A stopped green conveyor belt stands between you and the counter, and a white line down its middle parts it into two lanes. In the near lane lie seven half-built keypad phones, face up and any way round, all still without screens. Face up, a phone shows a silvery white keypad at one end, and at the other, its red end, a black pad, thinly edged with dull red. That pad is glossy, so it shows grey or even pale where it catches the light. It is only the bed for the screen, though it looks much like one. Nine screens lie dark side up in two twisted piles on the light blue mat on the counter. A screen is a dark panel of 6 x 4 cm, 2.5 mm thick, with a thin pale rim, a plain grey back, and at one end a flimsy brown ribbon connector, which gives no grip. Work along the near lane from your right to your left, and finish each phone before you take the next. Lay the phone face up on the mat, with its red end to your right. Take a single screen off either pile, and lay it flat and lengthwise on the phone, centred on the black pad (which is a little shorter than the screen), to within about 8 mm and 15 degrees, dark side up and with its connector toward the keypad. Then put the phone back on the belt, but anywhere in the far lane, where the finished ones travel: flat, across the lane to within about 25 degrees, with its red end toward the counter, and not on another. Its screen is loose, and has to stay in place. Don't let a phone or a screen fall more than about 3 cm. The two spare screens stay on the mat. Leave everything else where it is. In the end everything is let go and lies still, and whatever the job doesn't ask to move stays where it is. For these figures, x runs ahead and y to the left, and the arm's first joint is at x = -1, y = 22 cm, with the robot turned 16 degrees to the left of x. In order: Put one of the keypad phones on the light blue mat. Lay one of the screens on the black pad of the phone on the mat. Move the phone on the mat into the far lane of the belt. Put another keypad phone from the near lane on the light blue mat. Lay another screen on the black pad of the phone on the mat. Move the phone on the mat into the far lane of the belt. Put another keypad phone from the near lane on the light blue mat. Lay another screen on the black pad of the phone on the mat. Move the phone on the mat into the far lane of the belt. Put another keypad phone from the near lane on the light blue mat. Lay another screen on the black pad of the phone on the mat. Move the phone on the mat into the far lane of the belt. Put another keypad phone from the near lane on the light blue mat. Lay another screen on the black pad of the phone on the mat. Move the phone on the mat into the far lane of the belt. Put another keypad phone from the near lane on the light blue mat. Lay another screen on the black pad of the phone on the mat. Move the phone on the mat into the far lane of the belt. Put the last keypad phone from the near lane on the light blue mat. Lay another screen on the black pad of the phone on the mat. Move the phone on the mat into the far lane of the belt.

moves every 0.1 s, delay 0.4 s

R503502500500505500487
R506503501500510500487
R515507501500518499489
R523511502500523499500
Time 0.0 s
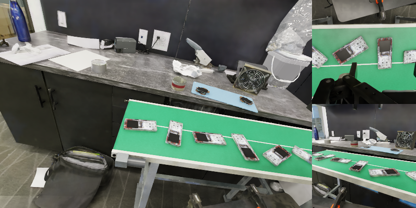C535 R625547330492600502400492504088e606466212

R534517502500526499500
R541521503500527499500
R533518502499521499500
R536519502499521499500
R539520502499522499500
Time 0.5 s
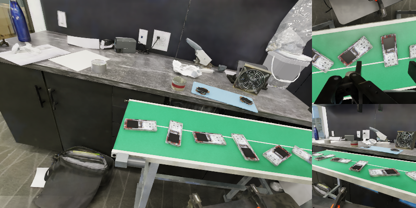C535 R629549331493600503402492519074e604465214

R535517502499519498500
R540518501498519498500
R543519502498521498500
R538515502498518498500
R542516502498520498500
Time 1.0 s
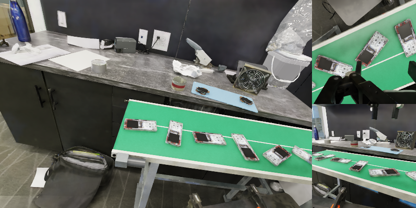C535 R641555332493600505411492545074e601461221

R545517503498522498500
R540514503498519498500
R543516503498519498500
R546517503498521499500
R540515503498518499500
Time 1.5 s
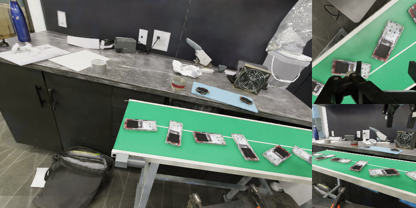C535 R652562333495600506424492565074e601457230

R542516503498520499500
R544518504498522499500
R538515504498519500500
R540517505498520500500
R542518506499522501500
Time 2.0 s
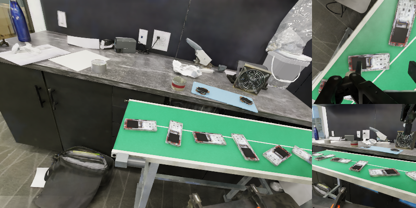C535 R666568334498600506441494580074e604453241

R536515506499519501500
R539517505499521501500
R542518505499524500500
R544519506499527500500
R545520505499529500500
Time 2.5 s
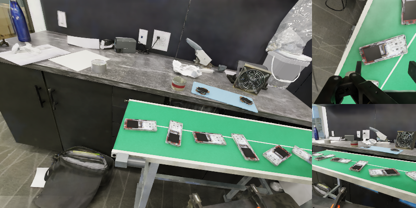C535 R679574335500600505462495592074e610452253

R543520505499529501500
R541520505498529501500
R537519505498530501500
R535519505499530500500
R532518505499530500500
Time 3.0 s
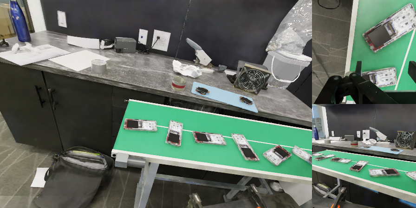C535 R692580336501600504490496599074e616452266

R529518504499529500500
R527517504499529501500
R525517504499529501500
R523516503500530501500
R521516503500530501500
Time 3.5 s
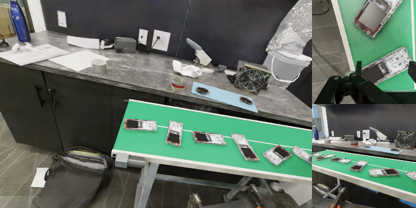C535 R703587337502600502526497597074e622456278

R518516503500530500500
R516515503500529500500
R514515503500529501500
R512514503500528501500
R510510503500521501500
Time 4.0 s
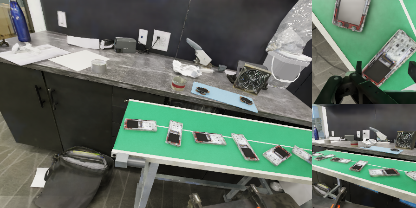C535 R710593338501600501558499581074e627459286

R508508503500520500500
R506508503500521500500
R505506504500519500500
R504507504500521501500
R504508504500523501500
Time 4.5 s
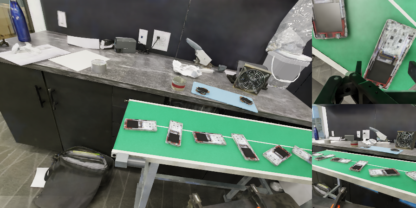C535 R714598338501600500581500559074e629463292

R503507503500519501500
R503505503500513500500
R502502503500507500500
R502500503501505500500
R502499503501503500500
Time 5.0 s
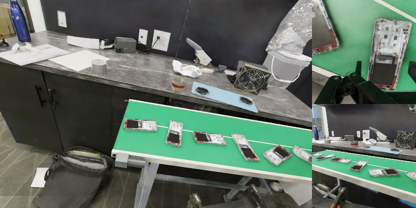C535 R714601338500600499592500538074e630464294

R502499503501503500500
R502499503
R501500502
hold
hold
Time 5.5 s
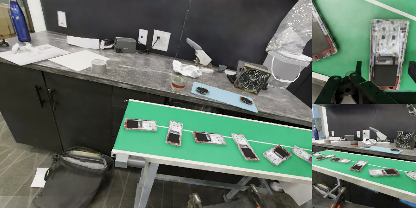C535 R715602338500600499595500531074e630465296

hold
hold
hold
hold
R500507501
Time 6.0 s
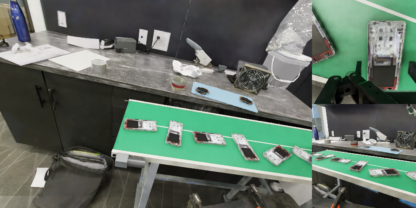C535 R715602339500600500596500530074e630466297

R501515502
R501516502
R502515503
R503510503
R503505503
R503502502
R503501502
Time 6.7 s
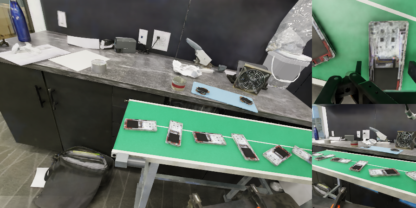C535 R715605338499600499596501528074e631467298

R502501501
R502501501
R501501500501498500460
R501501499501498500460
R501501499501499500460
R500500499500500500460
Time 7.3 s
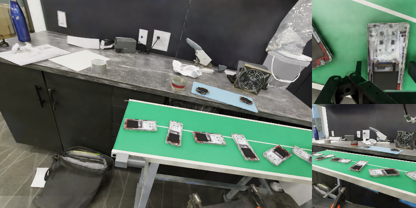C535 R715606339500600499596501528074e632468300

R500500499500500500460
R500500499500500500460
R500500499500500500460
hold
hold
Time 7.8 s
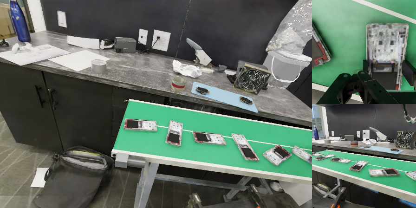C535 R716607339500600500596500529056e632468299

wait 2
R500495499
R500490499
R497477500500497500490
R494464501500495500490
R476453507500492500490
R456446511499489501490
R443454515499490502490
R436466515499492502490
R437476512499493502490
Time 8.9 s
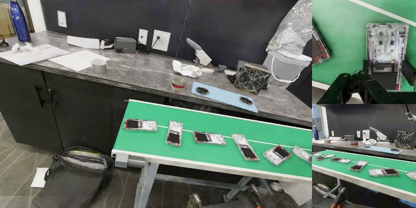C535 R717603340501600501595499532056e631466297

R450485505498495501490
R453489506498496501490
R454491510498496501490
R451491514498495500490
R457492512498496500490
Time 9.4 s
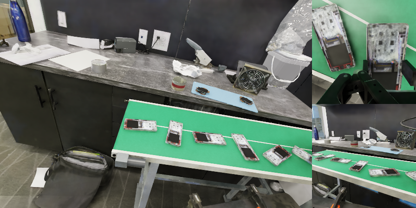C535 R702591349501600502589499545056e623459288

R457492514498496500490
R458493515498496500490
R456494518498495500490
R462494514498496500490
R463495516498496500490
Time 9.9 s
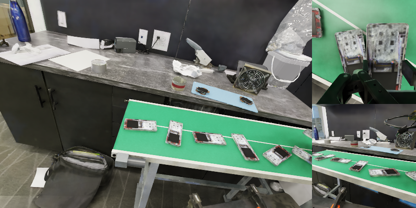C535 R688589355500600501585500552056e619457285

R463495517498496499490
R460494521498495499490
R467494518498496499490
R468494521498496499490
R470494524498496499490
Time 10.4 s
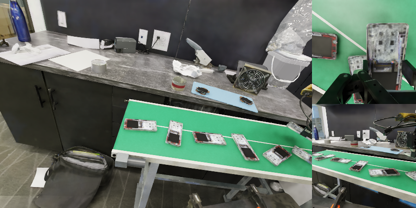C535 R675589364499600501581500559056e616456285

R468495529498495499490
R473496524497497499490
R473499526497497499490
R473500529496496499490
R470500533496496499490
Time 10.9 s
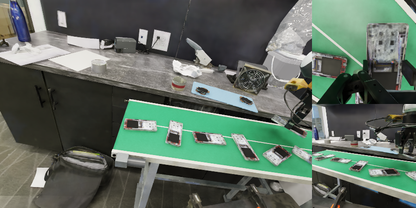C535 R662588374499600502575499566056e614457287

R475500528496497499490
R474500531497497499490
R474501532497497500490
R472500536497496500490
R476500530496497500490
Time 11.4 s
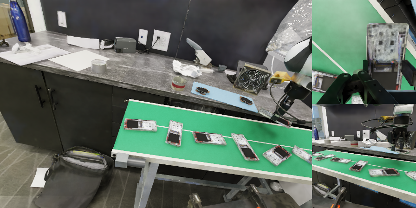C535 R652588385500600503569498573056e612458291

R475501533496497500490
R475501535497496500490
R472501539497495500490
R478501531497497500490
R477501532497495500490
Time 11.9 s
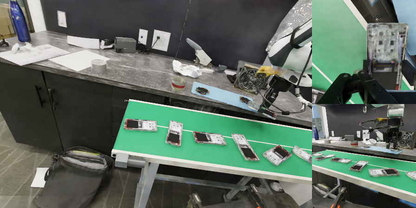C535 R643588396500600502563498578056e609461298

R477501534497494500490
R478500533497494500490
R477501536497492500490
R476501539497490499490
R482501529497492499490
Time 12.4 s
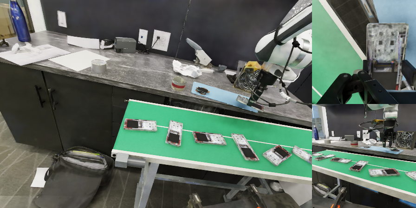C535 R635588409500600502557498582056e607466305

R482502529497492499490
R482502529496490499490
R482503530497489499490
R482505531497488499490
R487505522497491499490
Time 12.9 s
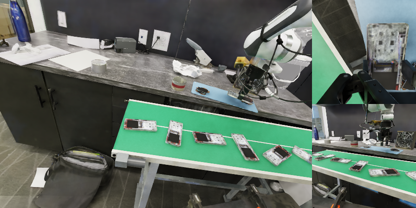C535 R628588421499600503548498588056e606471313

R489509519497491499490
R490510516497491499490
R492508512497492499490
R493510508497495499490
R495510505497498499490
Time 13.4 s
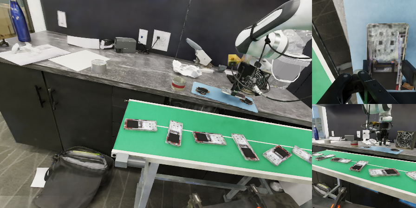C535 R623589431499600502536498593056e605478319

R496510502497499499490
R496508501497499499490
R496508501
R496508500
R497509500
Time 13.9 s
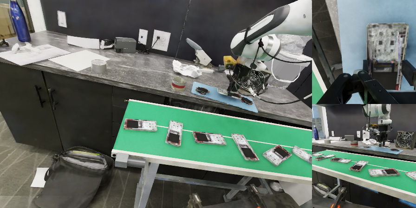C535 R621593435499600502529498596056e605482323

R497507500
R497504501
R497502501
R497501502
R497500501
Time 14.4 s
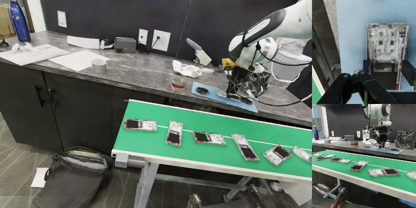C535 R621596435500600501529500596056e605484324

R497500501
R497500501
R497501500
R498500499
R498500498
R499499498
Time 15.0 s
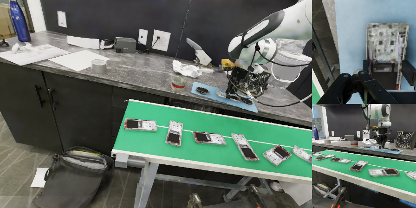C535 R621597435500600501529500596056e605484325

hold
hold
R502499499
hold
hold
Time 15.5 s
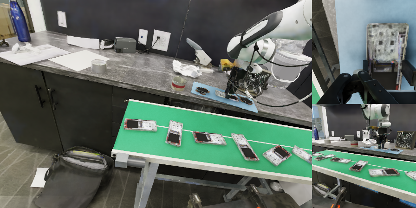C535 R620597435500600500528500596056e604485325

hold
hold
hold
hold
hold
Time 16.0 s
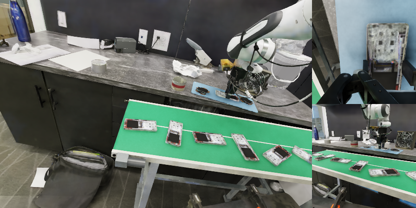C535 R620597435500600499528500596056e604485325

hold
R500502499
R500504499
R500504499500500500519
R500504499500500500519
R500504500500500500519
R500503500500500500514
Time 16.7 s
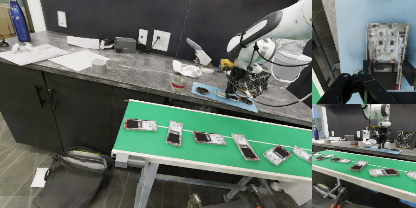C535 R620597435500600499529500596056e604485325

R500503500500500500505
R500502500
hold
hold
hold
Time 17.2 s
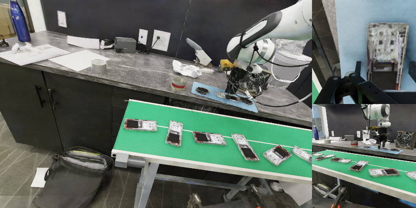C535 R620597435500600499529501596076e604485325

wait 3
R500495501
R500491501
R508481500501504500500
R515473498501507500500
R529474494500512500482
R538479490499515501482
R530486490499512502485
R530492490499514503495
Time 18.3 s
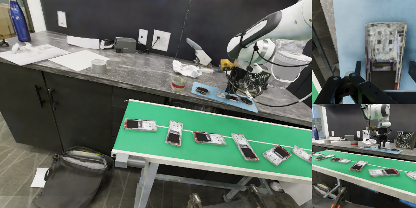C535 R621596436501600500530500595076e604485325

R529495490499516503500
R530495490499518503500
R530496491499519503500
R519497493499513503500
R516499495499513503500
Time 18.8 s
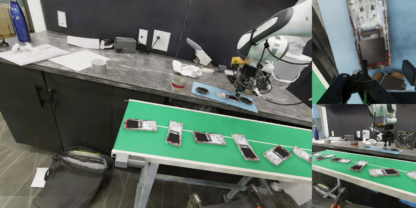C535 R634591434502600501546498589058e607483324

R514501496499514502500
R511502497499512502500
R510505497499512502500
R508508498499512502500
R507509499499512502500
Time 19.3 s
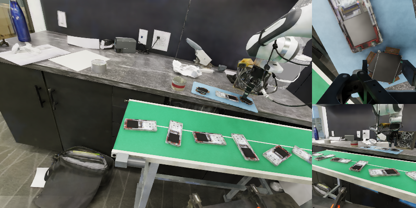C535 R644591432502600501562498578058e609483324

R505508500499509502500
R503508502500506502500
R501508503500503502500
R501508503
R501507504
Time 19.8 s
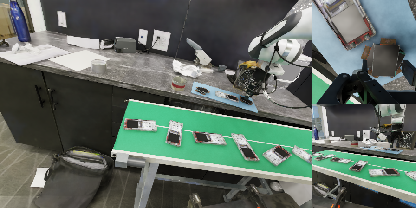C535 R648593431502600500574499568058e610484324

R501505505
R501503505
R501501505
R501501505
R501500505
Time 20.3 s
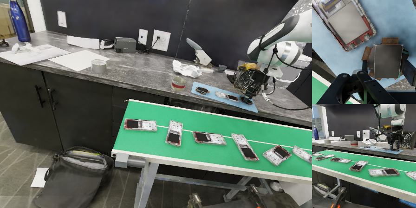C535 R648596430501600498576500565058e610485325

R501500505
R502501504
R502501503
R501501502
hold
hold
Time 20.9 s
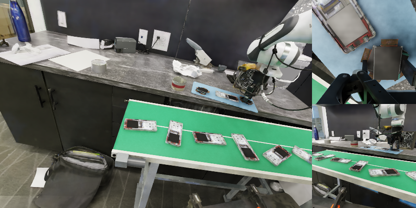C535 R648596431501600499576500565058e610486326

hold
hold
hold
hold
hold
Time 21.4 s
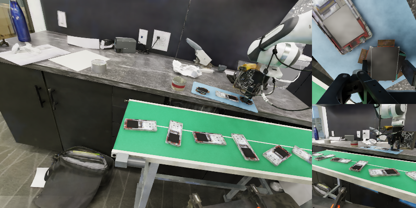C535 R649596431500600499577500564058e611487326

R500500499
R500501498
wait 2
R500501498500500500490
R500501498500500500490
R500501499500500500460
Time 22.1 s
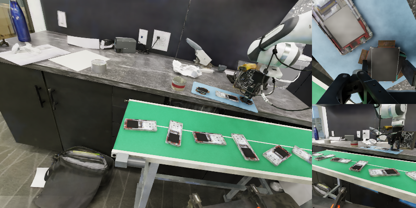C535 R649596431500600500576500565058e611487326

R499501499500500500460
R499501499500500500460
R499501499500500500460
R500501499500500500460
R500501499500500500460
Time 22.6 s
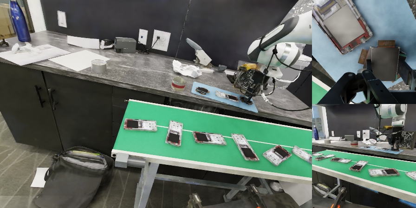C535 R649596431500600500576500565044e611487326

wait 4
R500496498
R500491498
R492483499500496500490
R484474499500493500490
R474475500500488500490
R466478498499484500490
R464484495498482499490
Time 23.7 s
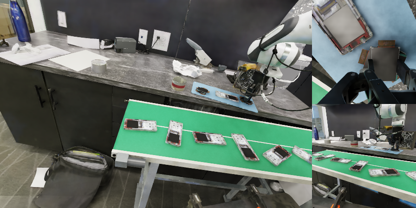C535 R649596431500600500576500565041e611486326

R466489493497480498490
R472492492497480497490
R477493492498480497490
R487492492498486497490
R491493493499486497490
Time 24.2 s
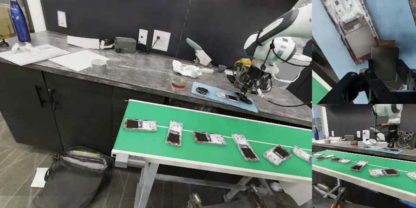C535 R638592434498600502564500577041e609484324

R493494494499486497490
R494494494499487497490
R496496494499487497490
R498498495499487497490
R500499495500487497490
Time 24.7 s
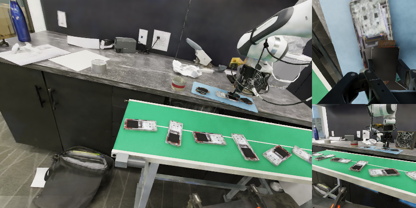C535 R629593434497600500547501588041e606483324

R502498496500490497490
R504496496499494497490
R505494496499497497490
R506493497499498497490
R506493497499499497490
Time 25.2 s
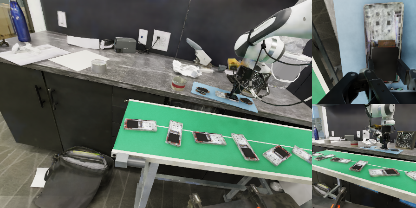C535 R626595433497600500532501595041e606483324

R506493497499499497490
R504496497
R502500497
R500501497
R500502497
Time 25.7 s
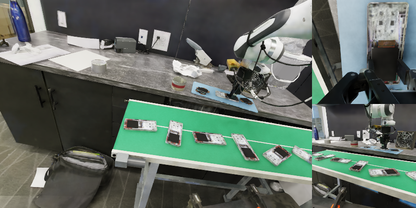C535 R627595433498600500528501596041e606483324

R500501498
hold
hold
R500501499
R500502500
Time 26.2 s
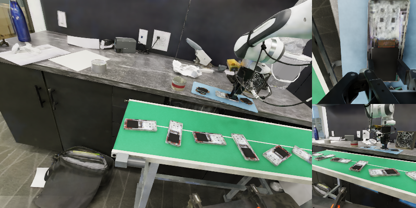C535 R627595433499600500527501596041e606483324

R500501500500502499535
R500501500500502499535
R500501501500502500535
R500501501500501500528
R500501501500501500519
R500500501500501500510
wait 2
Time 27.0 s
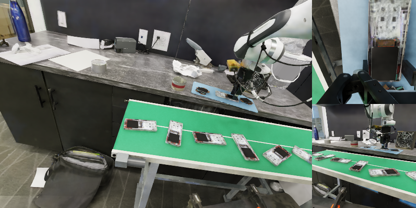C535 R627595432500600499528501596061e606483324

hold
hold
hold
hold
hold
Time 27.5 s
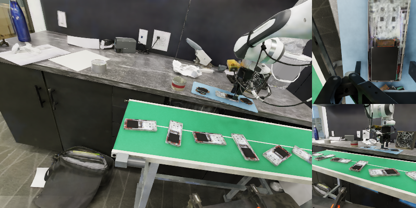C535 R628595432500600499529501596076e606483324

hold
R500506501
R500511500500499500500
R500510500
R500509501
R500507501
R499504502
R499504502
R499503502
R499503501
R499503501
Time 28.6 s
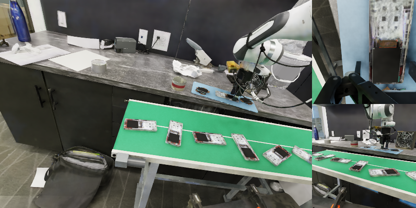C535 R628597432500600499529501596076e606484324

R500502500501499500460
R500501500500499500460
R500500499500499500460
R499499499500499500460
R499499499500499500460
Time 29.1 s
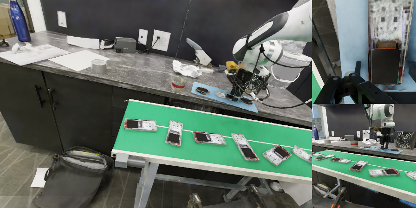C535 R628598432500600499529501596075e606484325

R499499499500500500460
R499499499500500500460
hold
hold
hold
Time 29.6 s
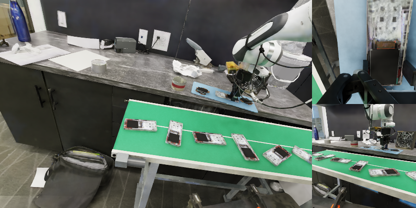C535 R628598433500600500529500596056e606484324

hold
R500494499
R500490499
R501480496500495500490
R502471493500490500490
R506469478499483500490
R510472464498478500490
R514479451498477500490
R517486445498477500490
R517490449499480500490
R518492450500481499490
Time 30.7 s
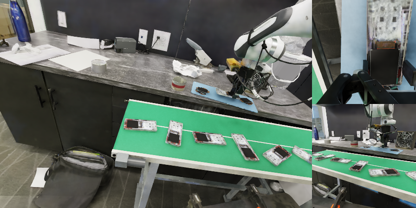C535 R627593432500600501517499598056e606481322

R518493451501481499490
R518493453501481499490
R520492453501479499490
R523492453501478499490
R520491462501481499490
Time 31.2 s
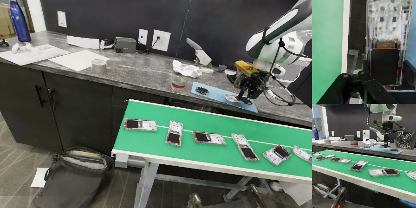C535 R632590416499600499491501600056e608471312

R523492464501480499490
R526493466501477499490
R530495468501474499490
R533497471501472499490
R533498477502472499490
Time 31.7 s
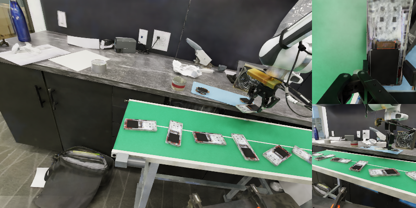C535 R639590400499600498466501594056e610464302

R532500482502471499490
R530501488501471499490
R528502492501471499490
R525504497501472499490
R524507500501472499490
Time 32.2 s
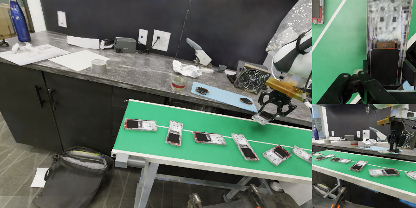C535 R649592388499600499438500578056e613461297

R522511503501472499490
R519513505501473499490
R516510506501480499490
R513509507501482499490
R511507508501482499490
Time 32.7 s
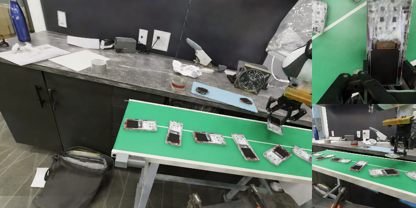C535 R657594384499600499414500551056e616461296

R511507509501482499490
R511508508501481499490
R511508508501480499490
R511507508501481499490
R511505508501487498490
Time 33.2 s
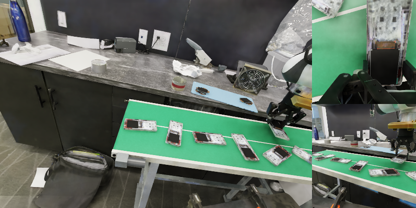C535 R660598383499600499404499526056e618463298

R510502509501493498490
R510500508501497498490
R510498508
R510498508
R510498507
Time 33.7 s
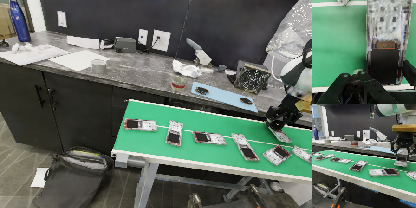C535 R660601383499600499400499506056e619464300

R509498507
R507499506
R504500505
R501501503
hold
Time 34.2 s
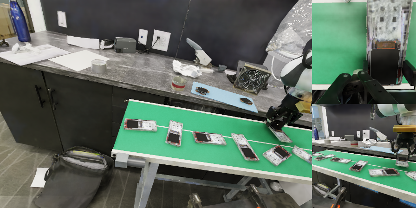C535 R661601383500600500400500504056e620464300

hold
hold
hold
hold
hold
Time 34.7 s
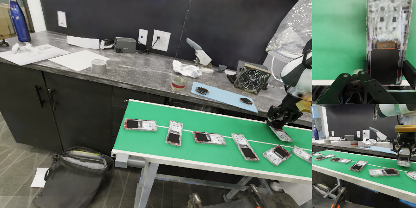C535 R663601385501600500400501503056e621465301

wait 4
R500505500
R501511502
R501514502
R501515503
R502513504
R502511505
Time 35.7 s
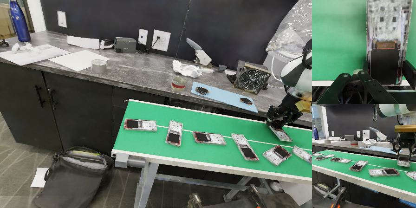C535 R663602385500600500400500504056e621465301

R502508506
R502506506
R502504506502500500519
R502503506502500500519
R502503506502500500519
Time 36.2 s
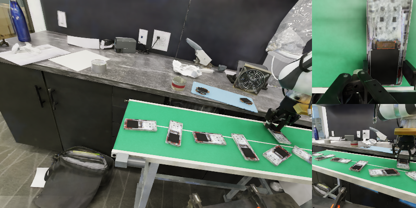C535 R662605384500600498400500504056e621466303

R502503504501500500513
R501504503
R500503501
hold
hold
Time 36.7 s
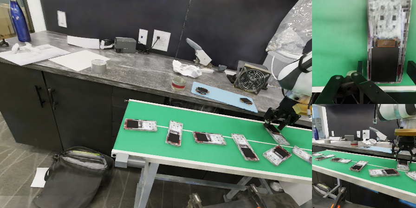C535 R663606385500600499400500504073e622467303

hold
hold
hold
hold
R499494500
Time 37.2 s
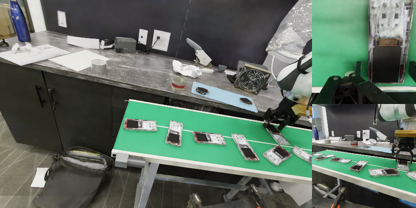C535 R663607386500600499400501504076e622467304

R499489500
R501480493500504500500
R503471486500509500500
R507472470499517501500
R510477456499522501500
R507485455499519501500
R506491450499521501500
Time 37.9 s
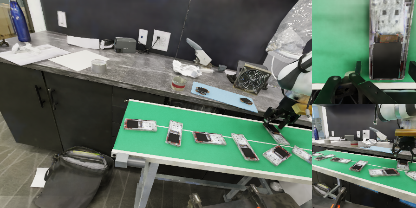C535 R664605387501600501400501505076e622467303

R506493449499524500500
R506494450500527500500
R507494451500529500500
R506494454500529500500
R505494457501530500500
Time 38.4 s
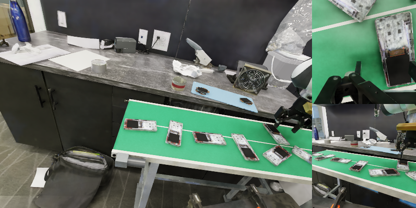C535 R670600376500600500404500528076e621463297

R504494461501530500500
R502494464501530500500
R501494467501530499500
R501494470501530499500
R500495472501529499500
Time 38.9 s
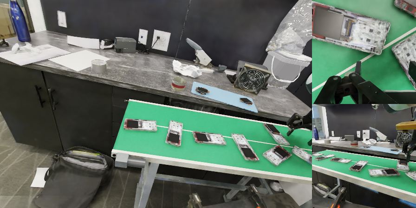C535 R675600362500600499420501560076e621459290

R500496473501529500500
R500498474501529500500
R500499476501528500500
R498499482501521500500
R496499485501520500500
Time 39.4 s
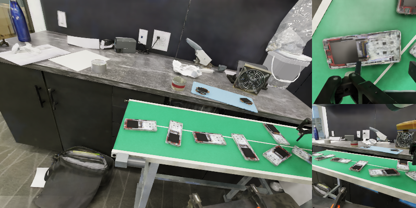C535 R678600352500600499447501585076e620458286

R496500487501520500500
R495500488501519500500
R495502489500520500500
R495504490500520500500
R495505491501520500500
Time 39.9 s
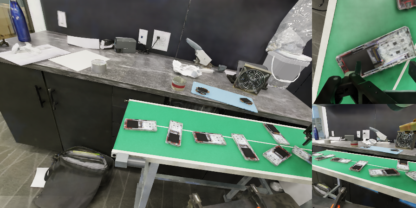C535 R680601347500600499475501597076e620457284

R495504493501538500500
R495503494500556500500
R495502495500567500500
R494502497500553500500
R494502498500557500500
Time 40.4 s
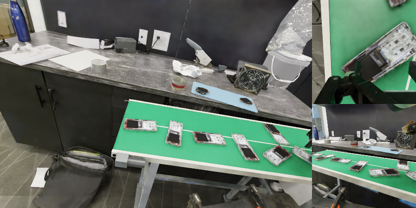C535 R680602345500600500500500600076e621457284

R494502497499540500500
R495502497499526500500
R495502497499513500500
R495502497499506500500
R495502497500503500500
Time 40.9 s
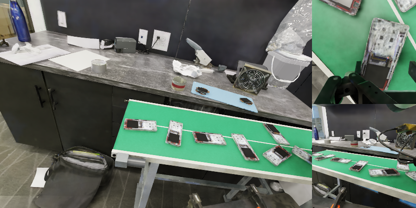C535 R681602345500600500564500577076e620457284

R495501497
R495501497
R496501498
R498500499
hold
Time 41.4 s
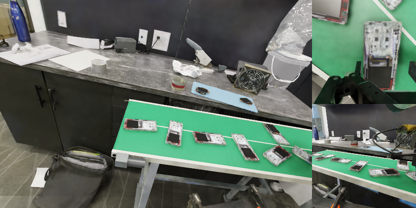C535 R681603344500600500576500566076e620457284

hold
R500498500
R499498500
R499498500
R499498500
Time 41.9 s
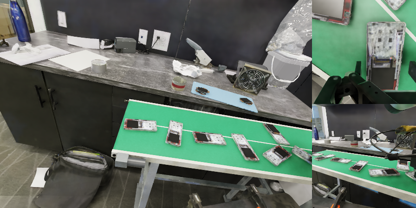C535 R680603344500600500576500565076e620457285

R499498500
R499498500
hold
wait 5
R500506500
R499512500
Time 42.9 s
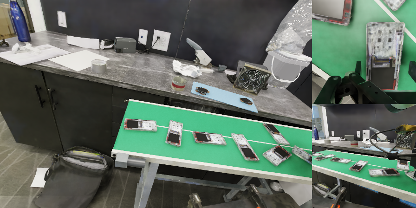C535 R680603344500600500576500565076e620457284

R499513500
R501513501
R502511501
R503509502
R504508502
R504507502
R504507502
R504507502
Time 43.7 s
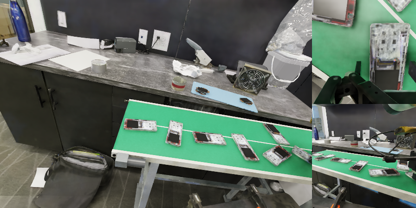C535 R678605343499600501577500564076e620457285

R503505502499500500460
R503502502499500500460
R504500502499501500460
R502499500499501500460
R499501498499501501460
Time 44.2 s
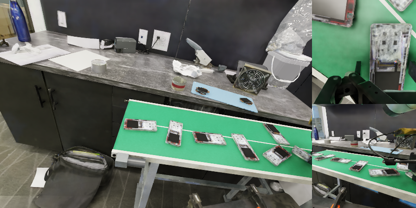C535 R678606343500600500576500565074e620458286

R500501498499501501460
R500501498499501501460
R500501498
R500501498
R500501498
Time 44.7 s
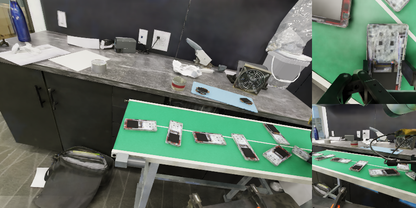C535 R679606344500600500576499565056e620458287

R500501498
R500496498
R500491498
R498478500500499500490
R496465503500497499490
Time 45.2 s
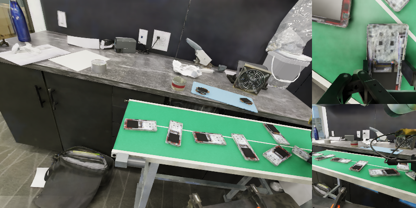C535 R679606344500600500576500565056e620458287

R486452518501494499490
R476443532502492499490
R468449541502492499490
R464460543502493498490
R466471541501493498490
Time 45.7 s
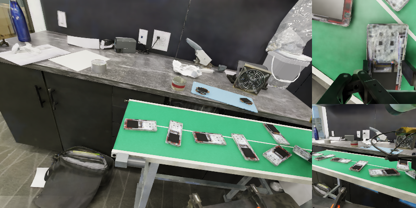C535 R679604344499600498576502566056e620457286

R475480530501495498490
R477485530500495498490
R478487532500495498490
R475489538500494498490
R479491534500495498490
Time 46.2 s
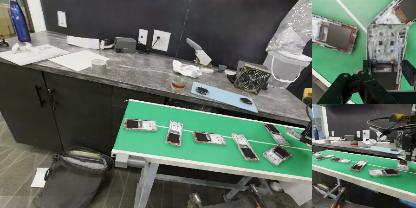C535 R669591358498600499570502571056e616455280

R478493536500495498490
R478495538500495498490
R475495542501495498490
R479495536501496499490
R477495538501496499490
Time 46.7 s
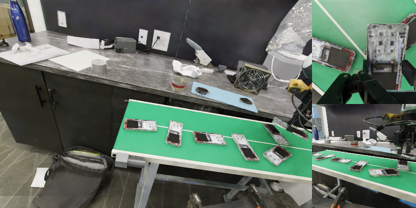C535 R660588369498600499565502576056e614456284

R476495540501496499490
R473494545501496499490
R477494538501497500490
R477495539501496500490
R477495541501496499490
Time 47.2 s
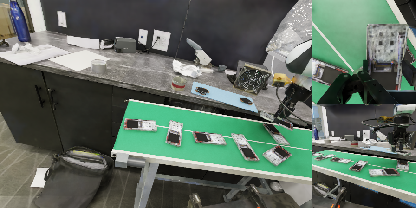C535 R652588381499600499560501580056e613458290

R474494545501495499490
R477494539500496499490
R477494540500496499490
R477495542501496499490
R476494544501495500490
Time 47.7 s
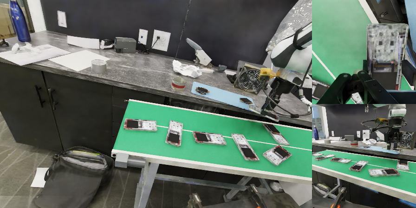C535 R644588394499600499556501583056e611461298

R473494547501494500490
R472494549501493499490
R478494541501494499490
R478495541501494499490
R479495541501493499490
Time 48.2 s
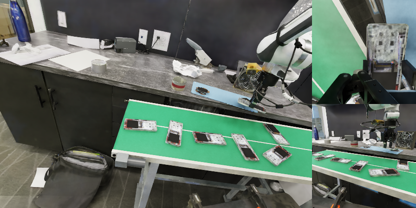C535 R636589407499600499551502586056e610466306

R479495542501491499490
R478496542501490499490
R480498539501489499490
R482500536501489499490
R488499527502491499490
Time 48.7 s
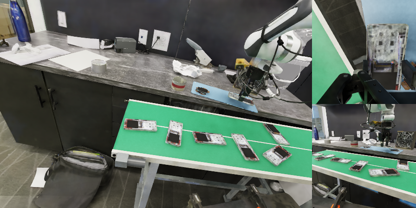C535 R628589420499600498545502589056e608472314

R490501523502491499490
R491502520501491499490
R491500516501492499490
R492501514501493499490
R494501511502495499490
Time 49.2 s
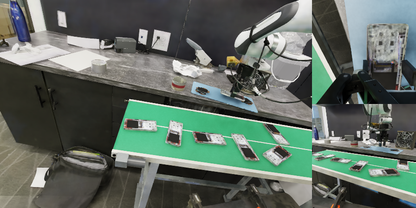C535 R623591430499600498537502593056e607479321

R495501509502496499490
R495499508502497499490
R495499508502497499490
R495499508503497499490
R495500508503497499490
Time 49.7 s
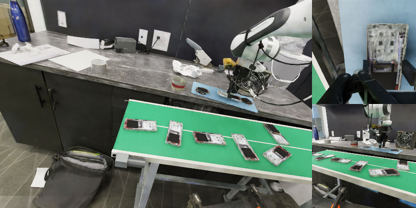C535 R621595433499600498532503595056e607483324

R495498509503497499490
R495497509503497499490
R495497509503497499490
R495497509503497499490
R495497509503497499490
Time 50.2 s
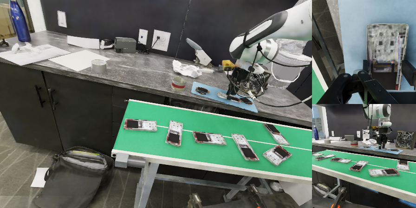C535 R621597433499600497532503595056e607485325

R495497509503497499490
R495497508503497499490
R496497506502498499490
R499497503
R502497501
R503498500
R503498499
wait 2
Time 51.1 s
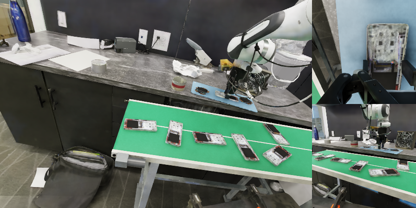C535 R619597435500600499529501596056e606485325

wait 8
R500501499
R500502499
R500502499500500500519
R500502499500500500519
R500502499500500500519
R500502499500500500513
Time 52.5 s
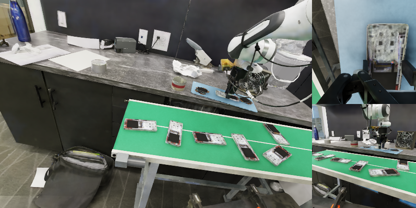C535 R620597435500600499529501596056e606485325

R500502499
R500502499
R500502499
R500502499
R500502499
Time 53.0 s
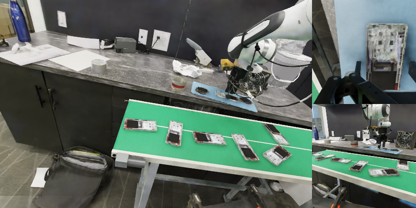C535 R620597435500600499529501596076e606485325

R500502499
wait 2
R500496500
R500490500
R507481499500496500500
R515473498500492500500
R529475495500485500482
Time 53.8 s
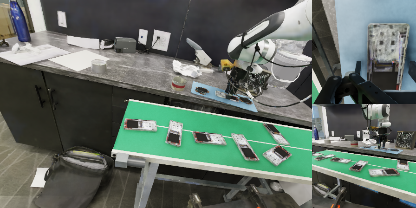C535 R620597435500600499529501596076e606485325

R540480491499481500482
R534488490498485500485
R534493489497484500495
R532495489497481500500
R531496489497478500500
R532496490498477500500
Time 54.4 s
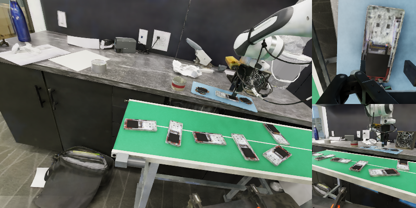C535 R628592436501600502515498599060e608483324

R523496492498483500500
R521498493498483500500
R518500494498482499500
R515500495498484499500
R513504496498484499500
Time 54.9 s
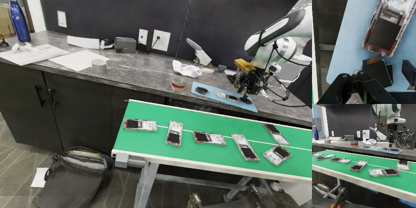C535 R640591433500600501492499600058e613483323

R511506497498485499500
R510509497498485498500
R509508498498488498500
R507508499499492498500
R506509501499496498500
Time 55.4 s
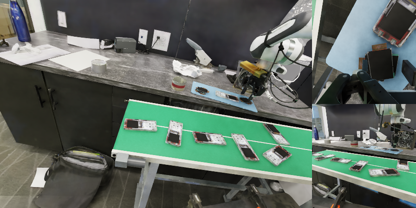C535 R645592432499600501473498596058e616483322

R506509501499497498500
R506509501
R507506502
R507503502
R507501503
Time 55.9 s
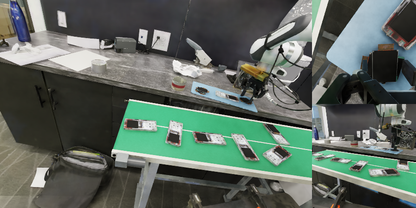C535 R646595431499600500463500593058e617484323

R507500503
R507500503
R506500503
R504500503
R502500503
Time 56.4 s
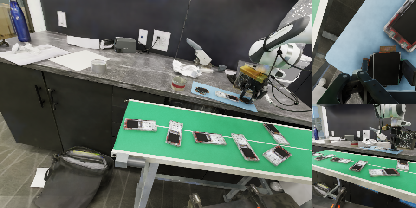C535 R646597430499600499462500592058e617485323

R500500502
hold
hold
hold
hold
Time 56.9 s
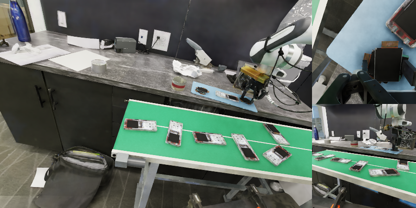C535 R648597431500600500460500592058e619485323

hold
R499500500
R498501500500499500500
R498501500
hold
R499501500500499500490
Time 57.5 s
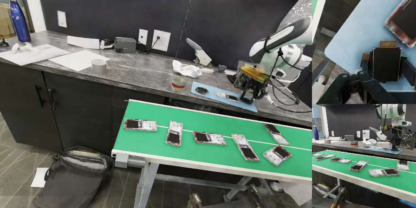C535 R648597431500600500461500592058e619485324

R500501500500499500490
R500501500500499500460
R500501500500499500460
R500500500500499500460
R500501499500499500460
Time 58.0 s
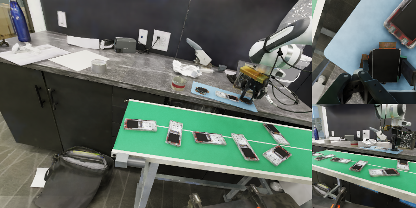C535 R647597431500600500461500592052e619486324

R500501499500499500460
R500501499500499500460
hold
hold
hold
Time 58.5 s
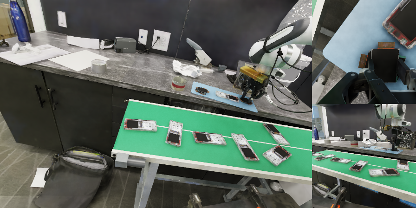C535 R647597432500600500460500592041e619486324

hold
R500496499
R500491499
R493482500500505500490
R486473500500509500490
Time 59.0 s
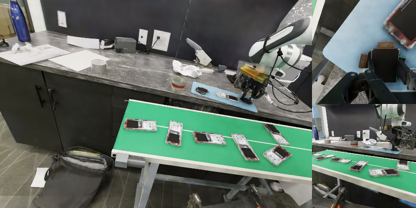C535 R647597432500600500460500591041e618485324

R476473500500517500490
R467475498499522500490
R464482497499525501490
R464488495499527501490
R468492493499528501490
R472494492499528502490
R480494491499521502490
R483495491500521502490
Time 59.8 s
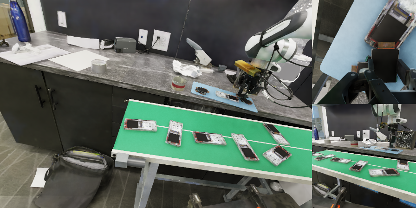C535 R639592434501600501477500597041e615484323

R485496491500522503490
R486496492500520503490
R487497493500519502490
R489499494501519502490
R490500494501520502490
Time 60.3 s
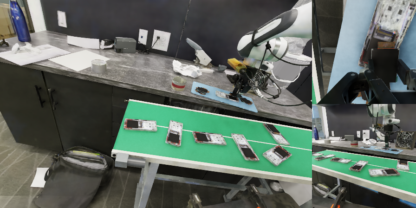C535 R631593434502600500502500600041e610483324

R491499495501516502490
R493498496501511502490
R494496498501507502490
R495496498502506502490
R495496498502505502490
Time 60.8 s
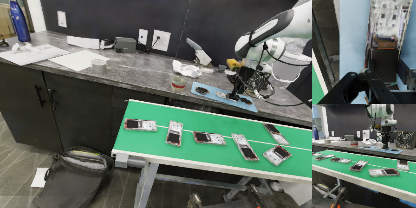C535 R629594433502600498522501598041e608483324

R494496498502505502490
R495498497501504502490
R496501497
R498501497
R499500498
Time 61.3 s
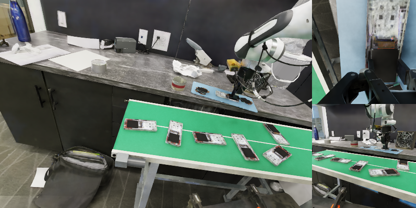C535 R629595433502600499527501596041e608483324

hold
R499498499
R499498499
R499498499
R499498499
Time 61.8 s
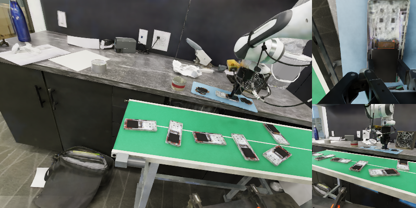C535 R628595433500600499530501596041e607483324

R499498499
hold
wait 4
R500502501
R500503502
R500502502500500500535
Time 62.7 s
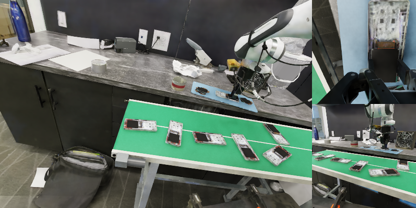C535 R627595432500600500530500595041e607482323

R500502502500500500535
R500502502500500500535
R500502502500500500528
R500502502500500500519
R500502502500500500510
R500502502
R500502502
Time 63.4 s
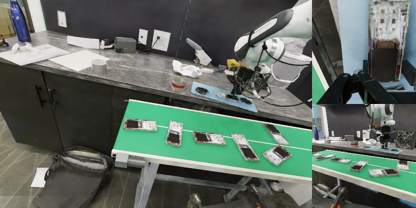C535 R627595432500600500530500595061e607482323

R500502502
R501502502
R501502502
R501502502
R501501502
R501500502
R500504501
R500509501
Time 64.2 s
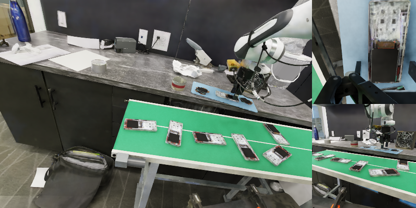C535 R627595432500600499530501595076e607483323

R500509500
R500507500
R500503500
hold
hold
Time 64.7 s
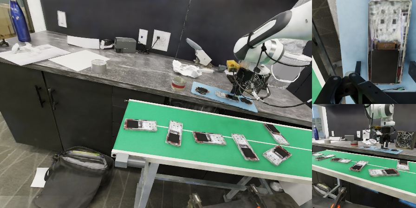C535 R627597432500600500530500595076e607483324

hold
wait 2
R500499500500499500460
R500499500500499500460
R500499500500499500460
R499499499500499500460
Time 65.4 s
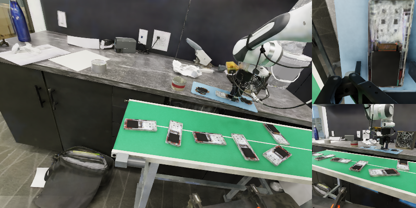C535 R627598432500600500530500595076e607484324

R499500499500500500460
R499500499500500500460
R499500499500499500460
hold
hold
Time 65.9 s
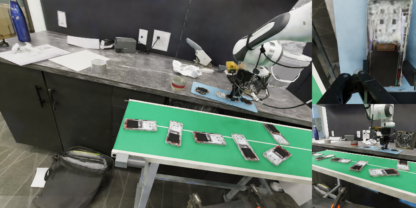C535 R627598433500600500530500595056e607484324

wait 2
R501495498
R501490498
R501480496500495500490
R502471492500490500490
R504471480499483500490
R507474467498477500490
R510482453498475500490
R513488443498474499490
R511492451498480499490
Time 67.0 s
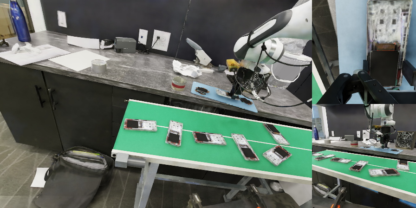C535 R627594434500600501524499597056e607482323

R510494450499479499490
R509495450500476499490
R510497449501473499490
R511497448501472498490
R511497451501471498490
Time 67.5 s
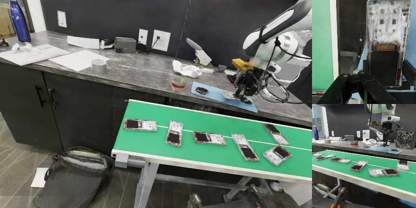C535 R630589421499600499496501600056e609473315

R510498454501471498490
R509499458501471499490
R509500461501471499490
R510501465501471498490
R509502468501471498490
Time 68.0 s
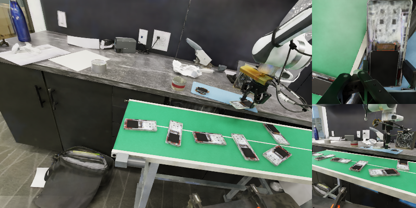C535 R633591406499600499464500593056e610466305

R508503472501471498490
R508504475501471498490
R508505478501471498490
R508505481501470498490
R507506484501470498490
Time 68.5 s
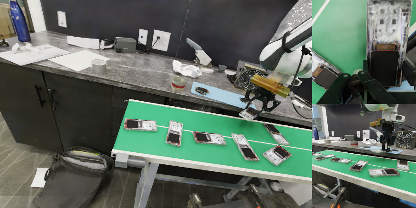C535 R635593394498600499433500574056e611462299

R507506487501472498490
R506503491501479498490
R506502493501481498490
R506502495501481498490
R506502496501481498490
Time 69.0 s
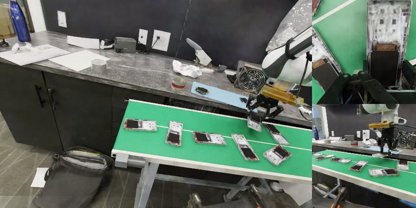C535 R636597388498600499411499546056e612461297

R507504497501479498490
R507506498501477498490
R507505499501481498490
R507504500501487498490
R507502501501493498490
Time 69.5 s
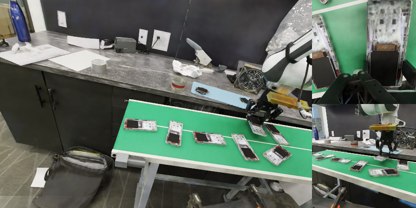C535 R636600385499600499403499523056e613461297

R507501501501496498490
R506501501501497498490
R506501501
R505501501
R504500501
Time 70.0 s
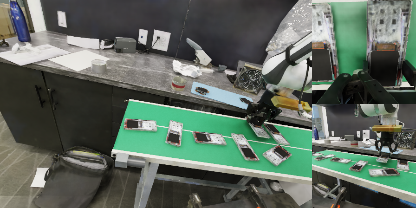C535 R636601385499600499400499505056e613461297

R502500501
hold
hold
hold
hold
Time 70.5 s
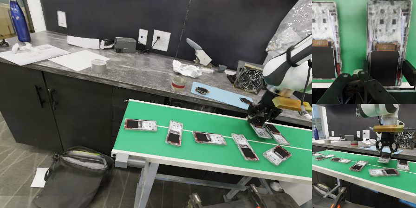C535 R637601385500600500400500503056e614461297

hold
R501506502
R501512504
R501515504
R501514504
R501511504
R501507504
R502503504
R502501504
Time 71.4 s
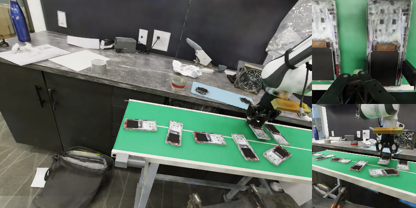C535 R637604385500600500400500503056e614462298

R502500504500501500519
R502500504500501500519
R502500504500501500519
R502500504500501500513
R501501502
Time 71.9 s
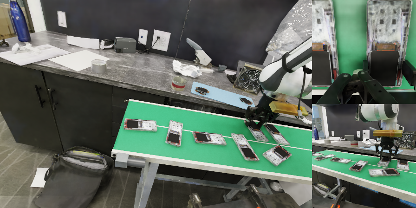C535 R637606385500600500400500503056e615463300

hold
hold
hold
hold
hold
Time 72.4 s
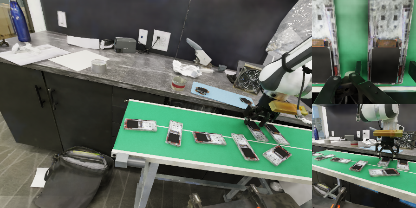C535 R638606386500600501400500503076e615463301

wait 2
R499494499
R499489499
R499479493499495500500
R500470485499491500500
R501471470499484500500
R502477456500479500500
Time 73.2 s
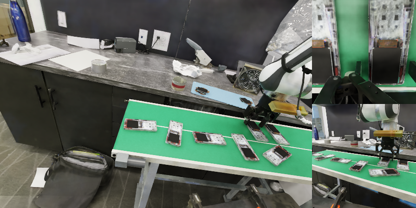C535 R638607386500600501400500504076e615463300

R502485454500481500500
R501491448500479500500
R500493447501477500500
R500493448501474500500
R501493449502473500500
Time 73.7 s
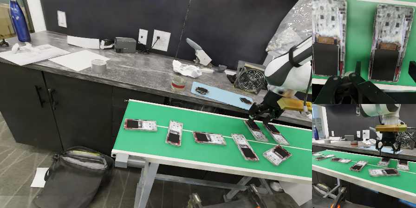C535 R639601382500600500400500491076e614460295

R501493453503472500500
R501493456503472500500
R500493460503472500500
R500493463503472500500
R500494467503472500500
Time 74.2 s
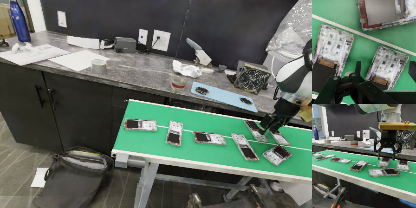C535 R640600366500600497407499464076e612456285

R500495469503472500500
R501497472503472500500
R501498475503473500500
R500498481503479500500
R500499485503481500500
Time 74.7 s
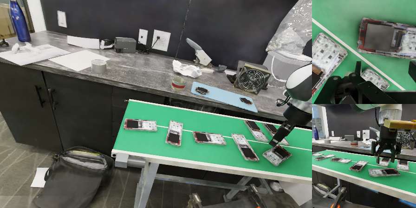C535 R641600353500600497423498436076e611454277

R499499487503481500500
R499500488503481500500
R499502490504480500500
R499503492504479499500
R498503493503481499500
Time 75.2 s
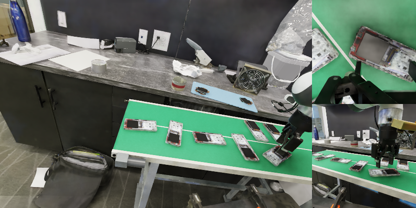C535 R642601347499600497443497418076e610453274

R497502495503462500500
R497500497502443500500
R498499498502428500500
R498499498502420500500
R498499498502440500500
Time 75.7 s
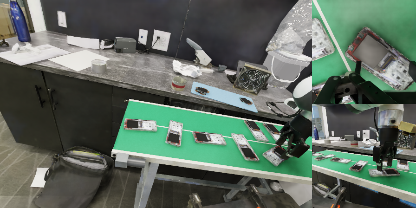C535 R643603345500600498464498407076e610453274

R498499498502462500500
R498499498502480500500
R498499498502489500500
R498499498502493500500
R498499498502495500500
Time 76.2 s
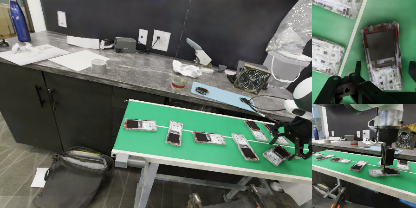C535 R643603344499600498536498407076e611453274

R498499498502496500500
R497499498502497500500
R497498498
R498498499
R499497499
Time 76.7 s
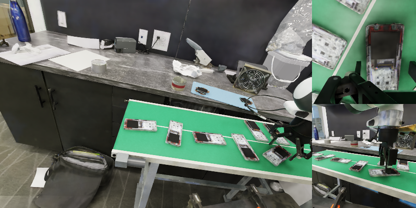C535 R643603344499600498547499412076e611453274

R499497500
R499498500
hold
hold
hold
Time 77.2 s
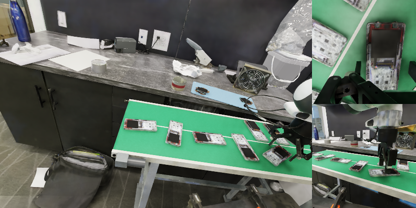C535 R642603344500600500549500413076e611453273

hold
R500507501
R500513501
R500514501
R501515501
R501512502
R502509502
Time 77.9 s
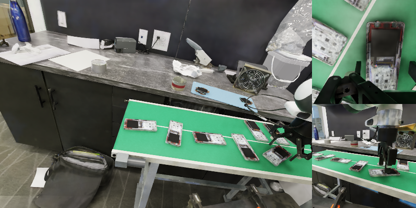C535 R642603344500600500549500413076e610452272

R502507503
R502506503
R502506503
R502505503
R502504503499500500460
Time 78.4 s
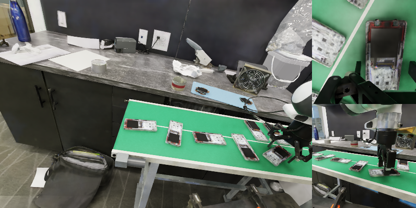C535 R642605343499600500549501413076e611453274

R502502503500500500460
R502500503500500500460
R501499502500500500460
R501499501500500500460
R501499501500500500460
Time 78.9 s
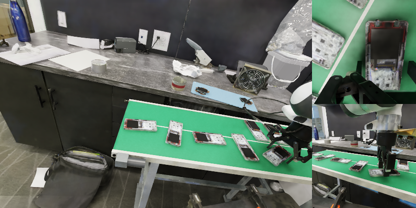C535 R642607344499600500549500413068e611453276

R501499501500500500460
hold
hold
hold
hold
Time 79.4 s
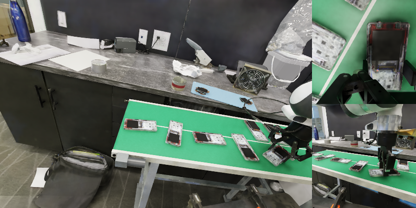C535 R642607344499600500549501413057e611453276

R501494501
R501489501
R500476503500502500490
R497465502499505500490
R491454517499509500490
R486448531499512499490
R483456539499512499490
R483468541499511499490
R485480539498510499490
R489490529497509499490
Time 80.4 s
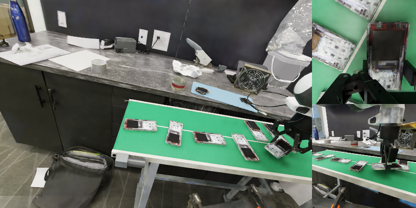C535 R643599349499600501545501411057e610453273

R489497531497509499490
R488501535497510500490
R487501540497511500490
R488502533497509500490
R488502535497509500490
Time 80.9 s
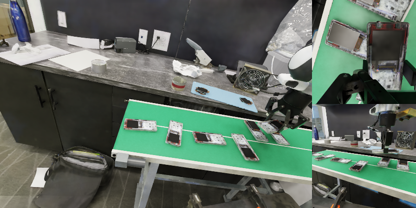C535 R638587366500600503536503407057e609453273

R488503537497510500490
R487502542497511500490
R489503535497510500490
R488504536497510501490
R488504538497510501490
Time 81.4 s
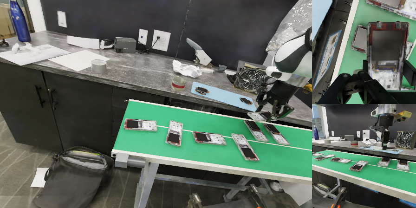C535 R634586380500600502528502404057e609455283

R487503542498511500490
R489503535498510500490
R488503536498510500490
R488503538497511500490
R489502538497512500490
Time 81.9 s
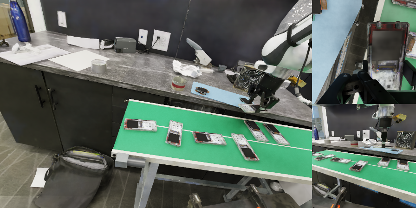C535 R631586395500600502519502402057e609459294

R488503542497513501490
R488504544498514501490
R490504534498512500490
R491505534498513500490
R490505534497514500490
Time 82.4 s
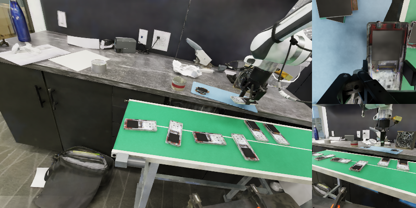C535 R627586409500600502510502400057e609465304

R491506535498516500490
R491507535498516500490
R495507524498513500490
R496510520498513500490
R498512516498514500490
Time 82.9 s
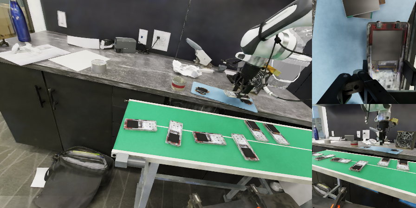C535 R623587423500600502497502400057e608472313

R499510512498512500490
R500512508497512500490
R500512504497512500490
R501512502498512500490
R501510500498511499490
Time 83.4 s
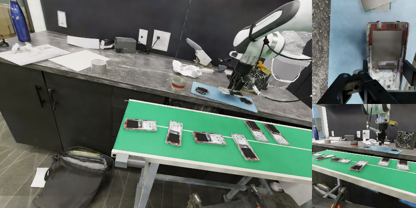C535 R621589433500600502485502401057e608479320

R501510499498508499490
R501510499499506499490
R501510499499505499490
R502510499499505499490
R502507499500505499490
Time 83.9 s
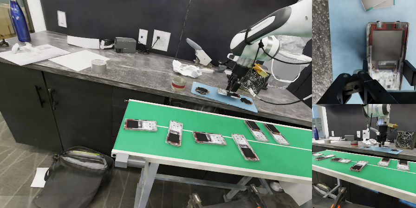C535 R620593435499600501476501403057e607483324

R502505500500505499490
R502503500500505500490
R502502500500504500490
R502502499500504499490
R502502499500504499490
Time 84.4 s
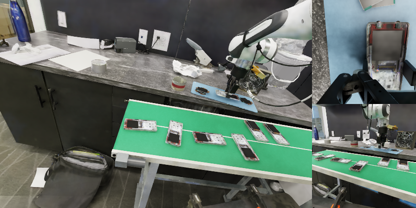C535 R620596435500600500475500403057e607484325

R502502499500504499490
R502502499
R502501499
hold
hold
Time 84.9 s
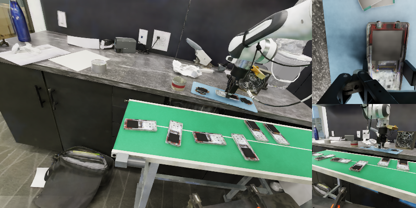C535 R620596435499600500472500404057e607485325

hold
hold
hold
hold
hold
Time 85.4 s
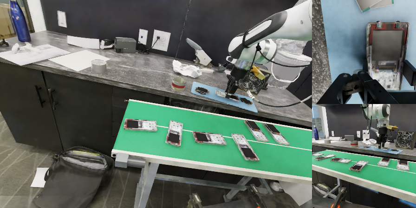C535 R620597435500600500470500405057e607485325

hold
hold
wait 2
R499502499
R499505499
R499504499500500500519
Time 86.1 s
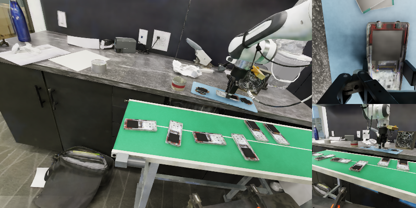C535 R620597435500600500471500404057e607485325

R499503500500500500519
R499502500500500500519
R499501501500500501513
hold
hold
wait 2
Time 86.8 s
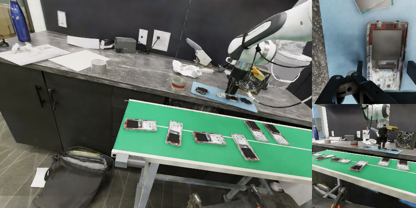C535 R620598434500600500471500404073e607485325

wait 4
R500496501
R500491501
R507481500500505501500
R513472499500509501500
R524472496500517501482
R532476493499523501482
R535484491498526501485
R534490490498527501495
R529493491498528502500
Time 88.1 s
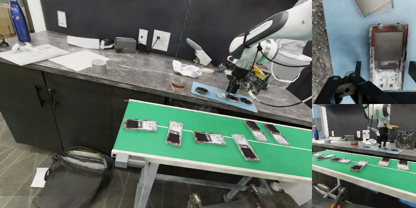C535 R623595435501600501466501406074e608484325

R526494493499528502500
R523495494499529502500
R521497495499529501500
R519499495499528501500
R517502496498528502500
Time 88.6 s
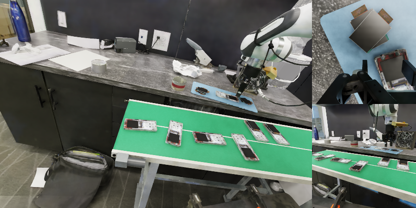C535 R636592433501600501438502422058e611483323

R515505497498528502500
R512507498498528501500
R508505500499520501500
R504505501499519501500
R501505503499519501500
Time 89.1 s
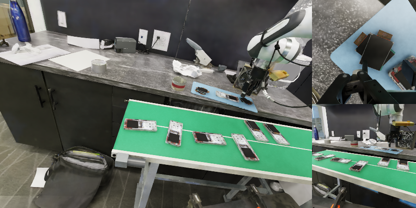C535 R645592432501600501414501449058e612483323

R501505504499518500500
R500506504499512500500
R499507504500507500500
R499508504500504500500
R499505504
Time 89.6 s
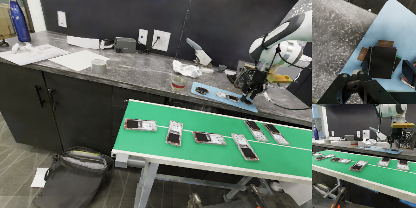C535 R648595430500600500403500474058e613485324

R500502505
R500500505
R500498505
R500498505
R500498505
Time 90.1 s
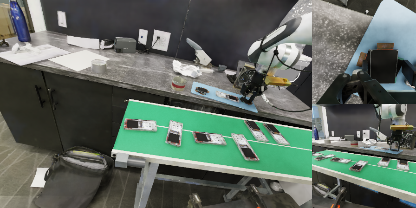C535 R648598430499600499402499481058e612486325

R499499504
R499500503
hold
hold
hold
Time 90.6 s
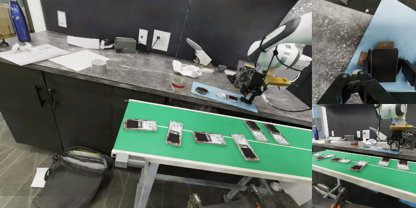C535 R648597431500600500402500482058e612486326

hold
hold
hold
hold
hold
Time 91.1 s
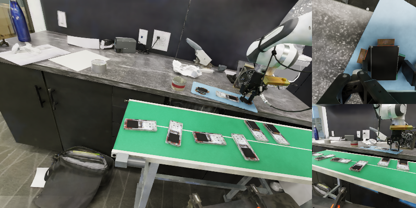C535 R648598432500600500402500482058e611487326

hold
hold
R500499498499499500500
R501500498500498500500
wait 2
R501500498500498500491
R501501498500498500491
R501501498500498500460
R501501498500498500460
R501501498500499500460
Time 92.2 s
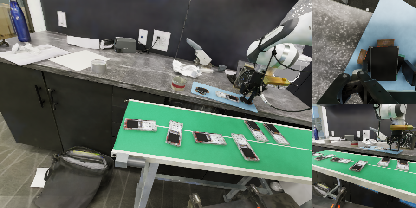C535 R648598431500600500402500482057e611487326

R501501498500499500460
R501501498500500500460
R501501498500500500460
hold
hold
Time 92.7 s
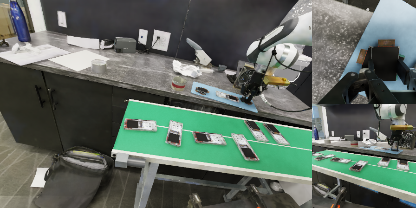C535 R648598431500600500402500481041e611487326

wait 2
R500496499
R500491499
R493481499500505500490
R486471500500510500490
R485473499500533500490
R486478498499555500490
R490486497499570500490
R492492498499577500490
R486493499499564500490
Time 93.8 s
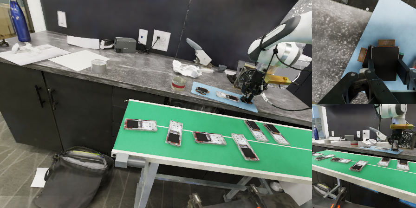C535 R647595432500600501401500487041e611486326

R480492501499550500490
R475493503499539500490
R473493503499535500490
R474494502500533500490
R476495502500532500490
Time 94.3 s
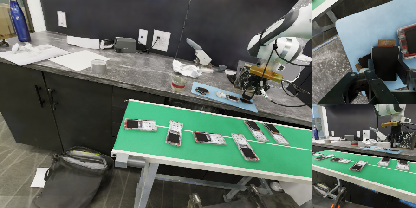C535 R645591431500600500421500561041e607484325

R477495502500531500490
R479495502500531500490
R480496503500531500490
R480496503500531500490
R481498503500530500490
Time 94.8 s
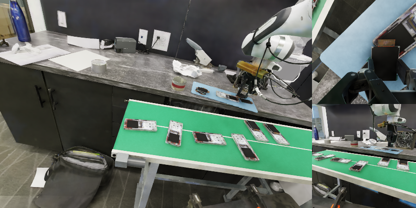C535 R638591432500600500452501588041e602484324

R482499503500530500490
R484501504500530500490
R485503505500531500490
R488502505500523500490
R490503505500522500490
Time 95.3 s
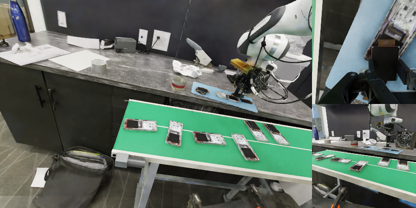C535 R633591432500600499486501599041e599484324

R492503505500524499490
R493501506500520499490
R493500506501513499490
R492498507501507500490
R492497507501505500490
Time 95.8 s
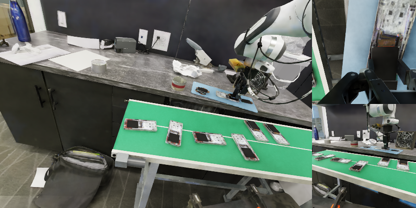C535 R630593431499600499516501599041e596484324

R493496507501504500490
R493496507501503499490
R494500506
R495504505
R498505504
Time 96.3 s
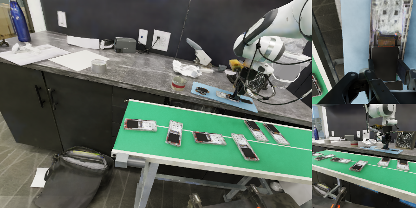C535 R630594431499600499527501596041e595485325

R501504504
R502502505
R502500505
R501499505
R501499504
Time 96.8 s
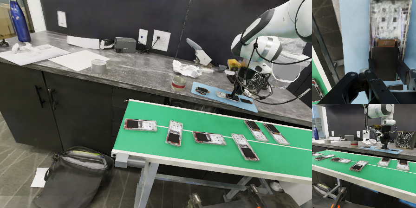C535 R628595431500600499529501596041e593485325

R500500503
hold
hold
hold
hold
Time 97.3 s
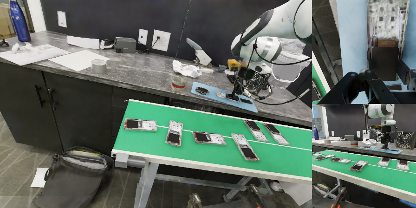C535 R628595432500600500529500596041e593486325

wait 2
R501501499
R501502498500501501490
R501502498500501501535
R501502498500501501535
R501501498500500500535
R501501498500500500528
R500501498500500500519
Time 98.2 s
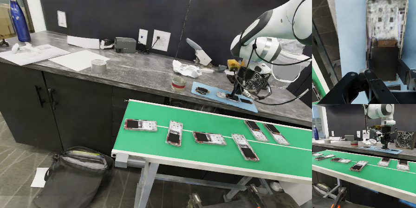C535 R628595433500600500530500595041e593486326

R500501498500500500510
R500501498
R500501498
R500500498
hold
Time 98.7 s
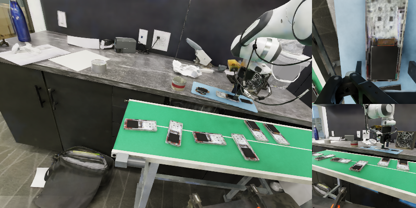C535 R629595433500600500530500595075e593487326

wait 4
R499504498
R498509498
R498508498
R499506499
R500503500
hold
hold
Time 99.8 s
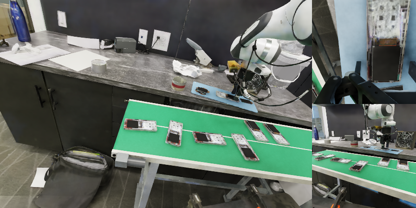C535 R629597432500600500530500595076e593487326

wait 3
R500501501500499500460
R500501501500499500460
R500500501500499500460
R501500501500499500460
R500501500500499500460
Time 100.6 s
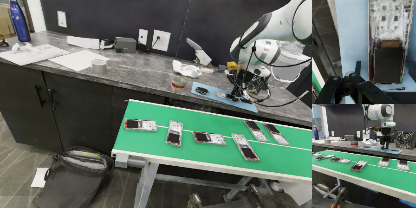C535 R628598432500600500530500595074e593487326

R500501500500499500460
R500501500500499500460
hold
hold
hold
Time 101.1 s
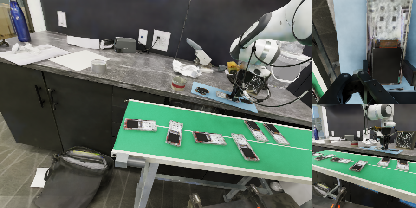C535 R628598432500600500530500595056e593487326

hold
R500496500
R500491500
R501481497499495500490
R502471494499490500490
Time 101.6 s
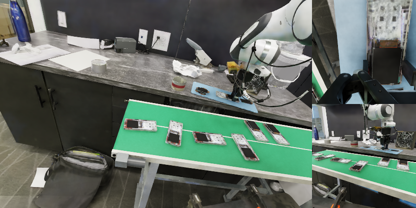C535 R628598432500600500530500596056e594486326

R505468480499484500490
R509467464499480500490
R508473461498483500490
R510480452498484500490
R511485448499484500490
R512489443500482500490
R507490453500487500490
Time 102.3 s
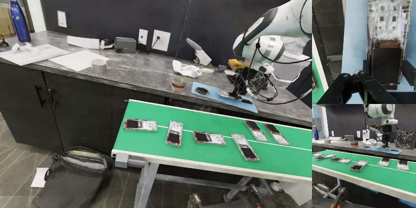C535 R630593430500600500514499599056e594483323

R508489452500487500490
R511488451500486500490
R514489447500484499490
R512489454500487500490
R515489454501487500490
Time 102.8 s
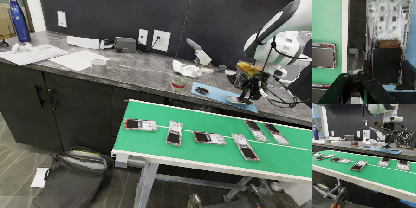C535 R635591416500600499494501600056e597473315

R518488454501485500490
R523489451501484500490
R519489458501487500490
R522489460501486500490
R526489463501485500490
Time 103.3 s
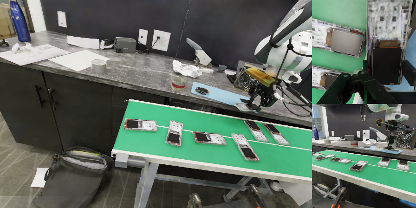C535 R641591402500600499477501597056e601466307

R531490462501484500490
R527491468501487500490
R531491473501485500490
R534492477501483500490
R536492481501483499490
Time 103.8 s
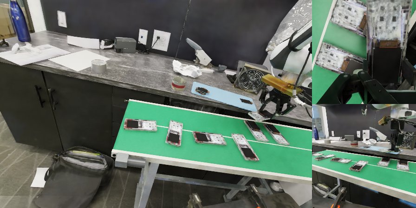C535 R650590389500600499459501591056e605462300

R541494486501480499490
R543496491500477499490
R533497497500482500490
R533500505500481500490
R533504510500479500490
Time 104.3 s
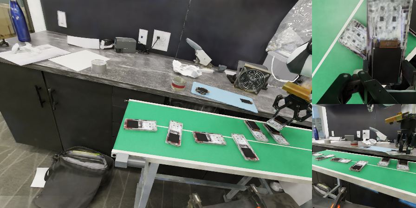C535 R663590381500600499441500581056e610461297

R533508513499476500490
R533511514499474500490
R524508512499482500490
R519510512499481501490
R516509511499481501490
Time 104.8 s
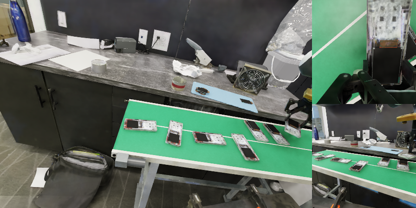C535 R676591379501600501421500562056e614462299

R512507510499484501490
R511507508499484501490
R509507508499485501490
R508506507500485501490
R507504506500488501490
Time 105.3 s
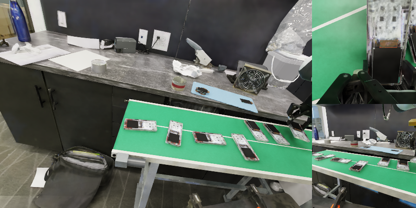C535 R684596382501600500407501538056e617467305

R506504506500488501490
R505504506500487500490
R504505506501486500490
R504504505501488500490
R505501505501492500490
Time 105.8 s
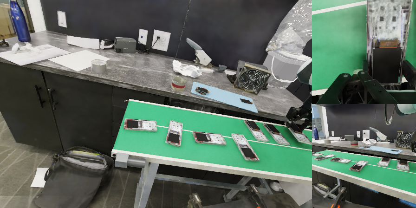C535 R686600383500600499402500519056e620470308

R505499504501496500490
R505497505
R505496505
R504496505
R504496505
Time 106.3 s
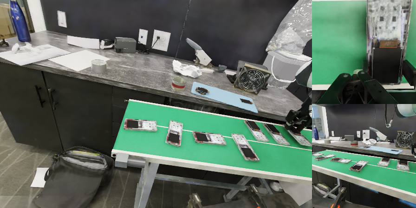C535 R686602383500600499400500504056e621471310

R503497504
R502498503
hold
hold
hold
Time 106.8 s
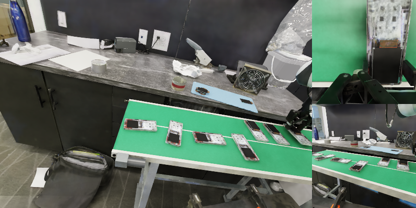C535 R687602384500600500400500503056e621471310

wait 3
R501505501
R502510502
R502513502
R502513502
R502511502
R502508502
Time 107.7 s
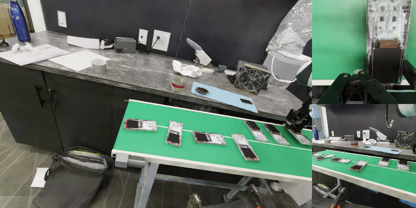C535 R688602385500600500400500503057e622472310

R502504502
R502502502
R502501502501500499519
R502500502501500499519
R502500501500500499519
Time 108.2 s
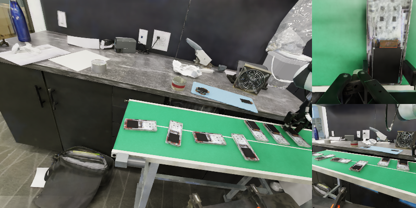C535 R687606385499600499400499503057e623474312

R501501500500500499513
R501501500500500499505
hold
hold
hold
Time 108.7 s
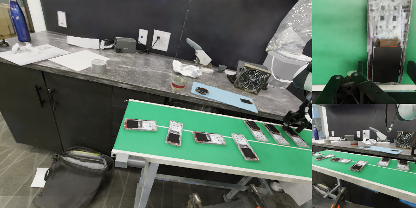C535 R688606385500600500400500503073e623474312

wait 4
R499495499
R499490499
R493480496
R486471493
R472472486
R459477477
R450484469498500501500
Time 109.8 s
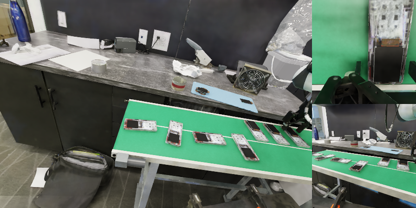C535 R688606386500600500400500503076e622474312

R460489472
R461492472
R461492471
R456493469
R462492473
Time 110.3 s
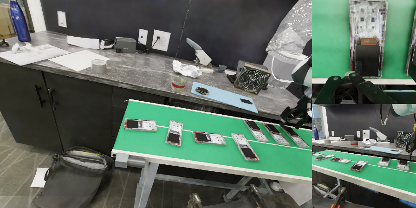C535 R679601384500600501400500501076e619469307

R459491473
R458491472
R455492470
R462492473
R461492473501501500500
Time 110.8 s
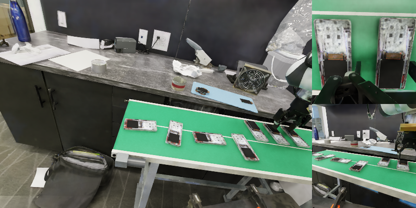C535 R666601378500600500400500501076e614463300

R459491473
R455492472
R462492476
R460492476501500500500
R459492475
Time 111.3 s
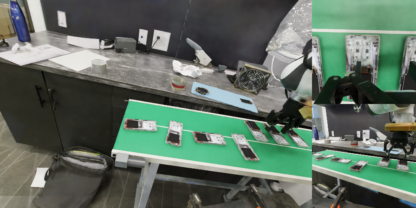C535 R652601371500600499400500500076e611459292

R460492476
R457492475
R455492474
R466493479
R467493479
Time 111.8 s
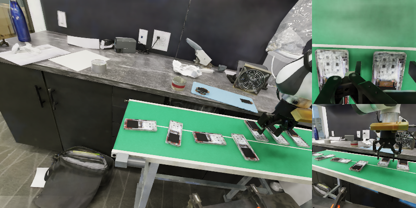C535 R638600364500600499400500499076e610455284

R468493479501501500500
R466494479
R466494479501500500500
R475494483
R479495484
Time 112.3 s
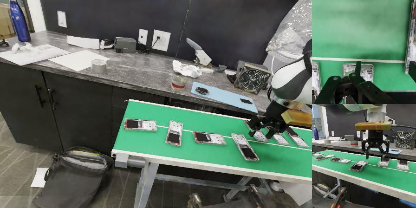C535 R625600358500600499400500499076e608453277

R481496486
R484496487
R485498488
R487499489
R488500490501500500500
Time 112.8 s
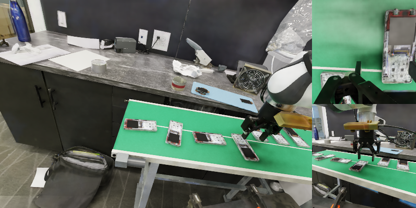C535 R615600354500600499400500497076e608452273

R490500491
R492501492
R493503493
R493505493
R494505494
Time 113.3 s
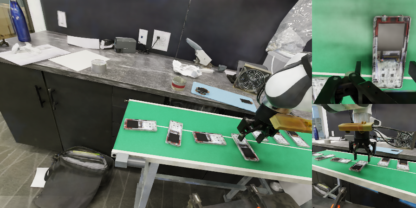C535 R611601352500600499400500497076e607452272

R495504495
R496502496
R497501496
R497501496
R497500497
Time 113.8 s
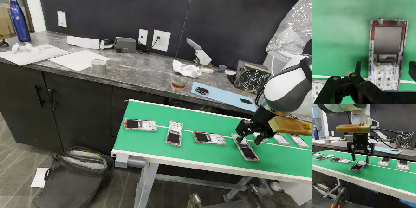C535 R610602351500600500400500496076e607452272

R498500498
hold
hold
R502499499
R502499499
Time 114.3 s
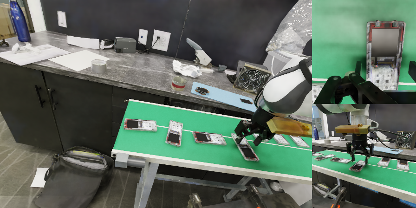C535 R609603350500600500400500497076e607452272

R502499499
hold
hold
hold
hold
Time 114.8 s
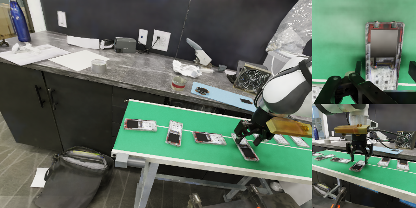C535 R608603350500600500400500497076e607452272

hold
R500504500
R500510499
R500511499
R500512500
R500510501
R500509502
R500508502
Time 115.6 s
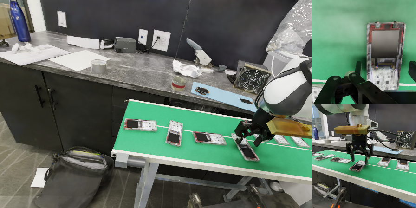C535 R609604349500600501400500498076e607452272

R500507502
R500506502
R500506502
R500505502499500500460
R500504503499500500460
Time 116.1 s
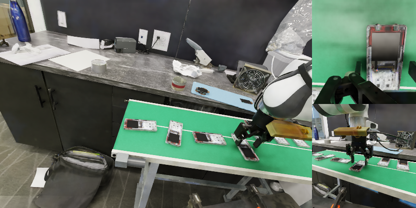C535 R609605349500600501400500498076e607452273

R500502504499500500460
R500500504500500500460
R502497503500499500460
R502497503500499500460
R502497503500499500460
R502497503
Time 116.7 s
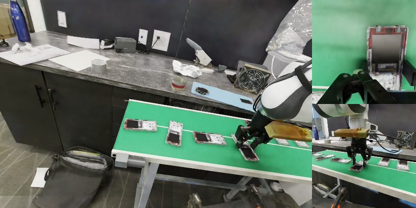C535 R609606348500600500400500498057e606453275

R502497503
R502497503
R502497503
R502493502
R500490498
R500478498499497500490
R500466499499493500490
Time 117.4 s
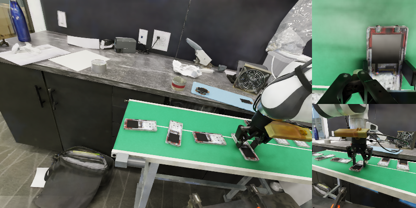C535 R609606349500600500400500497056e606453275

R502455516500486500490
R505450531500482500490
R507459539500482500490
R507471542499483499490
R505483542499485499490
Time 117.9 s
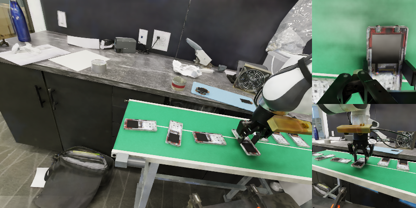C535 R609601352500600500400500492056e607452273

R502494532498489499490
R502501534497490500490
R503504537497489500490
R504504543497488499490
R504504535497490499490
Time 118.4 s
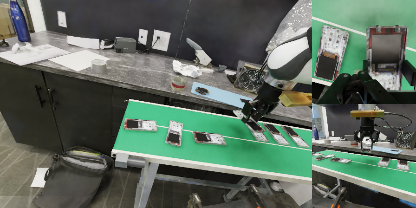C535 R612586368500600503404501471056e608452270

R504505537497490499490
R504506539498489499490
R504506544498488500490
R503506536498491500490
R504507538497490500490
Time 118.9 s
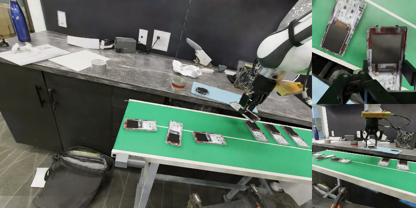C535 R614585382500600502410501457056e605454282

R506507540497489499490
R507506544498488500490
R507507547498486500490
R507508548498484500490
R505509540498487500490
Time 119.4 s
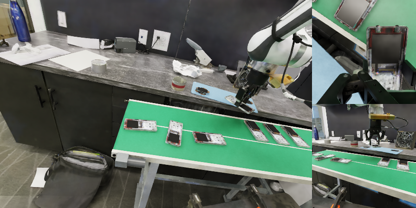C535 R615585396500600502417501444056e603459294

R505509540497485500490
R504509541497483501490
R504508542498481501490
R505509542498480501490
R505512537498480501490
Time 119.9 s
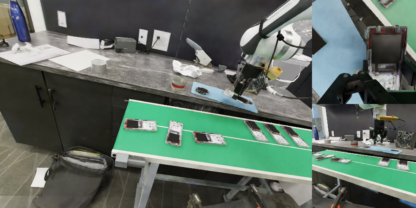C535 R618585412501600502430502429056e601466306

R504515534498480501490
R503514523498486501490
R502516519498486501490
R502517515498485501490
R501515512499488501490
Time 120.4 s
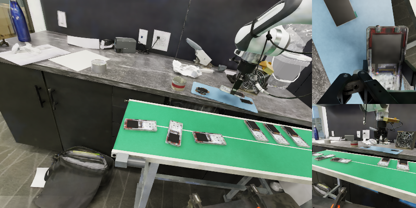C535 R620585426501600501451502413056e602474316

R502516508499493501490
R502516504499497501490
R501515502
R501513501
R500513501
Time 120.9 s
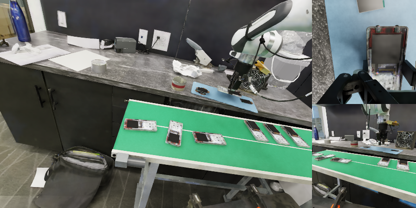C535 R620589433500600501470501405056e604480322

R500514501
R500515501
R501513501
R501511502
R501508502
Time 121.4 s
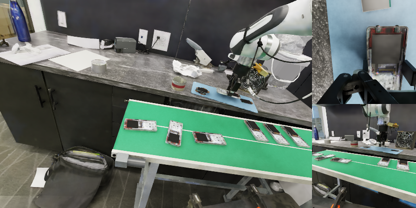C535 R621592434500600500472500404056e604483323

R500507502
R500506502
R500506502
R501506501
R501504500
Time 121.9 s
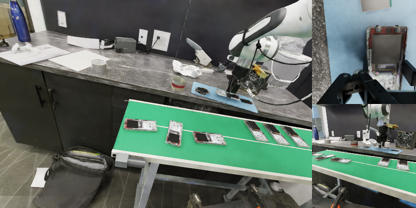C535 R621594434500600500472500404056e605483324

R501502500
hold
hold
hold
hold
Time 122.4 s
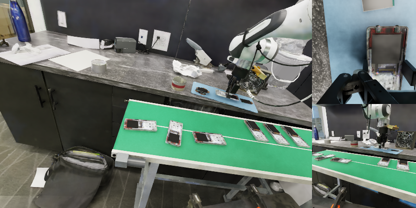C535 R621596434499600500472500404056e606484325

hold
hold
hold
hold
hold
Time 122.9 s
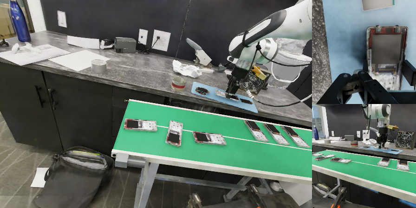C535 R621596434499600500471500404056e606484325

R499502499
R499504499
R500504499499500499519
R500504499499500499519
R500504499499500500519
R499504499499500500513
R499504499499500500505
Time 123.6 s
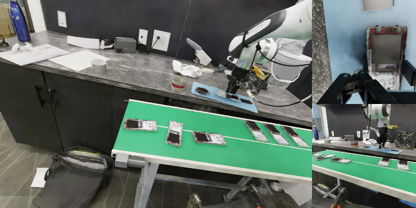C535 R621596434499600500471500404056e606484325

R499504499
R499503500
hold
hold
hold
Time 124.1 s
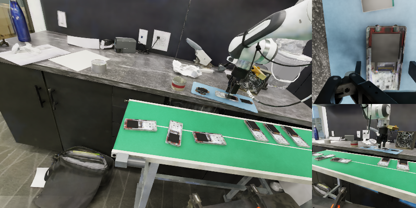C535 R621597434500600500471500404076e606484325

hold
hold
R501495499
R501490499
R494481500
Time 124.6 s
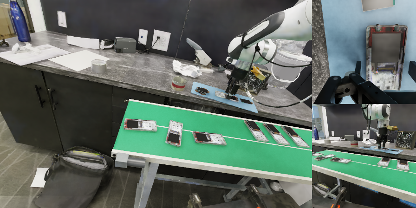C535 R621597434500600500471500404076e606485325

R486474500500501500500
R472476500500502500482
R461481500500502500482
R463488498500501500485
R461493498500501499495
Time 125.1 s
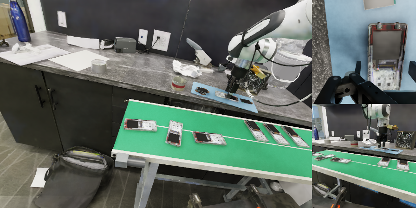C535 R620595435500600500471500404076e605485325

R462495499
R462496499499502499500
R463496500
R467497502500502500500
R471498503500502500500
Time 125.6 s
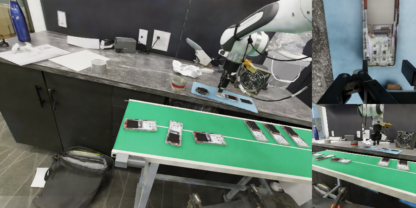C535 R606591437500600500469500405058e600484324

R483500502
R485502502500502499500
R487503502
R489503502
R490506502500501500500
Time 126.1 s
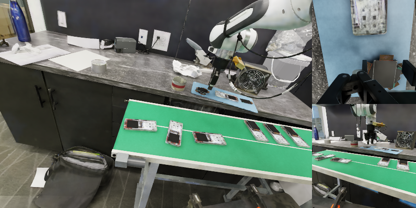C535 R591589438499600500467500406058e596484324

R493507502
R495508502500502500500
R496507502
R497507502
R498508502
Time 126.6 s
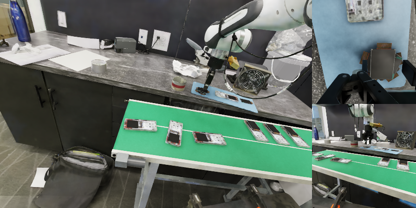C535 R586591438500600500465500406058e594485325

R499509502
R500508503
R500505504
R499503504
R499501504
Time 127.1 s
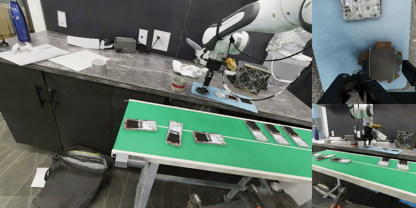C535 R585593438500600499463499407058e593487326

R499500504
R499500504
R500501503
hold
hold
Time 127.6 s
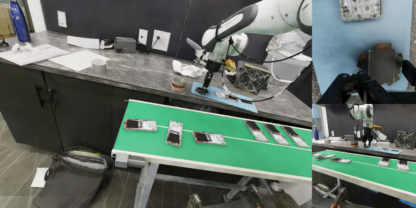C535 R585595438500600499463499407058e593487326

hold
hold
hold
hold
hold
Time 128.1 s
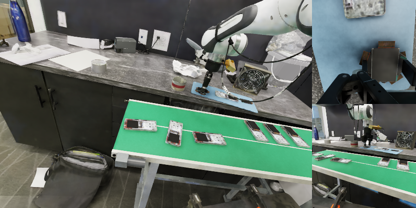C535 R585595439500600500463500407058e593488326

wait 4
R500497498
R500494498
R500497498
R500500497
R499501497
R500502497
R500501497
R500500498
R500499498
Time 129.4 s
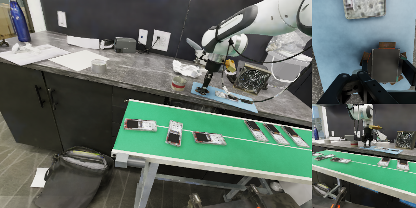C535 R585595439500600500463500407058e593488326

R500498498
R500498498
R500498498
R500498498
R500498498
R500498498
R500498499
R500499499500500500490
R500499499499500500490
R500500499499500500460
R500501500499500500460
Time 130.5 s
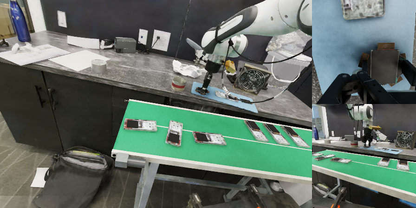C535 R585596438500600500463500407058e593488326

R500501500499500500460
R500501499499500500460
R500501499499500500460
R500501499499500500460
hold
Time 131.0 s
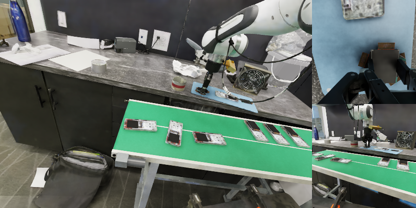C535 R585595438500600500463500407041e593487326

hold
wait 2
R500496500
R500492501
R508484500500505500490
R516476501501510500490
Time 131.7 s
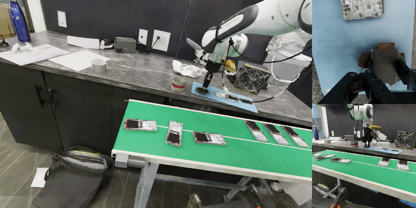C535 R585595438500600500463500407041e593487326

R515478502501532499490
R511483502502553499490
R504490502502568500490
R497495501502574500490
R494497500501577501490
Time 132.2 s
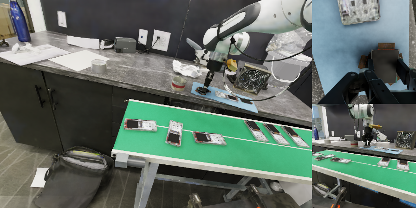C535 R587593437500600498456499410041e594486326

R494498501502579501490
R495499502502579501490
R497500503502580500490
R512500501501563500490
R526501499501547500490
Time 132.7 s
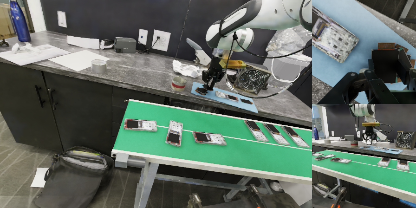C535 R590590437501600499403501476041e591485324

R528501499502530501490
R533500498502525501490
R534499497502525502490
R534498498503527502490
R534498498503528502490
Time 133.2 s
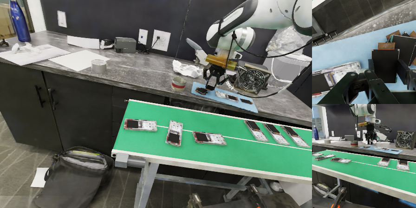C535 R594589436502600498417503555041e588485324

R531497498503528502490
R528497498503528502490
R524496499504528502490
R522496500504528502490
R520496500504528502490
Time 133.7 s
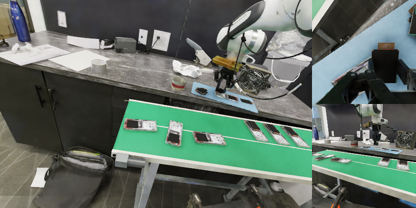C535 R609590434503600497440504580041e591484324

R518497501504528502490
R516498502504528502490
R515499502504528502490
R513501503504528502490
R511503504503527502490
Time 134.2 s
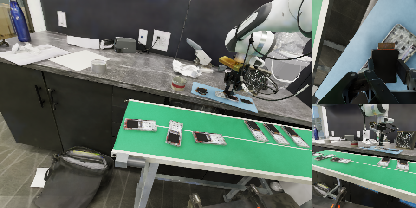C535 R620590432502600496471504596041e592484324

R507503506503520501490
R504505507503518501490
R502507507503518501490
R501508508503518501490
R501506508504513500490
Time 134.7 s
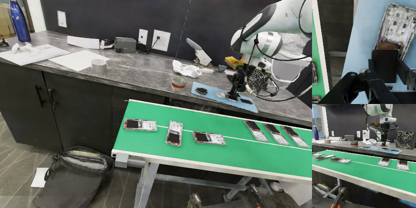C535 R626590431501600497506503600041e593484324

R500503509504507500490
R499500510504504500490
R498499510504502500490
R498498510504501500490
R498498510504501500490
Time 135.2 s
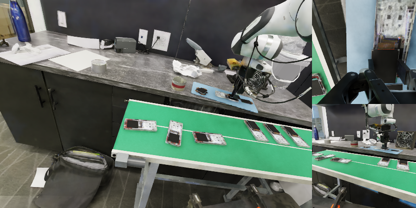C535 R627593430500600496525504597041e593485325

R499502509503500500490
R499506506
R500507503
R501505503
R501502502
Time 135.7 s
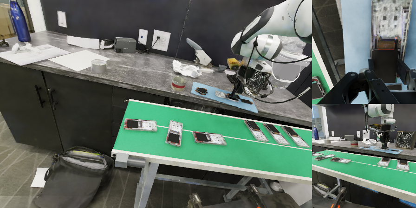C535 R627593431500600498528502596041e593485325

R501500502
R501499502
R500499502
R500499502
hold
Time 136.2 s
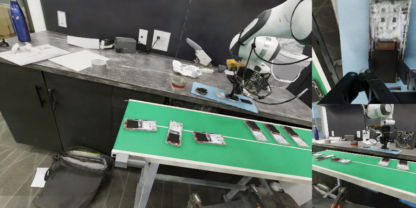C535 R627595432500600499528501596041e592486325

hold
hold
hold
hold
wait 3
R499501501
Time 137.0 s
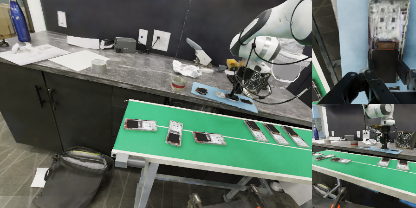C535 R627594432500600499527501596041e592486325

R498502501
R498502501
R499503501
R499502500500501500535
R499502500500501500534
R499501500500501500535
R499501500500501500528
R499501500500501500519
R499501500500501500510
hold
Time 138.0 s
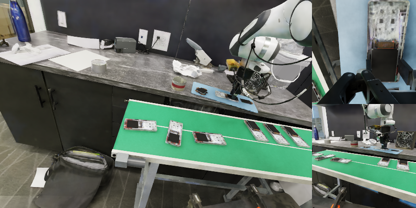C535 R627595433500600499527501596052e592487326

hold
hold
hold
hold
hold
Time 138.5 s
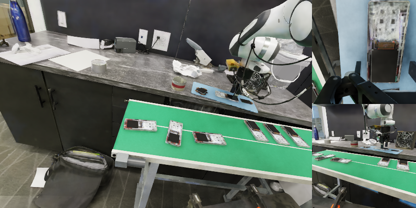C535 R626595433500600499527501596076e592487326

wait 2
R501505499
R501510498
R501510498
R501508498
R501504498
R500501498
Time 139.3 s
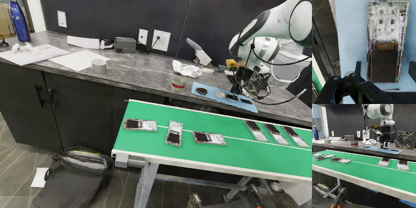C535 R626595433500600499528501596075e592487326

R500499498
R500499498
R500499498
R500499498
R500499498500499501460
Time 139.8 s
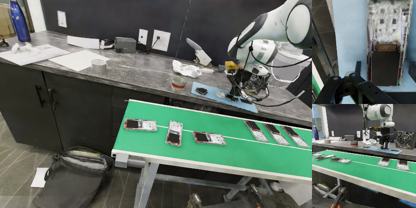C535 R627598433501600499528501596075e592488327

R499499498500499501460
R499498498500499501460
R499498498500499500460
R499498498500499500460
R499498498500499500460
R500498499500499500460
hold
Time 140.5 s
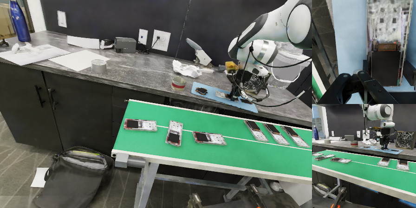C535 R627598433500600499529501596057e592488327

hold
hold
hold
R501495500
R501490500
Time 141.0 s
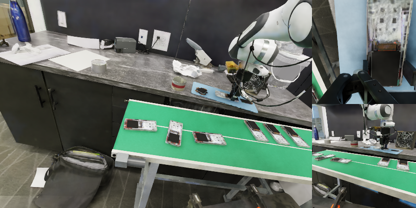C535 R627597432500600499528501596057e592487326

R500481497500495500490
R499473493500490499490
R496474481499483499490
R493477469498478499490
R488485457498475499490
R486491450498475499490
R488495457499480499490
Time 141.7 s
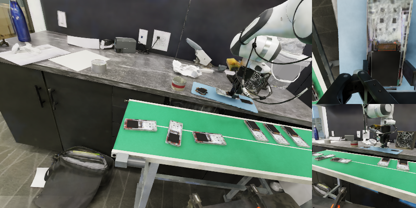C535 R626593433499600501522499598056e592485324

R488497456500480499490
R490498455500477499490
R490499454500475498490
R490498454500473499490
R491498457500473499490
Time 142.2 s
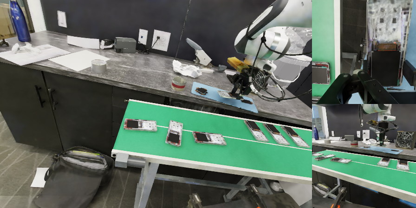C535 R622589421499600500493500600056e593474315

R492499460501473499490
R494500464501473499490
R495501467501473499490
R496502471501472499490
R498503475501473499490
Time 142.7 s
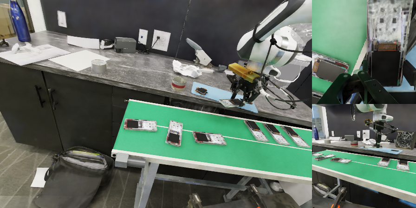C535 R617590405499600499461501592056e595466305

R499504478501473499490
R501505481501473498490
R503506485501473498490
R504507488501473498490
R506508491501473499490
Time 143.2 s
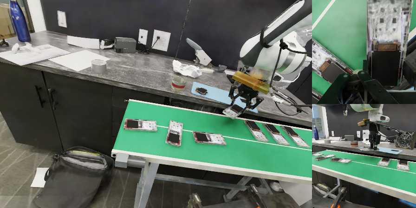C535 R613592393499600499431500572056e597461297

R508508494501475499490
R510505497501482498490
R510504500501483498490
R509504502501483498490
R510504503501484499490
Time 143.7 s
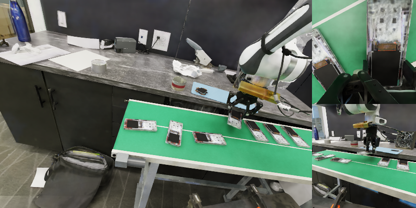C535 R611596387499600499410499543056e598459294

R511505503500482499490
R511507504500480498490
R511506505500484498490
R511505506501490498490
R511504507500496498490
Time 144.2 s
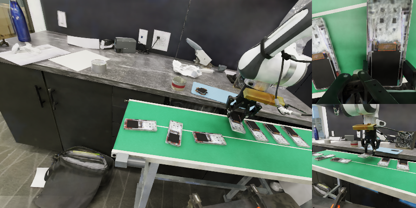C535 R610599384499600500402499520056e599459294

R512503507
R512503508
R512503508
R511503508
R508502508
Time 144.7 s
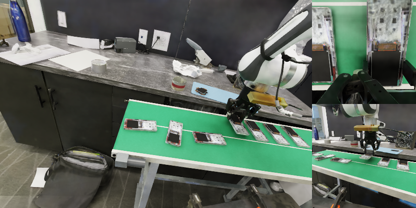C535 R610600384499600500400499503056e599459295

R504501507
R501501505
R500500502
hold
R499499498
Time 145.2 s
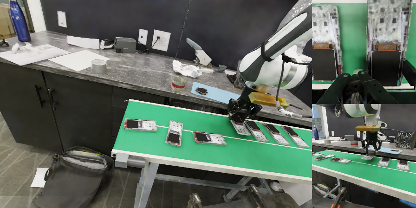C535 R613601385500600500400500503056e599460296

R498498498
R498498498
R498498498
R498498498
R498498498
R498498498
R499498498
R499498498
R499498499
R499498499
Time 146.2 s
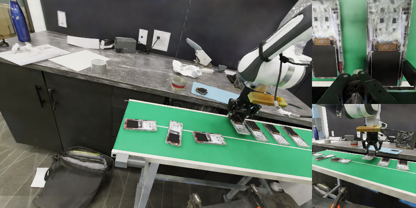C535 R613601386501600500400501503056e599461297

R499498499
hold
hold
hold
hold
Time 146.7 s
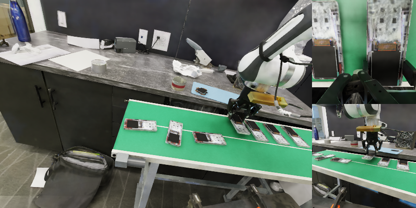C535 R613601386500600499400500504056e599460297

hold
R500508501
R500515503
R501517503
R501519503
R501518505
R502515507
R502513507
R502511508
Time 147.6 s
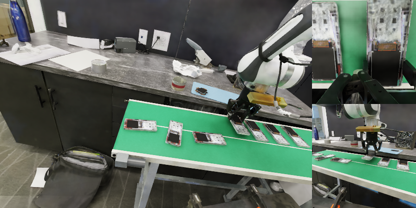C535 R613602385501600498400501503056e599461297

R502509508503500501519
R501508508503500501519
R501508508503500501519
R502508507502500501513
R502508505
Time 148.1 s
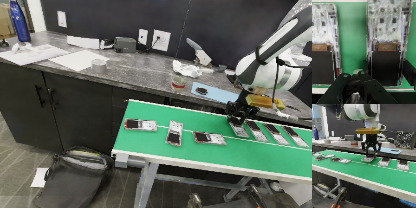C535 R613604385501600498400502503056e598462299

R503506503
R502503503
R501501503
R500499503
R500498502
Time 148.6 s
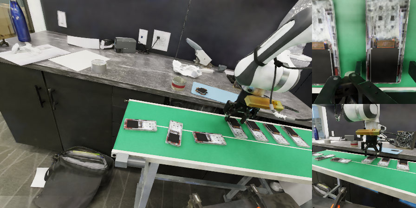C535 R613606386501600499400501504076e598462300

hold
hold
R500495499
R500490499
R495480495500505501500
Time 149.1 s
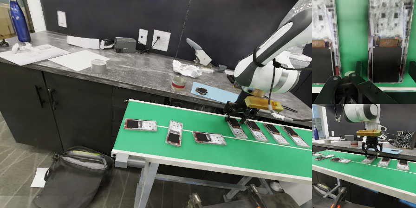C535 R613606387501600500400501503076e598463301

R490471489499510501500
R479472478499516500500
R469476468499520500500
R467483463499519499500
R465489457498520499500
R465492456499522499500
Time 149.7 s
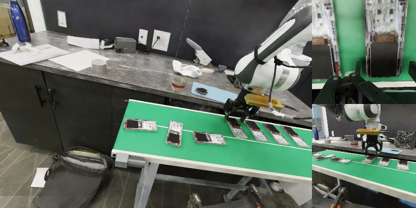C535 R612603388500600501400500508076e598462299

R473493462499519499500
R472494463500520499500
R471494463501523499500
R469494463501526499500
R467494462501527499500
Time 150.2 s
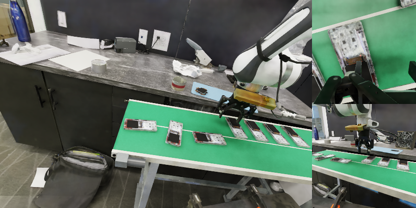C535 R600600379500600499405500531076e598458291

R469494464502528499500
R472494466502528499500
R475495469502528500500
R477495471502528500500
R480496473501528500500
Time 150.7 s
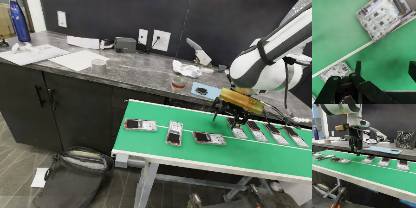C535 R589599370500600498418501557076e599455284

R481497474501529499500
R483498476501529499500
R485499478502527499500
R490499482502520499500
R492500484501518499500
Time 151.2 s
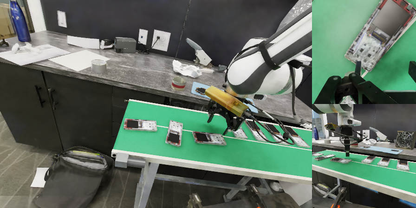C535 R580599362500600498443501582076e599454280

R494501485501518499500
R494501486501518499500
R494503487501519499500
R495505488501519499500
R496507489501519499500
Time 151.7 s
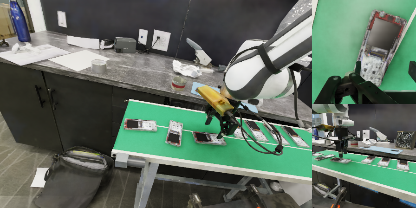C535 R575600358500600498468501595076e599453279

R497506490501514499500
R498505491501509499500
R499503492501505500500
R499502492501503500500
R499502492
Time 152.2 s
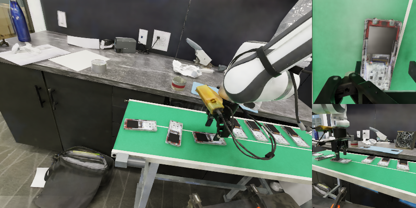C535 R574601357500600499490501599076e599453279

R499502492
R499501493
R499500495
R500498498
R501497499
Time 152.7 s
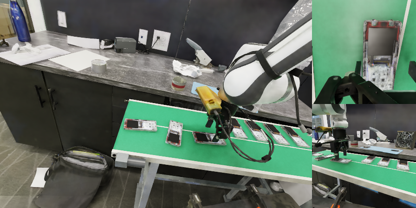C535 R573602356500600499494501600076e598454279

R501497500
R501497500
R501498500
hold
hold
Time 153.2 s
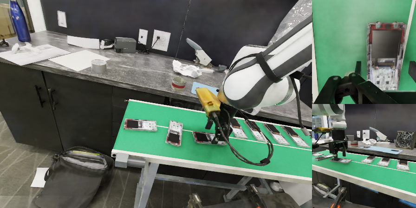C535 R573603355500600499496500600076e598454279

hold
hold
R500506499
R500511499499501499500
R500512500
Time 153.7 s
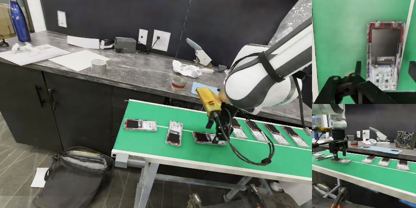C535 R573602355500600500496500600076e599453278

R500513502
R499511503
R499510503
R499508503
R498507504
R498506504
R498506504
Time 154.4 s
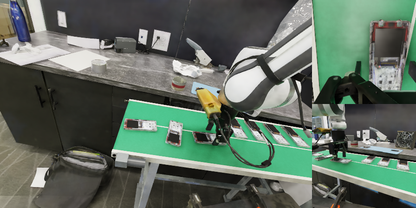C535 R574604354500600499496501600076e598454279

R498506503500501500460
R498504503500501500460
R498502503500501500460
R498501502500500500460
R499502499499500500460
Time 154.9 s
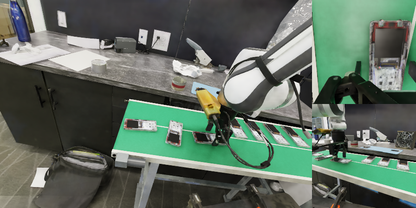C535 R574605354500600500496501600074e598454280

R499502499499500500460
R499502499499500500460
R499502499
R499502499
R499502499
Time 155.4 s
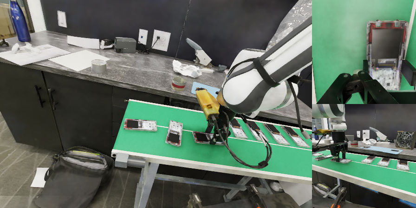C535 R574606355501600500496500600056e597454280

R499502499
R499497499
R499492499
R500478501499495500490
R502465504499490500490
R511454517500482501490
R520447529501475501490
R529453536501474501490
R535462540501475500490
R535472538500478499490
R534480538500478499490
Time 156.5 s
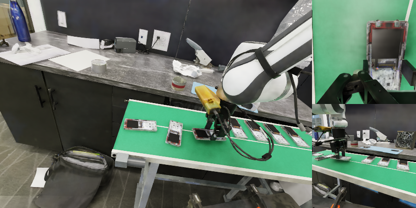C535 R572600357500600499488501599056e598453279

R533486540499478499490
R532491540499479499490
R533494542499479499490
R533495544499479499490
R532496543499479499490
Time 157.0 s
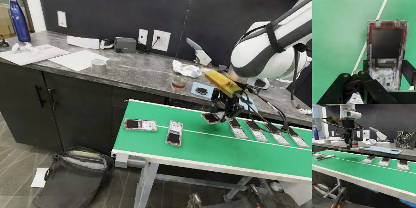C535 R581589371499600501461499592056e601453278

R533496544499479499490
R533496544499479499490
R533496543499479499490
R534496544498479500490
R534496545498478500490
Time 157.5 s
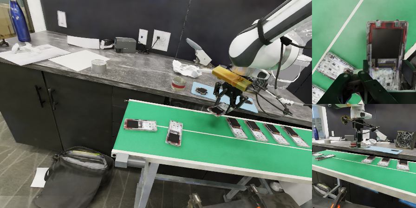C535 R590588386500600501440499580056e598456287

R532495542499479500490
R532495543499478500490
R531495543499476500490
R526495535499480500490
R527495536499478500490
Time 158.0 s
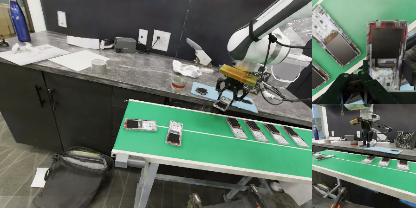C535 R599588401500600500422500563056e596461298

R528495537499475500490
R530494538499473500490
R531494539499471500490
R530495537499471500490
R528496535500470500490
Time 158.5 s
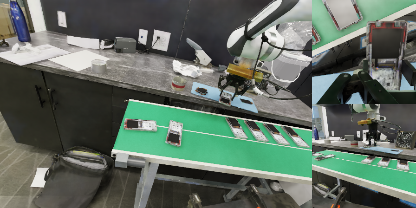C535 R606588414501600500409500541056e596468308

R526498531500470500490
R525500528500470500490
R524502524499470500490
R523503520499471500490
R521501515500478499490
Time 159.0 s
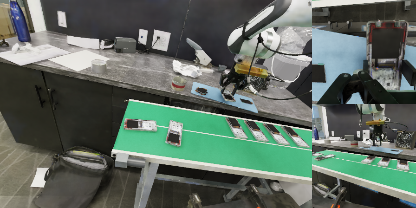C535 R613589426500600500400500507056e599475317

R519501510500480499490
R517500507500480499490
R517500505500480498490
R517497504500485498490
R518494503501467497490
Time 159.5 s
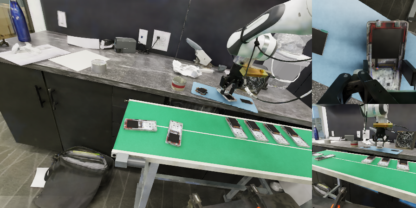C535 R616593433499600500403499475056e602482323

R518491502501447497490
R519489502501431498490
R520489502502424498490
R520491502502444498490
R520494501501467497490
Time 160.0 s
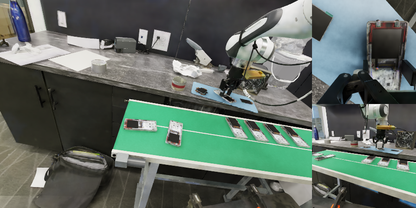C535 R616596434498600499414498449056e604484325

R518497502501483497490
R517498502501491496490
R516498502501494497490
R517497502501495497490
R517497502501496497490
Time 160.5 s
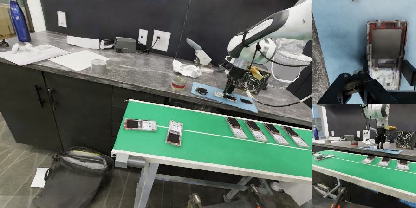C535 R617597434497600499465498406056e608484324

R517497502501496497490
R517497502501496497490
R517497502501496497490
R516497502501497497490
R512497502
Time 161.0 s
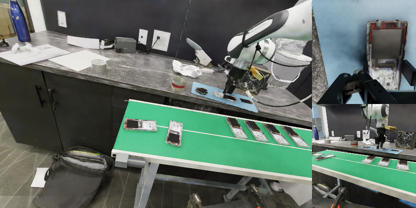C535 R616597434497600499468498405056e608484325

R506497502
R501497502
R498497502
R497498501
R498498501
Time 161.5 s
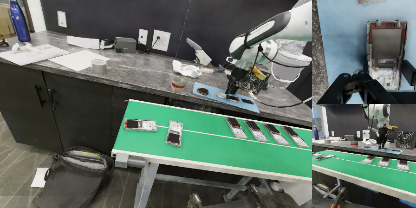C535 R621597434500600499471499404056e609484325

hold
hold
hold
hold
R500501499
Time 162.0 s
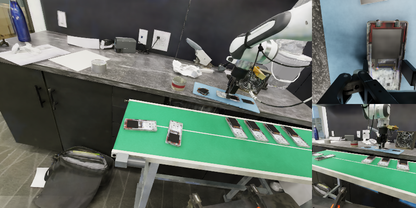C535 R621596434500600500472500404056e610484325

R500502499
R500502499500501500519
R500502499500501500519
R500502499500501500519
R500502499500501500514
R500502499500501500505
R500502499
R500502499
R500502499
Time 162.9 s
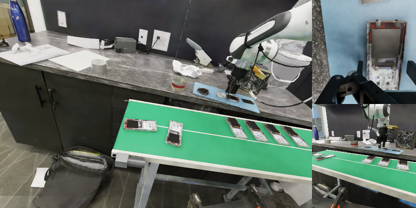C535 R621596434500600500472500404073e610484325

hold
hold
hold
hold
R499495499
R499490499
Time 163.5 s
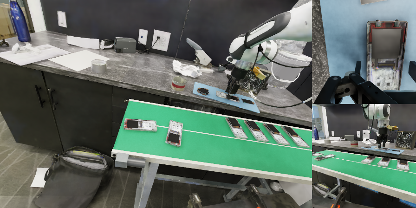C535 R621597435500600500471500404076e610485325

R507481498500499500500
R515473496500498500500
R528474493500496500482
R539479490499494501482
R533487488498494502485
R534492487497493502495
R533494488497492502500
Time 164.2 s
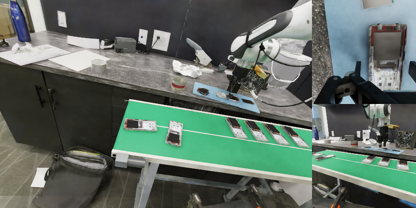C535 R623594435501600501470502405074e610484324

R531496489498491502500
R531497490498491502500
R521497492498493502500
R517500493498493502500
R514502494498493502500
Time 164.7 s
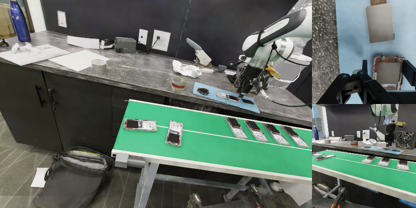C535 R637591433502600501475502403058e615483322

R511503495498493502500
R509506496498493502500
R507508497499493502500
R505509499499493502500
R504508500499494502500
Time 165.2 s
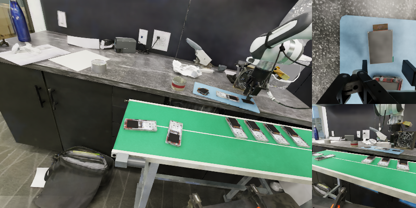C535 R646592431502600501480501402058e618483322

R503508501500495502500
R502508503500496502500
R501508503501496502500
R501507504501497502500
R500505504501497502500
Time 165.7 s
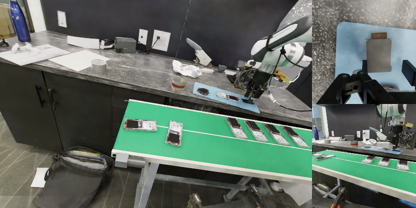C535 R649595429501600499484500401058e619484322

R500502503501497502500
R500500503500497502500
R500499503500497502500
R500499502500497502500
R500499502500497502500
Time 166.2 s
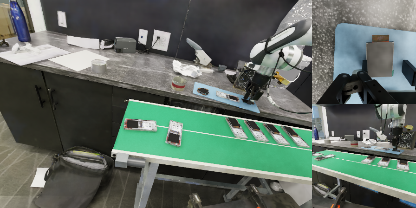C535 R649598429501600500484500401058e619485323

R500499502500497502500
R500499502
R500499502
hold
hold
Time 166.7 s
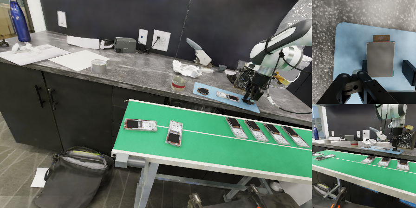C535 R649598429501600500486500401058e620485323

hold
hold
hold
hold
hold
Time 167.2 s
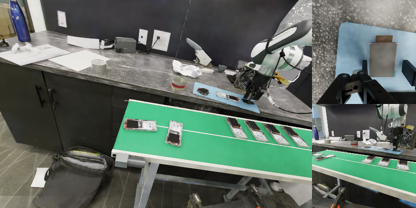C535 R649598430500600500488500401058e621486323

R500501501
R501501502
R501501502
R501501502
R501501501500500500490
R501501501500500500490
R501501500500500500460
R501501500500500500460
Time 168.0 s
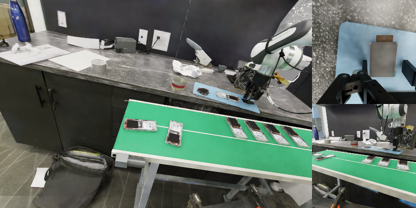C535 R649598430500600500488500401058e621486324

R501501500500500500460
R501500500500500500460
R501501500500500500460
R501501500500500500460
hold
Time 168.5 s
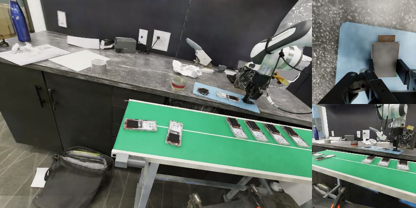C535 R649598431500600500488499401041e621487324

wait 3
R500496500
R500491500
R495481500500505500490
R489471500500510500490
R489473499500534499490
R490478497500555499490
R492486495499570498490
R494491494499577499490
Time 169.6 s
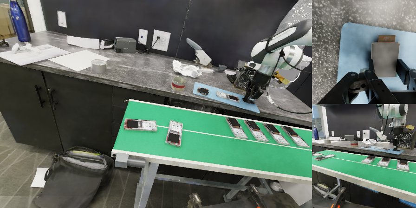C535 R650597431499600500486500401041e621486324

R495493494499580499490
R496494493499581499490
R496495493499582499490
R496497492498582499490
R496498492498582499490
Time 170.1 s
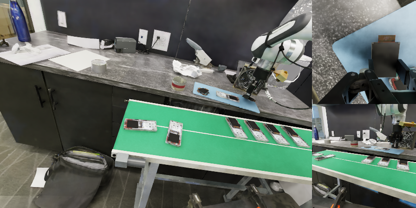C535 R648592432499600500425499434041e617485324

R497499493498583499490
R492498493498567498490
R486497494498552498490
R481496494499540499490
R479496493499535499490
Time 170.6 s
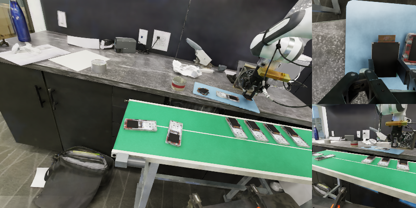C535 R647591433498600501405498530041e611485325

R481498492499533499490
R482498491499532499490
R483498490499531499490
R484498490499531499490
R485499490499531499490
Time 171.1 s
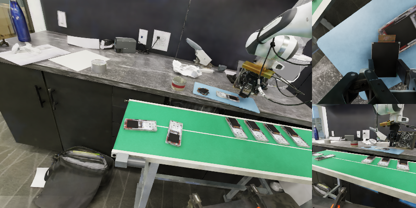C535 R642590434499600501438499579041e606485325

R485500490499531500490
R486501490499532500490
R488501490499532500490
R489503491499531499490
R490504491499531499490
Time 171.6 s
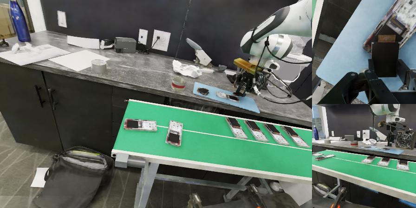C535 R636590434500600500470500595041e602485325

R492507492499529499490
R494509492499527499490
R496509492499524499490
R498506493500517499490
R499503493500511499490
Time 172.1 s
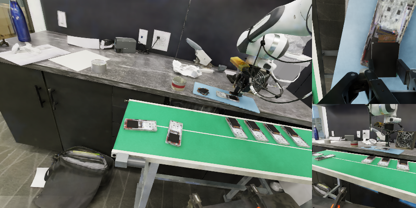C535 R632591434499600500505500600041e599485325

R500501494500507499490
R500500494500506499490
R500500494500505499490
R499500494500505499490
R499503495500503499490
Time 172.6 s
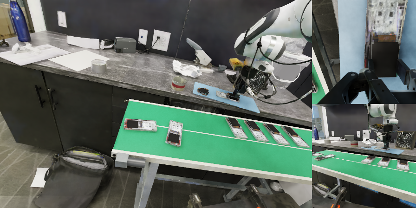C535 R631593433499600499524501597041e597486326

R499506496
R499504497
R500502498
hold
hold
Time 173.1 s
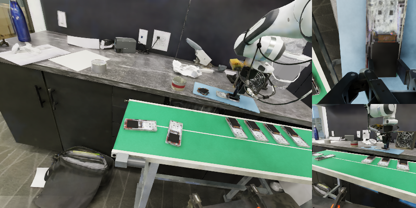C535 R631594432500600499528501596041e597486326

hold
hold
hold
R498500499
R498501499500501500490
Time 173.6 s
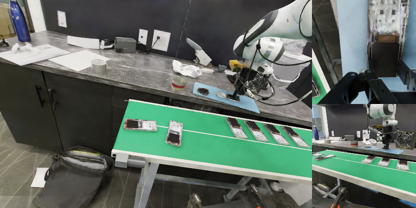C535 R631595432500600499528501596041e596486325

R498500499500501500535
R498500500500501500535
R499499500500501500535
R500499500500500500528
R500499500500500500519
R500499500500500500510
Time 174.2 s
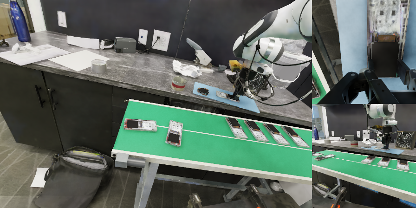C535 R631595432500600499529501596044e596486325

hold
hold
hold
hold
hold
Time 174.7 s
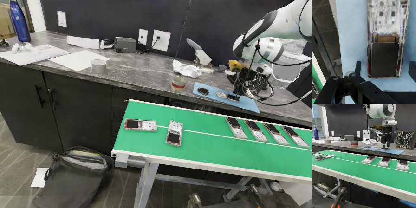C535 R630595432500600499529501596076e596486325

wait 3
R499505499
R498510499
R497510499
R498509500
R499506502
R500504502
R500504503
R500504502
R501504502
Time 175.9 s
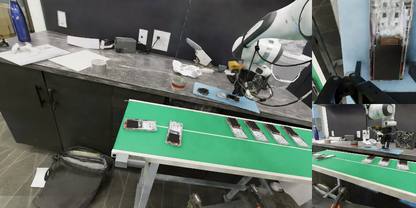C535 R630597431500600499529501596076e596486325

R501503502
R501503502500499500460
R501501502500499500460
R501500502500499500460
R500500502500499500460
R500500501500499501460
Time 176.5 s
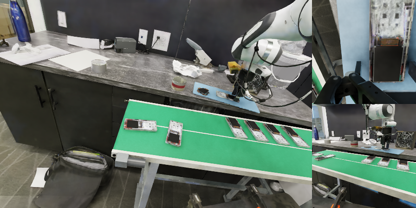C535 R629597431500600499529501596074e596486326

R500500501500499501460
R500500501500499501460
hold
hold
hold
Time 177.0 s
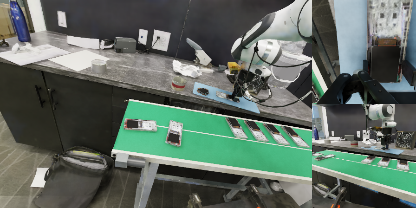C535 R630598432500600499529500596056e596486326

hold
R500495501
R500490500
R498481498500495500490
R494472495499490500490
R482470486499484500490
R472470476499479500490
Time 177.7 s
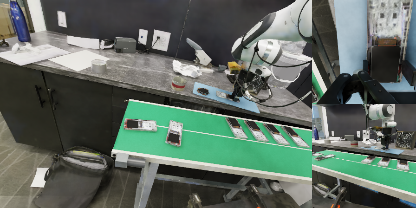C535 R630597432500600500528500596056e596486326

R473477474499482499490
R468484466498483499490
R465490462498483498490
R463493459499482498490
R460493458500481498490
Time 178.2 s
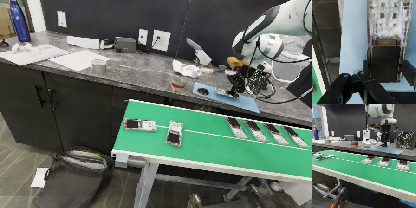C535 R626591433499600501513499599056e596483324

R459493457500481498490
R459492456501481498490
R471492463501486498490
R471492463501486498490
R470493462501485498490
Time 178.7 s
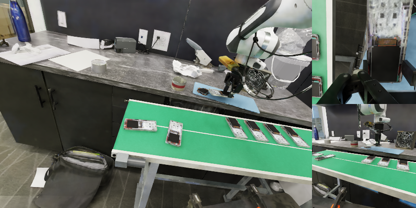C535 R612590425498600499491501600056e593476317

R466493460501483499490
R473494466501487499490
R472493465501485499490
R471494464501482498490
R471494465501482498490
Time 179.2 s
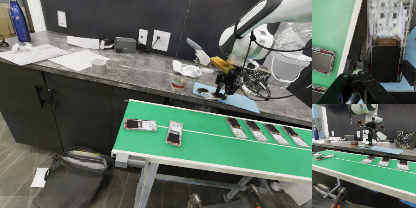C535 R598590416499600499472501596056e590470310

R467495463502479498490
R465496462502477499490
R475496467502481499490
R477498468502480499490
R478500469502477498490
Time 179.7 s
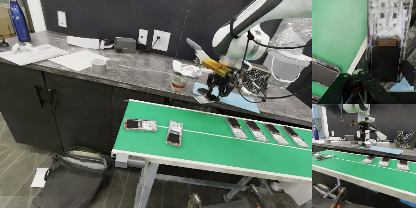C535 R586590408499600498454501589056e589466304

R477502469502474498490
R475504469502472498490
R478506471502471498490
R482507473502471499490
R491504479502479499490
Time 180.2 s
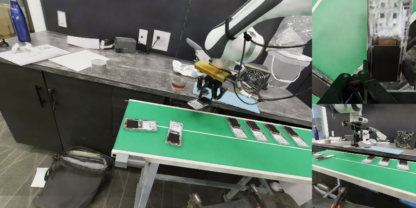C535 R574591400499600498432500573056e588463300

R495505482502479499490
R497505484502479498490
R498504485502482498490
R499506487502482498490
R501506489502482498490
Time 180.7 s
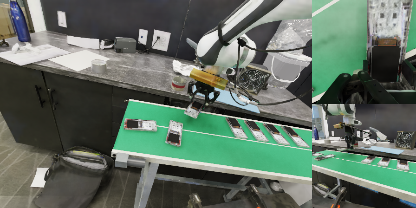C535 R565595394499600498412500548056e587463299

R502507490502482498490
R504506492502486498490
R505507493502486498490
R505508494501484498490
R505510494501482498490
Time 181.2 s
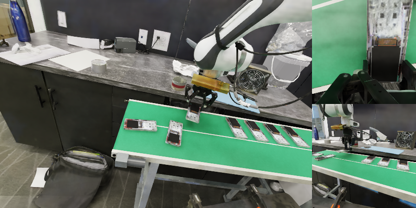C535 R562597391499600499404499527056e587463298

R505508495502486498490
R505505496502491498490
R505502496502495498490
R505500495502497498490
R505500495502498498490
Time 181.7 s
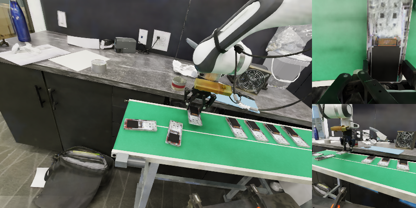C535 R561600390499600498400499509056e587464299

R505500495502498498490
R505499495
R503498495
R502496496
R501495497
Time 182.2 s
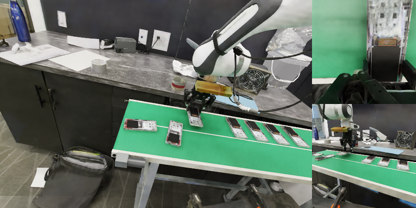C535 R562601390499600499400499504056e586464300

R500496498
R500497499
hold
hold
hold
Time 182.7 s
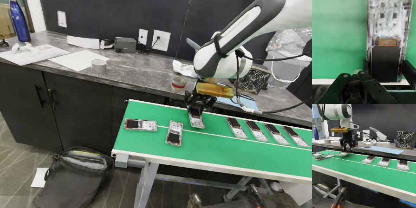C535 R563601389500600500400500502056e587463299

hold
hold
R499507504
R499513507
R499516507
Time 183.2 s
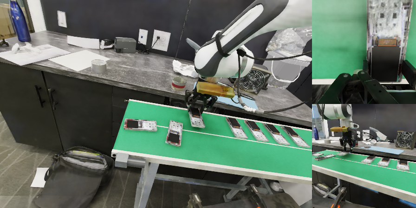C535 R563601389500600500400500503056e587463299

R498518507
R498516507
R497513507
R497510508
R497507508
R497506508500500501519
R497506508500500501519
R497506508500500501519
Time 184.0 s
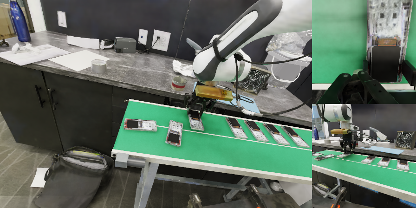C535 R563604388501600500400501503056e586464300

R497505507499500501513
R497505505499500501505
R498503503
R498502501
hold
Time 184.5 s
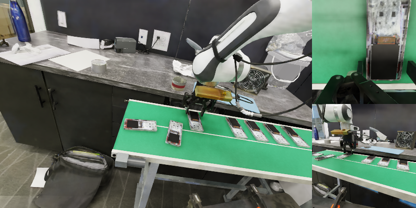C535 R563605389501600500400501503073e586465301

R500498498
R500498498
R501498498
R501498498
R501493498
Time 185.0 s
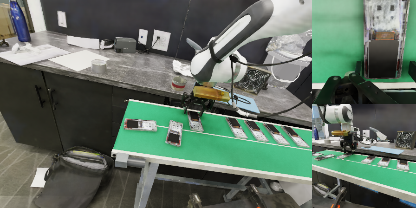C535 R562607391500600500400500504076e585466303

R501488498
R496478492
R492470486500501500500
R484473474500502500500
R478479463501504499500
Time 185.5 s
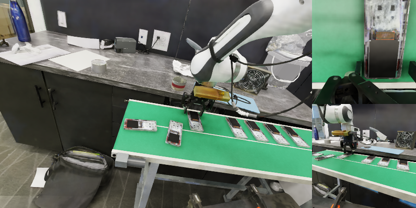C535 R562606391500600500400500503076e585466303

R476488455501505498500
R476494450501505498500
R477496450501505498500
R485496461502504498500
R486495464503505498500
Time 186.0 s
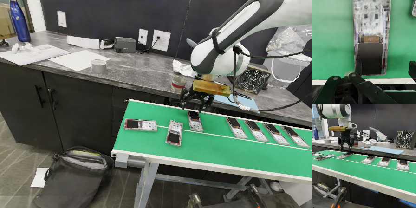C535 R557600387498600499400498504076e586463298

R485495465504505498500
R483496464504506498500
R482496464504506498500
R489496473504505499500
R492497477504505499500
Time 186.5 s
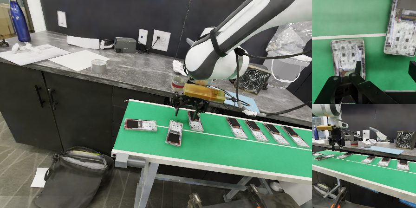C535 R547599373499600496400499508076e586460291

R494498479504505499500
R496498482504504499500
R495500483503504499500
R496501485503504499500
R496502486504504499500
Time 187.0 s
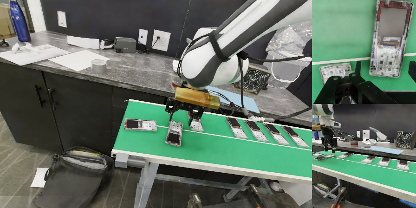C535 R541599363499600497401500513076e586458287

R497501488504504499500
R498503490504503499500
R499504491503503499500
R500506493503504499500
R500506494503504499500
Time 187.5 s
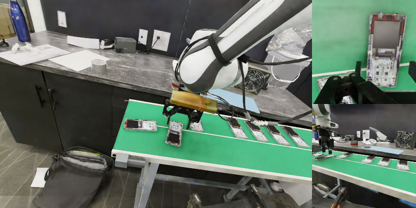C535 R538600359499600497401500516076e586457286

R500506495503503499500
R500505496503502499500
R500504497503502499500
R499503497503502499500
R499503497503502499500
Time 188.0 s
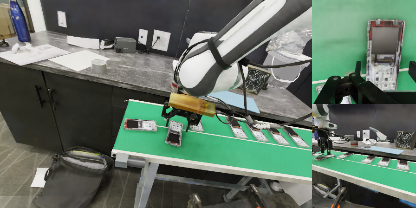C535 R538602357499600497402500519076e586457286

R499503497503502499500
R500503497503501499500
R502502499
R503500500
R503499501
R502498501
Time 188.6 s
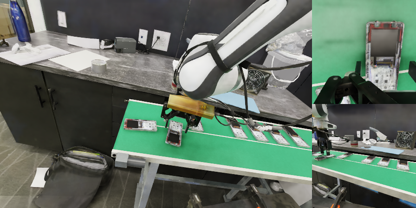C535 R537602356500600498402500520076e585457286

R501498501
hold
R499498500
R499498500
hold
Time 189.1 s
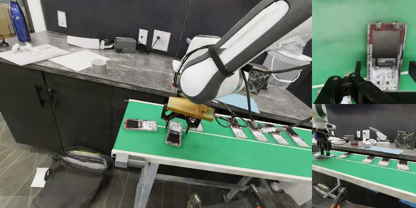C535 R538603356500600500402500521076e585457285

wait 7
R500505499
R500510499
R500512499
R500513500
R499512501
R498510502
R498509502
R498508502
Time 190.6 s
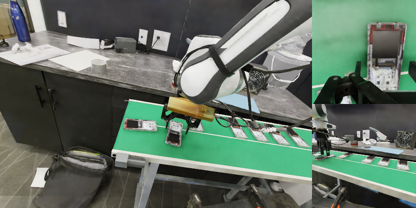C535 R538603356500600500402500520076e585457285

R498507502
R498505501
R498502501500500500460
R498500501500500500460
R498499501500500500460
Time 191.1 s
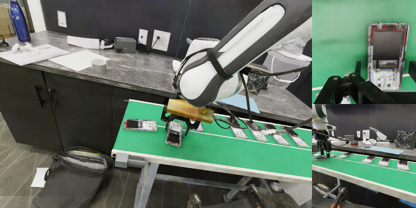C535 R538605356500600500402500520076e584458286

R498498501500500500460
R501499500499501500460
R501499500499501500460
R501499500499501500460
hold
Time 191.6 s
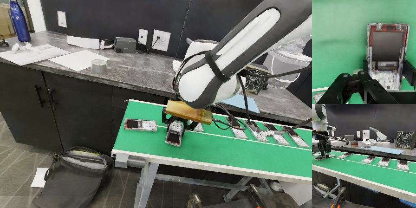C535 R537606356500600500402500520057e583459287

hold
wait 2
R501495500
R500490500
R502477502500496500490
R505465503500492500490
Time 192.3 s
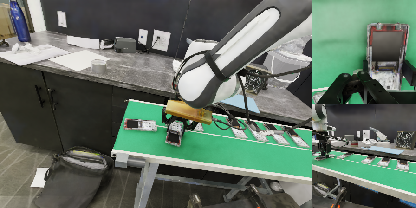C535 R537606356500600500402500520056e584458287

R518454515501485500490
R532448526501480501490
R541457532501479500490
R544468533501480500490
R541479531501481500490
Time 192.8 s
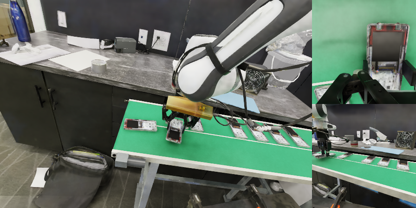C535 R537602357501600499402501518056e585458286

R530488522501485499490
R528492522501486499490
R528494524501485499490
R532496530501484499490
R528498526500486499490
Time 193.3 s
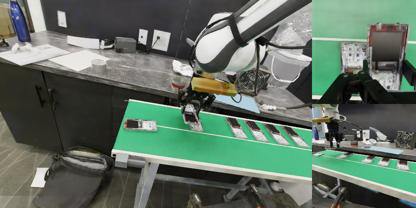C535 R551589369500600499400500497056e592455282

R529500528500486499490
R529502530500485500490
R531502534500484500490
R525502528500487500490
R526503529500487500490
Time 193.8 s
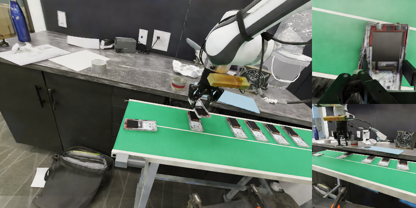C535 R562586378500600500402500483056e594456285

R527503531500486500490
R530502534500485500490
R525502529500487500490
R526502530500487500490
R527503532500486500490
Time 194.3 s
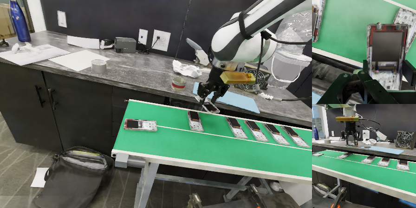C535 R573586388500600500405500468056e594458290

R531502535500485500490
R526503530500487500490
R527503531500486500490
R527503533500485500490
R530503536500484500490
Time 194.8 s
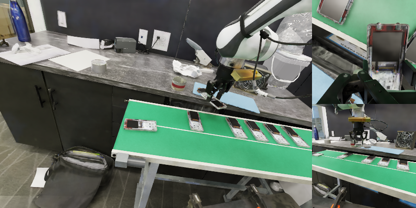C535 R584586399500600500411500454056e595460296

R523503529500487500490
R524503530500486500490
R525503532500484500490
R522503530500484500490
R526503533500482501490
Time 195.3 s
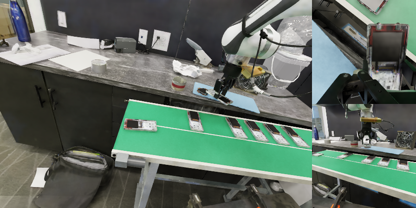C535 R595586409500600500419500441056e596464303

R528504535500479501490
R528504536500477501490
R528504537500476500490
R524506534500475500490
R521507532500475500490
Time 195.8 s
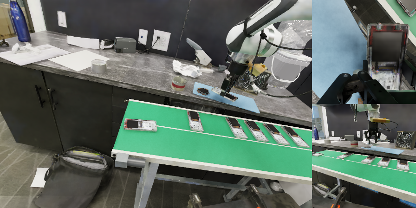C535 R606586418501600500431500428056e598469310

R513507524500481500490
R511509521501482500490
R510510519501481500490
R508509515501484500490
R507511512500489500490
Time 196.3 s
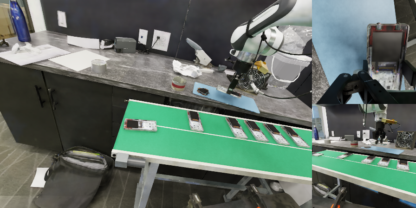C535 R616587428500600499453499412056e603476318

R505511509500493499490
R503512508500495499490
R502510507501496499490
R502510506501496499490
R502510506501497499490
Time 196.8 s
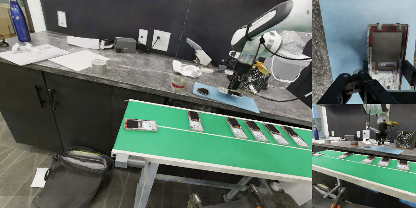C535 R620590432499600499467499406056e605481322

R502511506502497499490
R502510506502497499490
R502507507502497499490
R502505507502497499490
R502503508503497499490
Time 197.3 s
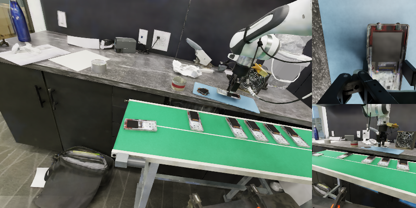C535 R620593433499600498469498405056e605483323

R501503507503497499490
R501503507503497499490
R502503506502498499490
R502502503
R502501502
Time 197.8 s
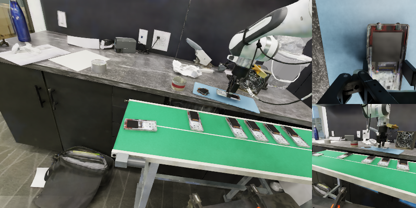C535 R620594433499600498469498405056e605483324

hold
hold
hold
hold
hold
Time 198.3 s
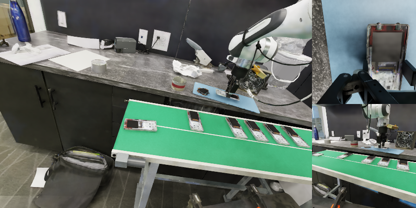C535 R620595434500600500471500404056e605484324

hold
R500505499
R500510499
R500510499
R500508500
R500505500500500500519
R500501500500500500519
R500500500500500500519
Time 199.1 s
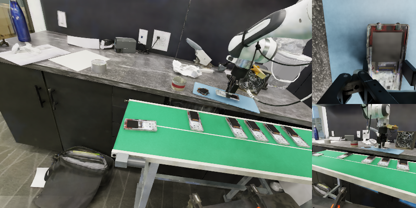C535 R620596434500600500471500404056e605484325

R500500500500500500513
hold
hold
hold
hold
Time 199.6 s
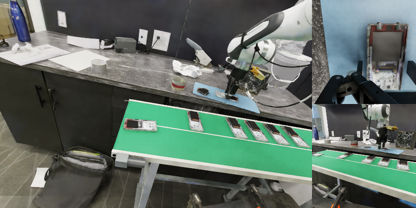C535 R620597434500600500471500404073e605485325

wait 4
R500496500
R500491500
R492481500500505500500
R485473500500509501500
R485476498499533501500
R488481495499554501500
R492487493498570501500
R494492492498577501500
R481493493498564502482
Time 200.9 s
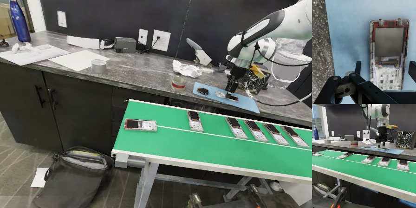C535 R619595436500600501466501406076e605485325

R468493495499549502482
R458495497499537502485
R456496497498532501495
R459497497498530501500
R464497497498529501500
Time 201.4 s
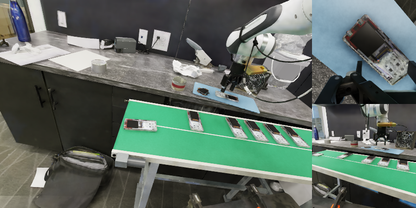C535 R616591437501600501409502458068e601484324

R468498499499529501500
R470498499499529502500
R472498500499529502500
R474499500498528501500
R476499500498528501500
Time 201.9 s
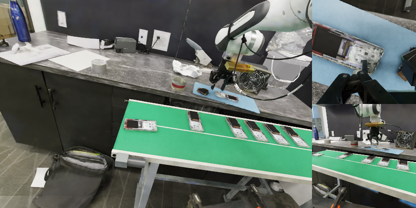C535 R602591437501600501400502494058e594484324

R477500500498528501500
R479502500498528501500
R481504500498528501500
R486503499498521501500
R489504499499520501500
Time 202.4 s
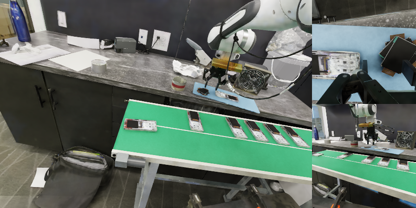C535 R593591438501600501404501527058e590485324

R491505498499520501500
R492504498499519501500
R493505499499513501500
R494506499499508501500
R495507500499505501500
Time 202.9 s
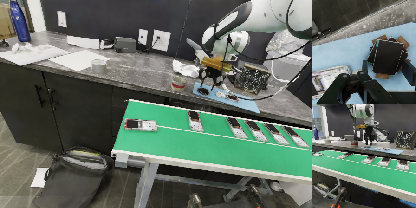C535 R588593439501600501415501552058e587487325

R495505500500504501500
R495502501500504501500
R495500501500504502500
R495498501500504502500
R495498501500503502500
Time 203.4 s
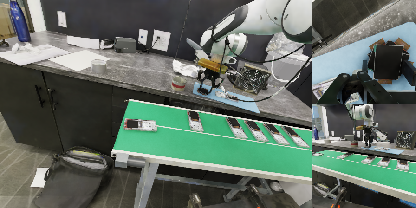C535 R587596438502600500421502561058e586488325

R496498501500503501500
R496498500
R497499499
R497500499
hold
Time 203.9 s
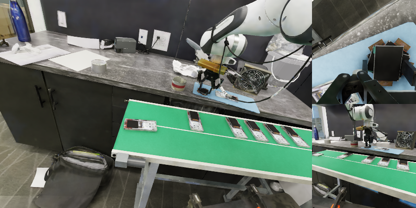C535 R587596438501600500422501562058e585489325

hold
R502500498
R501499499
hold
hold
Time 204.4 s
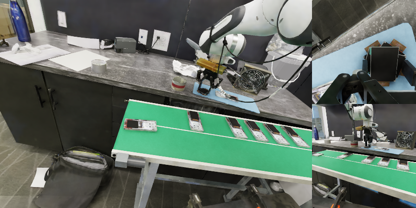C535 R586596439501600500423500564058e584489325

hold
hold
hold
R500501499
hold
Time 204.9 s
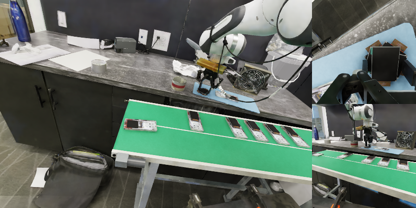C535 R586596438501600499423501564058e584489325

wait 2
R500502499500500500491
R500502499500500500491
R500502499500500500460
R500501499500500501460
R500501499500500501460
R500501499500500500460
R500501499500500500460
R500501499500500500460
hold
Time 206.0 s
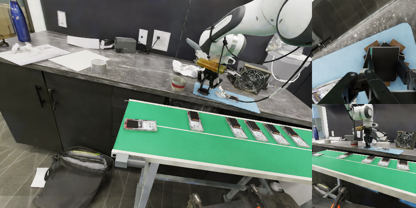C535 R586596438501600499423501564041e584489326

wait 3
R500496499
R500492499
R508483498500496500490
R515475497500491500490
R515475496500467500490
R512478495500445500490
R507484494500430500490
R504488494500423499490
R518490494500438499490
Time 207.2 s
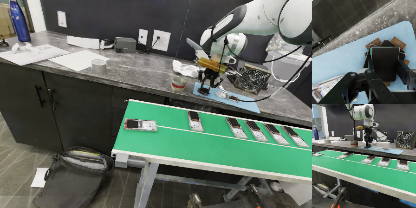C535 R587595439500600500420500559041e585489325

R533490493501454499490
R538490493501471499490
R544490493501475498490
R545490493502475498490
R544491493502473498490
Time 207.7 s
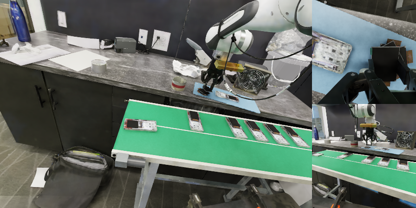C535 R591592437499600499401499486041e591486325

R543492493502472499490
R540492493502472499490
R537491494502472498490
R533491495502472498490
R529491496502472498490
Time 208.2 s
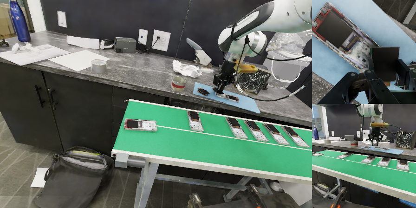C535 R606592435499600498411498455041e598484324

R527493496502472498490
R525494497502472498490
R519494498502479498490
R517495498502480498490
R515496499502480498490
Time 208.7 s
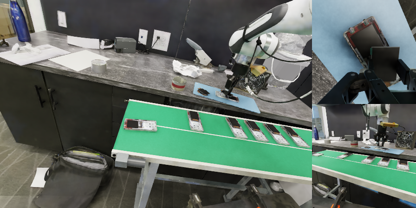C535 R619592433498600498430497429041e604483323

R513496499502482498490
R512498500502482498490
R511500500502481498490
R510501500502481497490
R509500501502487497490
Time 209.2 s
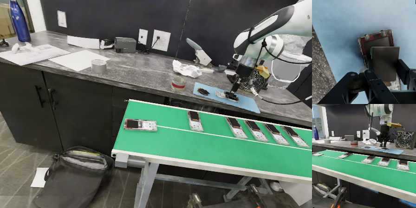C535 R624593432498600498450497413041e608483323

R508498502502492497490
R507497503502495498490
R507496503502496498490
R508496503502497498490
R507496502502498498490
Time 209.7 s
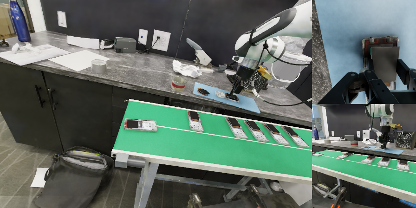C535 R625594431498600498466498406041e609483323

R504500501
R502503499
R500503498
R499502498
hold
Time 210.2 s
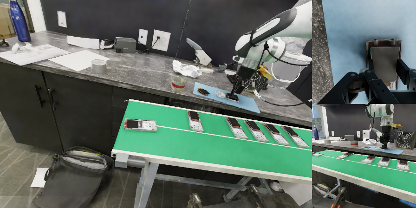C535 R627594432499600500470500405041e610483323

hold
hold
hold
R501500499
R502501500500499500490
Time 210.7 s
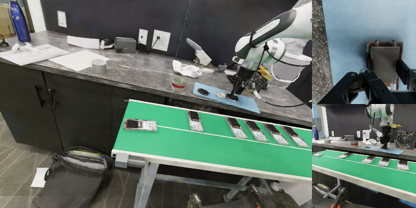C535 R627595432500600500470500405041e610483323

R502501500500499500535
R502501500500499500535
R501501500500499500535
R501501500500500500528
R500501500500500500519
R500501500500500500510
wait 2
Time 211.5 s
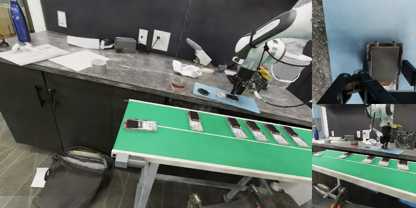C535 R628595432500600500471500404061e610483323

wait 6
R500505500
R501510499
R501510499
R501508500
R501505502
R500503503
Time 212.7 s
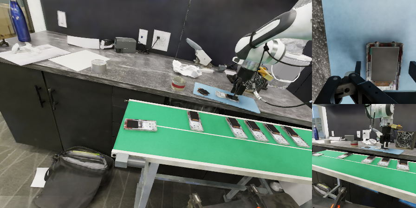C535 R628596432500600500471500404076e610483323

R500503503
R500502503
R501501503
R501500502
R501499503500500500460
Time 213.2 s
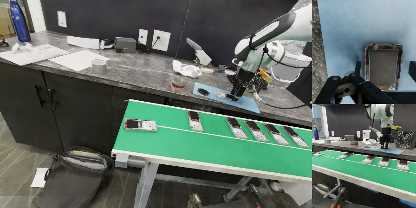C535 R628597431500600500471500404076e610483323

R500499503500500500460
R500499502500500500460
R500500501499500500460
R500501499499500500460
R500501499499500500460
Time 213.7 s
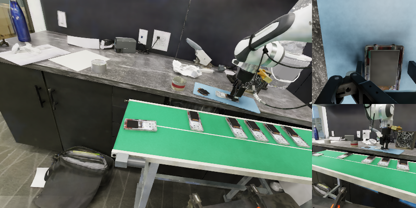C535 R628598431500600500471500404068e610483323

R500501498499500500460
R500501498
R500501498
R500501498
R500501498
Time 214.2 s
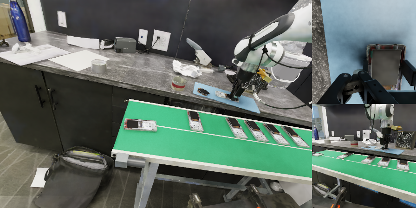C535 R628598432500600501471501404056e610483324

R500496498
R500491498
R497481497499496500490
R494472497500491500490
R481469491501485500490
R469469484501481500490
R470475482501484501490
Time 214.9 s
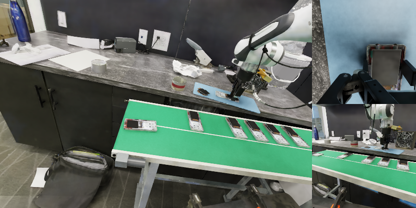C535 R628597432500600500472500404056e610483324

R466482475500485500490
R463487471500485500490
R458490468501484500490
R468491473501488500490
R467490474502488499490
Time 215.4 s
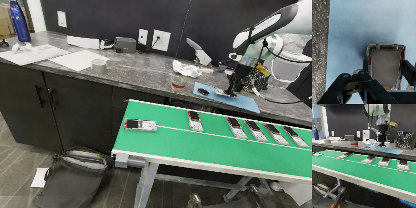C535 R621591431500600499489499401056e609480321

R467490474503487499490
R461491472504485500490
R467491475504488500490
R466490473503488500490
R465490473503487499490
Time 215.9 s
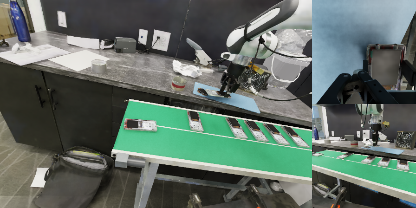C535 R608590424499600497507497400056e606475317

R461490472503486499490
R467491476504488500490
R466491475504488500490
R466491474504487500490
R462491472503485500490
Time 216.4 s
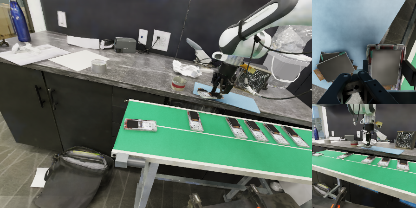C535 R594590418499600497524497403056e603471313

R469491475503488500490
R468491475504487500490
R467492475504486500490
R463492473504485500490
R472492478504489500490
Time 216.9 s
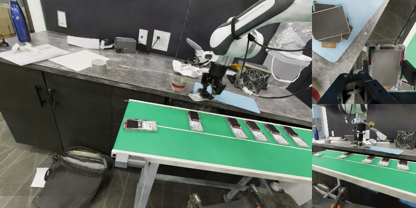C535 R579590411499600497540497408056e599468309

R471492478504487500490
R469493477504484500490
R471493478503485500490
R467495476503482500490
R465497476503479500490
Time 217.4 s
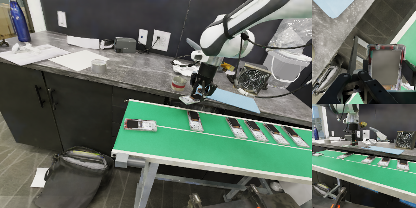C535 R566590404500600497555498416056e596466306

R466499476504476501490
R467502477504475501490
R472504479504475501490
R476506482503475501490
R485504487503482501490
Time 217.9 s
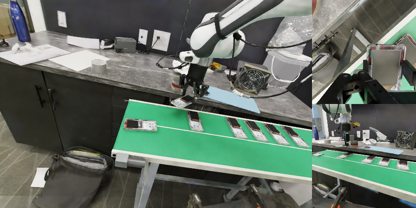C535 R553591397500600497573498431056e594466305

R488507491503482501490
R489510493503482501490
R490509494503485501490
R491511494503485501490
R493510495503485501490
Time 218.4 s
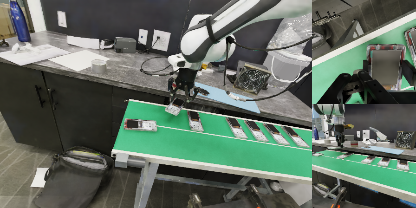C535 R542593391500600497590498456056e591466304

R494509496502485501490
R495507496502488501490
R496506497502488502490
R497506499503487502490
R498507499503485502490
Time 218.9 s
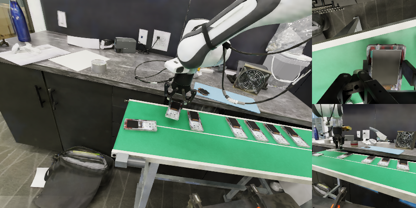C535 R540598390501600498597498475056e591467306

R499506499502488502490
R499504498502493502490
R500501499502497502490
R499499499503498501490
R499498499503499501490
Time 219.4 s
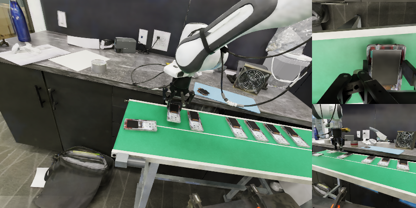C535 R538601389501600498600499492056e590468308

R499498499
R500498497
R502498497
R502497497
R503496498
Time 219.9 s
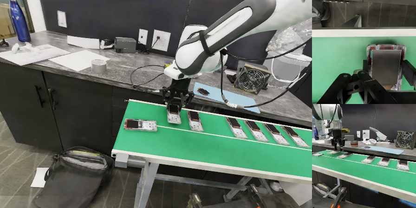C535 R538602390501600498600499497056e591469308

R503495498
R502496499
R501498499
hold
hold
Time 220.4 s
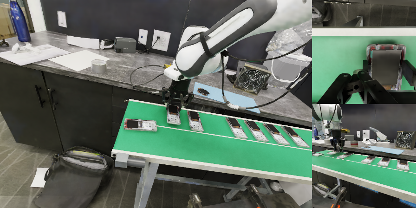C535 R538602389500600500600500497056e591468308

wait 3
R499507503
R498513505
R498516505
R497517505
R497516505
R496513505
R496510505
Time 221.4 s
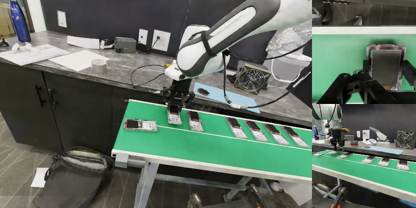C535 R539602389500600500600500497056e591468307

R496507505
R496506506500501500519
R497505506500501500519
R497505506500501500519
R496505506500501500513
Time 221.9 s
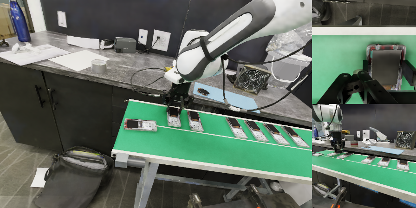C535 R539605388500600500600500497056e591469309

R496505505500501500505
R497504503
R498502502
hold
hold
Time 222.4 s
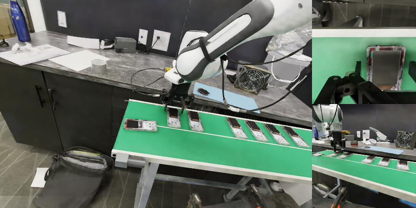C535 R539606389500600500600500497076e591470310

R500498499
R501499498
R501499498
R501494498
R502489498
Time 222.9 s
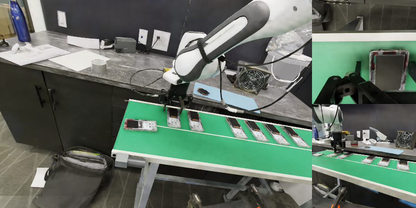C535 R538607390499600500600501496076e590471311

R497479494500504500500
R492470489500509499500
R481472478499515499500
R472477468498519500500
R474485467498517500500
R474492463497519501500
R475495461497522501500
R475495461497525501500
R474495462498526501500
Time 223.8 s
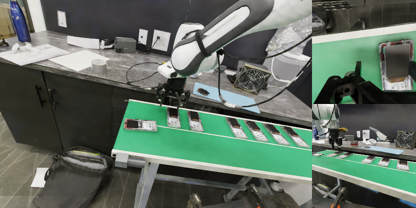C535 R531600388500600502598500482076e588468307

R476494465498527501500
R479494467499527501500
R483494471499527501500
R485494473499527501500
R486495475499528501500
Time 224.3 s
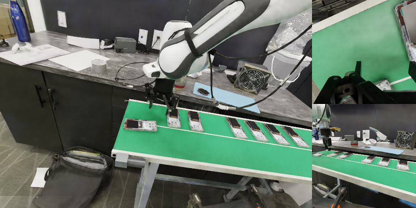C535 R519600377500600501590500456076e583467304

R487495476499528501500
R488496478499528501500
R490496479499527501500
R491498481499527502500
R493498482499526502500
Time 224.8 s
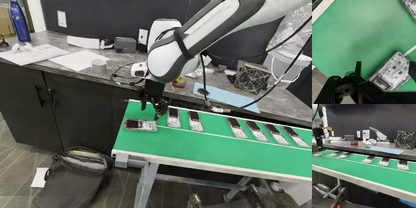C535 R510600369501600501570500429076e579467301

R496498486499520502500
R498500487499518502500
R498501488499518502500
R499502488499517502500
R499504489499518502500
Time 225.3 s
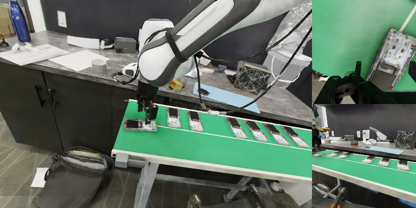C535 R505600364501600501543500410076e576467299

R499506490498519502500
R500507491498518502500
R500506492498513502500
R500505493498508501500
R501504493498504501500
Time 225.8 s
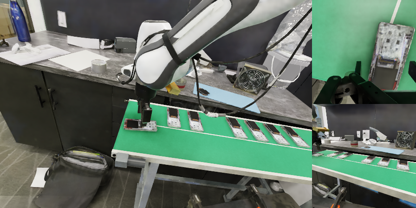C535 R503601362501600502523501403076e575467299

R500502494499502502500
R500502494
R501502494
R502501494
R502500496
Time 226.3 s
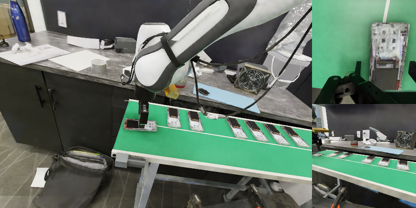C535 R503603362501600501511501401076e574467298

R501498498
R501497499
R501497499
R501497499
R501497499
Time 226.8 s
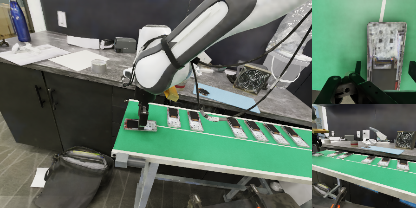C535 R503604360500600500509500400076e574467298

R501498500
hold
hold
hold
hold
hold
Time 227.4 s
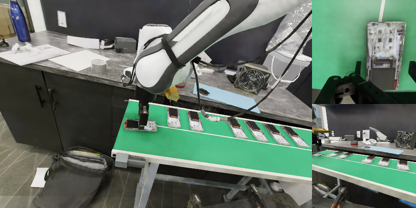C535 R503603360500600501509501400076e574467298

R499506500
R499511499
R499512500
R498513501
R497511502
R496509503
R496508503
R496507503
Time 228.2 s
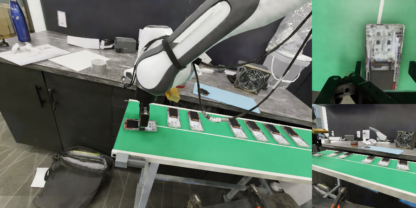C535 R504604359500600500510500400076e574467298

R496506503
R496506503
R497506503500500499460
R497505503500500499460
R497502504500500499460
R497501503500500499460
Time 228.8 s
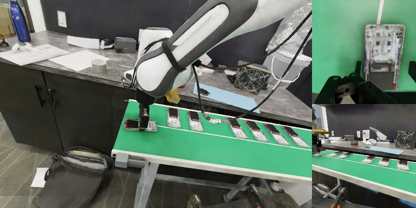C535 R504605359500600500510500400076e574467298

R498502499499500499460
R498502499500500499460
R498502499500500499460
R498502499
R498502499
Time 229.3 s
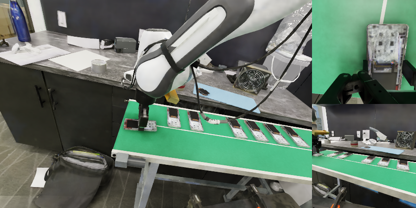C535 R503606360499600500510500400056e573468299

R498502499
R498502499
R498497499
R498492499
R501479500499506500490
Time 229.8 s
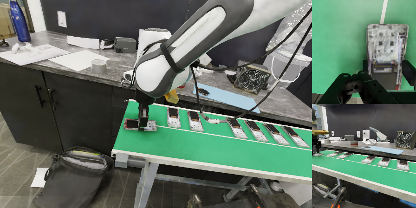C535 R503606360500600500510500401056e573468299

R504466502500511500490
R520454512500519500490
R536445519500524501490
R548451523500525501490
R553460524499524501490
R553470520499522501490
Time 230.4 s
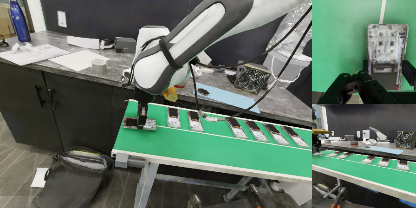C535 R503603361501600500505500400056e574467298

R541480510499517502490
R540485508499516502490
R542486508499517502490
R546486512499519502490
R540486509499516502490
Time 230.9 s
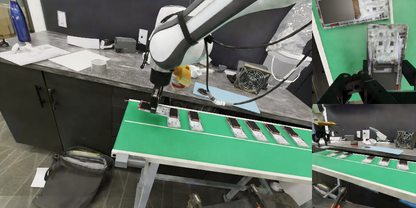C535 R516591373502600501479501402056e580463295

R541486509499516502490
R541487510499517502490
R545487512499519502490
R538488508499516502490
R538488510499517502490
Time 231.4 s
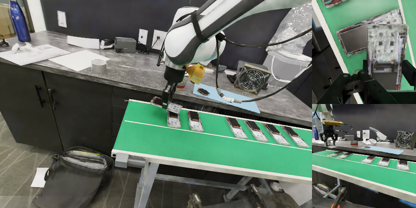C535 R528590380502600501462501407056e583462296

R539487511499518502490
R542487515499519503490
R534487512500516503490
R535488514500516503490
R536489515499517502490
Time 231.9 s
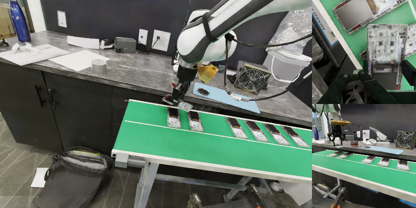C535 R542590387502600501446502416056e586462297

R539489519499519503490
R532490515499516503490
R533492517499516503490
R534494519499517503490
R538494522499519502490
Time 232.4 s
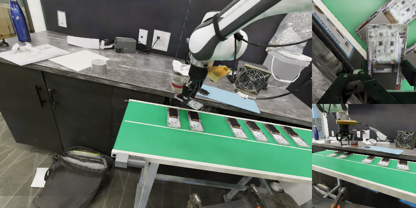C535 R555589394503600501432502427056e589462298

R532495518499516502490
R533495519499516503490
R533495520499517503490
R538494523499519503490
R531494518499516503490
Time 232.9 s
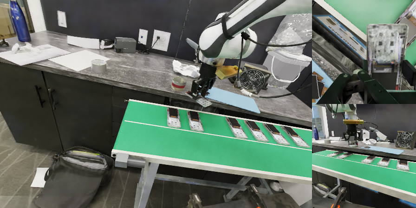C535 R568588402503600501419503441056e591464301

R532494519499516503490
R533494521500517503490
R538494524500519503490
R531494519500516503490
R533494520499518503490
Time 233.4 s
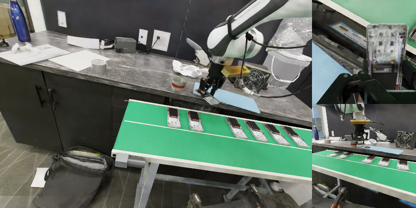C535 R581589410503600500410503456056e593466306

R534494521499520504490
R533494521499520504490
R536495523500523503490
R539495524500525503490
R528495518500520503490
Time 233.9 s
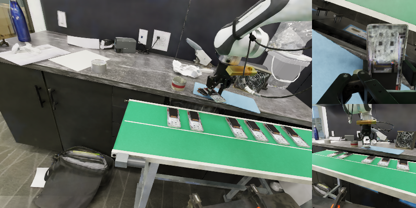C535 R593589417503600500404503474056e595470310

R528495518500522504490
R528495519500525504490
R530495520500528504490
R532496520500530503490
R523496515500522503490
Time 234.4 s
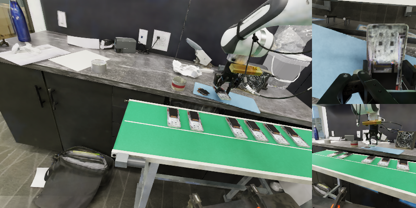C535 R605589425504600500400504498057e597474316

R520499513500522503490
R517501512501523504490
R514500509501520504490
R512502507500520504490
R510503504500520504490
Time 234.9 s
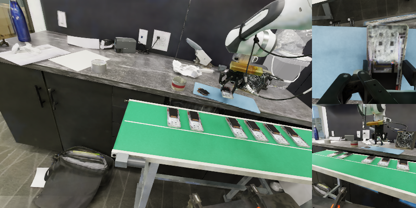C535 R615589431504600500404504527057e599479321

R508503503500519504490
R507502502500515503490
R506498501501534503490
R505495501501555503490
R504493500502570503490
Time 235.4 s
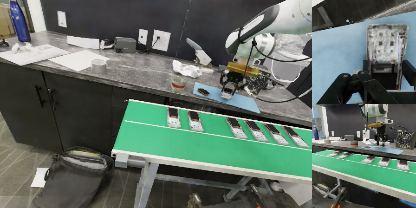C535 R618592434503600499412503548057e599483324

R502492500501577503490
R501493499501580502490
R502494499501581502490
R503497499501558502490
R503501498501535503490
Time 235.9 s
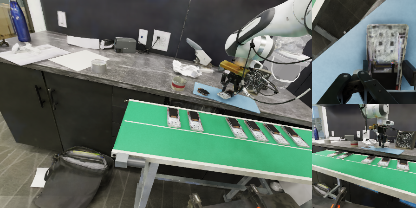C535 R619594435503600499451502587057e597485325

R504503498500518504490
R505503498501510504490
R505500499501507504490
R504497500501505503490
R504495501501504503490
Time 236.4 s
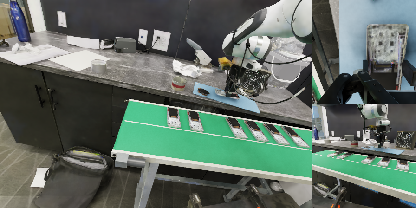C535 R619595436503600499522500598057e592487326

R504494501502504503490
R504494500501504503490
R504494500501504503490
R504494499501503503490
R502495499501502503490
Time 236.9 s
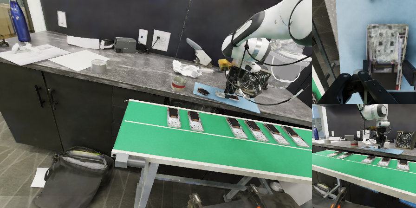C535 R619597435503600498526501597057e592488326

R500497498
R499497498
R499497497
R499498497
R498498497
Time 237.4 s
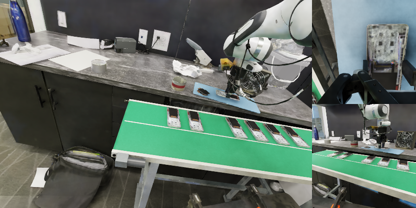C535 R620596436501600499529500596057e592488326

R498500497
R498501496
R499501496
R500501497
R500500498
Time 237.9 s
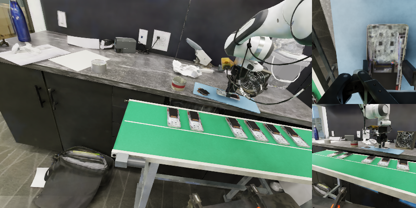C535 R620595436501600500530500595057e593487326

hold
hold
hold
hold
hold
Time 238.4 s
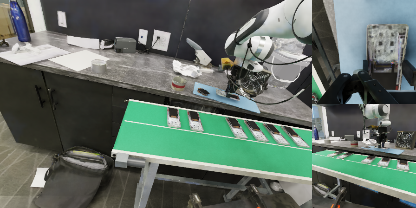C535 R620595435500600500529501596057e593487326

R501505500
R501509500
R501510501
R501509503
R502506504501500499519
R502505505501500499519
R503505506501500499519
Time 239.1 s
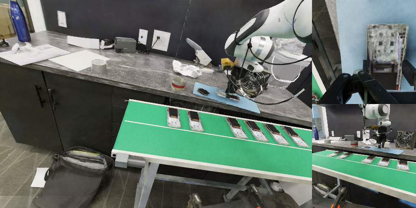C535 R620596434499600499529501596057e593487326

R503505506501500499513
R503505506
R502505505
R501504505
R501502504
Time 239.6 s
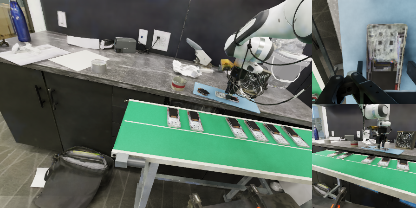C535 R619596434499600498529502596073e593487326

R500501504
R500499503
R500499502
hold
R500494500
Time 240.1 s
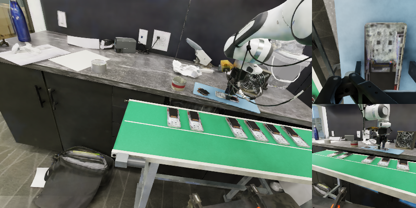C535 R620598434500600499529501596076e593487326

R500490500
R492481499500504500500
R485474498499507500500
R471476496499512500482
R458480495498516500482
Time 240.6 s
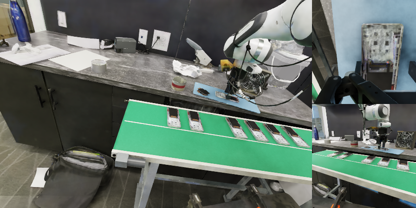C535 R620597436500600500529500596076e593488327

R460487493498514500485
R459492492497516499495
R460494492497518499500
R462494493498521499500
R462495495498522499500
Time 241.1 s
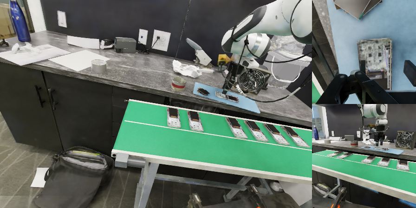C535 R613592439499600502537499593060e591487326

R465497495498522499500
R469499496498522499500
R481499496498516499500
R484502497498516499500
R486504497498517499500
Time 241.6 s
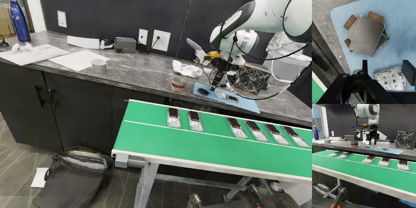C535 R597591439499600501555499583058e585487324

R488503497498515499500
R490506496498515498500
R492507496498514498500
R494507496498514499500
R496505496498511499500
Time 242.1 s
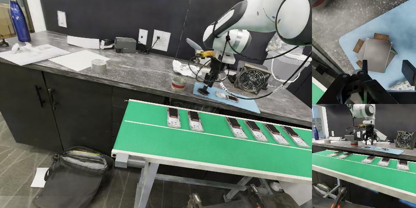C535 R589592439499600501570500571058e582488324

R498505497499508499500
R499505497499506498500
R498506497499504498500
R498505497499504498500
R498503498500503499500
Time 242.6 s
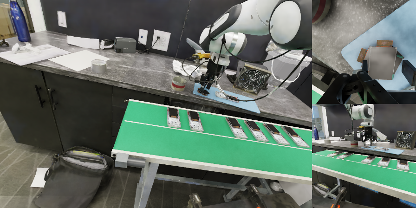C535 R587595439499600500579501561058e580490325

R498500498500503499500
R498498499500503499500
R498498499500503499500
R499498499500503499500
R499499498
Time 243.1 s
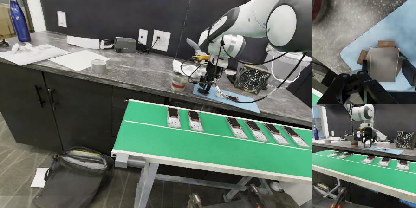C535 R587597438499600499580501560058e580491325

R499499498
R499500498
R500500498
R501501498
R501500498
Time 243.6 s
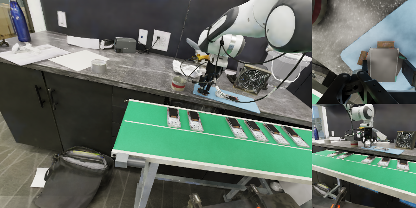C535 R586597439499600500581501558058e579491325

R501500498
R500500498
R500500498
R500500498
R500501498
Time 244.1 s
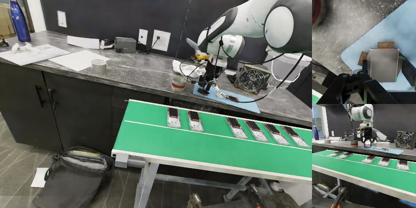C535 R586597438500600499582500558058e579491325

R500501498
R500501498
R500501498500500500491
R499500499500499500491
R499500499500499500460
R498501499500499500460
R498501499500499500460
R498502498500499500460
R498502498500499500460
R499502498500499500460
R499502498
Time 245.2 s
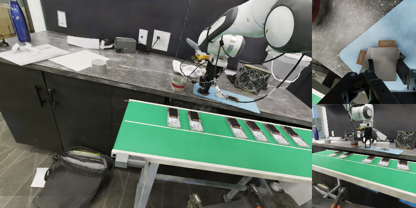C535 R587597438500600499582500558041e579491325

R499502498
R499502499
R499502499
R499497499
R499492499
R507483498500497500490
R516473497500494500490
R532473496500491500490
R546475495500490500490
R550480494500490500490
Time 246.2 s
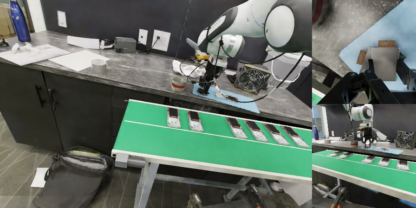C535 R586597438500600499581501558041e579491325

R554484493500489499490
R554487494500487499490
R541488497501490499490
R540488498501489499490
R540488499501487499490
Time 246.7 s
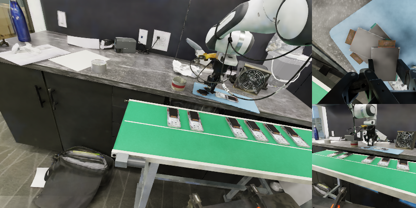C535 R596593436499600499574501567041e582487324

R541488500502485499490
R543488500502484499490
R541489500502484499490
R537489500502484499490
R527489502502489499490
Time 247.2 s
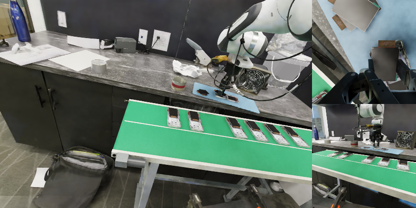C535 R610593433499600498562502578041e588485324

R524491503502489499490
R521492503502489499490
R521492503501490498490
R519494503501490498490
R518495504501490498490
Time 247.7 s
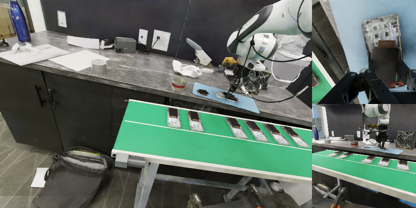C535 R621593432499600498547502589041e593484324

R516497505502490499490
R516497505502493499490
R515495505502496498490
R514493505501498498490
R513491506
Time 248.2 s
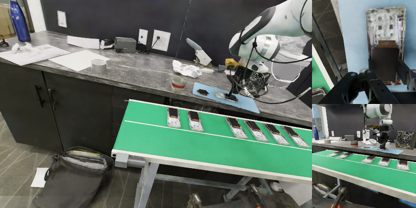C535 R623594431499600498534502594041e594484324

R513491506
R513491506
R513491506
R511494506
R507498506
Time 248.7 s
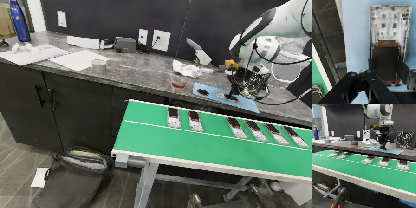C535 R624596431498600498529502596041e595484324

R503500505
R501501504
R501501504
R501501504
R502500504
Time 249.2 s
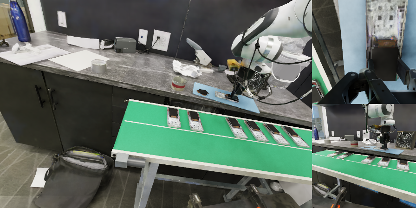C535 R627595431500600499529501596041e596484324

R502500503
R502501503
R501502502
R501502502
R500502501
R500502501
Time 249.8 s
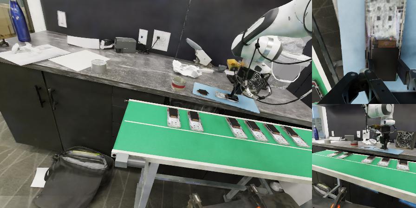C535 R627594432500600499529501596041e596484324

hold
hold
hold
hold
hold
R499498497
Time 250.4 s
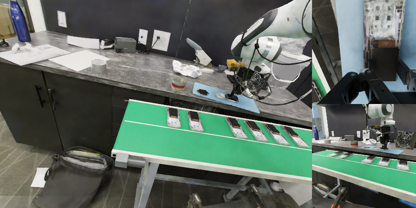C535 R627595432500600499529501596041e596485325

R497496494500500500490
R497496494
R497496494
R497496494
R497496494
R497498494
R496500494
R497501494
R498501495
R499501496
R499500497
R499500497
R499499497
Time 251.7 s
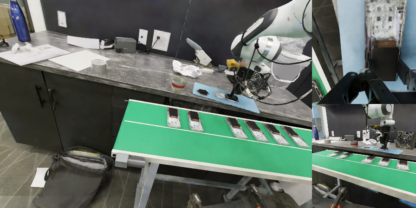C535 R627595432500600499528501596041e596484325

R499499498
hold
hold
hold
hold
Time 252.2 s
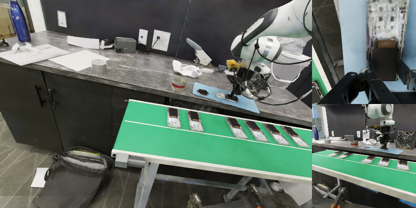C535 R626595431500600499528501596041e596484324

hold
R501502501
R501503502500499500490
R501503502500499500535
R501502502500499500535
R501502502500499500535
R501502502500499500528
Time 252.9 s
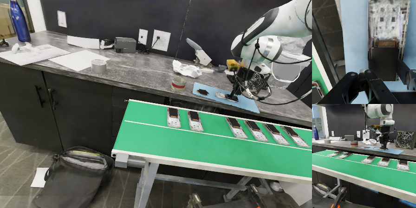C535 R626595431500600499528501596041e596483324

R501502502500499500519
R501502502500499500510
R501502502
R501502502
R501502502
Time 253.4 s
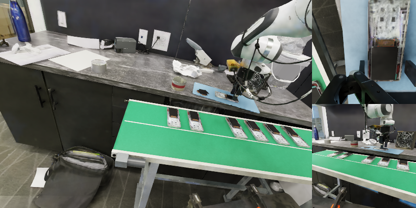C535 R626595431500600499528501596070e596483324

R501502502
R501502502
R501501502
R501500502
R501499502
R500504501
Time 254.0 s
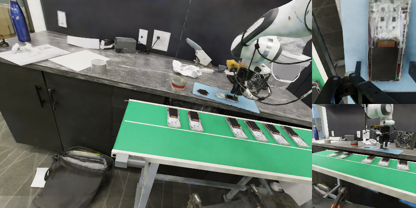C535 R626595431500600499528501596076e596484324

R500510500
R500510500
R499508500
R498504500
R497501500
R497499500
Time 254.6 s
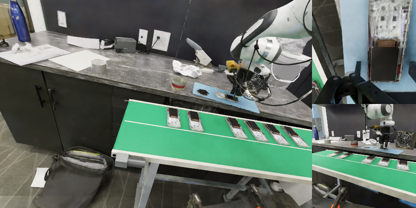C535 R627596431501600499527501596076e596484324

R497499500
R498499500
R498499500
R498499500501501501460
R498498500501501501460
R498498499500501501460
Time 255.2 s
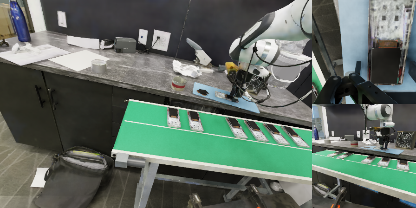C535 R627598431501600499527501596076e596485325

R498499498500501501460
R499499498500501500460
R499499498500501500460
R499499498500500500460
R499499498
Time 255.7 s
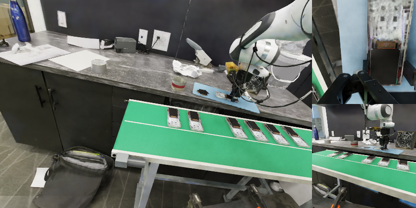C535 R627598431500600500528500596057e596485325

R499499498
R499499498
R499499498
R500495498
R500490498
R498481496500495500490
R496473493499490500490
R488474482498483499490
R481477472498477499490
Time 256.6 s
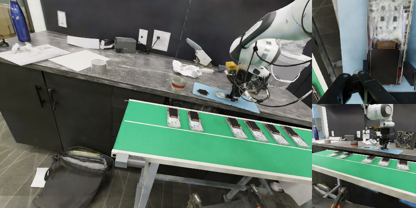C535 R626597431500600500528500596057e596484324

R474486463498474498490
R471492457498474498490
R476496462499478497490
R477498462500479497490
R477499461500478497490
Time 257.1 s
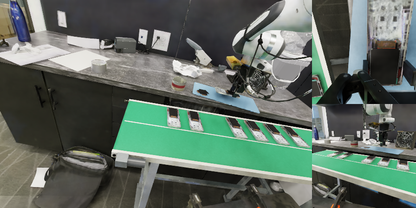C535 R622590429498600501513499599057e596479320

R481498466500480497490
R480498465500478498490
R479498464501475498490
R487498473501481498490
R487498473501479497490
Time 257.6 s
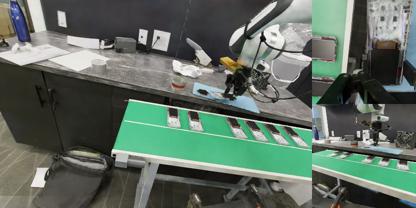C535 R610589416498600499486501599057e595470310

R486499473501477497490
R484501472501473497490
R483502472502472498490
R485503475502471498490
R488504477502471498490
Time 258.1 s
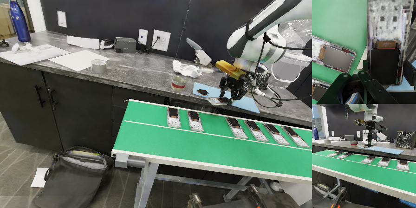C535 R601589405498600499462501592057e595464302

R491505480501470497490
R492507483501470497490
R494508487502470497490
R495509490502471498490
R498510492502471498490
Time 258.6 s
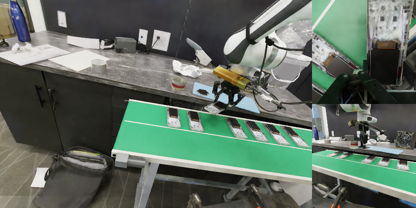C535 R592592394498600499433500574057e595460296

R501510495501472498490
R504507499501479498490
R506506502501481498490
R507507504502481498490
R508508505502481498490
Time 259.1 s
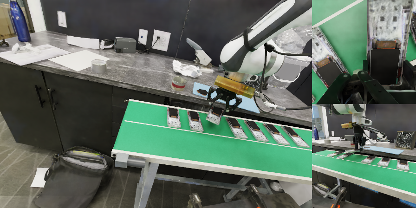C535 R587596388498600499411499546057e595459294

R509510506501479498490
R509511506501478498490
R509510508501480497490
R509509509501487497490
R509507510501492497490
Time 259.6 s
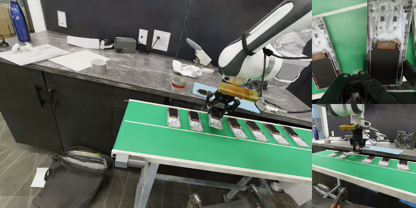C535 R585598385498600499403498523057e595459294

R509506510501496497490
R510505510501497497490
R510504510501498497490
R510504510501498498490
R509504509
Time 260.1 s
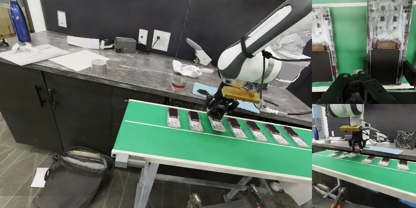C535 R585600385498600499400498506057e595460295

R506503508
R502501506
R499500505
R498499503
hold
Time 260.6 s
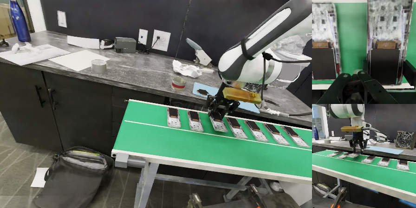C535 R588601386500600500400500504057e595460296

hold
R500500498
R500500498
R500500498
R500500498
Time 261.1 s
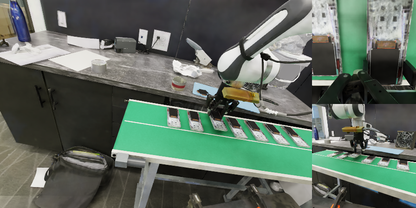C535 R588601388500600500400500503057e595461297

R500500498
R500500498
R500500498
R500500498
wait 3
R500506501
R500512503
R500514503
R499515504
R498512507
R497509508
R496506508
R496504508
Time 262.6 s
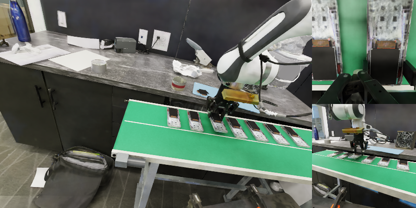C535 R588604386501600498400501503057e595462298

R496502508502500501519
R496502508502500501519
R496501507502500501519
R496502506502500501513
R498502503
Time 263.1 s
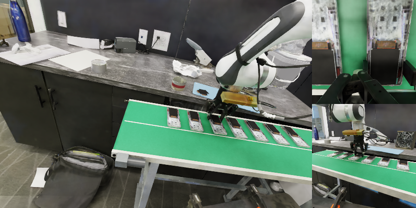C535 R589606386501600498400501503057e594463300

R499502502
hold
hold
hold
hold
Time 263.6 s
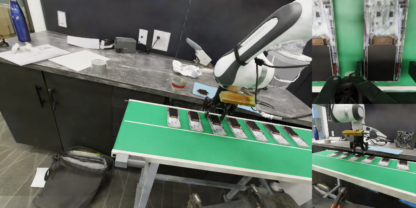C535 R588606388501600500400501504076e594463301

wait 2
R500493499
R500487499
R500473499
R501459497
R501442494
R503431492
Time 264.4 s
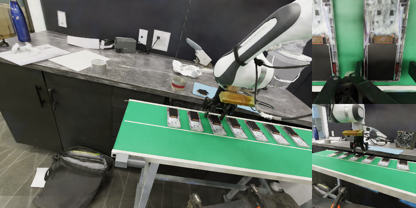C535 R588606389500600500400500503076e594463300

R505435491
R506444490
R507465489498502497500
R507482489498502497500
R507493490498502496500
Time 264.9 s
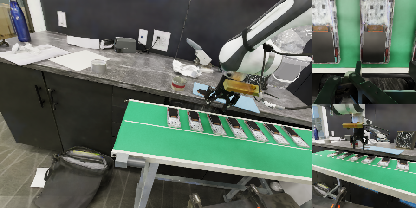C535 R586592391498600501400498502076e596459294

R507497491498502496500
R507498491498502496500
R506498492498502496500
R505497493499502497500
R502497495
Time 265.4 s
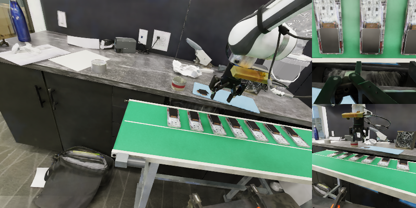C535 R586582390497600501400497501076e599456287

R500497496
R499498496
R499499497
R499500498
hold
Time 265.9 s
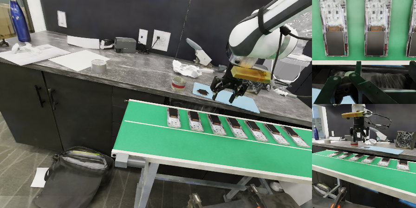C535 R588581389501600500400501503076e599456287

hold
hold
hold
hold
hold
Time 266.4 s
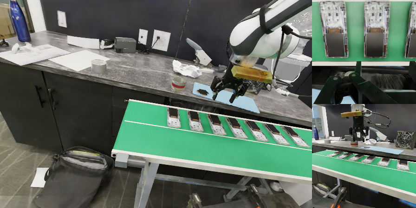C535 R588581388501600500400501503076e599455286

hold
hold
hold
hold
hold
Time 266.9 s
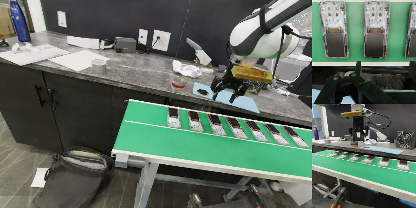C535 R588581388501600500400501503076e599455285

hold
hold
hold
hold
hold
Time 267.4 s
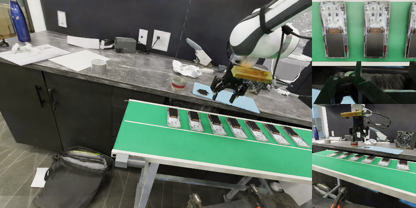C535 R588581388501600500400501503076e599455285

done
